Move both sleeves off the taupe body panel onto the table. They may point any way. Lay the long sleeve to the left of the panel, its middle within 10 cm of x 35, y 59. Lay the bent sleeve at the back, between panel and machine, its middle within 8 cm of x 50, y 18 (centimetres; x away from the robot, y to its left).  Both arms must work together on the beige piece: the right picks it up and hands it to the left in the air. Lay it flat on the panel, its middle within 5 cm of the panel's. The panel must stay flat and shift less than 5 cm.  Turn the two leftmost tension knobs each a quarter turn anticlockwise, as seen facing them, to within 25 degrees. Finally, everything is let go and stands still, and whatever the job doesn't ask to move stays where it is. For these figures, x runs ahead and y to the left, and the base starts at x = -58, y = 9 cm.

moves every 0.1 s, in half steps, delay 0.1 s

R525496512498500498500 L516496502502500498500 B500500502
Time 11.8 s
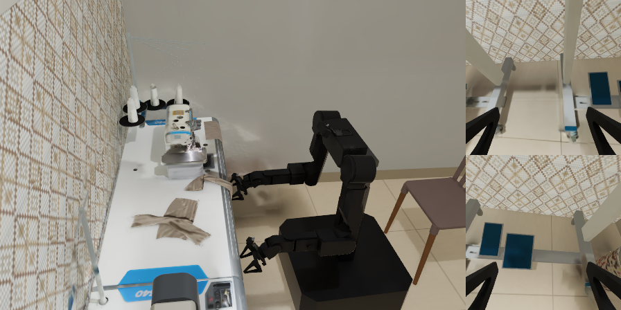C534 R498865692416554495486488598099e614841717 L515862561417552479484515598099e633841572

R553492524496500497500 L528488504505500497500
R586484545494500497500 L550482505509500495500
R608486560495500493500 L564484503509498493500
R610476565495500495500 L569478500509498495500
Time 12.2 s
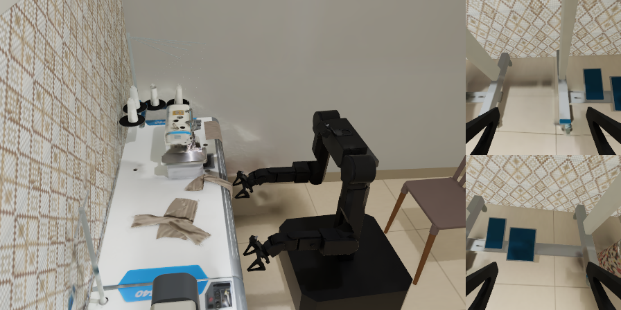C534 R509865696419558493486492599099e623840720 L521861563419556482485511598099e638841573

R604468560494500497500 L566472502508500497500
R604466560496500497500 L565468497507498495500
R606468560496500497500 L565466497507498493500
R594462573497498495500 L557454496507500495500
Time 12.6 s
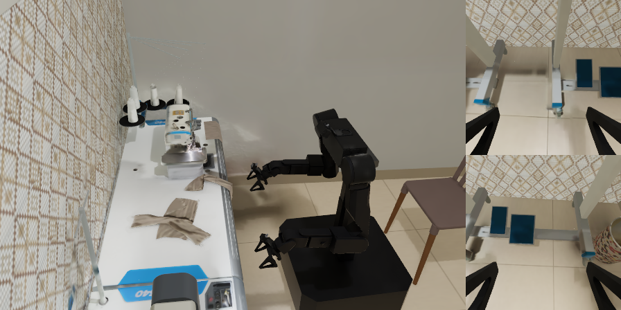C534 R530861707421561490486498599099e644835730 L534858566423562487485503599099e649841574

R581452583499496496500 L553448496505500495500
R554440599505496497500 L544438492501500494500
R542438601505496495500 L535432495499500496500
R531436604507494497500 L525424494496498497500
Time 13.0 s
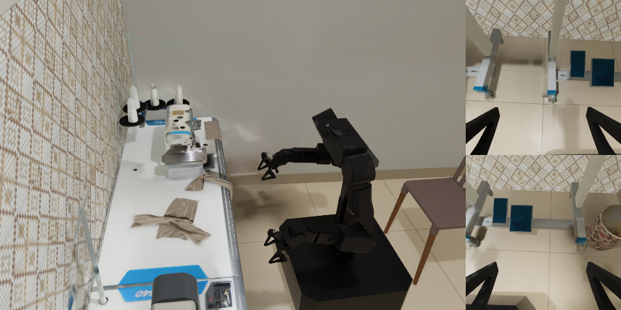C534 R545853724425564486483502599099e658822743 L544849567427568491486499599099e654840574

R533436606507494495500 L523426495499498496500
R535442606507494493500 L515420494499500496500
R531444606507496493500 L511416492496500497500
R528454597505498493500 L499414490495500503500
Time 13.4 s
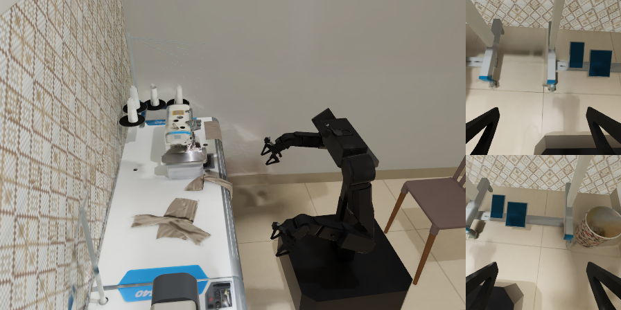C534 R551840742427567483478501598099e663807757 L551839568434575491485499599099e654839572

R527466591505498493500 L499424494497500504500
R521480566503500492500 L499448492e474488456
R513488548503502494500 L495458491e481486453
R505496519 L497476493
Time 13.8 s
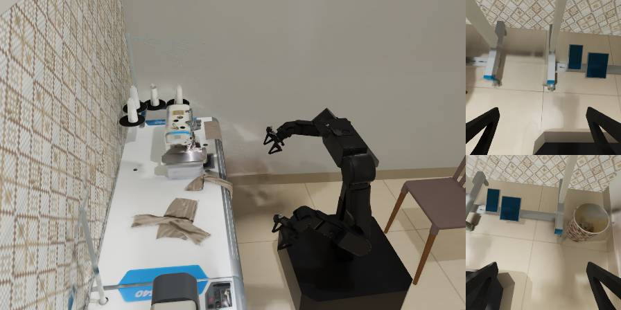C534 R555833757430569483476500597099e666795764 L552829567435575490484499599099e649839568

R504502511 L494482499
R503504505 L494486499
R504504503 L494486499
R504504503 L494486499
R504502503 L494488499
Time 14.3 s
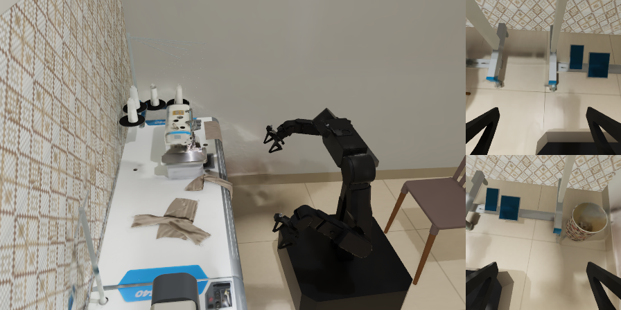C534 R555833758430570484477499597099e666794765 L553828567434575490485500599099e649838565

L494490497
L496494497
hold
hold
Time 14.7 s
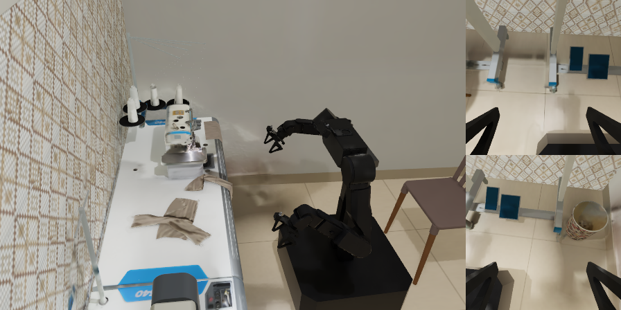C534 R556833758431570483477500597099e666794765 L552826567433574490485500599099e648838564

hold
R500486500e500486502 L500486500e498486500
R500472500e500472502 L500472500e498472500
R500458500e498458500 L500460500e498458500
R498448500e498448500 L500448500e498448500
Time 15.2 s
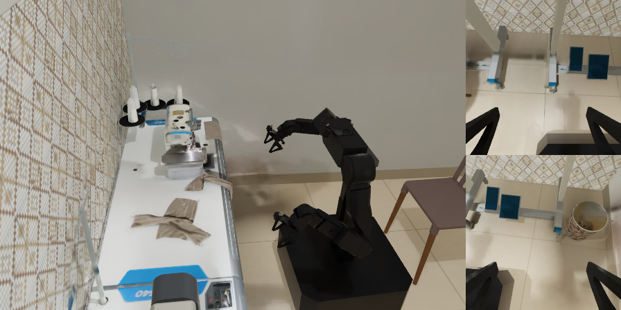C534 R556832758431570483476500597099e666792765 L552825567433574490485500599099e647837564

R498440500e498440500 L500440500e498440500
R500432498e500432500 L500432500e498432500
R500426498e500426498 L498424500e498424500
R501422496e499422496 L498422500e504416503
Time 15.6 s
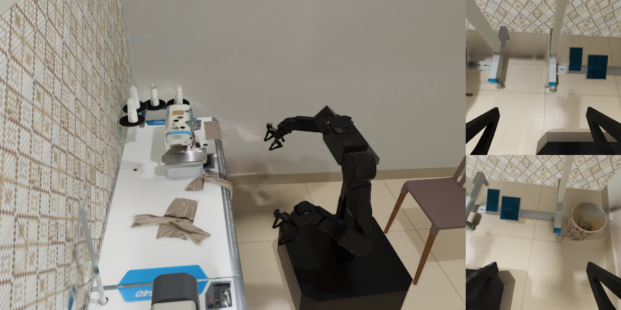C534 R556828759431571484477500597099e666788766 L552821567434574490485500599099e646834563

R497418492e499422494 L498422500e509410507
R498418490e498420490 L500424500e516404513
R498420490e498420486 L498424500e522396515
R499420490e498418484 L500424498e528394530
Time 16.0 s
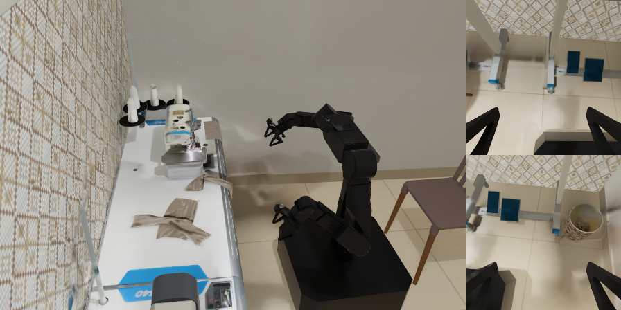C534 R556821760431571484478500598099e666782768 L552814567433574490484499599099e643829558

R499420490e499416480 L500424502e531404567
R499418490e497414477 L500424502e537416605
R498432490e498426475 L500438502e544444640
R499448490e496440471 L500452502e552470667
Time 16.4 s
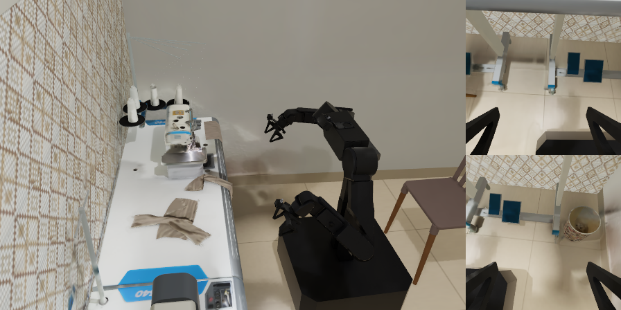C534 R556814760431571484478500598099e667776769 L552807566433574489485501599099e640817543

R499444490e496434469 L501450504e555468678
R501450492e498440469 L501458506507496497500e550464665
R499442492e498432469 L502450500e554452658
R499446492e498438469 L502452498e556466668
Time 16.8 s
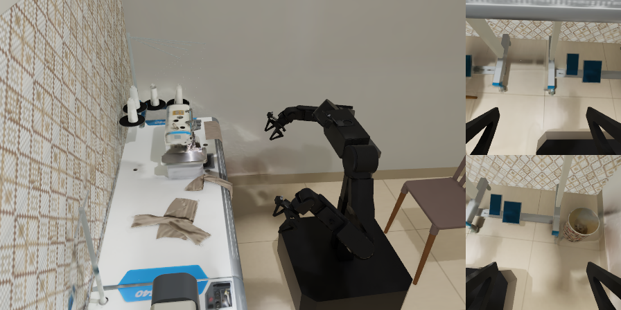C534 R556811760431571484477500597099e667773769 L552804567433574490485499599099e640814542

R499440490e498430469 L498440498e559464678
R499444490e498436469 L500448500e559478689
R499452490e496442469 L500454502e560488693
R499444490e496434469 L500448498e564482695
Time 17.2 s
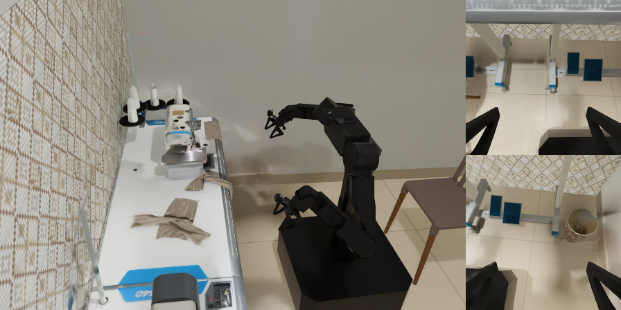C534 R556808760431571484478500597099e667770769 L551800567433574489487502599099e639808539

R501450492e498440469 L503460505508496499500e560480685
R499442492e498432469 L504450501e561466679
R499448492e498438469 L504458501506494499500e559472676
R499440490e498430469 L503452505e559462673
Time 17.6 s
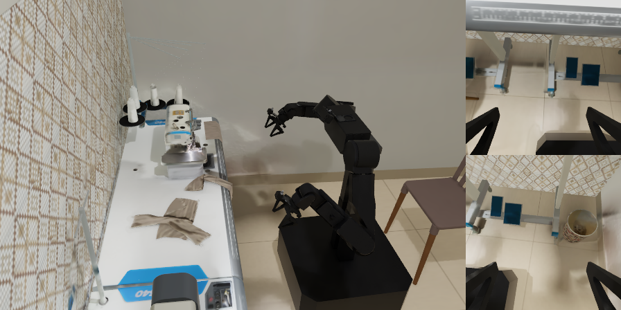C534 R556805760431571484478500597099e667767769 L551797567432573490486500599099e639807542

R499444492e498436469 L504454499e559468676
R499452490e496442469 L504462501e562476679
R499444490e496434469 L504452499e562472683
R501450492e498440469 L505464505508494497500e557470672
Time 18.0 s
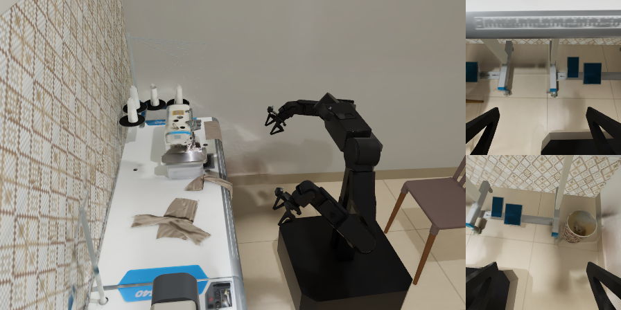C534 R556802760431571484477500597099e667764769 L551793567432572490486501599099e639804542

R499442492e498432469 L506454501e559456664
R499448492e498438469 L504458499e558466668
R499440492e498430469 L504450503e560460671
R499444492e498436469 L504454499e559468675
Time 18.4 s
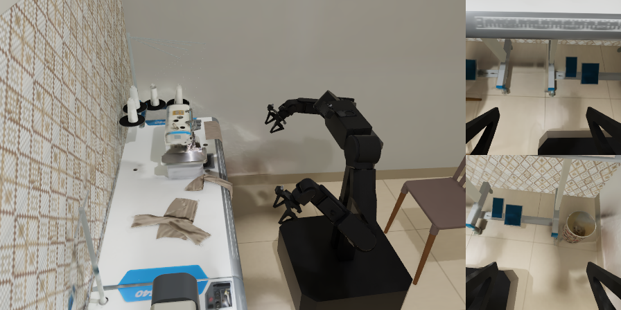C534 R556799760431571484478500597099e667761769 L551791567432573490485500599099e639801542

R499452490e496442469 L504462501e561476677
R499444492e498434469 L502452498e562472683
R501450492e498440469 L505462507507496497500e557470672
R499442492e498432469 L504452501497502495500e559456662
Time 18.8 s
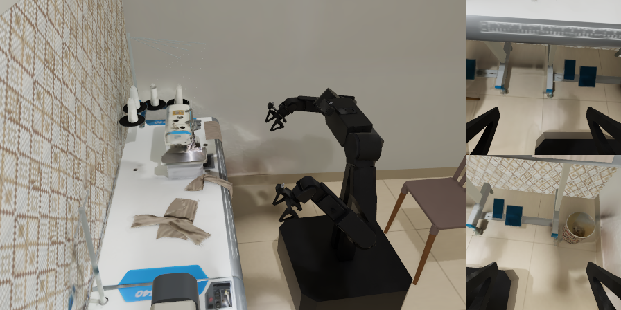C534 R556796760431571484477500597099e667758769 L551788567432573490485499599099e639799543

R499448492e498438469 L505456497e560466671
R499440492e498430469 L504448499e563462675
R499444492e498436469 L502454500e560474683
R499452490e496442469 L502460502e561482687
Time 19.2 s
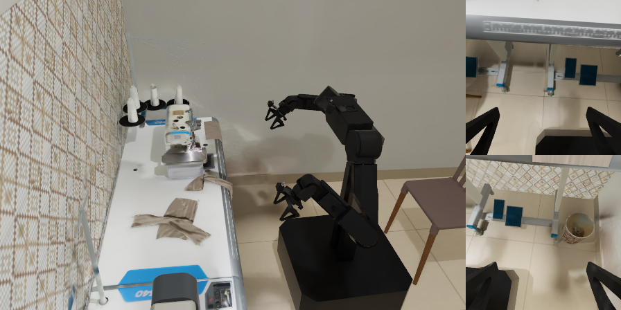C534 R556793760431571484478500597099e667755769 L552786567433574490485500599099e639794541

R499444492e496434469 L500450498e561478691
R501450492e498440469 L503460505507496497500e557474678
R499442492e498432469 L504450501e560460669
R499448492e498438469 L504456499e561472677
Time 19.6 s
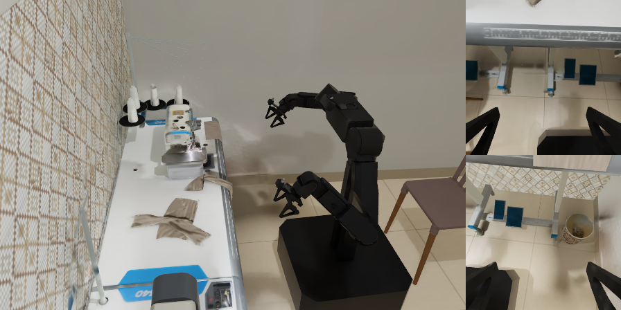C534 R556790760431571484477500597099e666752769 L551782567433574490484498599099e639791541

R499440492e498430469 L500444498e564470685
R499446492e498436469 L500450500504496501500e562486697
R499452490e496442469 L500456502e564494699
R499444490e496434469 L502450500504496501500e567488704
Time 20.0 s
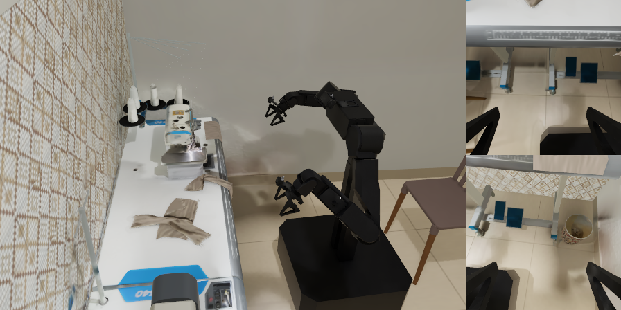C534 R556787760431571484478500597099e666749769 L551779567433574489487503599099e639787538

R501450492e498440469 L505462507508496497500e561482689
R499442492e498432469 L504452501e564470681
R499448492e498438469 L503456496e564478685
R499440492e498430469 L504450499e565472690
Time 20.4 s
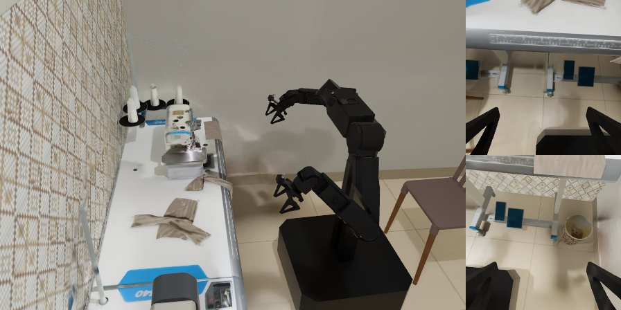C534 R556784760431571484478500597099e666746769 L551776567433574490487501599099e639785540

R499446492e498436469 L504454499e565482692
R499452490e498442469 L502462502e564488693
R499444490e496434469 L502454502e566484696
R501450492e498440469 L503462505506496499500e561482689
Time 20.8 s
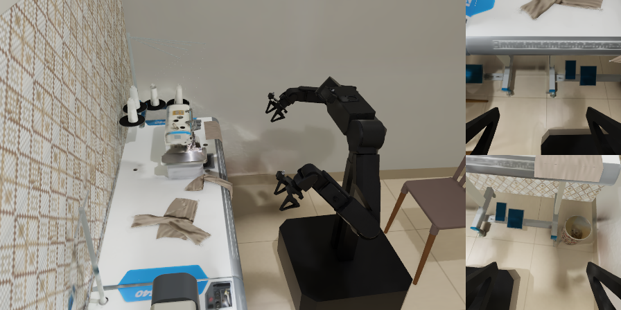C534 R556781760431571484477500597099e666743769 L551772567432573490486501599099e639782540

R499442492e498432469 L506452501e564468681
R499448492e498438469 L506458499507494497500e562474681
R499440492e498430469 L506452503e563462675
R499446492e498436469 L502456498e562476683
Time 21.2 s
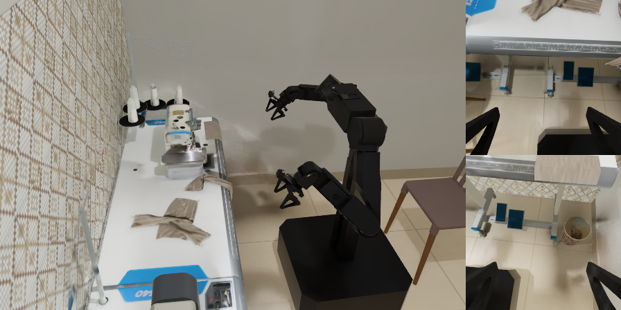C534 R556778760431571484478500597099e666740769 L551770567433574491484498599099e639779541

R499452490e496442469 L503458496e567488692
R499444492e498434469 L500452500504496501500e563488701
R501450492e498440469 L503462505504496499500e559482687
R499442492e498432469 L504452501e562468681
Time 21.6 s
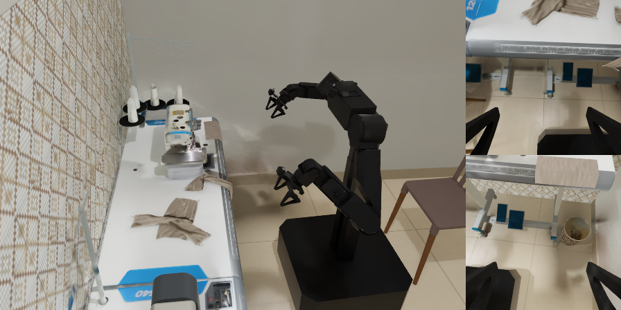C534 R556775760431571484477500597099e666737769 L551766567432573490487501599099e639777541

R499448492e498438469 L506460501507496497500e562472679
R499452492e498442469 L504464503e562478679
R499458492e498448469 L502468498e562486683
R501464492e498452469 L505480505505496497500e561486675
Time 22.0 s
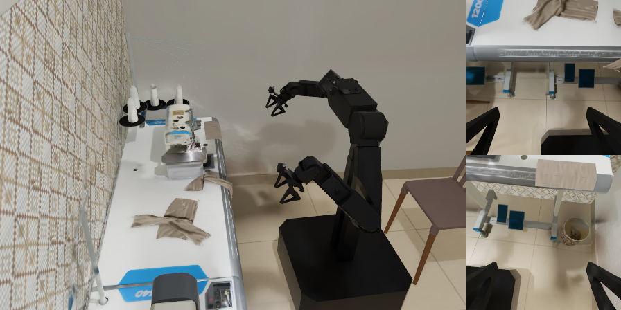C534 R556772760431571484477500597099e666734769 L550763567431572490487502599099e639775543

R499466492e498458471 L508482501507494495500e556478656
R501468496e500460472 L508482501509494495500e550464625
R503472496e502462472 L505474497e543458605
R503470496e502464474 L504474503504496499500e537456592
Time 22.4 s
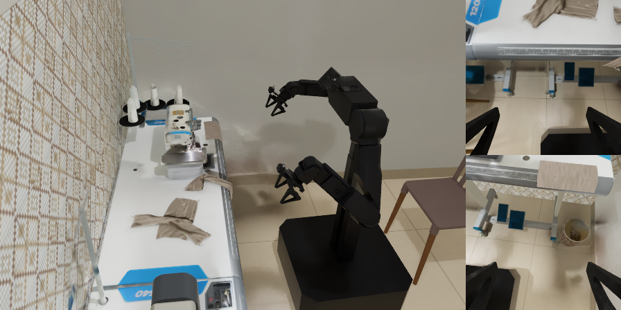C534 R555772759431571484476499597099e666733768 L551764567432573490486501599099e642778553

R501468496e501462478 L504472499e534444558
R500468498e498460484 L505470495e531442539
R500468498e498460486 L502470500e523448538
R500468500e500462488 L499470504e517452533
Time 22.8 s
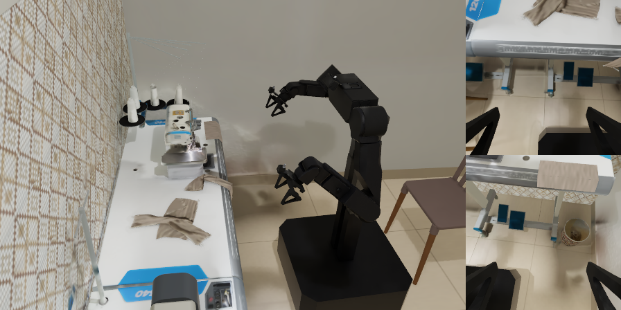C534 R556772759431571483476500597099e666733767 L551765567433574490485500599099e645778560

R500466500e499464492 L502468502e515454522
R500466500e499464494 L502468498e510456512
R500468498e501466496 L500466500e507460507
R500472500e498468498 L498470502e503466507
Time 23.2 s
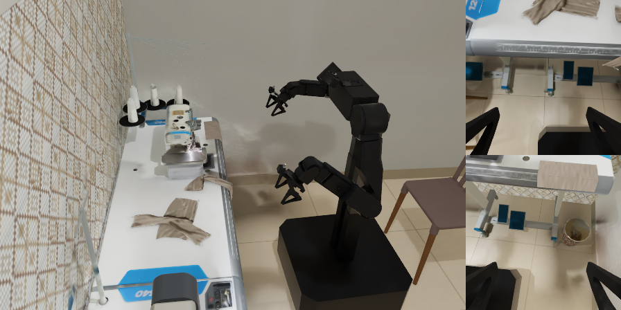C534 R556771759431571484477500597099e666732766 L552764567433574490485500599099e646777563

R500476498e498474498 L498474502e501472506
R500482500e500480498 L498480502e501478506
R500488500 L498486502e503484505
R500494500 L498492502
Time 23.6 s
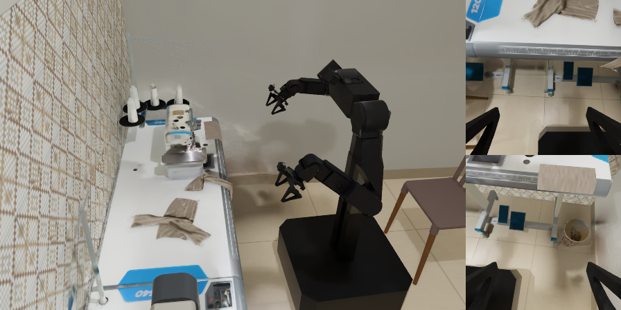C534 R556768759431571484477500597099e666729766 L552761567433574490485500599099e646774563

L498496502
hold
hold
hold
hold
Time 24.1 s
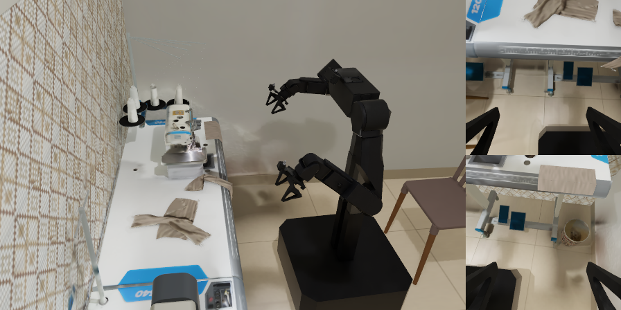C534 R556768759431571483476500597099e666728766 L552761567434574490485500599099e646773563

hold
hold
B505499500
B509498500
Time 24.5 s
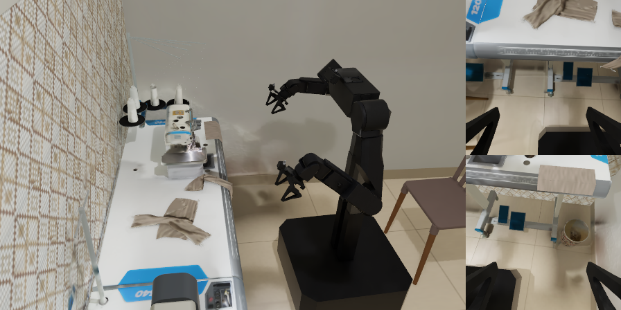C534 R556768759431570484477500597099e666729766 L551761567433574490485500599099e646773563

B514497500
B518496500
B520495500
B521495500
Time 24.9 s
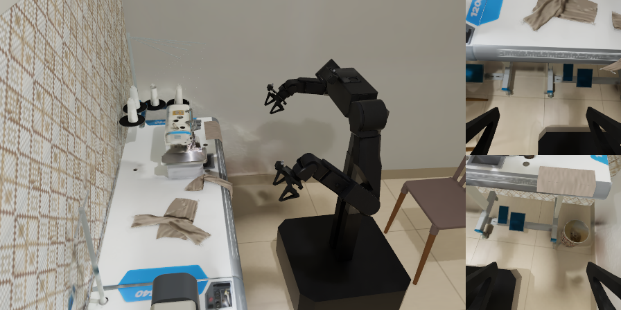C534 R553768759431571484477500597099e663729765 L549761567433574490485500599099e643773563

B521495500
B520495500
B520494500
B520494500
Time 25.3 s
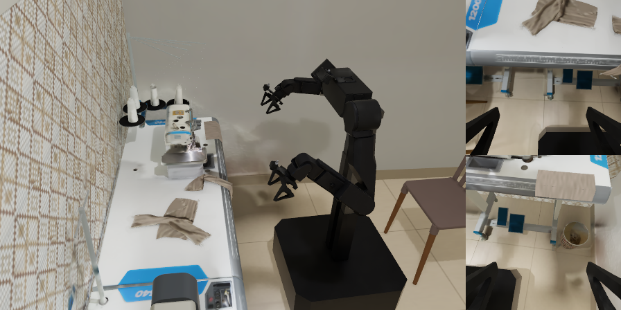C534 R548768759431570484477500597099e658729766 L543761567433574490485500599099e638773563

B520494500
B520494500
B520495500
B520495500
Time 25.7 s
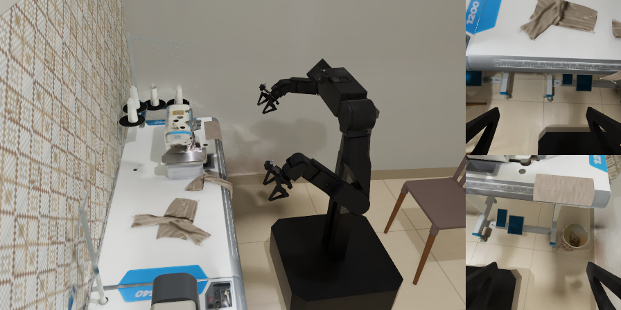C534 R543768759431571484477500597099e653729766 L538761568433574490485500599099e633773564

B520495500
B521495500
B521494500
B521494500
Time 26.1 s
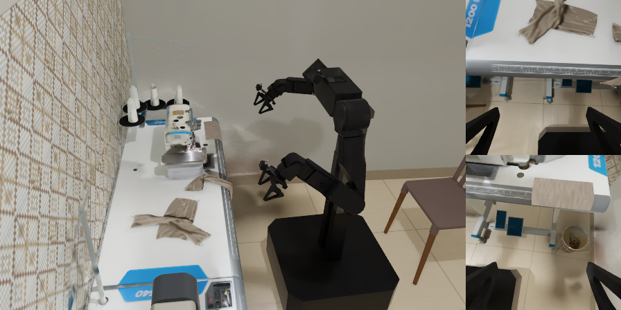C534 R538768759431571484477500597099e648729766 L533761568433574490485500599099e628773564

B521494500
B520495500
B520495500
B520495500
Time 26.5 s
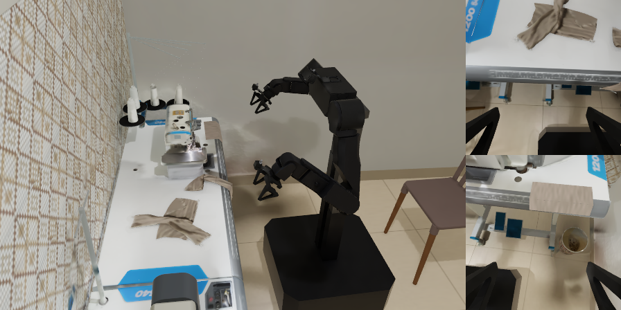C534 R533768760431571484477500597099e643729767 L528761568433574490485500599099e623773564

B520495500
B520494500
B520494500
B520494500
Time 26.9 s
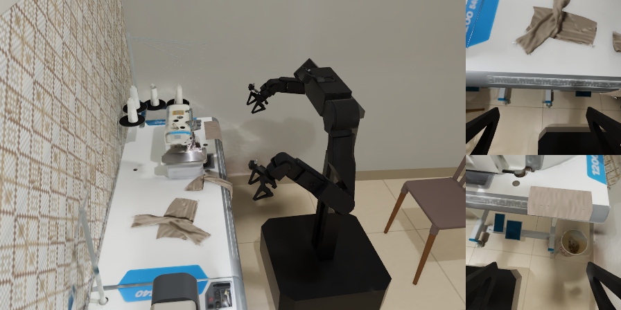C534 R528768760431571484477500597099e638729767 L523761569433574490485500599099e618773565

B520494500
B521495500
B521495500
B521495500
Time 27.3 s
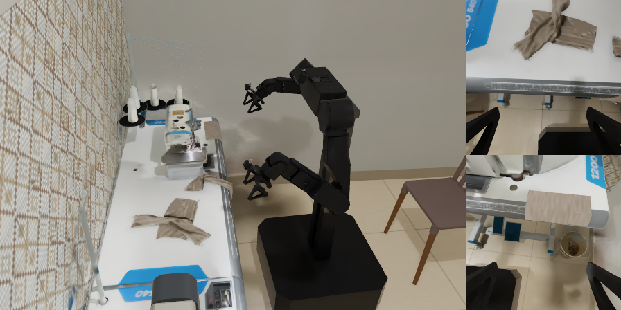C534 R522768761431571484477500597099e632729767 L518761569433574490485500599099e612773565

B521495500
B520494500
B520494501
B520494500
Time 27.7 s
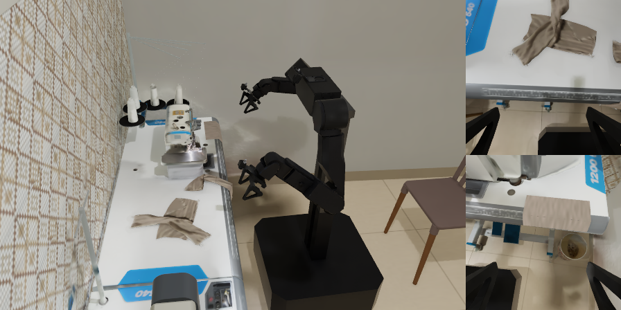C534 R517768761431571484477500597099e628729767 L513761569433574490485500599099e608773565

B520495500
B520495500
B520495500
B520495500
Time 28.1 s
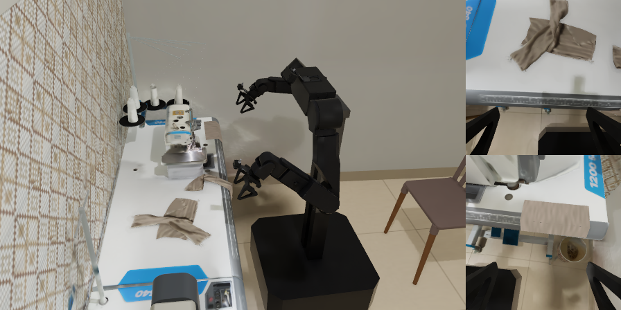C534 R512768761431571484477500597099e623729768 L508761569433574490485500599099e603773566

B520494500
B520494500
B521494500
B521495500
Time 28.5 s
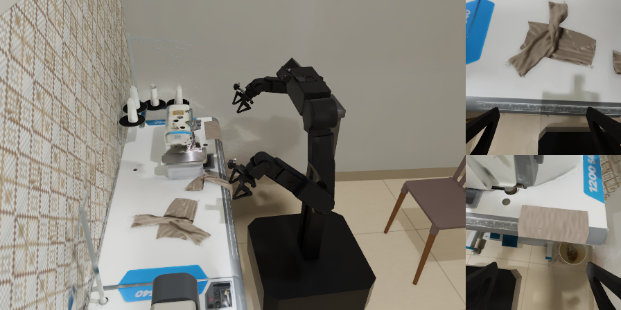C534 R507768761431571484477500597099e618729768 L503761570433574490485500599099e598773566

B521495500
B520495500
B520495500
B520494500
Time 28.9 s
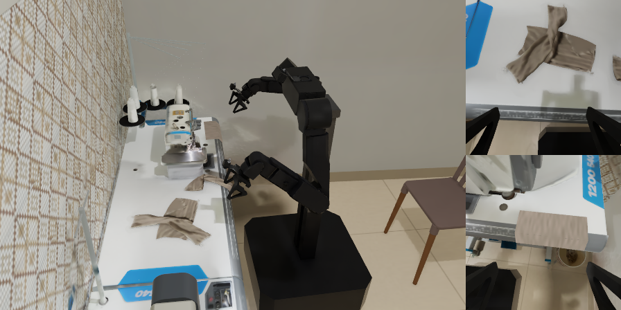C534 R502768762431571484477500597099e613729768 L498761570433574490485500599099e593773566

B520494500
B520494500
B521494500
B520495500
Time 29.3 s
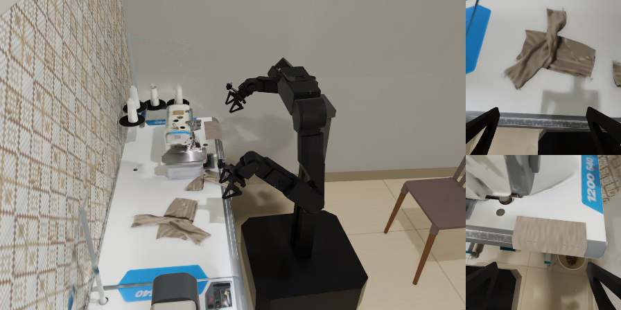C534 R497768762431571484477500597099e608729769 L493761570433574490485500599099e588773567

B520495500
B520495500
B520495500
B521494500
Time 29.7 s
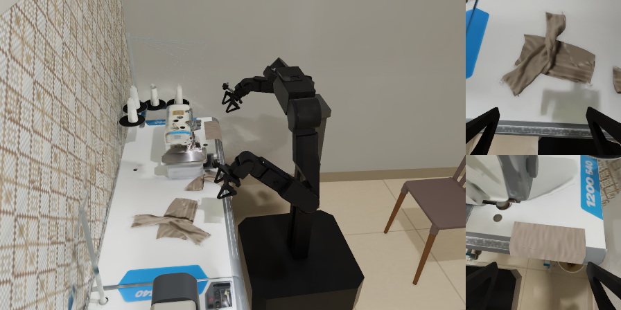C534 R492768762431571484477500597099e603729769 L488761571433574490485500599099e583773567

B521494500
B521494500
B520494500
B520495500
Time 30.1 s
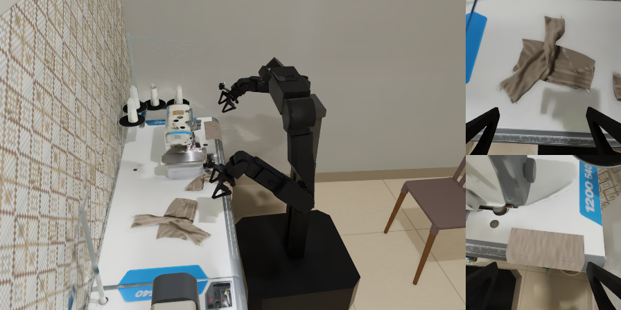C534 R486768763431571484476500597099e597729769 L482761571433574490485500599099e577773567

B520495500
B520495500
B520495500
B520494500
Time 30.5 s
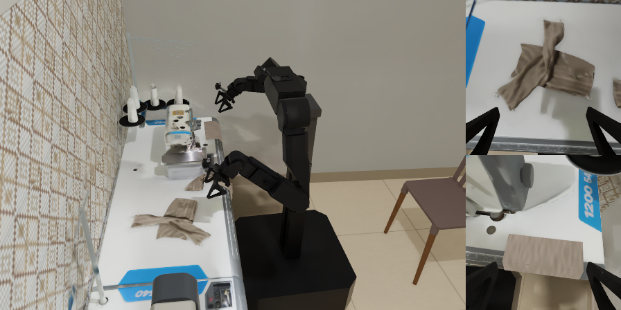C534 R482768763431571484476500597099e593729770 L478761571433574490485500599099e573773567

B520494500
B521494500
B521495500
B521495500
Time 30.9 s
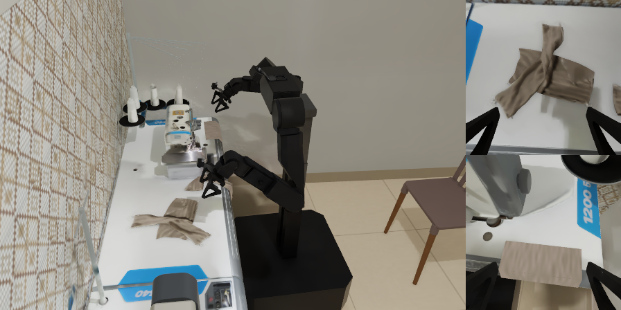C534 R477768763431571484476500597099e588729770 L473761572433574490485500599099e568773568

B516496500
B510497500
B506497500
hold
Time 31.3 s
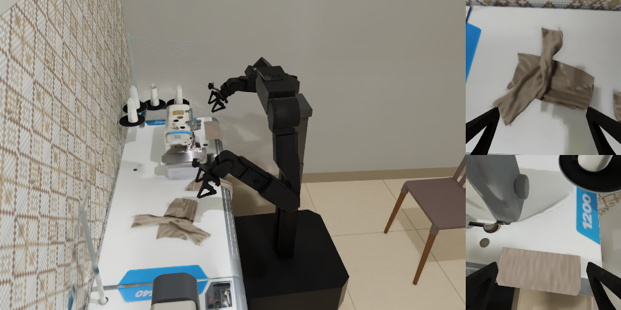C534 R473768763431571484476500597099e583729770 L468761572433574490485500599099e563773568

hold
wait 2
L476508496502500500493
L453518493502498502493
L420530492499498504484
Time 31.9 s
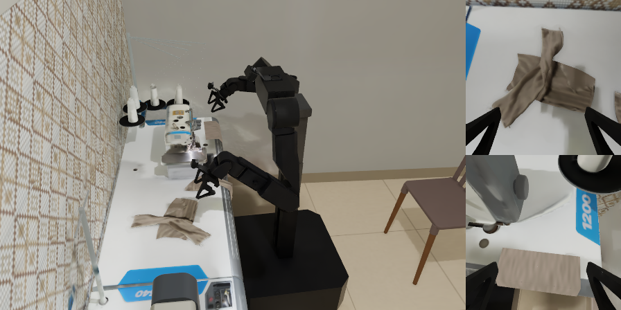C534 R472768764431571484476500597099e583729770 L466764571434574489484500599092e560773568

L394528492499498506487e423496489
L388530491501500504481e415492485
L391534486497500504488
L393536482497498504482
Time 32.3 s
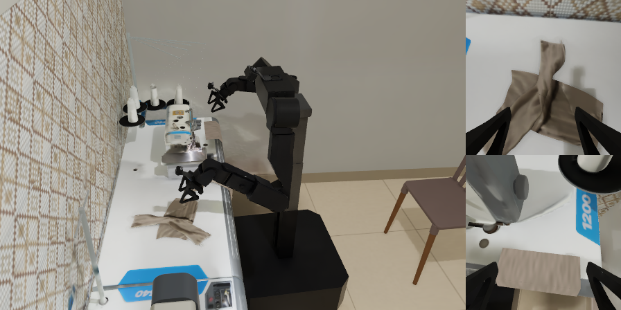C534 R472768764431571483476500597099e583729770 L449770569430571488483499599070e551774568

L390538490499498504489
L390534492499498504482
L390534490500498502488
L402544492500498502487
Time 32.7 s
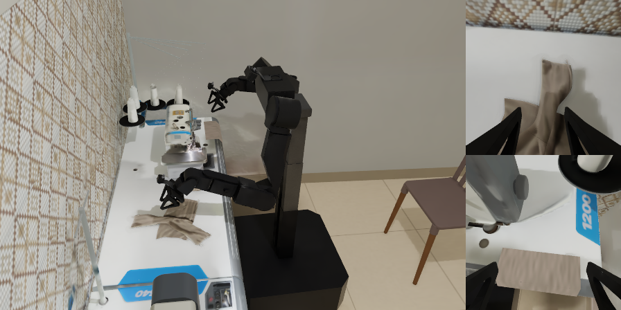C534 R472768764431571483476500597099e583729770 L429778566428568486481500598045e538772569

L416554492500498502494
L446560496
L466556497
L478532501
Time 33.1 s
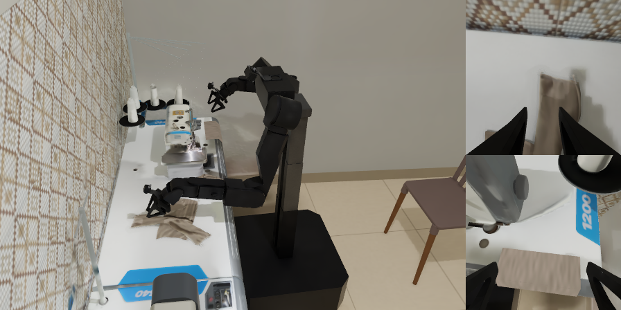C534 R472768764431571483476500597099e583729770 L416789565427567485479499598036e528770571

L480514501
L479492503
L481482503
L483478504
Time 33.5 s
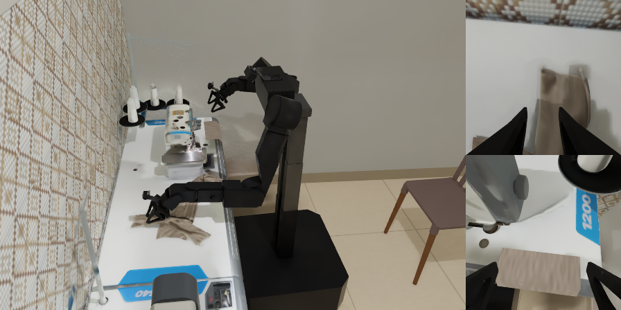C534 R472768764431571483476500597099e583729770 L415795564428568485479499598036e527770571

L485480504
L488482502
L494492501
L498496502
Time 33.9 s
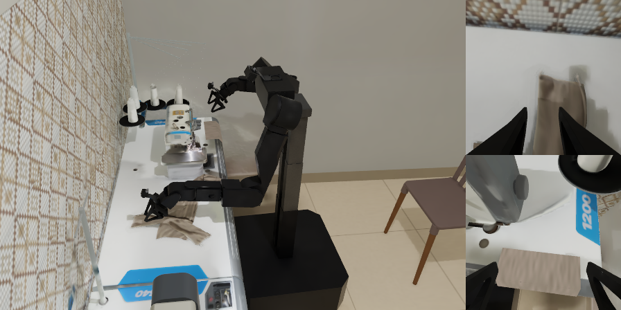C534 R472768764431571483476500597099e583729770 L413793565427567485480499598036e526770571

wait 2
L496502499
L492506499
L492510501
L492512501
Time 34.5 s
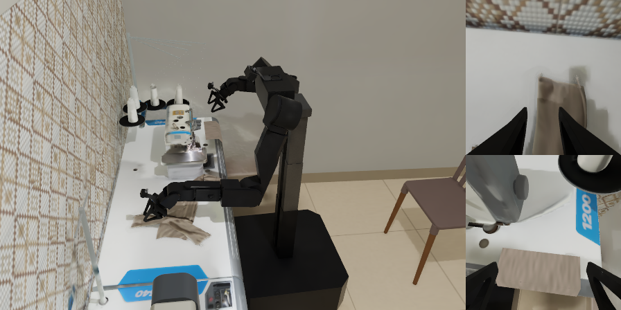C534 R472768764431571483476500597099e583729770 L412794565427567485480499598036e525769571

L492514501
L494512499
L496512497
L494514497500502498500
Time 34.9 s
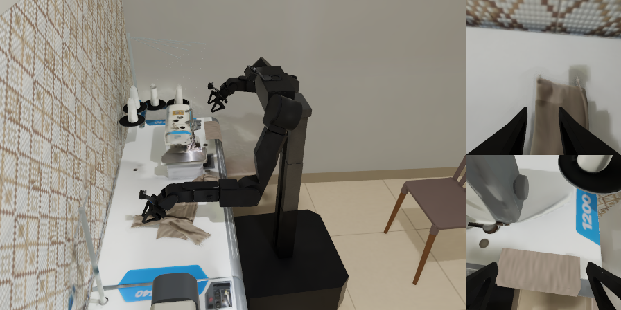C534 R472768764431571483476500597099e583729770 L411796565427567485480499598036e524769572

L496514499
L498512498
L500514498
L500514498
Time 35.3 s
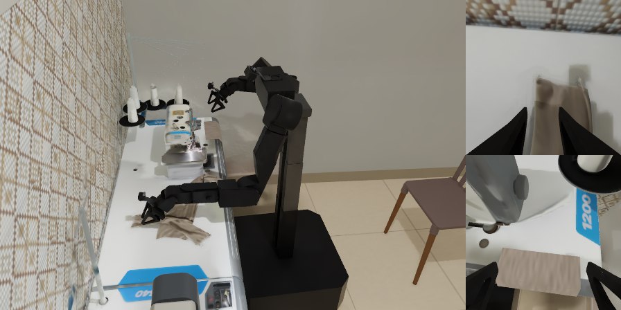C534 R472768764431571483476500597099e583729770 L410798564427567486481500598036e523768571

L502516498
L502516500
L502514500
L502516502
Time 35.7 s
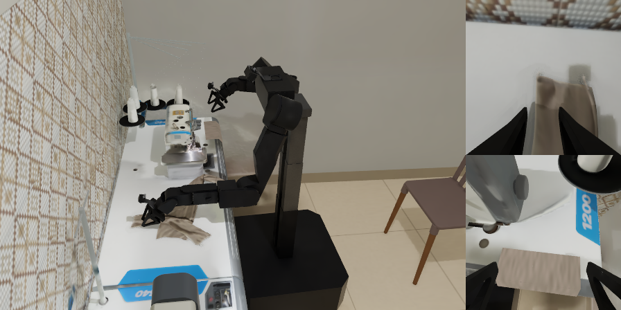C534 R472768764431571483476500597099e583729770 L410800564427567486481500598036e523768572

L502516502
L504518501
L506522501
L506528501
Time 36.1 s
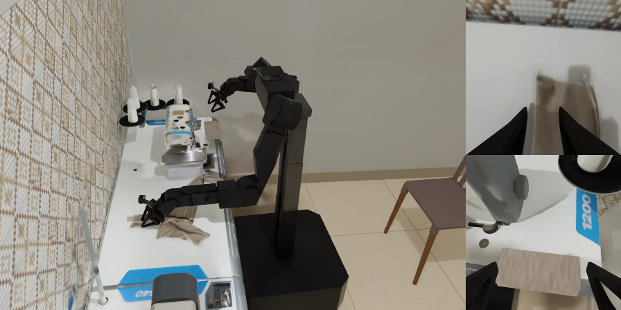C534 R472768764431571483476500597099e583729770 L409801564426565486481500598036e522768572

L500500500500500500500
L500500500
hold
hold
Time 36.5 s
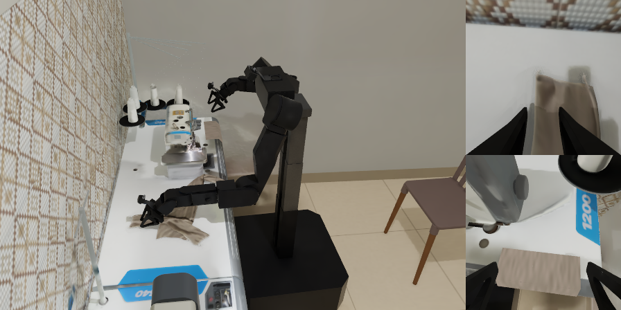C534 R472768764431571483476500597099e583729770 L408801564426565486481500598036e522768572

L502502500500500500464
L502502500500500500464
L504504499500500500479
L504504499500500500492
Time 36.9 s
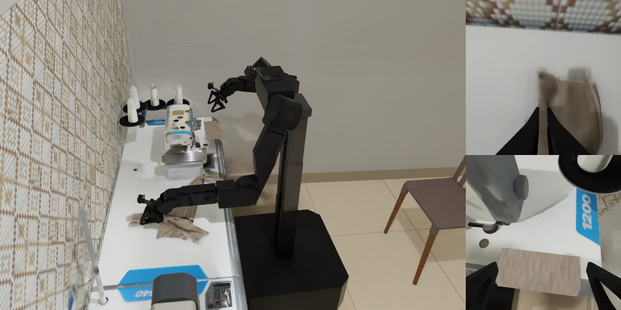C534 R472768764431571483476500597099e583729770 L408801564425565486481500598008e522768572

L504504499500500500492
L504504499500500500492
hold
hold
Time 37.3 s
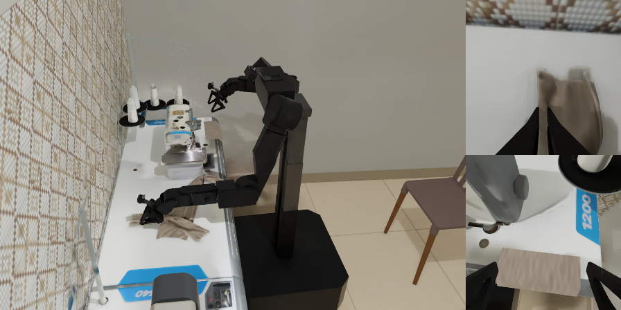C534 R472768764431571483476500597099e583729770 L408801564425565486481500598008e522768572

hold
hold
L501478492500498498492
L502458486
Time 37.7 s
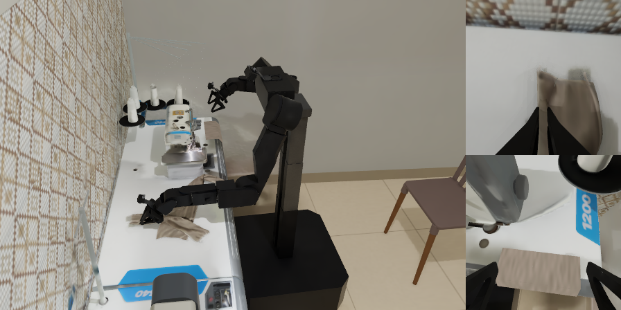C534 R472768764431571483476500597099e583729770 L408801564426566486481500598008e522768572

L500426476500496502492
L499404467498496502492
L499398437497492504492
L496396417497488508492
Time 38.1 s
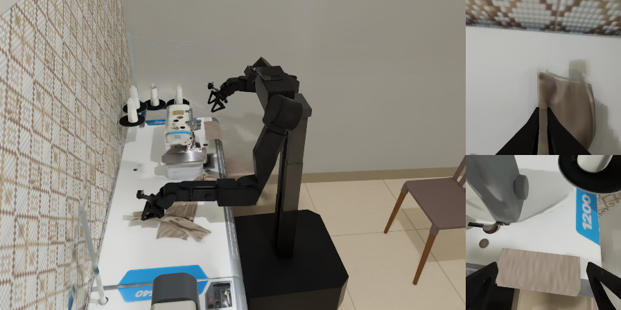C534 R472768764431571483476500597099e583729770 L410791562430570487480499598008e522767569

L500424391495482507492
L506456380495478505492
L513482373498476502492
L513496371498476500492
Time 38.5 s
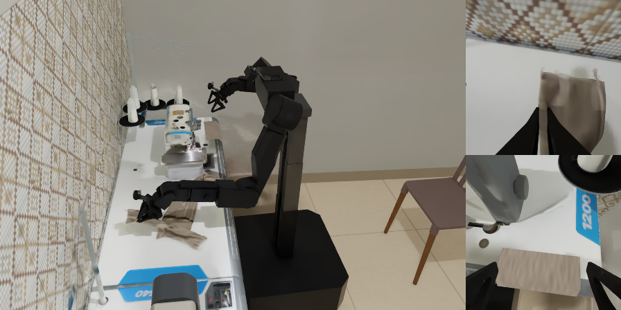C534 R472768764431571483476500597099e583729770 L411783546430568478470500595008e521764564

L513496369498476500492
L513494371498476500492
L515492369498474502492
L515494369500476502492
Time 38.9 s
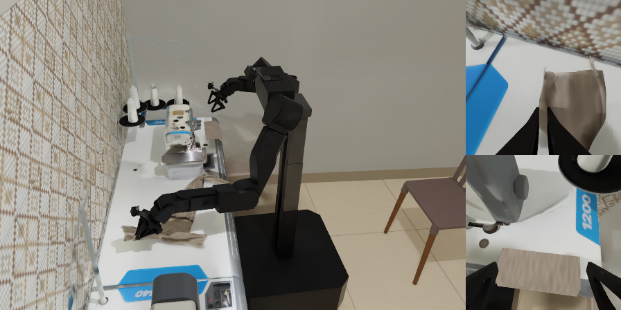C534 R472768764431571483476500597099e583729770 L413784524434567467456500590008e520760557

L517504373500476500492
L517510371498474498492
L515522399500482498492
L513530425500490498492
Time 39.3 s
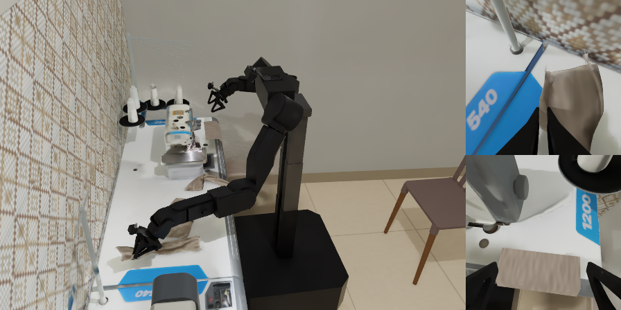C534 R472768764431571483476500597099e583729770 L415787503438567458444500583008e517755551

L514542444500492498492
L514546449500494498492
L511538455
L513528455500494498492
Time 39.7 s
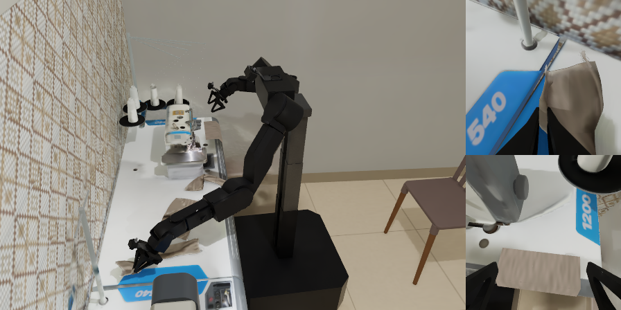C534 R472768764431571483476500597099e583729770 L416798495439567456442500581008e514750548

L512514463500494498492
L510510473
L511506479
L511504483
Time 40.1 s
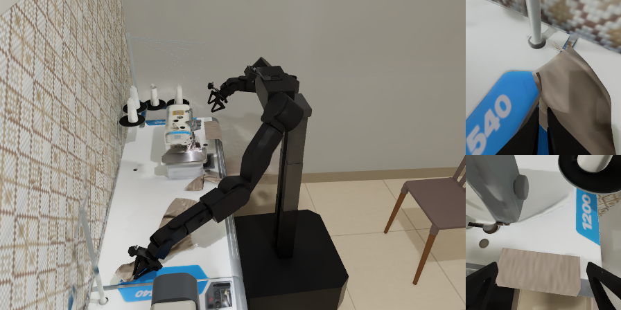C534 R472768764431571483476500597099e583729770 L415799492440566456440499580008e511747547

L510502485
L510500485
L512500486
L512500486
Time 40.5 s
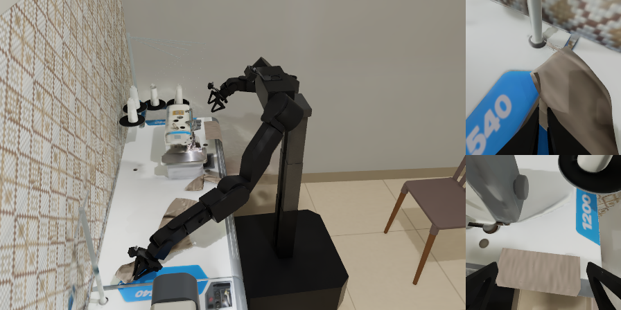C534 R472768764431571483476500597099e583729770 L416800491440566456440499580008e511747546

L510500487
L505498491
L503500496
hold
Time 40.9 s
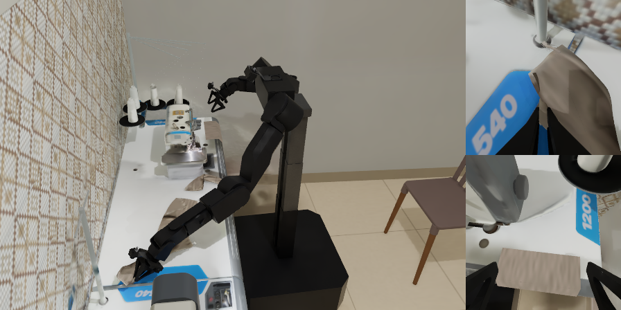C534 R472768764431571483476500597099e583729770 L417800490441567455440500580008e511746546

hold
hold
L505480491500506500492
L509462481500512500492
L514428462497518504492
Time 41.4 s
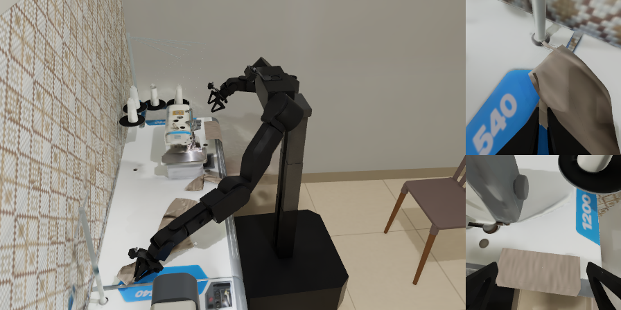C534 R472768764431571483476500597099e583729770 L417799490440568458442500582008e512745544

L521416455495522503492
L529440438493526503492
L530468432495530505492
L535522439500522498492
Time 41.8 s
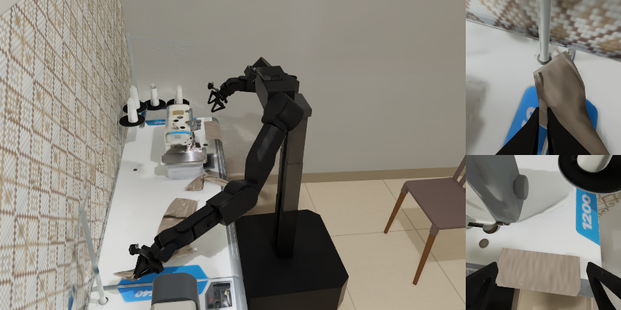C534 R472768764431571484477500597099e583729770 L421788482432566470460500592008e518740536

L520504448502514498492
L511506479509504495492
L502514488e475472492
R499512496 L495532503e474488500
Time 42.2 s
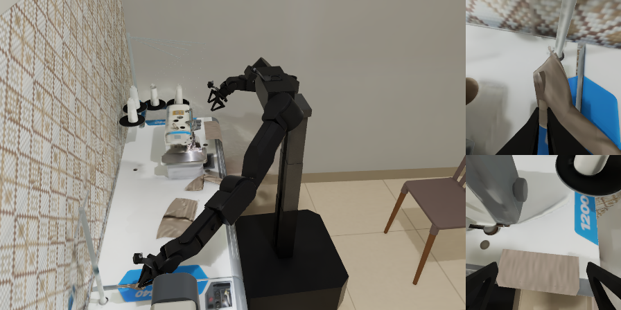C534 R472767764431570484477500597099e583729770 L425787473430567476469501595008e516727528

R501510496 L492528511
R501504496 L486518510
R499498496 L484514510
R498496498 L483506508
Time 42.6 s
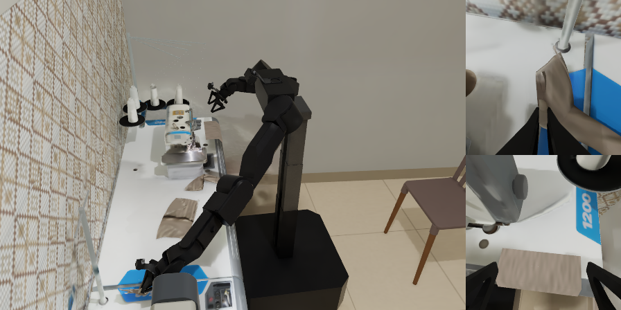C534 R472769764431571483477501597099e583732771 L427792472431569476468500595008e513726528

R499496496 L481506507
R499498496 L481506507
R498498498 L481506507499502506492
L481500505
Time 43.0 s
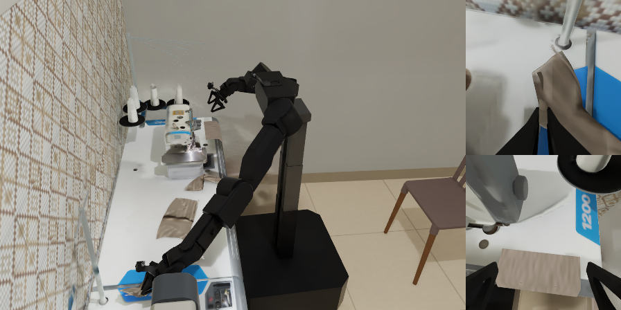C534 R472768764431570483477500597099e583733771 L427795472431569476468500595008e513729528

L483502506e491508503
R501496496 L483502508
R499496496 L481504505
L485510506
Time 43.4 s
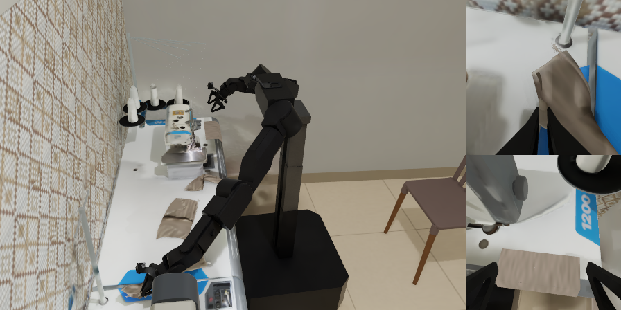C534 R472768764431570483477500597099e583735772 L427797472431568476467499595008e513730528

L483506506
L483504506
L483498506
L483492506
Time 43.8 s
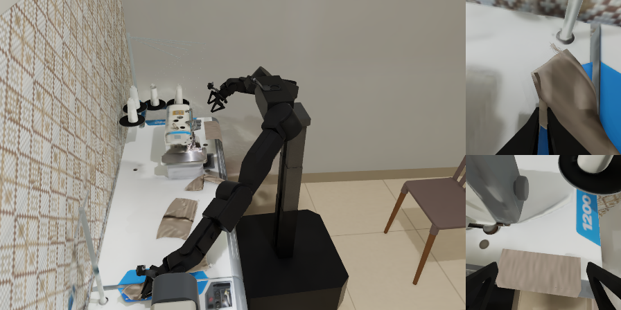C534 R472768763431570483477500597099e583736772 L426800472430568476467499595008e513733527

L485490506
R500496500 L485488506
L485488506
L487490504
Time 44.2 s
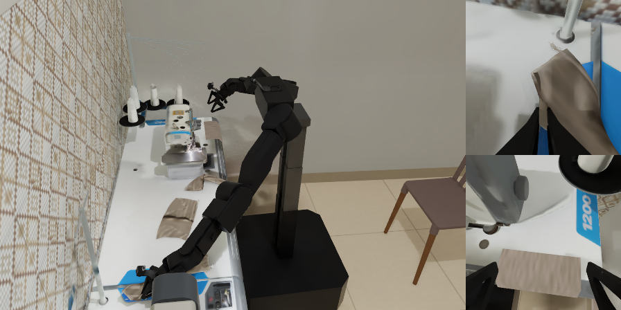C534 R472768763431570483476500597099e583737772 L426800472431568477468500595008e513733527

L489494504e493494503
L493498505e493494503
L504510503495504493492
L495500503
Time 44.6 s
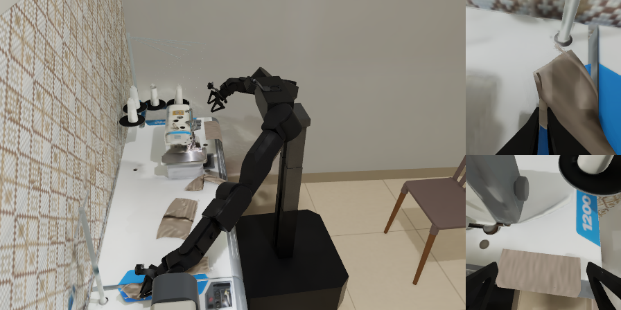C534 R472768763431570483476500597099e583737772 L425799472430568477469500595008e512732527

L496498501
hold
hold
L502504502
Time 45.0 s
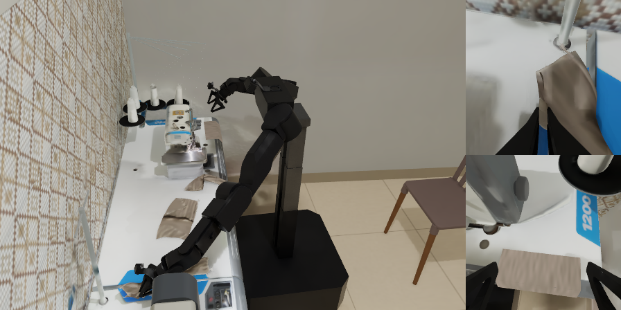C534 R472768763431570483476500597099e583737772 L425798472429567477468500595008e512733527

hold
Le498498502
L506510501e496494501
L519520495488508484492
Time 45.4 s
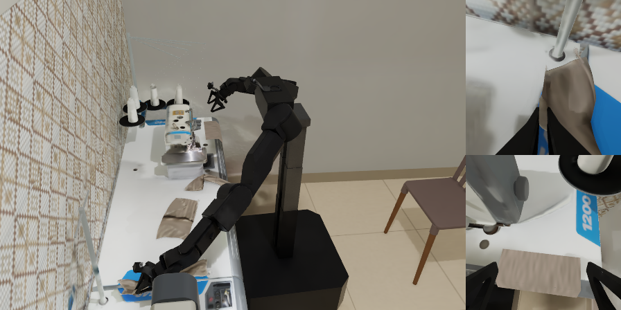C534 R472768763431570483476500597099e583737772 L423797474429566477470500595008e512733528

L509504493
L505500491
L503498494
L503498494e506506501
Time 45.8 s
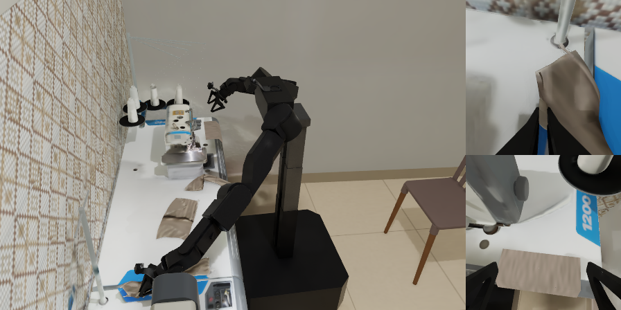C534 R472768763431570483476500597099e583737772 L425800473430568477469500595008e512732528

L494490497e506508501
L483484504510494514492
L495500503
L495500503
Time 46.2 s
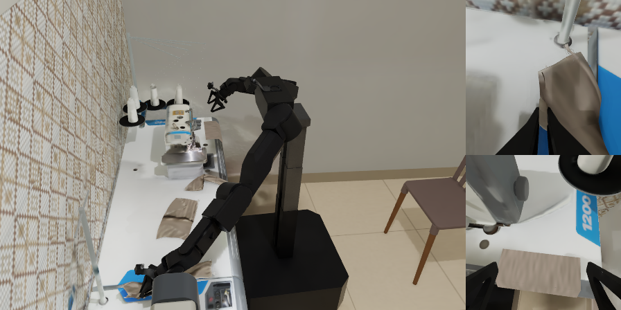C534 R472768763431570483476500597099e583737772 L425799472430567477468500595008e512732527

L495500503
L495500505
L495502505
L497502504
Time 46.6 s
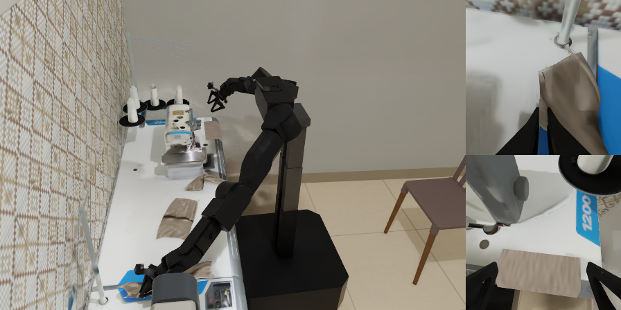C534 R472768763431570483476500597099e583737772 L425798472430567477469500595008e512732527

hold
hold
hold
hold
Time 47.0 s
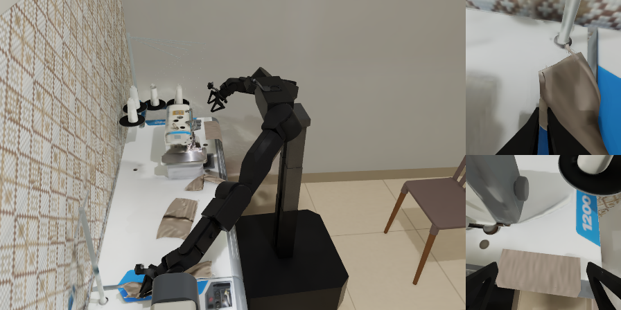C534 R472768763431570483476500597099e583737772 L425798472430567477469500595008e512732527

L498502502500500500514
L498502502500500500510
L498502502500500500508
hold
L497502504
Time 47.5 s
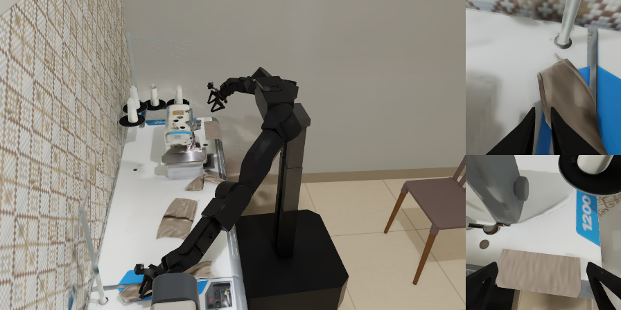C534 R472768763431570483476500597099e583737772 L425798472430567477469500595017e511731527

L497502504
L497502504500500500512
L497502504500500500512
L497502504500500500507
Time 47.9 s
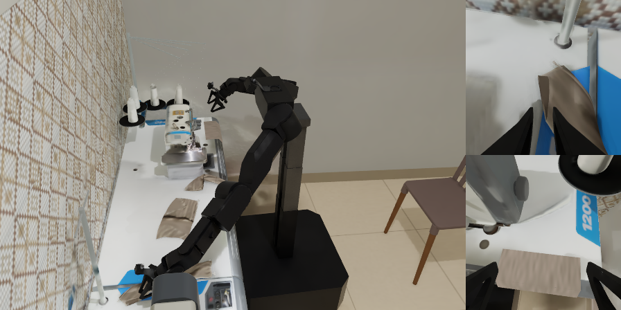C534 R472768763431570483476500597099e583737772 L425798472430567477468500595025e511731527

L500504502
hold
L504506501
L510486503
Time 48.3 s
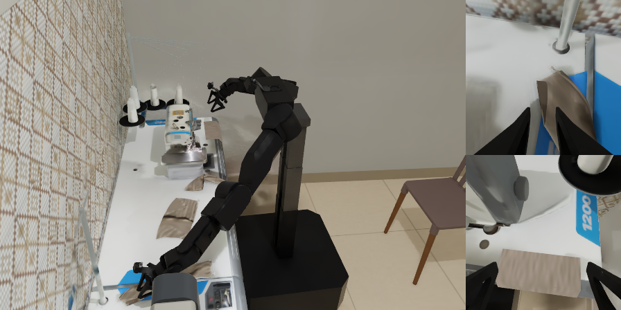C534 R472768763431570483476500597099e583737772 L424796472429567477469500595029e513733528

L516464504e575580499
L522424501491504503500
L519380493493502509500
L522372513488504510500
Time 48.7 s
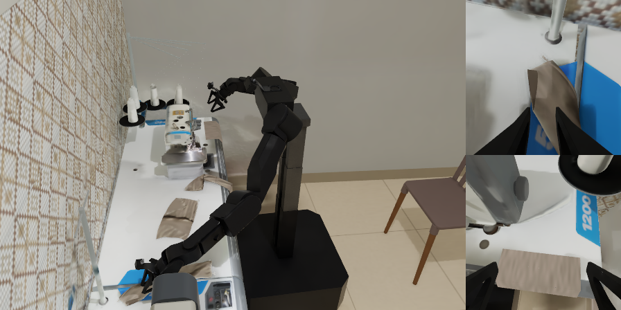C534 R472768763431570483476500597099e583737772 L426793477432571480469496595029e523746529

L536398540489504506500
L538454587491510503500
L530478608493512503500
L519490630495514503500
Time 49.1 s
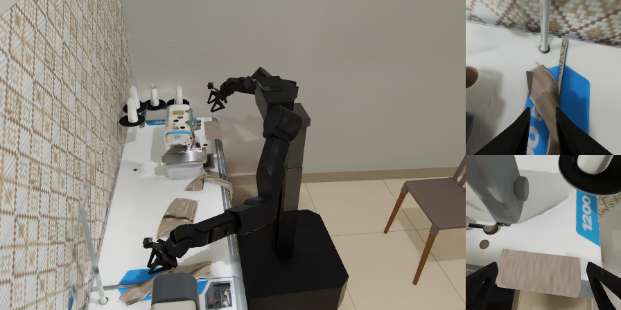C534 R472768763431570483476500597099e583737772 L434778486430568478470499595029e536755531

L518496632497514504500
L524492625497514504500
L526492621498512502500
L528494622498512502500
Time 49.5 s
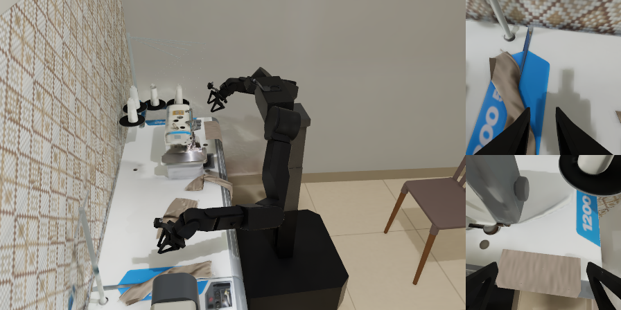C534 R472768763431570483476500597099e583737772 L438779510429568483477499597029e545767539

L527496626498512502500
L530500624498512502500
L527500628498512502500
L529502628498512500500
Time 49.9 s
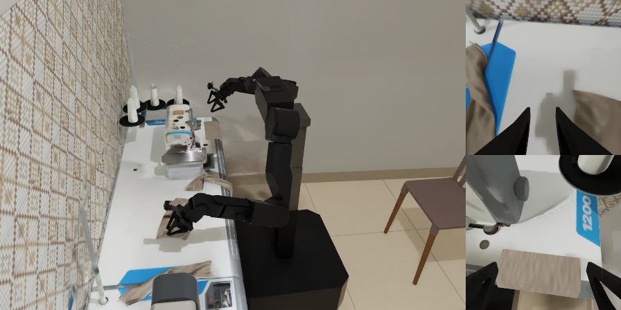C534 R472768763431570483476500597099e583737772 L443779532428568487482500598029e551775548

L529502630500514500500
L529502628500512500505
L531504626500512500505
L531504630502514500500
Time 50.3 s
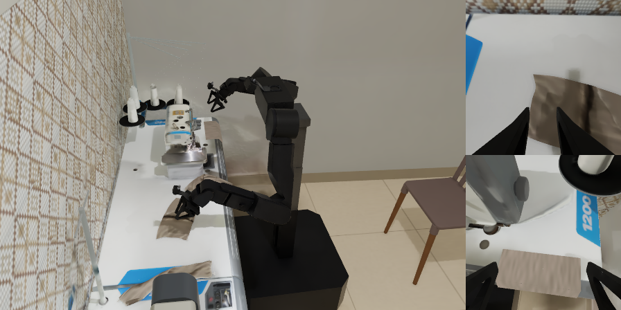C534 R472768763431570483476500597099e583737772 L449779556427568491488501599032e554782559

L533504626502512500500
L531504626502512500500
L533504628502514498500e513520550
L533506626502512498500e512518552
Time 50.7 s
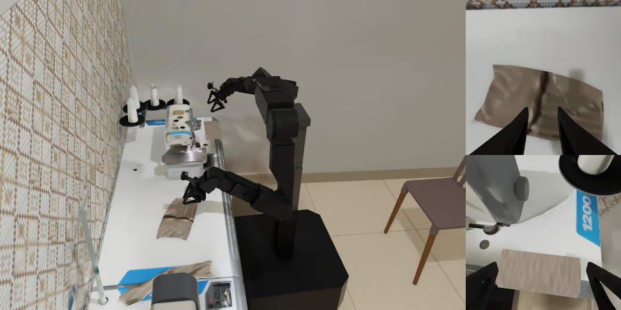C534 R472768763431570483476500597099e583737772 L454780579427568496494500600033e557787571

L533504626500512500500
L535506631504514499500
L535506631504514499500
L527520613502510498500
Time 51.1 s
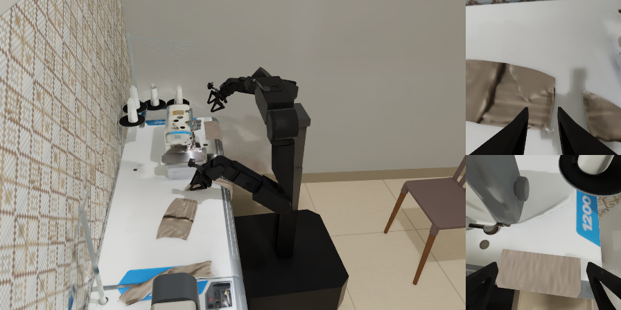C534 R472768763431570483476500597099e583737772 L459781603427568500501501600033e558790584

L522534611505510497500
L508554566501506494500
L495570532501504494500
L493562503499502494500e506498477
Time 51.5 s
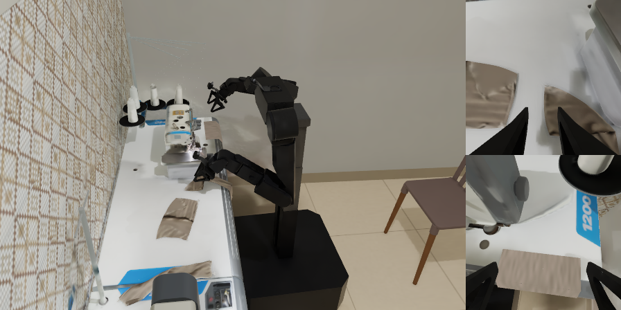C534 R472768763431570483476500597099e583737772 L461785620425567505506500600033e561792595

L502552498499502492500e502498472
L505530493495502495500
L505518493495502495500
L505510497
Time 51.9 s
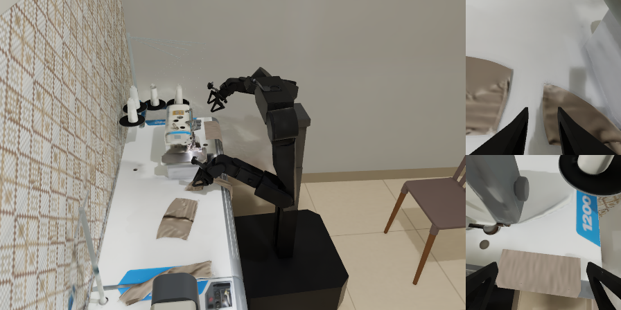C534 R472768763431570483476500597099e583737772 L459791621427568505505498600033e562792593

L505510495
L503510494
L503510492
L503508494
L501504496
hold
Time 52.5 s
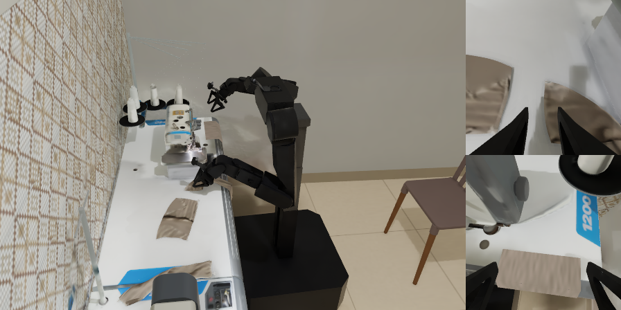C534 R472768763431570483476500597099e583737772 L460792620428569505506500600033e562792592

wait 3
L502508502
L501512506
L501514506
L503516509
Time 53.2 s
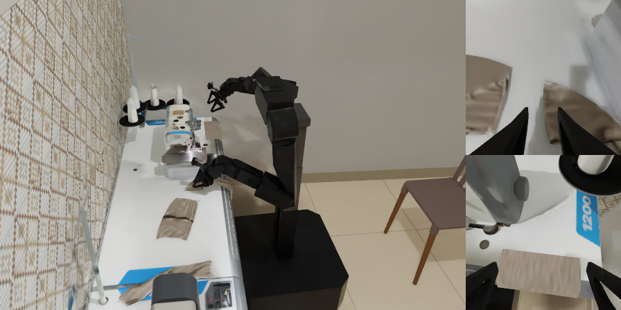C534 R472768763431570483476500597099e583737772 L460793621428569505507500600033e562792592

L505518509
L507518509e505500495
L509520509e505500493
L507520509
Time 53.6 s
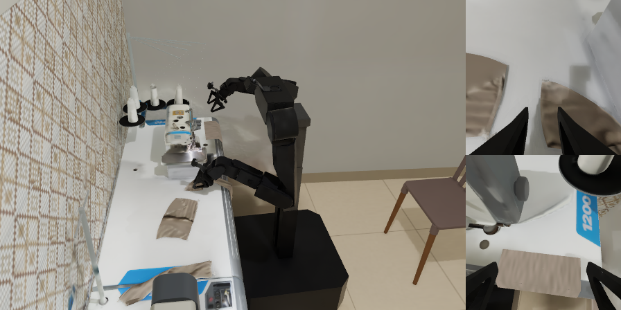C534 R472768763431570483476500597099e583737772 L460795622427569504506500600033e562791592

L505518505
L507520505
L508520503
L508522503
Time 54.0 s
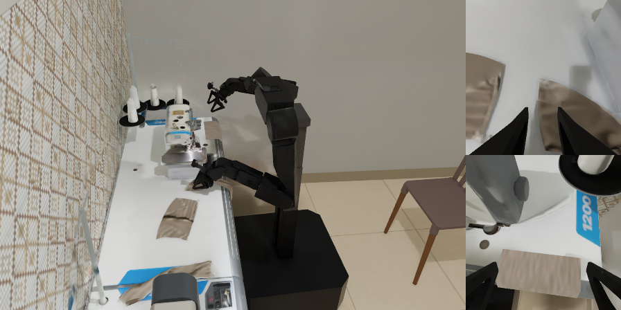C534 R472768763431570483476500597099e583737772 L459798622427568504506501600033e562791591

L508522503
L508522501e506500489
L508522501e504500488
L506522501
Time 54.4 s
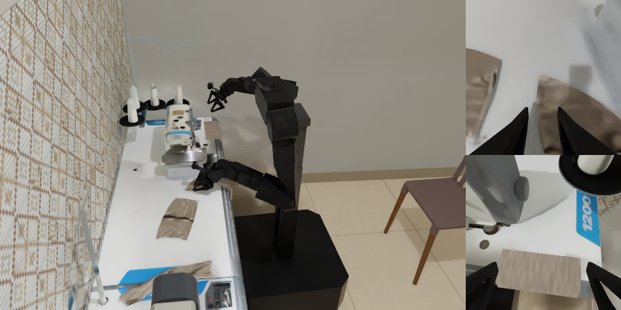C534 R472768763431570483476500597099e583737772 L460800623427568504506500600033e563791591

L504520503
L506522503
L508526503
L500500500500500500500
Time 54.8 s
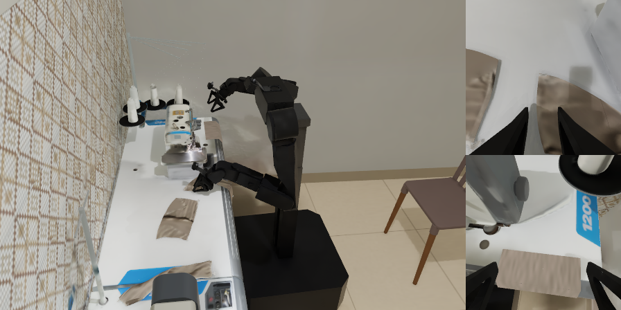C534 R472768763431570483476500597099e583737772 L459801623426567504506500600033e563791590

L500500500
hold
hold
L500502500500500500467
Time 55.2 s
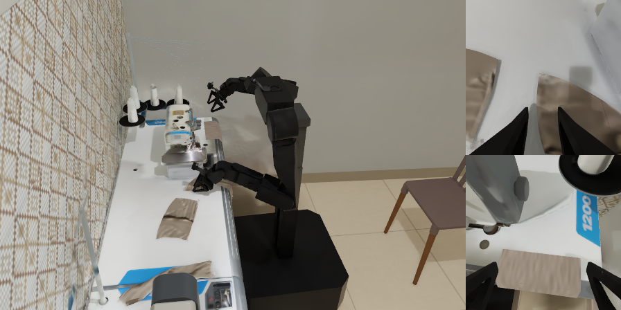C534 R472768763431570483476500597099e583737772 L459801623426567505506500600033e563791590

L500502500500500500467
L500502500500500500481
L500506500500500500492
L500504500500500500492
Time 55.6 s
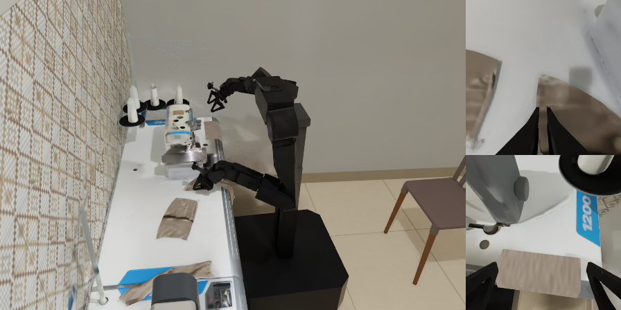C534 R472768763431570483476500597099e583737772 L459801623426567505506500600008e563791590

L500504498500500500492
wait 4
L491486493500498498492
L480468487
L457448479501494496492
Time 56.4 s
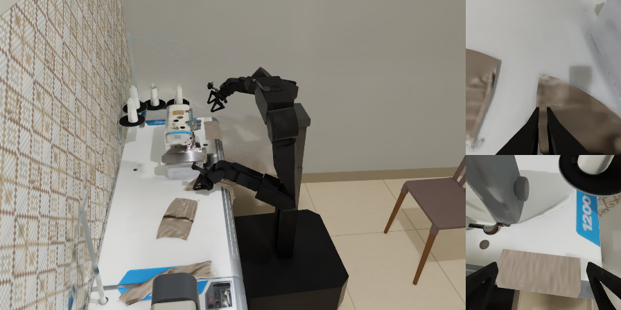C534 R472768763431570483476500597099e583737772 L459801622428569505507500600008e559791589

L433430472502492498492
L401434473503486507492
L388454481503480505492
L384480489504480499492
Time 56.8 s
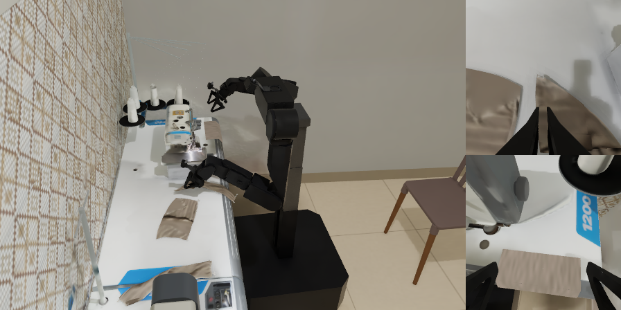C534 R472768763431570483476500597099e583737772 L445793615431572498498501600008e544790589

L382486488504480499492e384478519
L385490485502478498492e385470513
L384488489500482498492
L386490493505484497492
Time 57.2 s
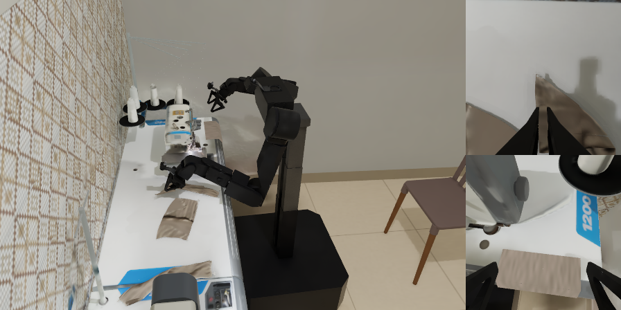C534 R472768763431570483476500597099e583737772 L423793609434574487483502599008e523785592

L386490489505482497492
L401492471505474495492
L416496465505472495492e409444502
L434498458505468495492e419446498
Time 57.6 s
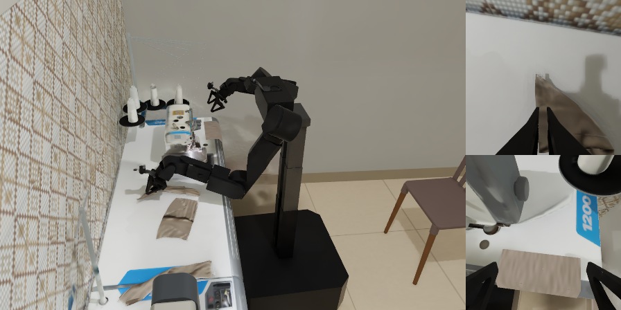C534 R472768763431570483476500597099e583737772 L406793603439576479468500595008e507778594

L445496447501466494492
L453498436503462494492
L457500439505462495492
L460504456505470495492e437438503
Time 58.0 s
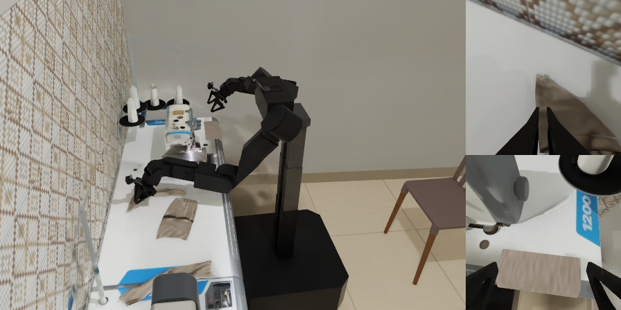C534 R472768763431570483476500597099e583737772 L397795587450579465444501583008e495768593

L465512464505474495492e441438499
L476520470501484496492
L488530488502492498492
L494524499
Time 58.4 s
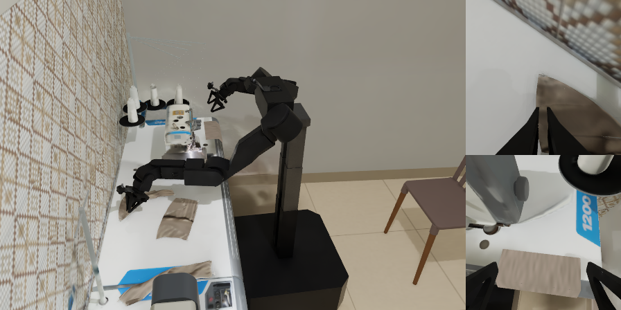C534 R472768763431570483476500597099e583737772 L392798578458580458431501572008e486759592

L499520510
L500514514
L500508516
L500506516
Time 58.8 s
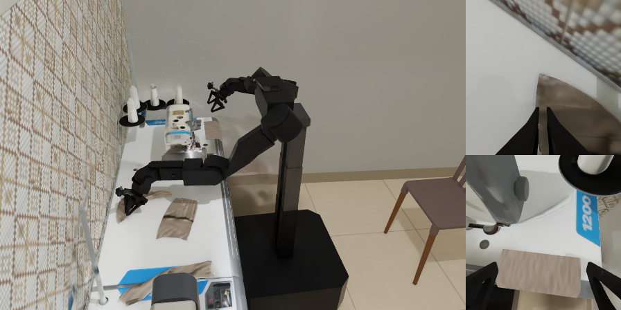C534 R472768763431570483476500597099e583737772 L391799576457579457430501571008e485758592

L500506516
L500506516
L500506516
L500504516
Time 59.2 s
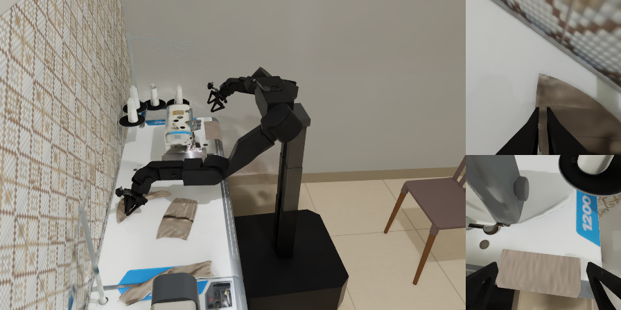C534 R472768763431570483476500597099e583737772 L391799576457580457430501571008e484758592

L500504516
L500504514
L500504512
L501504508
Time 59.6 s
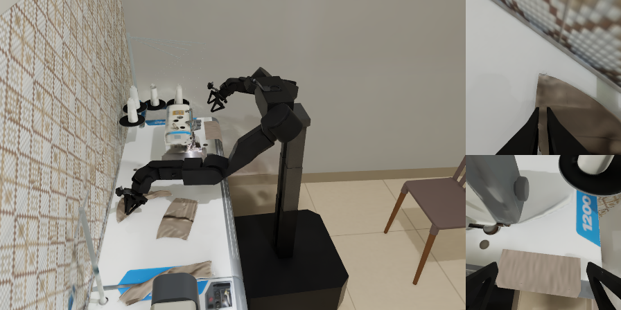C534 R472768763431570483476500597099e583737772 L391799577457580457430500571008e484757592

L501504506
L501504504
L501504504
L502504502
L502504502
Le497498493
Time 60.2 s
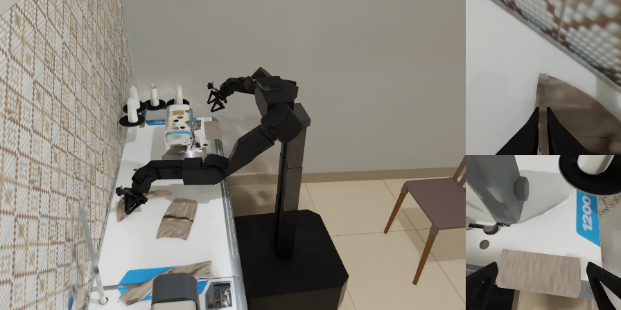C534 R472768763431570483476500597099e583737772 L390799577457580458430500571008e484757593

hold
L501504492
L505504483
L504504484
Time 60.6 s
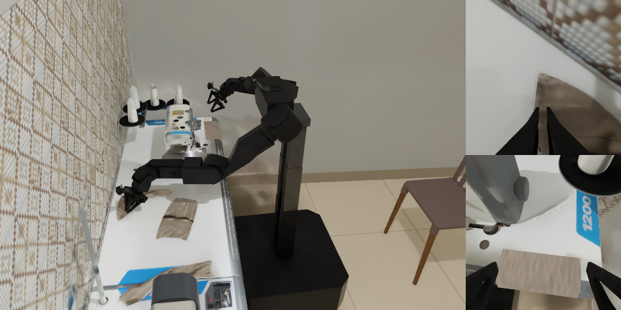C534 R472768763431570483476500597099e583737772 L390799580457581459431499572008e484757593

L504504486
L504504488
R503504496 L504504488498498500514
R505508491 L504504488498498500510
R509512483500502502492 L502504490500498500520
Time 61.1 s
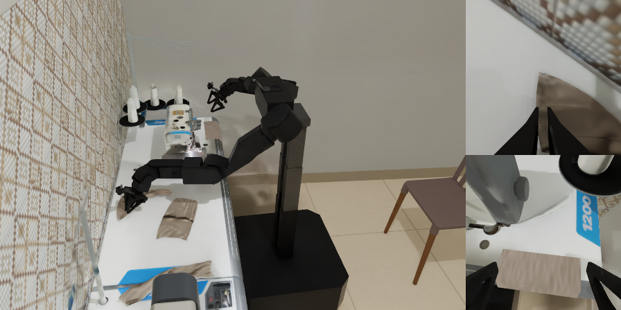C534 R472768763431570483476500597099e583737772 L391800579458581459430500572014e484757593

R511516479500502502492 L495492493500500502512
R514520474496502501490 L498470502500500502507
R512520475498502502495 L499448506
R512518475497502504492 L498416510497502506500e500496476
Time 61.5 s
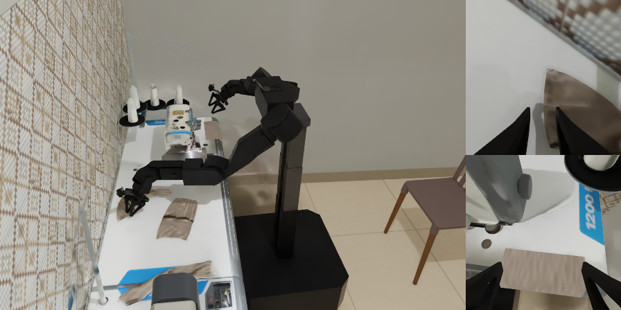C534 R473770760430570484477499597087e585738770 L393800578461582459430501571029e485757591

R512518474497502504495 L498392510499502508500e495488467
R512518475497502504493 L503380509494504511500
R510516473497502504495 L512384514496504512500
R510516473497502504492 L513416520498520514500
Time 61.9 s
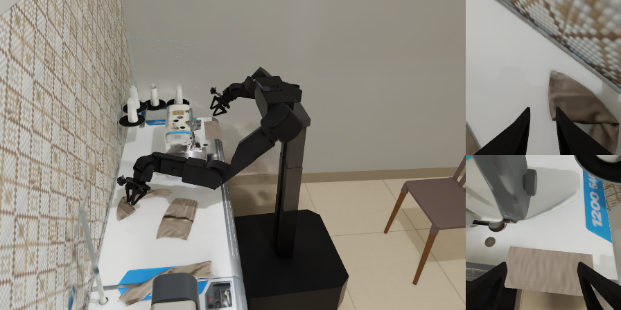C534 R476773757429569485478498598077e588741767 L396784580462583459429502570029e486757585

R508516471495502503495 L514444516497536518500
R508514473497502504493 L527468510500538516500
R506514475497502506495 L531466509500538516500
R506514473497502506492 L530458517502540516505
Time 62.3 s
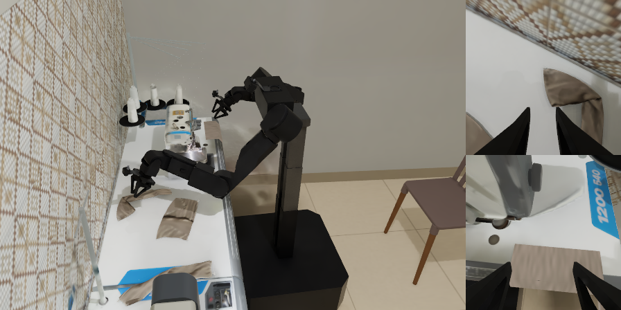C534 R478775753427567486480498598066e591744763 L402776582447580471450498586029e494763575

R508516473497502504495 L532454517501538518505
R508514473495502503492 L534460513499538518500
R506514473495502505495 L536464514500538516500
R506514475497504506492 L537464510500536516500
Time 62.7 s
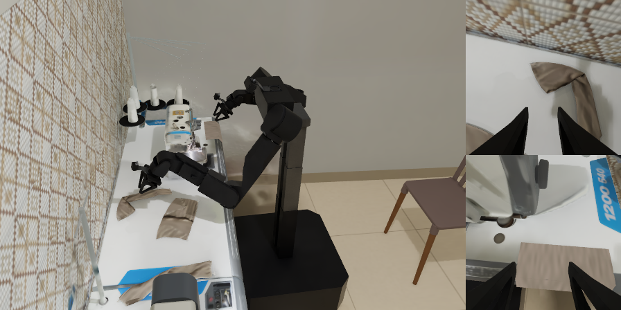C534 R480778749426566486481498598055e593746759 L409772586436576489477494597033e505767565

R506514473497504504495 L535460507501536518500
R506512471497502504492 L537464510500536516505e546492438
R504512470495500505495 L538466506500536516505e544486438
R504516474495502505492 L537464508496538516500
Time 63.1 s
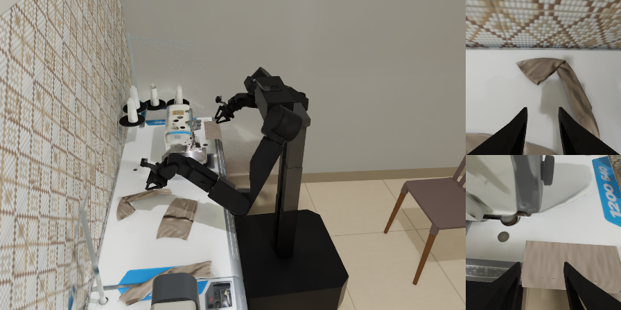C534 R481780746425565487482498598046e595749756 L415769587429570506500492600036e513768556

R506520477497504504495 L541470512498536514500
R502520476497502504493 L539470512500536514500
R499518478 L538470506500534514500
R496518483 L535470507500534514500
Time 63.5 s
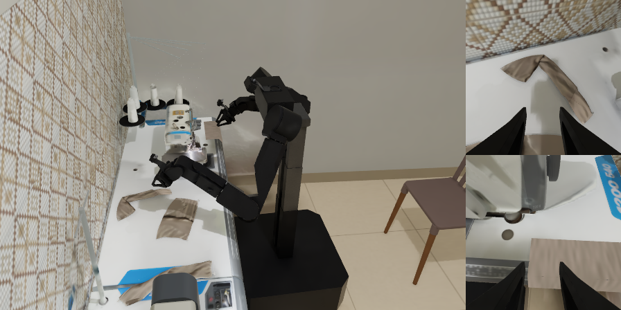C534 R482783743423563488483498598035e597751751 L424765590429565528532493595038e523764545

R496522485 L537472510500536514500
R496524487 L537474510500536514506
R493524491 L537476508498534512506
R494528497 L537478510498534512505
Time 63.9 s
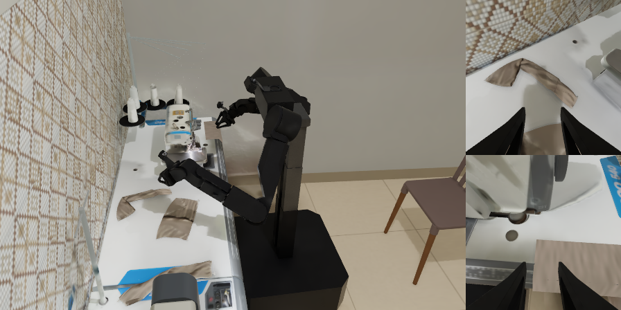C534 R482785740423562487482498598035e596753750 L432761593435559547557496582043e529760537

R494528497 L536476514500536514500
R494530497 L563472524503528509500
R492530497 L586470533503518505500
R492530497 L609464555503522509500
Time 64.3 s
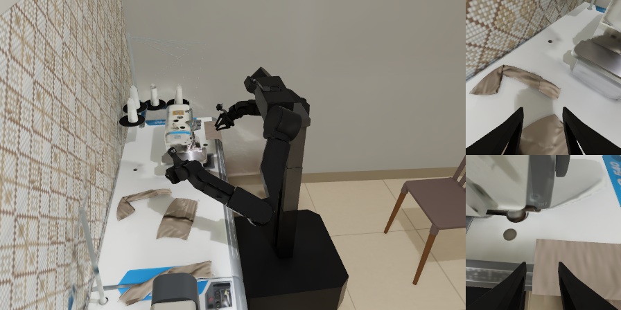C534 R481788740423562487482498598035e596754749 L441758596442556560571498571044e534756532

R492530497 L612458565504524511500
R494528497 L597460557504520511505
R494526497 L585464551504518511505
R496520497 L559472535503514507500
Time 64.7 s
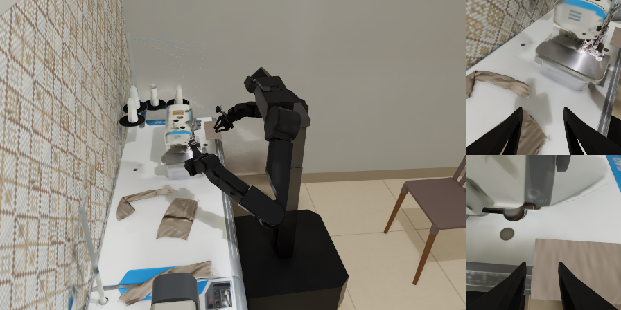C534 R480792740423562487482498598035e594756749 L463753607449552569580498560048e544756530

R496518497 L541478524501510506500
R499514496 L516484513501504506500
R499514496 L509490507
R499512496 L503492505
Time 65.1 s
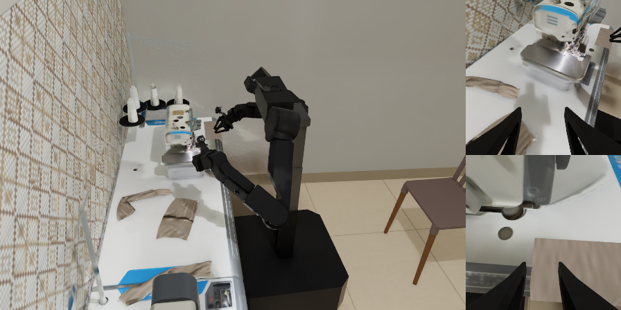C534 R479793740423562487482498598035e594757749 L467751610452551571582499557049e546756529

R498512498 L503492505
R498512498 L503492505
R498512498 L503490505
R498508498 L502494502
R498504498 L500496502
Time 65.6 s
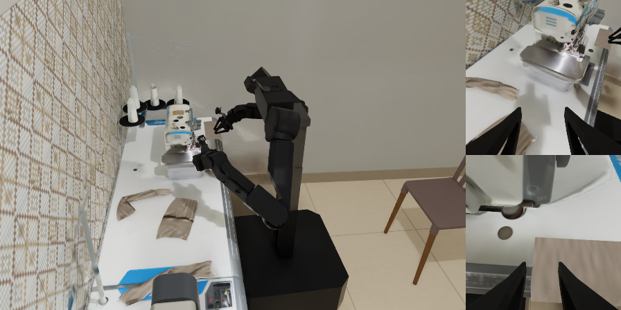C534 R479794740423562487483499599035e594757748 L468750610451550572582499557049e546756529

hold
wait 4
R500506498498502502500
R501512496
R503516494
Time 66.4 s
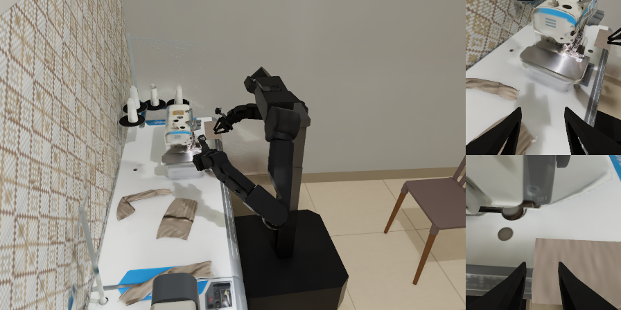C534 R479794740422562487484499599035e594758747 L468750610451550572583499556049e546756529

R501514496
R501514496
R501512496
R503514496
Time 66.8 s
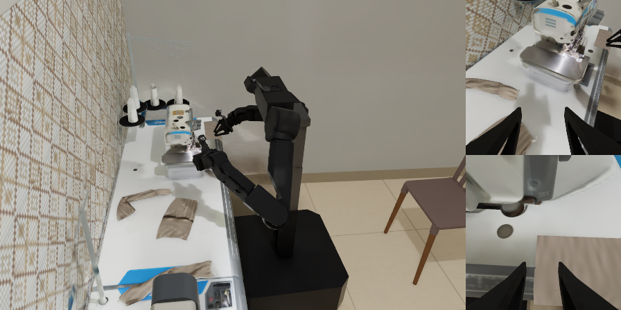C534 R479797739422562488484500599035e594759746 L468750610451550572583499556049e546756529

R501514496
R500514498
R500514498
R500514500
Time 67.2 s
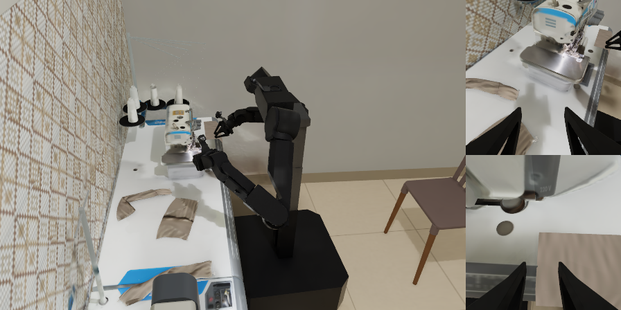C534 R479799738422562488484500599035e594760745 L468750610451550572583499556049e546756529

R500514500
R500514500
R500516500
R500514500
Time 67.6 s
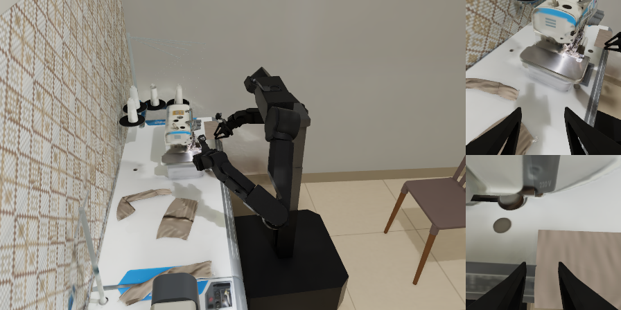C534 R479801738422561488484499599035e593760745 L468750610451550572583499556049e546756529

R502518500
R504524501
R500500500500500500500
R500500500
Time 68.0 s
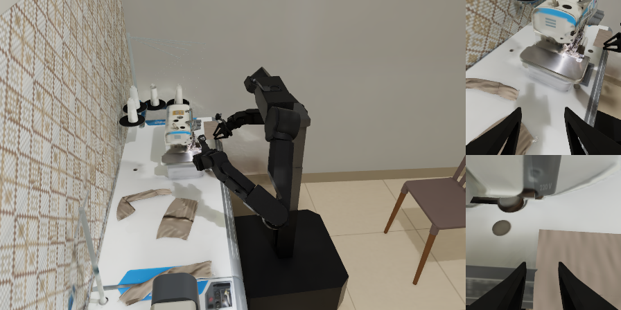C534 R478802738421560487483499599035e593761744 L468750610451550572583499556049e546756529

hold
hold
R502500500500500500464
R502500500500500500464
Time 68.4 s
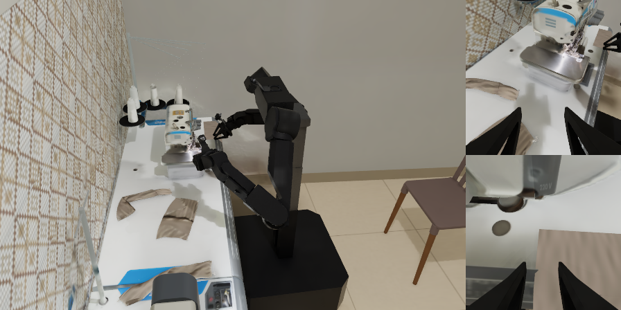C534 R478801738421560488484499599028e593761744 L468750610451550572583499556049e546756529

R504504501500500500479
R502504502500500500492
R504506503500500498492
R502504502500500500492
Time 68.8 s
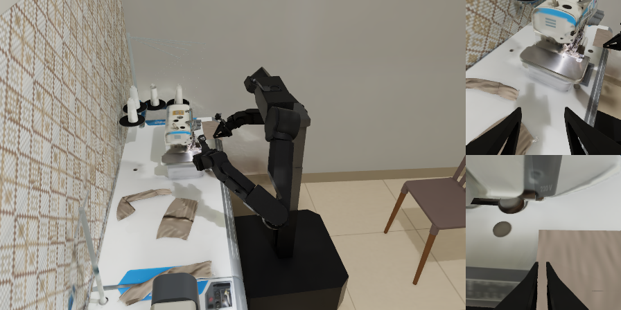C534 R478801738421559487483499599008e593761744 L468750610451550572583499556049e546756529

hold
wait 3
R499478506500496498492 L509500509500504500500
R498456512501492496492 L515498518500508500500
R495418519504484499492 L526494530500512500500
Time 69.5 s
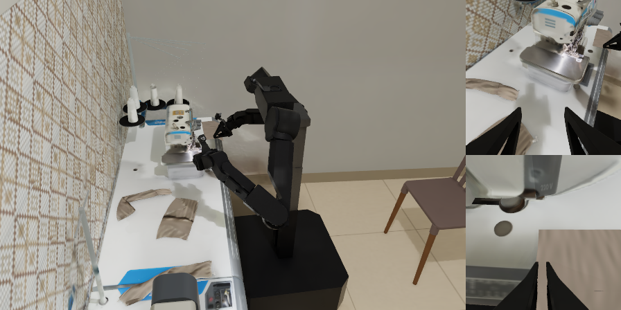C534 R478801738422561486483501599008e593760746 L468750610451550572583500556049e546756529

R492390525506478501492 L534494540500516500500
R489378523508476503492 L536490546502518502500
R489382519508478503492 L533486547502520502500
R495388507510474503492 L531486547502520500500
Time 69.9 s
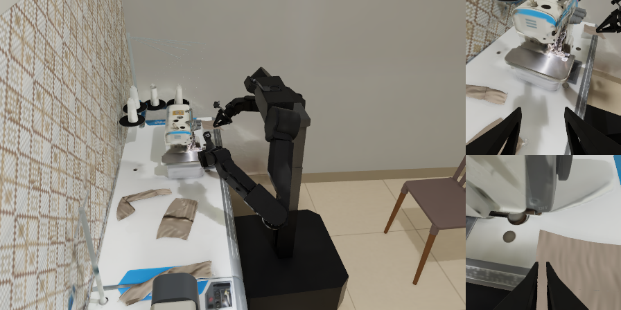C534 R478784743427564477472503596008e591749759 L475749616459551576588499548049e545757530

R498394500512468504492 L529486547502518502500
R499400492515462506492 L527488551502518502500
R500406488519460509492 L526488553502520502500
R501412480517460511492 L522486554504518503500
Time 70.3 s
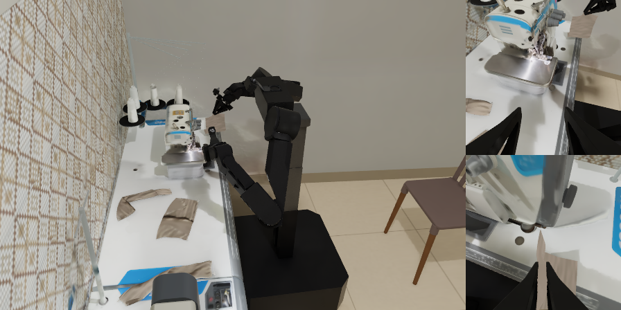C534 R478766744432565466452497588008e587735770 L480748624468551580593499538049e540759532

R502414474517460511492 L518488553502514502500
R503424466517460509492 L516490555502514502500
R505432456517458509492 L512488556504514503500
R506444434512456512492 L508490554502510502500
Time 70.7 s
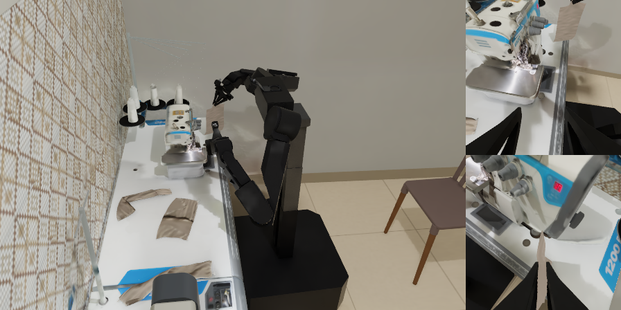C534 R479750740440566454430485569008e582724778 L484746635476550583596499528049e531762539

R506452420510458516492 L506490555502510502500
R507466398508456515492 L506488557502512502500
R507474388508454517492 L502490555502512502500
R510482380509452518492 L500492555502512502500e443498532
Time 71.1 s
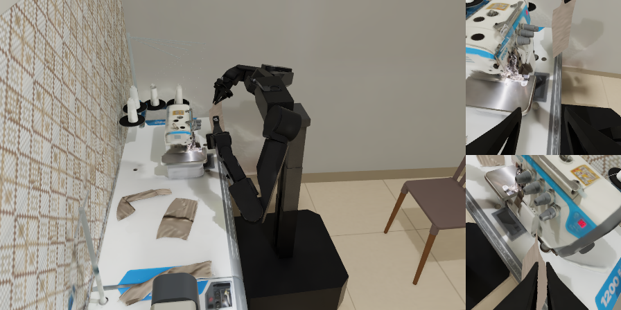C534 R480745727447564445418476552008e575720782 L485745644481550585597499523049e524765545

R514484381510454516492 L498496554500510500500e443492530
R516486393508458513492 L497498546498508500500
R518488406506460513492e414480523 L497496544500508500500
R518492434505472509492e437488515 L499500532500506500500
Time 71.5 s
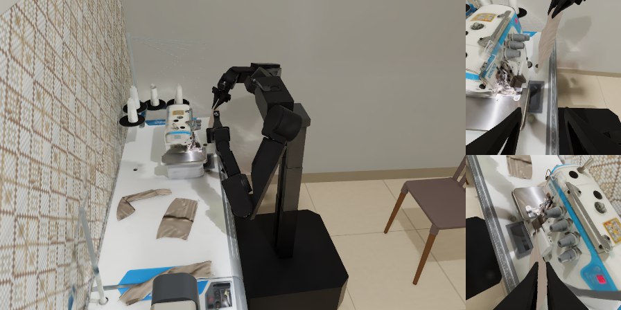C534 R480742707458562434410465526008e559717788 L486744654487549586599499516049e514765551

R515492452503480507492 L495498521
R515496470503488505492 L496500512e480486497
R511496481504492503492 L495500507e483484493
R510496487502494502492 L496504501
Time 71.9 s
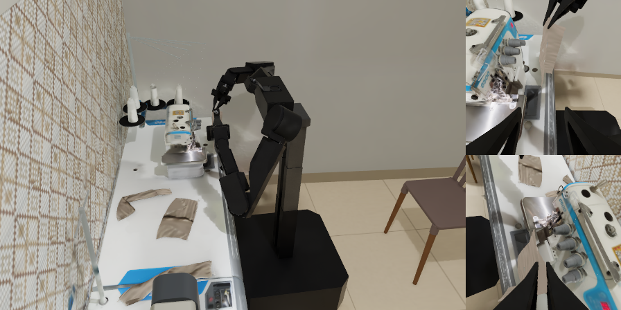C534 R481742702460562432409464520008e552716789 L486743657488548587599499515049e512765554

R510498487502494502492 L494506497
R510498487502494502492 L494508497
R510496487502494502492 L494506497
R507498491502494502492 L495506495
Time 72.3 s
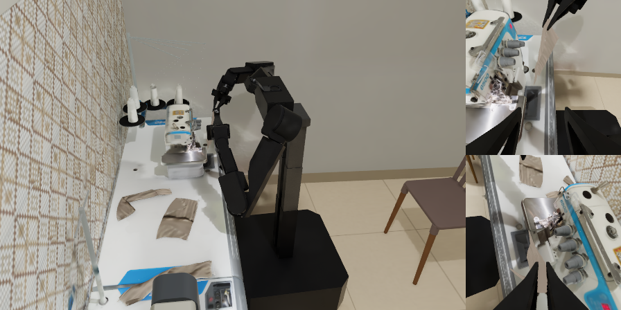C534 R481742701461562432409463519008e552715789 L486743657488549587599499514049e511765554

R505498495 L496504497
hold
hold
hold
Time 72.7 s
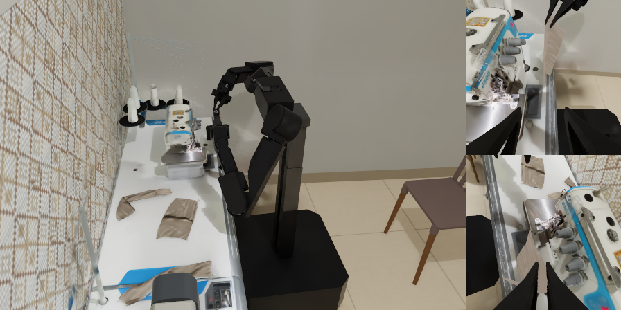C534 R482741700461562432409463518008e551715790 L486743657487549586599500515049e511764553

hold
hold
hold
hold
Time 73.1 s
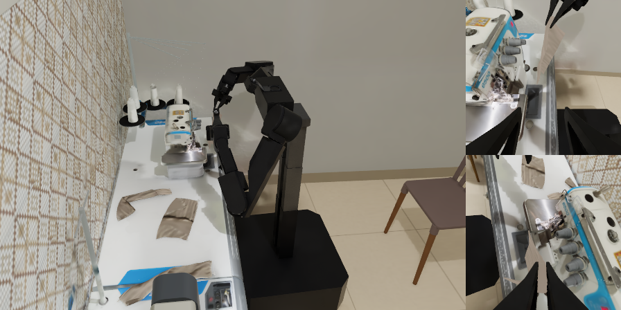C534 R482741700461562432409463517008e551715790 L485743657487549586599500515049e511764553

hold
hold
hold
hold
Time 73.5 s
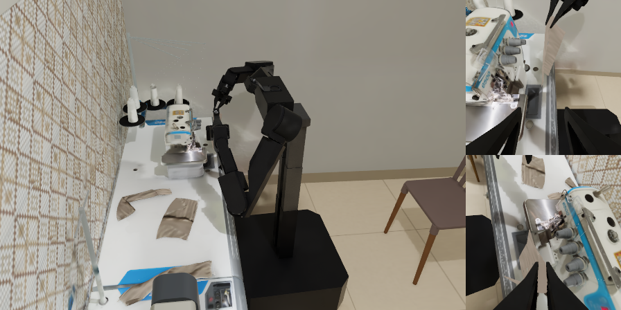C534 R482741700461562432409463517008e551715790 L485743657487549586599500515049e511764553

hold
hold
hold
hold
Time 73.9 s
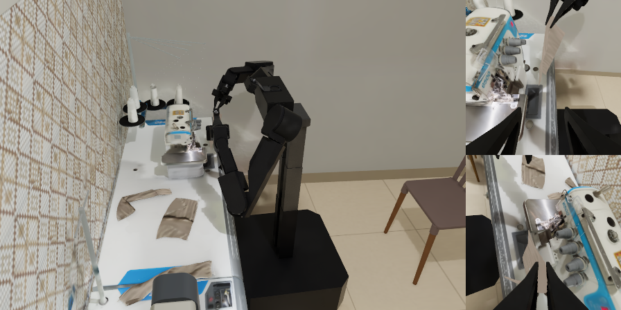C534 R482741700461562432409463517008e551715790 L485743657487549586599500515049e511764553

hold
hold
hold
hold
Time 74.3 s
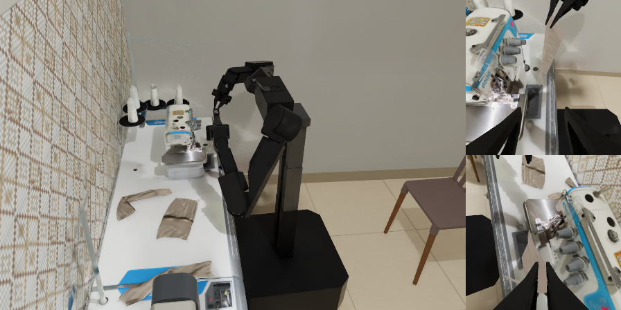C534 R482741700461562432409463517008e551715790 L485743657487549586599500515049e511764553

hold
hold
hold
hold
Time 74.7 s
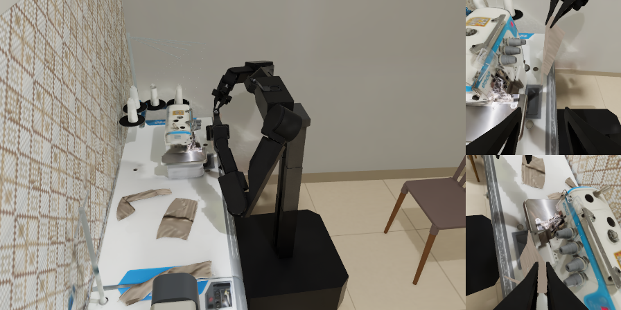C534 R482741700461562432409463517008e551715790 L485743657487549586599500515049e511764553

hold
hold
hold
hold
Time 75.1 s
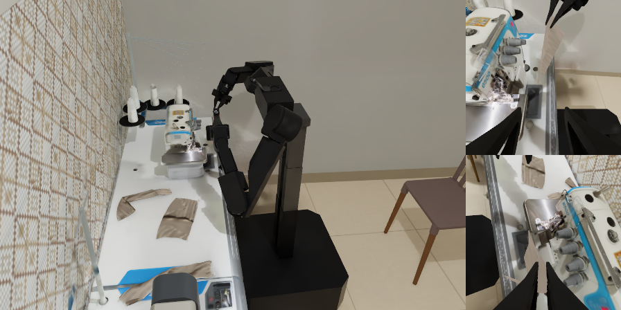C534 R482741700461562432409463517008e551715790 L485743657487549586599500515049e511764553

hold
hold
hold
hold
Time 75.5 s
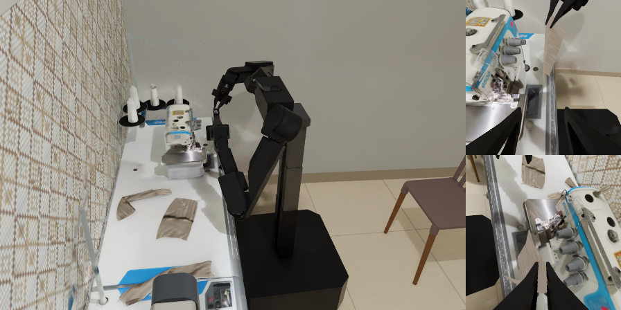C534 R482741700461562432409463517008e551715790 L485743657487549586599500515049e510764553

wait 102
L499502522498502500500
L496502542
L497496576500506500500
L498496593498508500500e429498582
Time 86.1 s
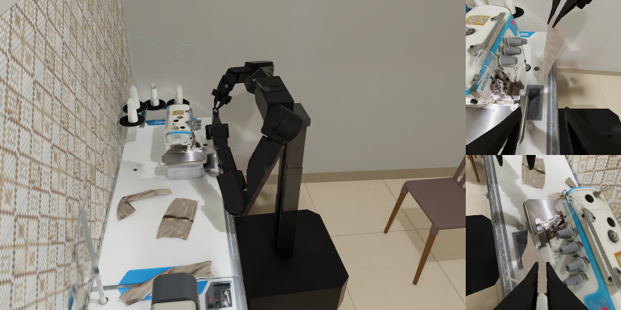C534 R482741700462562432409463517008e551715790 L484744663487551585599500515049e505764560

L497498601496508499500e426488586
L494502594494508501500
L498510583498506500496
L498520568
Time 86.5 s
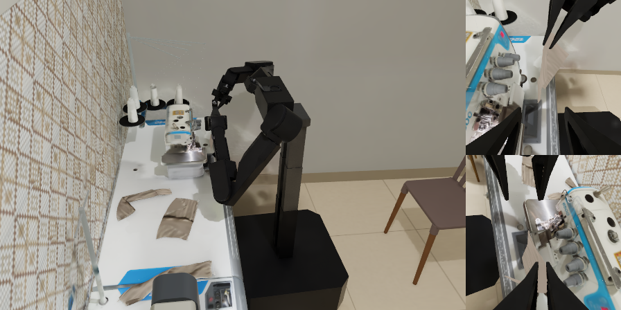C534 R482741700462562432409463517008e551715790 L483744678490554584599501512048e495763573

L498528554e484500536
L500532553e489502535
L499532546498502500493
L497524548500502498493
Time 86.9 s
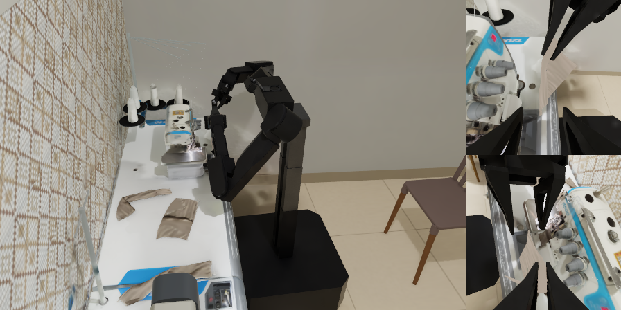C534 R482741700462562432409463517008e551715790 L482750688490554584599501512043e493764580

L503516533500502498468
L506508517500502498472
L507502507502502498485
L505500507
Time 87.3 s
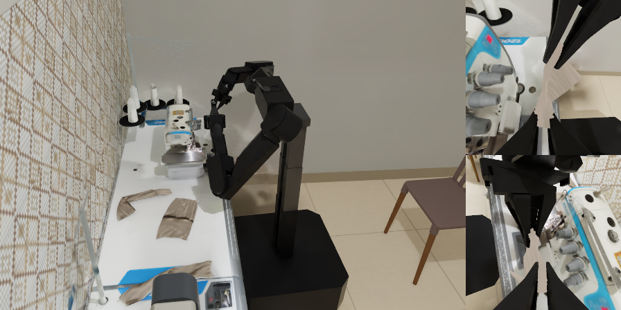C534 R482741700462562432409463517008e551715790 L481752692490554583599501511009e492764584

L505500507
L505500505
L505500505500500498490
L503498505500500498490
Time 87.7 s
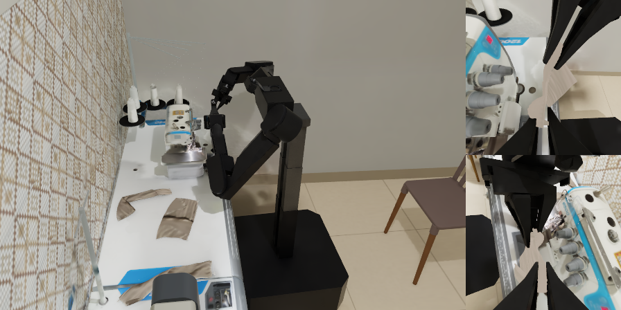C534 R482741700461562432409463517008e551715790 L481752692490554583599501511009e492764584

L505498507502502500492
L503498505502500500492
L503498505502500498492
L506498503
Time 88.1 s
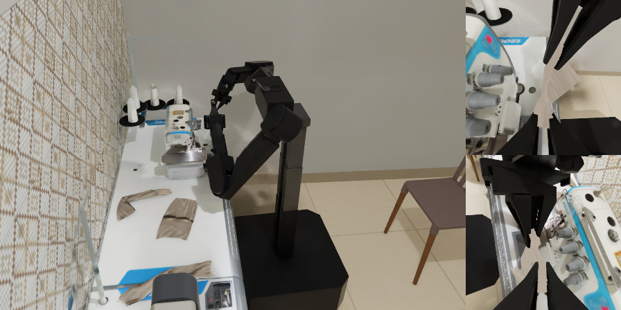C534 R482741700461563432409463517008e551715790 L481752693490554583599501511009e492764584

L506498503
L506498503
L504500503
L504500503
L504500503
L504500503
L504500503
R500502500500500500514 L504500503
R500502500500500500512 L504500503
R500502500500500500509
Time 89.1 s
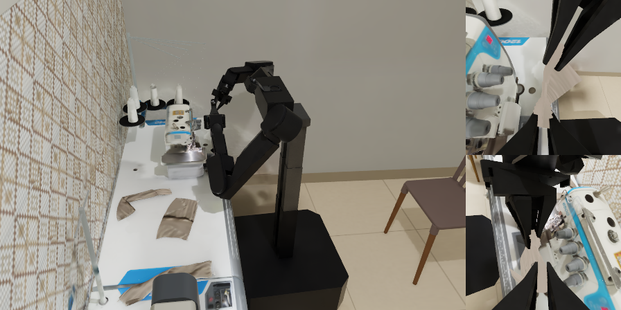C534 R482741700462562432409463517014e551715790 L481751693490554584599501511009e492764584

L499506496
L497506493
L497506493
R500502502500500500515 L497506495
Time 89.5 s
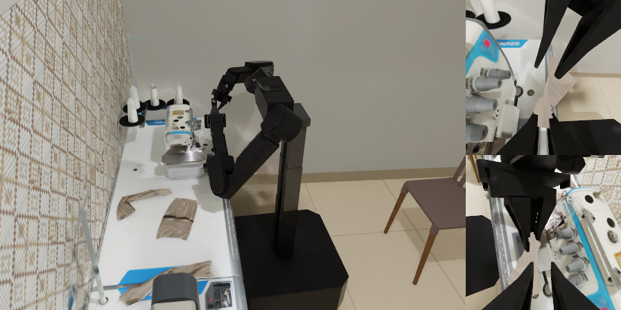C534 R482741700462562432409463517019e551715790 L482751694491553584599501511008e492764585

R500502502500500500515 L499506496
R498502502500502500509 L499504496
L499504496
L499504496
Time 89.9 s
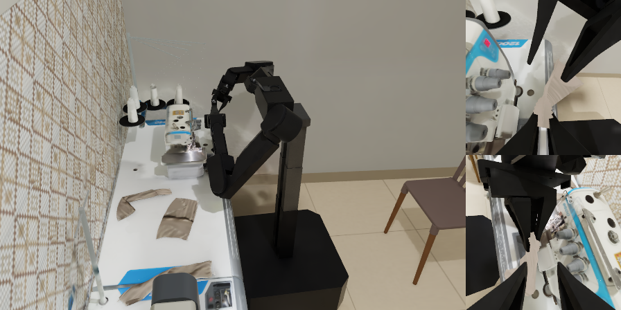C534 R482741700462562432409463517033e551715790 L482751694491553584599500511008e492764585

L498504498
L498504498
R500496514 L502498476492496499492
R498492526 L501496454484490498492
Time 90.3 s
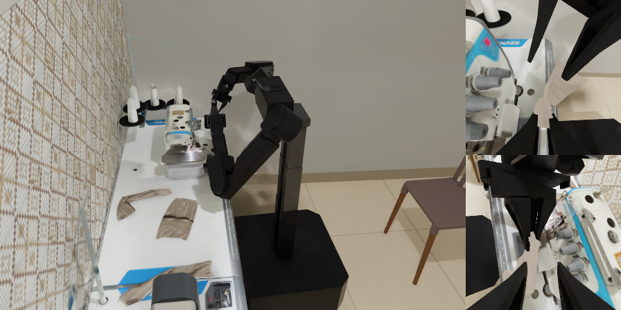C534 R482741700462563432409462516033e552715789 L482752693490555583599500512008e492764584

R493486549 L507482426478486497492
R490492569498506498500 L508474408474482498492
R484500554491522507500 L509466402476482500492e465436438
R486506528485532516500 L505464402473482502492e454416432
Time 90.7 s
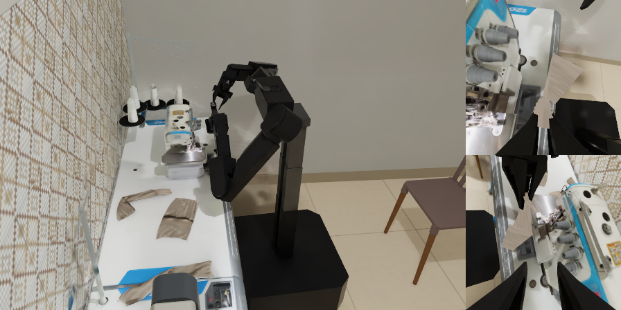C534 R481739710459562433410459518033e561722786 L483752675485571569596493528008e491760576

R501514508485532522500 L504470395473484506492
R507510495486528524500 L509474402485482504492
R508512487485526522500 L508482394489482504492e504414393
R508516485485526522500e564626396 L500480391493482507492e527424387
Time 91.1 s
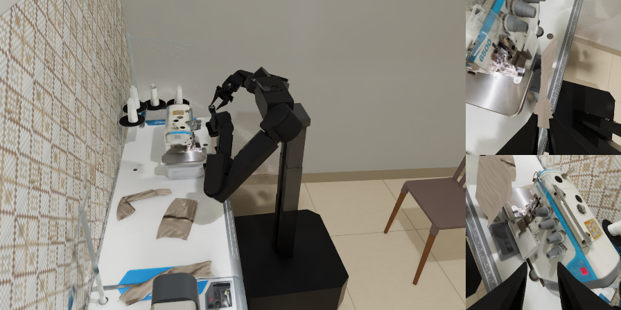C534 R480742713437550440423450539033e573737776 L484749657478580556591497541008e488748562

R509516483485526522500e557632377 L500482391495482505492
R503512482482528524500 L500482395497480504492
R504516472487526522500 L494480394499476504492
R504518462490526523500 L491484396500478502492e589428392
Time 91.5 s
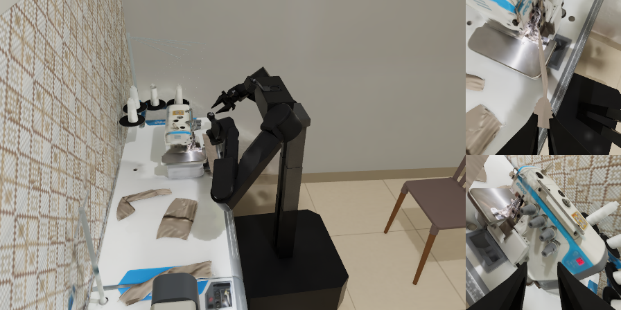C534 R480746712419535452441442557033e584761751 L483746635470582549585500553008e499736540

R501516439494528523500 L488492395500478502492e603418396
R499514425496528524500 L480492390493476505492
R500508409492522529500e575458443 L476522403497478504492
R500492445493518517500e556378690 L480490446499486504492
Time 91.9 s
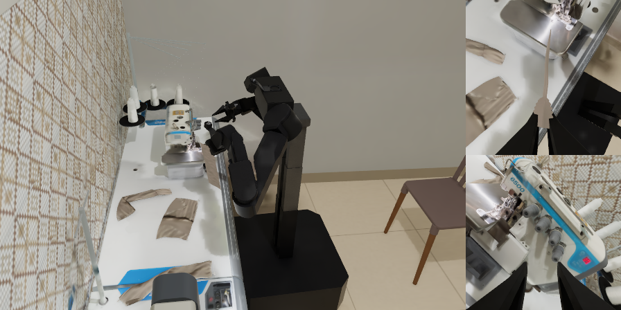C534 R476749706403514480476436573033e590775719 L480745613460580545576502565008e520724520

R528530407510500503500e564406655 L485494437497482493492
R525530401509508509500e539462508 L467472440503486509492
R516518397490514515500 L460486405497476504492
R508524430483510504500 L458496403498474500492
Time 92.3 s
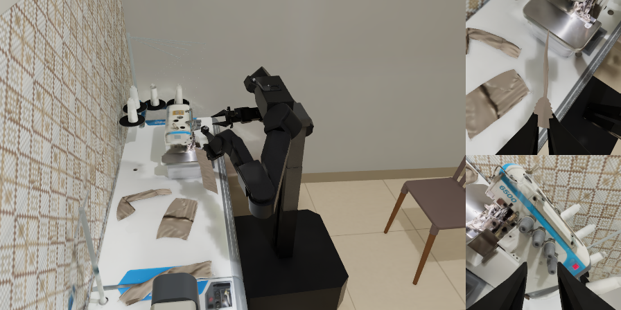C534 R478751694401508486485426566033e597768726 L478745603458581541570500571008e532718515

R502528470496510499500 L461502409500476500492
R504520486e494496525 L461502409500476500492
R503518490495500493500e489498547 L459500407498476500492
R504514486501492496500 L459500407500476500492
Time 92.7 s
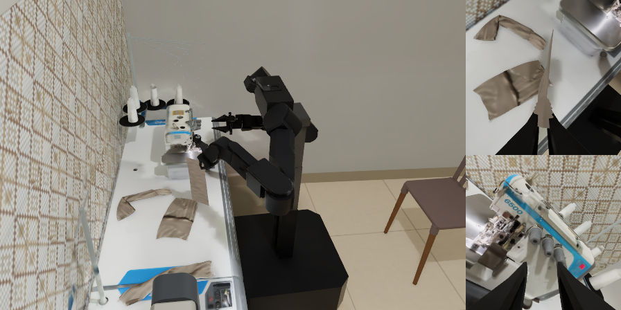C534 R478753689400504493493429570033e598770714 L472745586453581534559501580008e546709511

R503508494 L461500409500476500492
R503508494e493498523 L461500405498476500492
R503510496e490498529 L461498409502478500492
R501508492500494498500 L461500407502478500492
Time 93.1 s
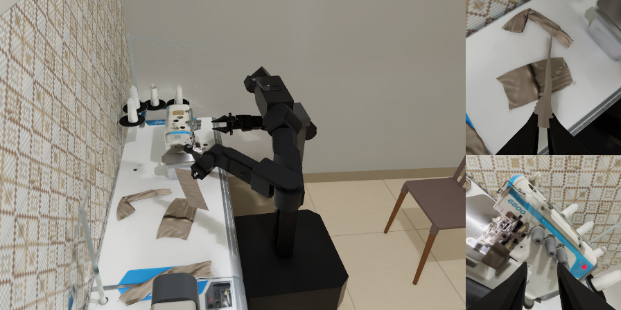C534 R479754688400505492491429569033e597770720 L464745568448581527547500588008e553704510

R500504498 L462500403500476500492
L463500406500476500492
L463498406500478500492
Re488498525 L463498406500478500492
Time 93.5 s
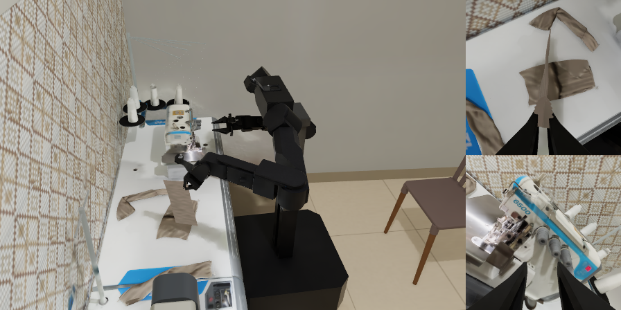C534 R479754688401505491490429570033e596770723 L458746552445581520535501594008e555702510

Re488498529 L462496403502476502492
R501500496 L464492416502478502492
L468490427502482502492
L474490454501488504492
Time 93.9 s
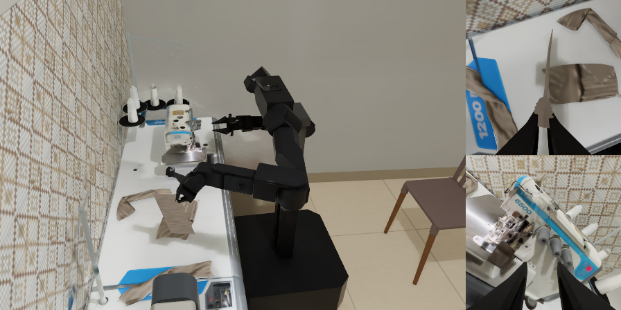C534 R479755688401506490489428569033e595769725 L453748537444582513523500597008e555702510

R500496502 L476490470501492504492
L481488489e492514501
Re492500513 L484488500
Re492500513 L487494508
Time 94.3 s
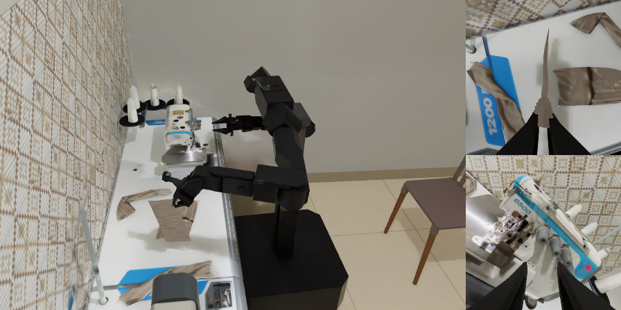C534 R479755688401505491490429570033e595769726 L451745530442581510518501598008e555702510

L492508511
L490504511
L490504511
L493504507
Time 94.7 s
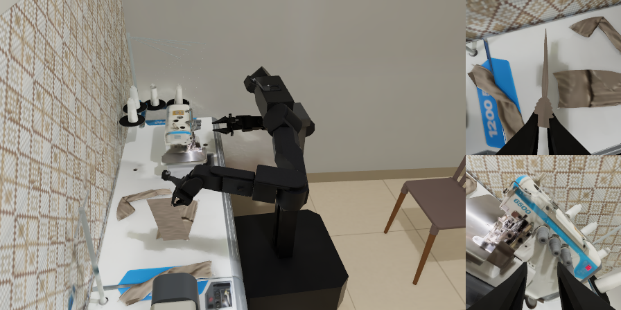C534 R479755688401506491490429570033e595769727 L450745531442581511518500598008e555703510

hold
hold
hold
hold
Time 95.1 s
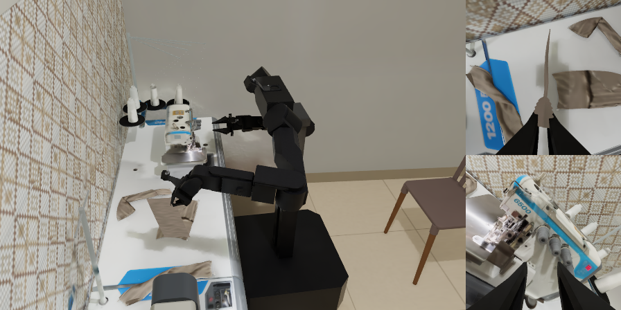C534 R479755688401506491489429569033e594769727 L450745531442581511518500598008e554704510

hold
hold
hold
hold
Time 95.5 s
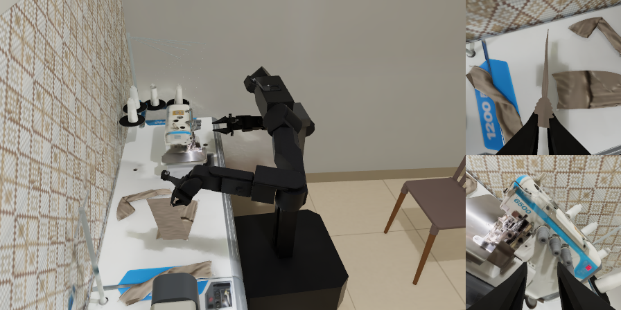C534 R479755688401506491489429569033e594769727 L450746531442581511518500598008e554704510

hold
hold
hold
hold
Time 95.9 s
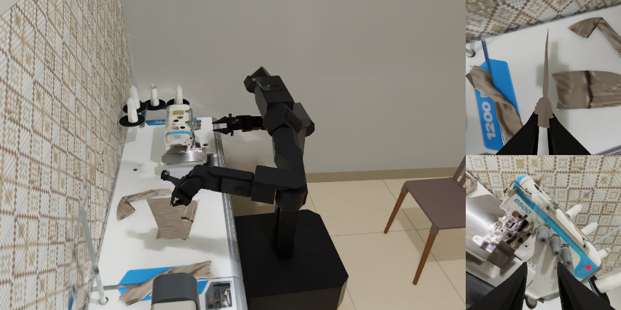C534 R479755688401506491489429570033e594769727 L450746531442581511518500598008e554704510

hold
hold
hold
hold
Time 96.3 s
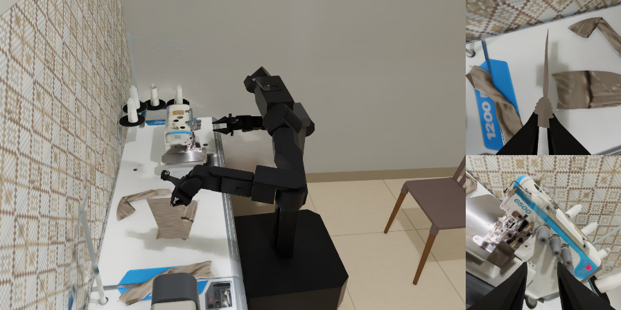C534 R479755688401506491489429570033e594769727 L450746531442581511518500598008e554704510

hold
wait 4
L503526507501498508492
L504552511503496519492
L521576523502500514492
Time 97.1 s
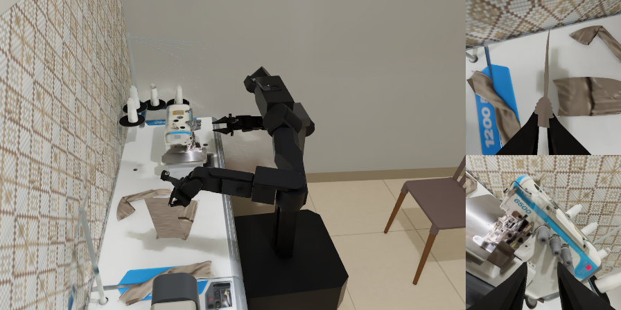C534 R479755688401506491489429570033e594769727 L448748532436576512517499599008e555704510

L527566520498498514492
L526534544494498511492
L528516571492502503492
L524500597493508505492
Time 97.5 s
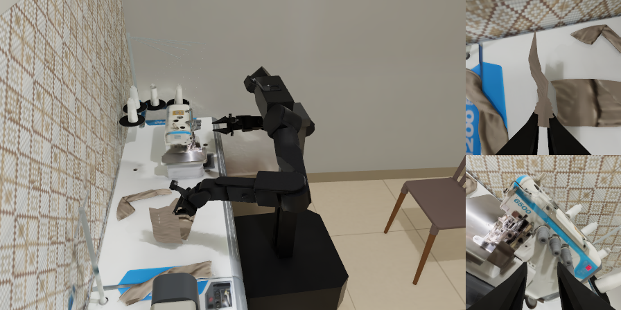C534 R479755688401506491489429570033e594769727 L450760537428569507513503599008e555706510

L519498604493508507492
L520512612495508505492
L520516612495510505492
L521538602487510506492
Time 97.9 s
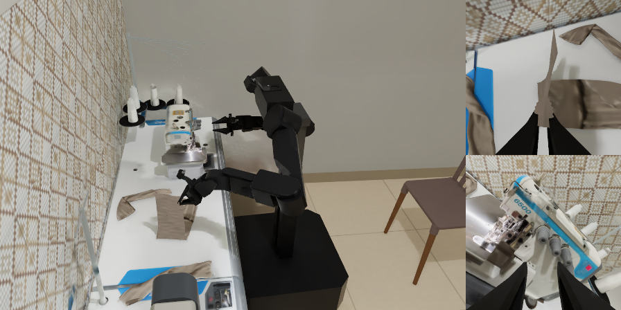C534 R479755688401506491489429570033e594769727 L453761553425566501513513598008e551713511

L519554594478508509492e450590523
L523574592479508503492e449602533
L521578588481506503492
L518568569479504503492
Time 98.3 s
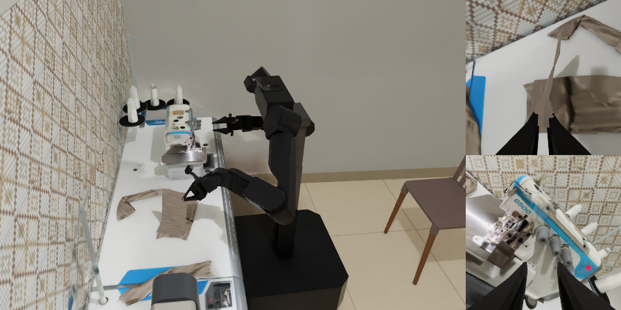C534 R479755688401506491489429570033e594769727 L455771568419558492513532594008e541729516

L515566561480502499492
L513560548478500499492
L511560548478500499492
L510554542478500499492
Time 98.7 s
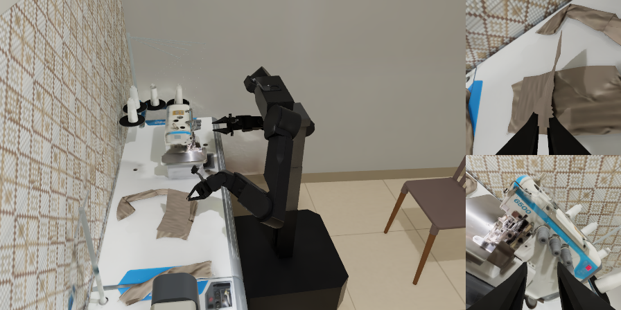C534 R479755688401506491489429570033e594769727 L457781580417553483513549586008e533744525

L509550538480500497492
L508538529484500500492
L506534527486500500492
L507530523488500498492
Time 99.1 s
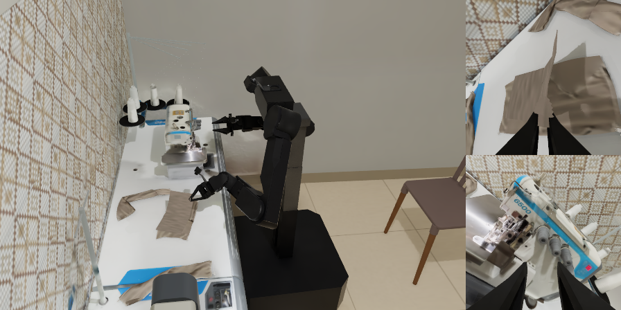C534 R479755688401506491489429570033e594769727 L459789587416548476512560579008e528754532

L505524523492500499492
L502512510
L504508503e509510505
L503502496e510504501
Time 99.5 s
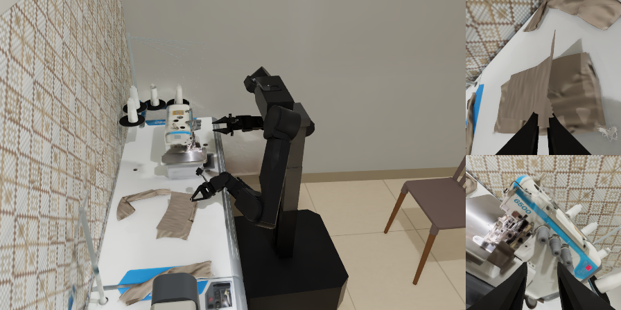C534 R479755688401506491489429570033e594769727 L459792591416547473512564576008e527758536

L501500496
L496494497
L494494497
L494494497
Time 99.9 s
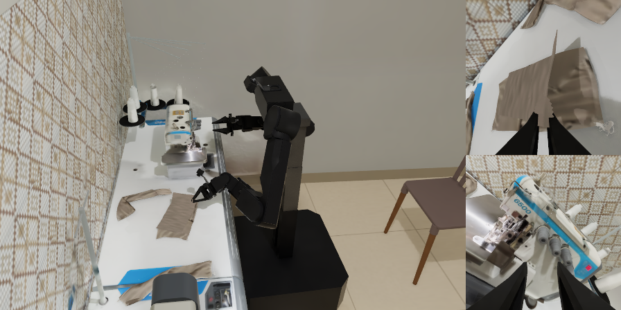C534 R479755688401506491489429570033e594769727 L460793591417548473513564576008e529759536

L496494497
L496496497
L498496500
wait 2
L500498500500500500525
L500498500500500500525
L500498500500500500520
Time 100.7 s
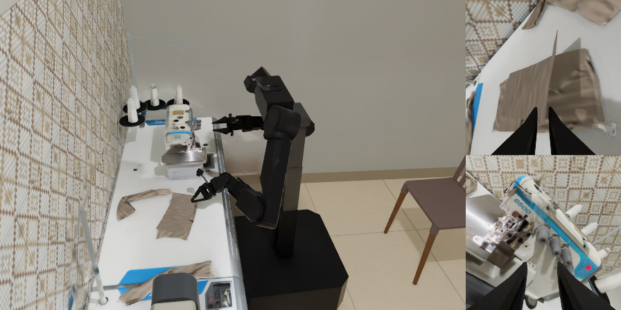C534 R479755688401506491489429570033e594769727 L460793591416548473512564576021e529759536

hold
hold
hold
hold
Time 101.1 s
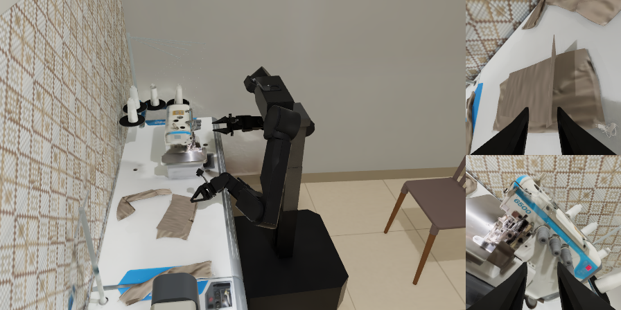C534 R479755688401506491489429570033e594769727 L460793591416548473512564576032e529759536

L523486507
L546472515
L564462522505502497500
L570464516507502495500e553512494
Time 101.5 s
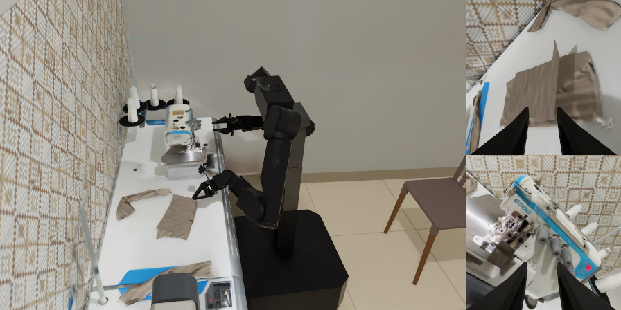C534 R479755688401506491489429570033e594769727 L465788593416547472510564576032e531759536

L559452495520500499500e564496477
L554448474535494499500
L544432462536494501500
L541430466536496501500
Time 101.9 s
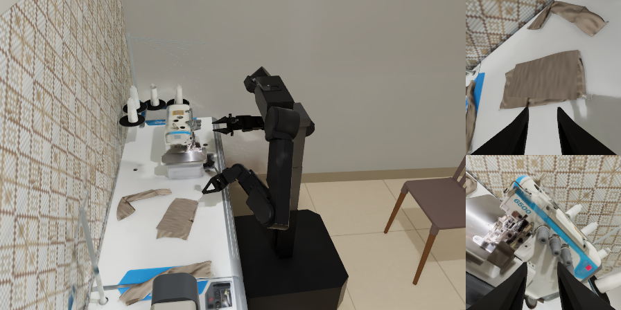C534 R479755688401506491489429570033e594769727 L474780592417552479510551586032e539758533

L543430466536496501500
L546432464536496499500e550436451
L531454478520498501500e539458469
L518478490
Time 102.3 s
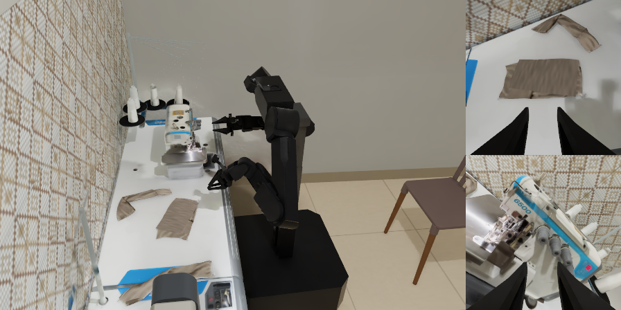C534 R479755688401506491489429570033e594769727 L480768586417555490506527596032e545748524

L506498501
L506502499
L506502499
L506502499
L504502499
L504502499
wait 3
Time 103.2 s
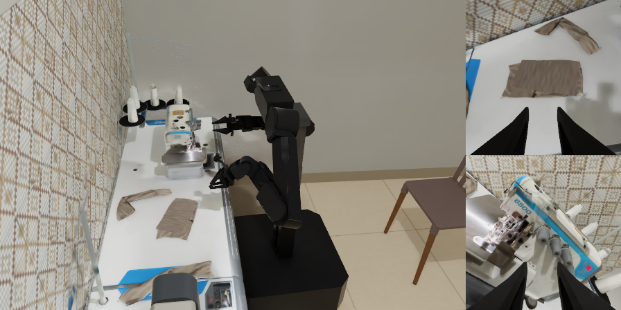C534 R479755688401506490489429570033e593770727 L481767585417555490506526596032e548747523

R470500498
R446500494
R450492499
R461498504
R469508503
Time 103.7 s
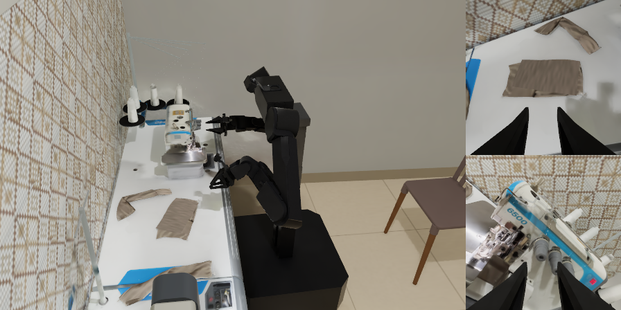C534 R471754686401504490490430570033e583777726 L481767585417555490506526596032e548746523

R463502505e450520511
R473498506e459514514
R482504501
R484506500
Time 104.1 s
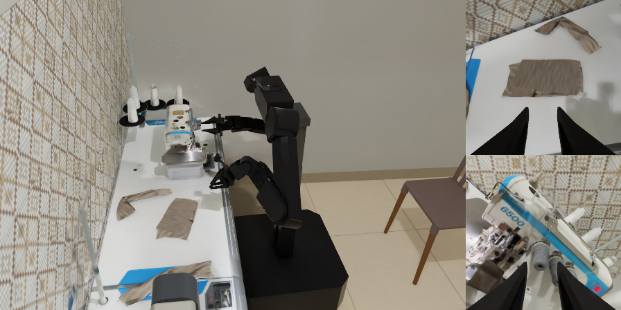C534 R466754687401505491490429569033e576780728 L481767585417555490506526596032e548746523

R482502499
R484502500
R486504500
R484504502e476504509
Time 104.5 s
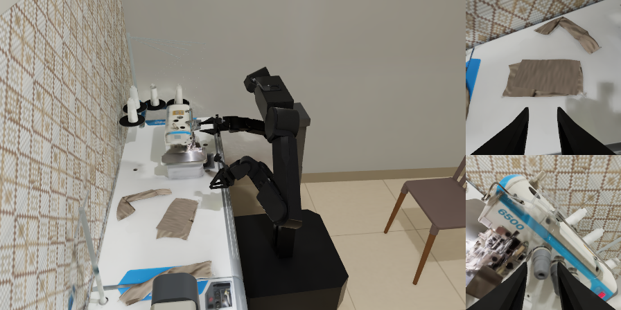C534 R463755686401505490490429570033e573781728 L481767585417555490506526596032e548746523

R488502502e478502511
R494502499502500498467
R500504498500500498467
R500498500498500500480
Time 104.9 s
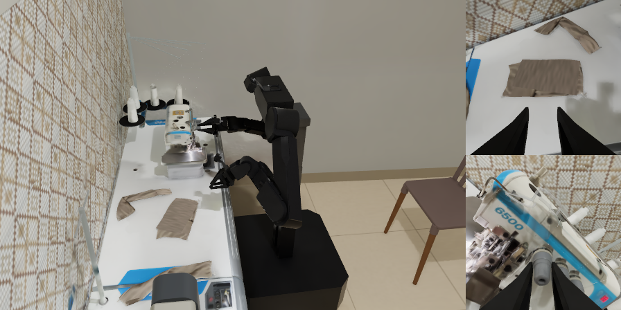C534 R461755686401506491489429569021e569782730 L481767585417555490506526596032e548746523

R500500500500500500480
R500500500500500500480
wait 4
R500500500532500503490
R500500502564498505490
R500498500584494506490
R500496500598492509490
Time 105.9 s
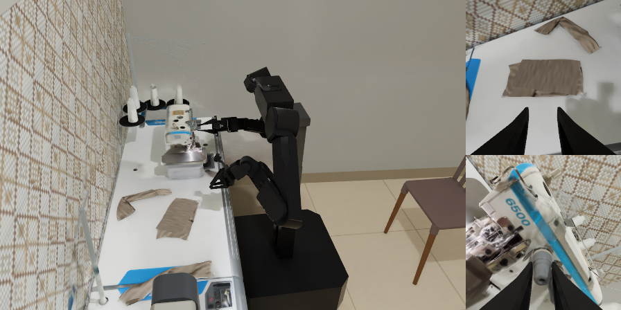C534 R461755686401506492491410544021e565781735 L481767585417555490506526596032e548746523

R500496500602492509490e405466597
R500496500599492511490e387462590
R500496500596492510490
R500494498590492509490
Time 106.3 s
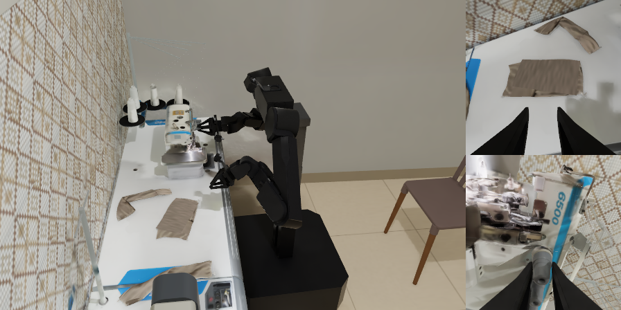C534 R461756686401506492497407463021e543775753 L482767585417555490506526596032e548746523

R499494496572492509490
R499494496556494506490
R498494498530498504490
R498492498508498503490
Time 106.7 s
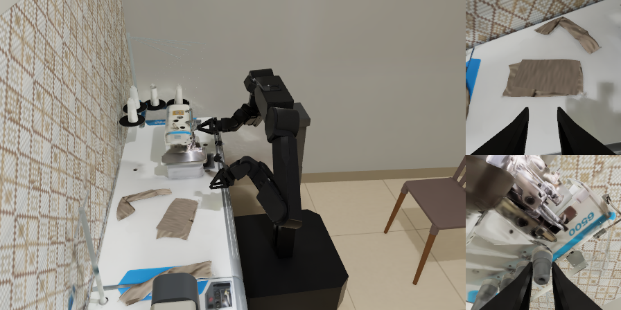C534 R461756686401507492501430429021e527770758 L481767585417555490506526596032e548746523

R498494500
R498494500
R498494500
R498492502
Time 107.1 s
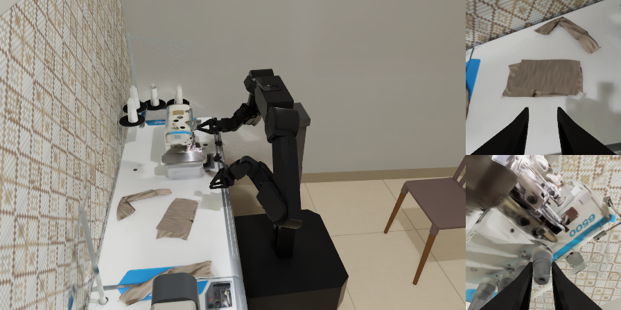C534 R461756686401506491502430429021e525770758 L481767585417555490506526596032e547746523

R498492502
R498494502
R500494500500500502514
R500494500500500502512
R498494502500500502511
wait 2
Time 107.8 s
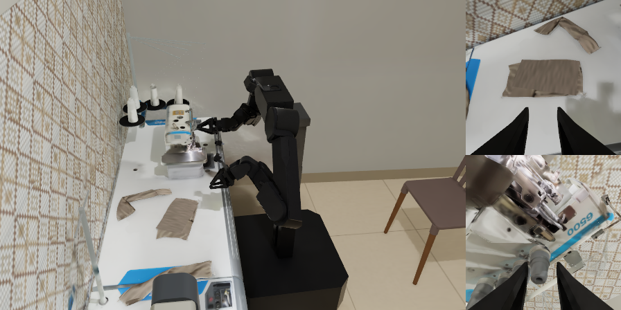C534 R461755686401505491503430429031e525769758 L481767585417555490506526596032e547746523

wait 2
R524500503
R546500505
R553504508479500495500
R548506505455498491500
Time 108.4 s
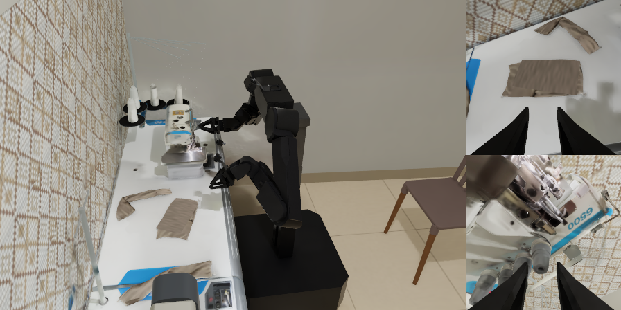C534 R464755687400503491504428431031e529769759 L481767585417555490506526596032e548746523

R525506524433508488500
R507504523417510488500
R497504532415516489500
R498516530417512488500
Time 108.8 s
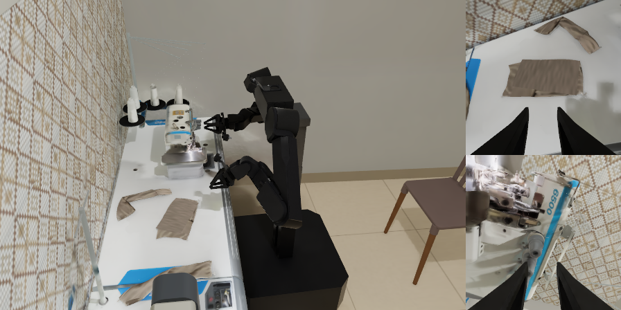C534 R469753688401503488500403477031e550768761 L481767585417555490506526596032e548746523

R500518528417512486500e578498477
R500520528417512486500
R501516522415510487500
R501520522413510485500
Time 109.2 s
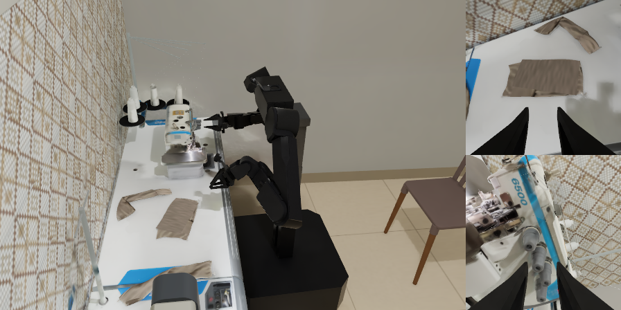C534 R468753693401504490492412547031e564768756 L482767585417555490506526596032e548746523

R486516514445508490500
R470514510477506494500
R459508502488504496500
R453502501
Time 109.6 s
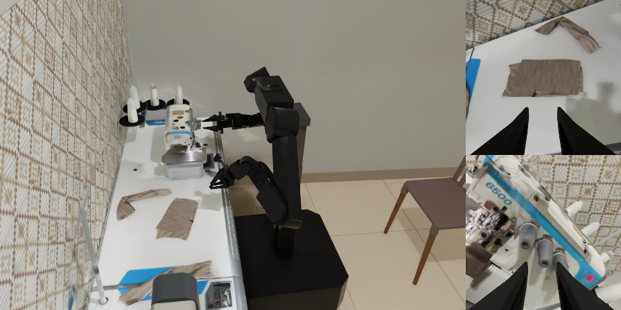C534 R464755695401506491490428568031e566771752 L482767585417555490506526596032e548746523

R472502498496502499468e468512495
R490506501498502500468e488502500
R500506500498500498480
R498506500498500498480
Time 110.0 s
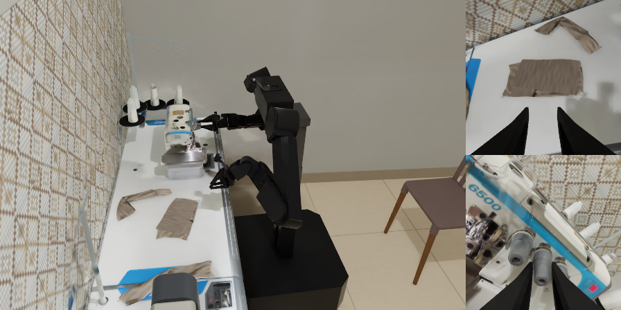C534 R461755694400505492490429569021e562773752 L482767585417555490506526596032e548746523

R498506502500500498480
R498506500
R498506500
R498504502
R498504502
R498504500
R500504500
R498504502
R498504502
R498504500532500501490
R498506500564498504490
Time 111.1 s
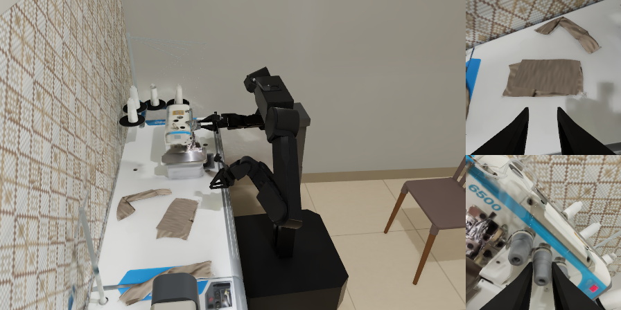C534 R461755694400505492491426566021e560772753 L482767585417555490506526596032e548746523

R498504502586494507490
R498504502598492507490
R498502502602494507490
R498500502602494507490
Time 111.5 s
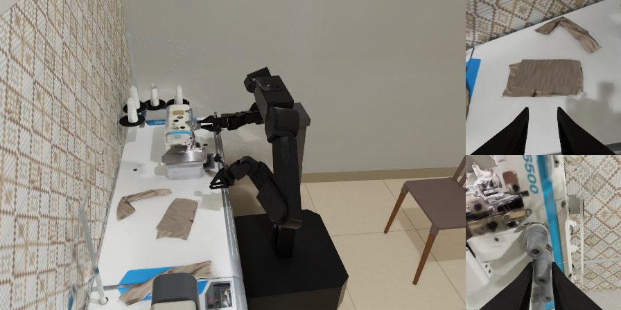C534 R461756694400506492494401508021e550766762 L482767585417555490506526596032e548746523

R498500500594494508490
R498498500590492507490
R498498500572494507490
R498498500556496506490
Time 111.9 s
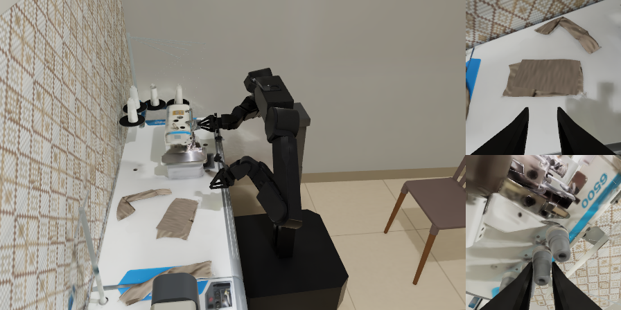C534 R461756694401506492499418443021e534760769 L482767585417555490506526596032e548746523

R498496498530498504490
R498496498508498501490e479490503
R498496500
R496494499
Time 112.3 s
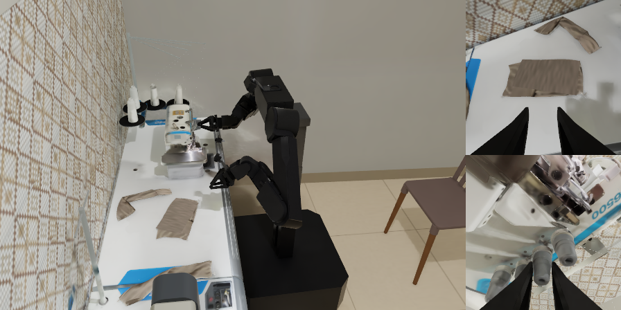C534 R461756694400506492501429429021e526758770 L481767585417555490506526596032e548746523

R498496500
R498494500
R498496500
R498494500
R498496502502500502509
R498494500
R498496502
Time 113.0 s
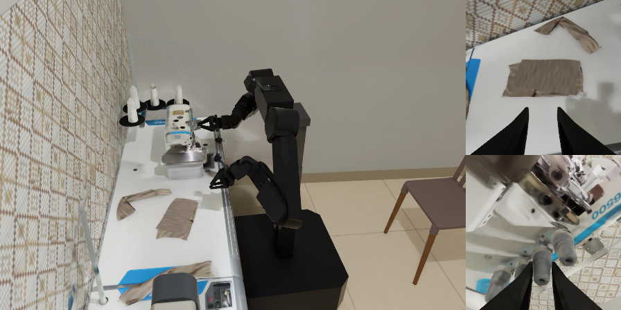C534 R461756694401506492502430429021e526758770 L481767585417555490506526596032e548746523

R498496500
R498496502
R498496502500500500514
R498496502500500500513
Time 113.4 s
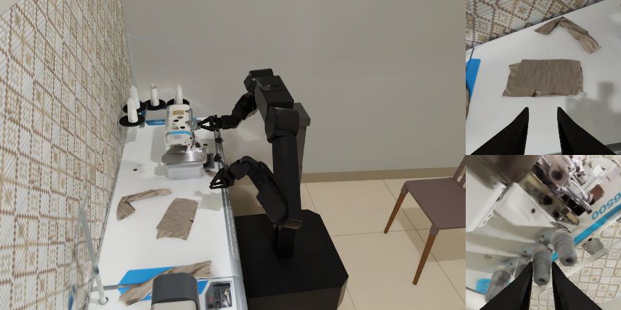C534 R461756694401506492502430429023e526757770 L481767585417555490506526596032e548746523

R500494500500500502508
R500494500
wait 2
R516496500
R530494502
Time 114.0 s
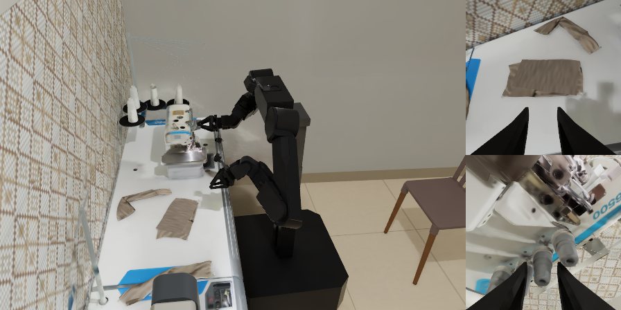C534 R460756695400505492502430429033e526757770 L481767585417555490506526596032e548746523

R554498504496500497500
R576502505493498495500
R572504517479496493500
R560506531467496491500
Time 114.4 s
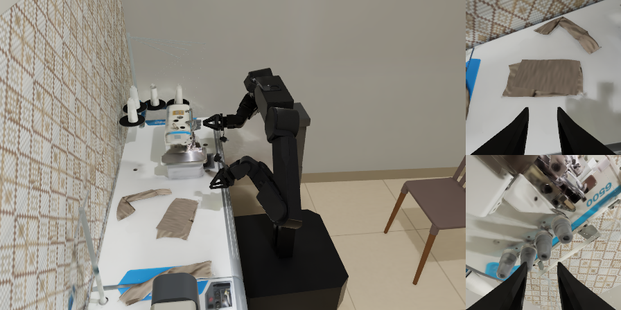C534 R469755697400503493502427432033e532754773 L481767585417555490506526596032e548746523

R544508543471502492500
R537512540479502493500
R524514526485502492500e508444527
R517518521493502491500e499460518
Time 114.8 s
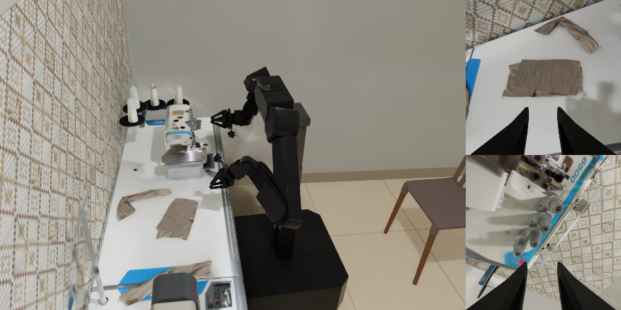C534 R477754703400503492501413450033e541741782 L481767585417555490506526596032e547746523

R507508507
R508514503
R506510501
R506510501
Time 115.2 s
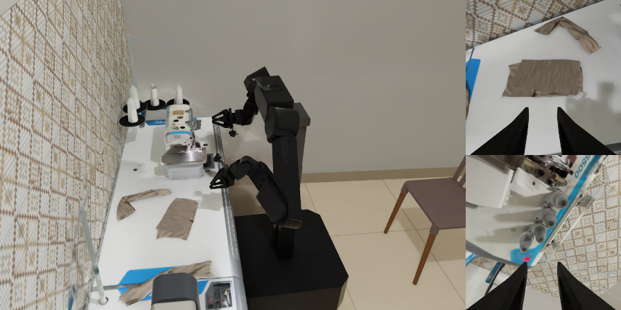C534 R478754705400503492501412452033e541737784 L481767585417555490506526596032e547746523

R506508501
R506508501
R504506501
R502504500
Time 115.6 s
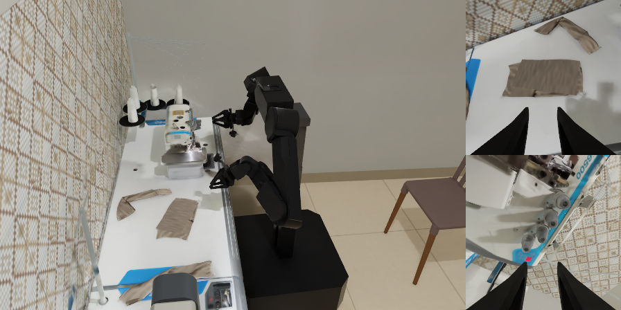C534 R479755705400505492500412452033e541737784 L481767585417555490506526596032e547746523

hold
hold
hold
hold
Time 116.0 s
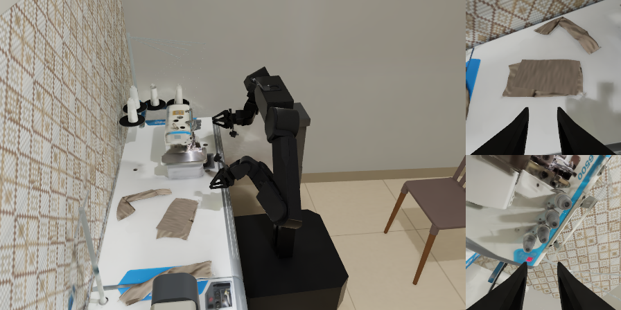C534 R479756705400505492499412452033e541737784 L481767585417555490506526596032e547746523

hold
hold
hold
hold
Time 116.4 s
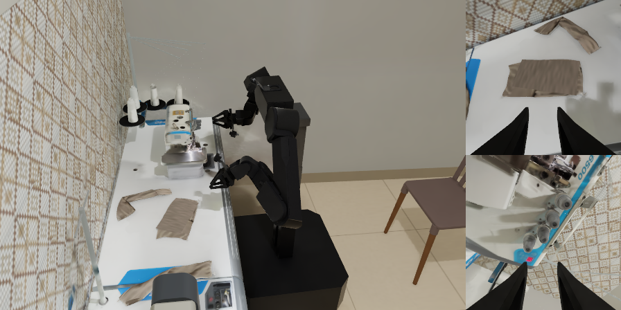C534 R479756705400505492499412452033e541737784 L481767585417555490506526596032e547746523

hold
hold
hold
hold
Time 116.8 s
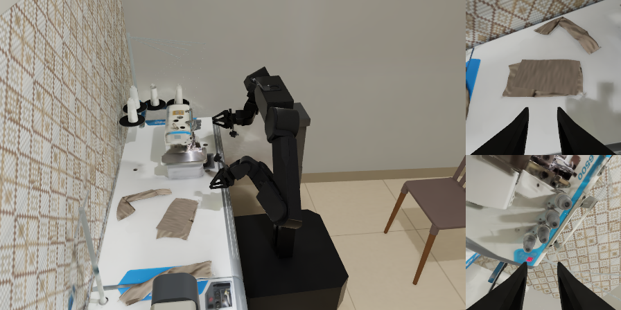C534 R479756705400505492499412452033e541737784 L481767585417555490506526596032e547746523

hold
hold
hold
hold
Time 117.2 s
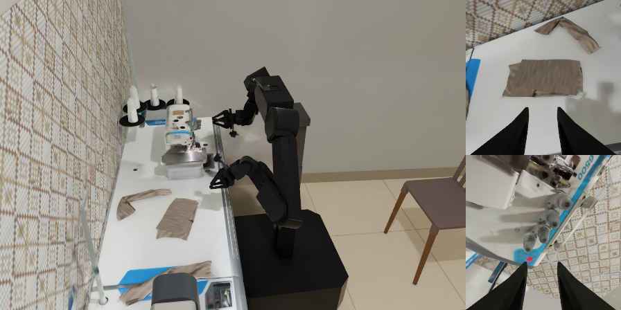C534 R479756705400505492499412452033e541737784 L481767585417555490506526596032e547746523

done
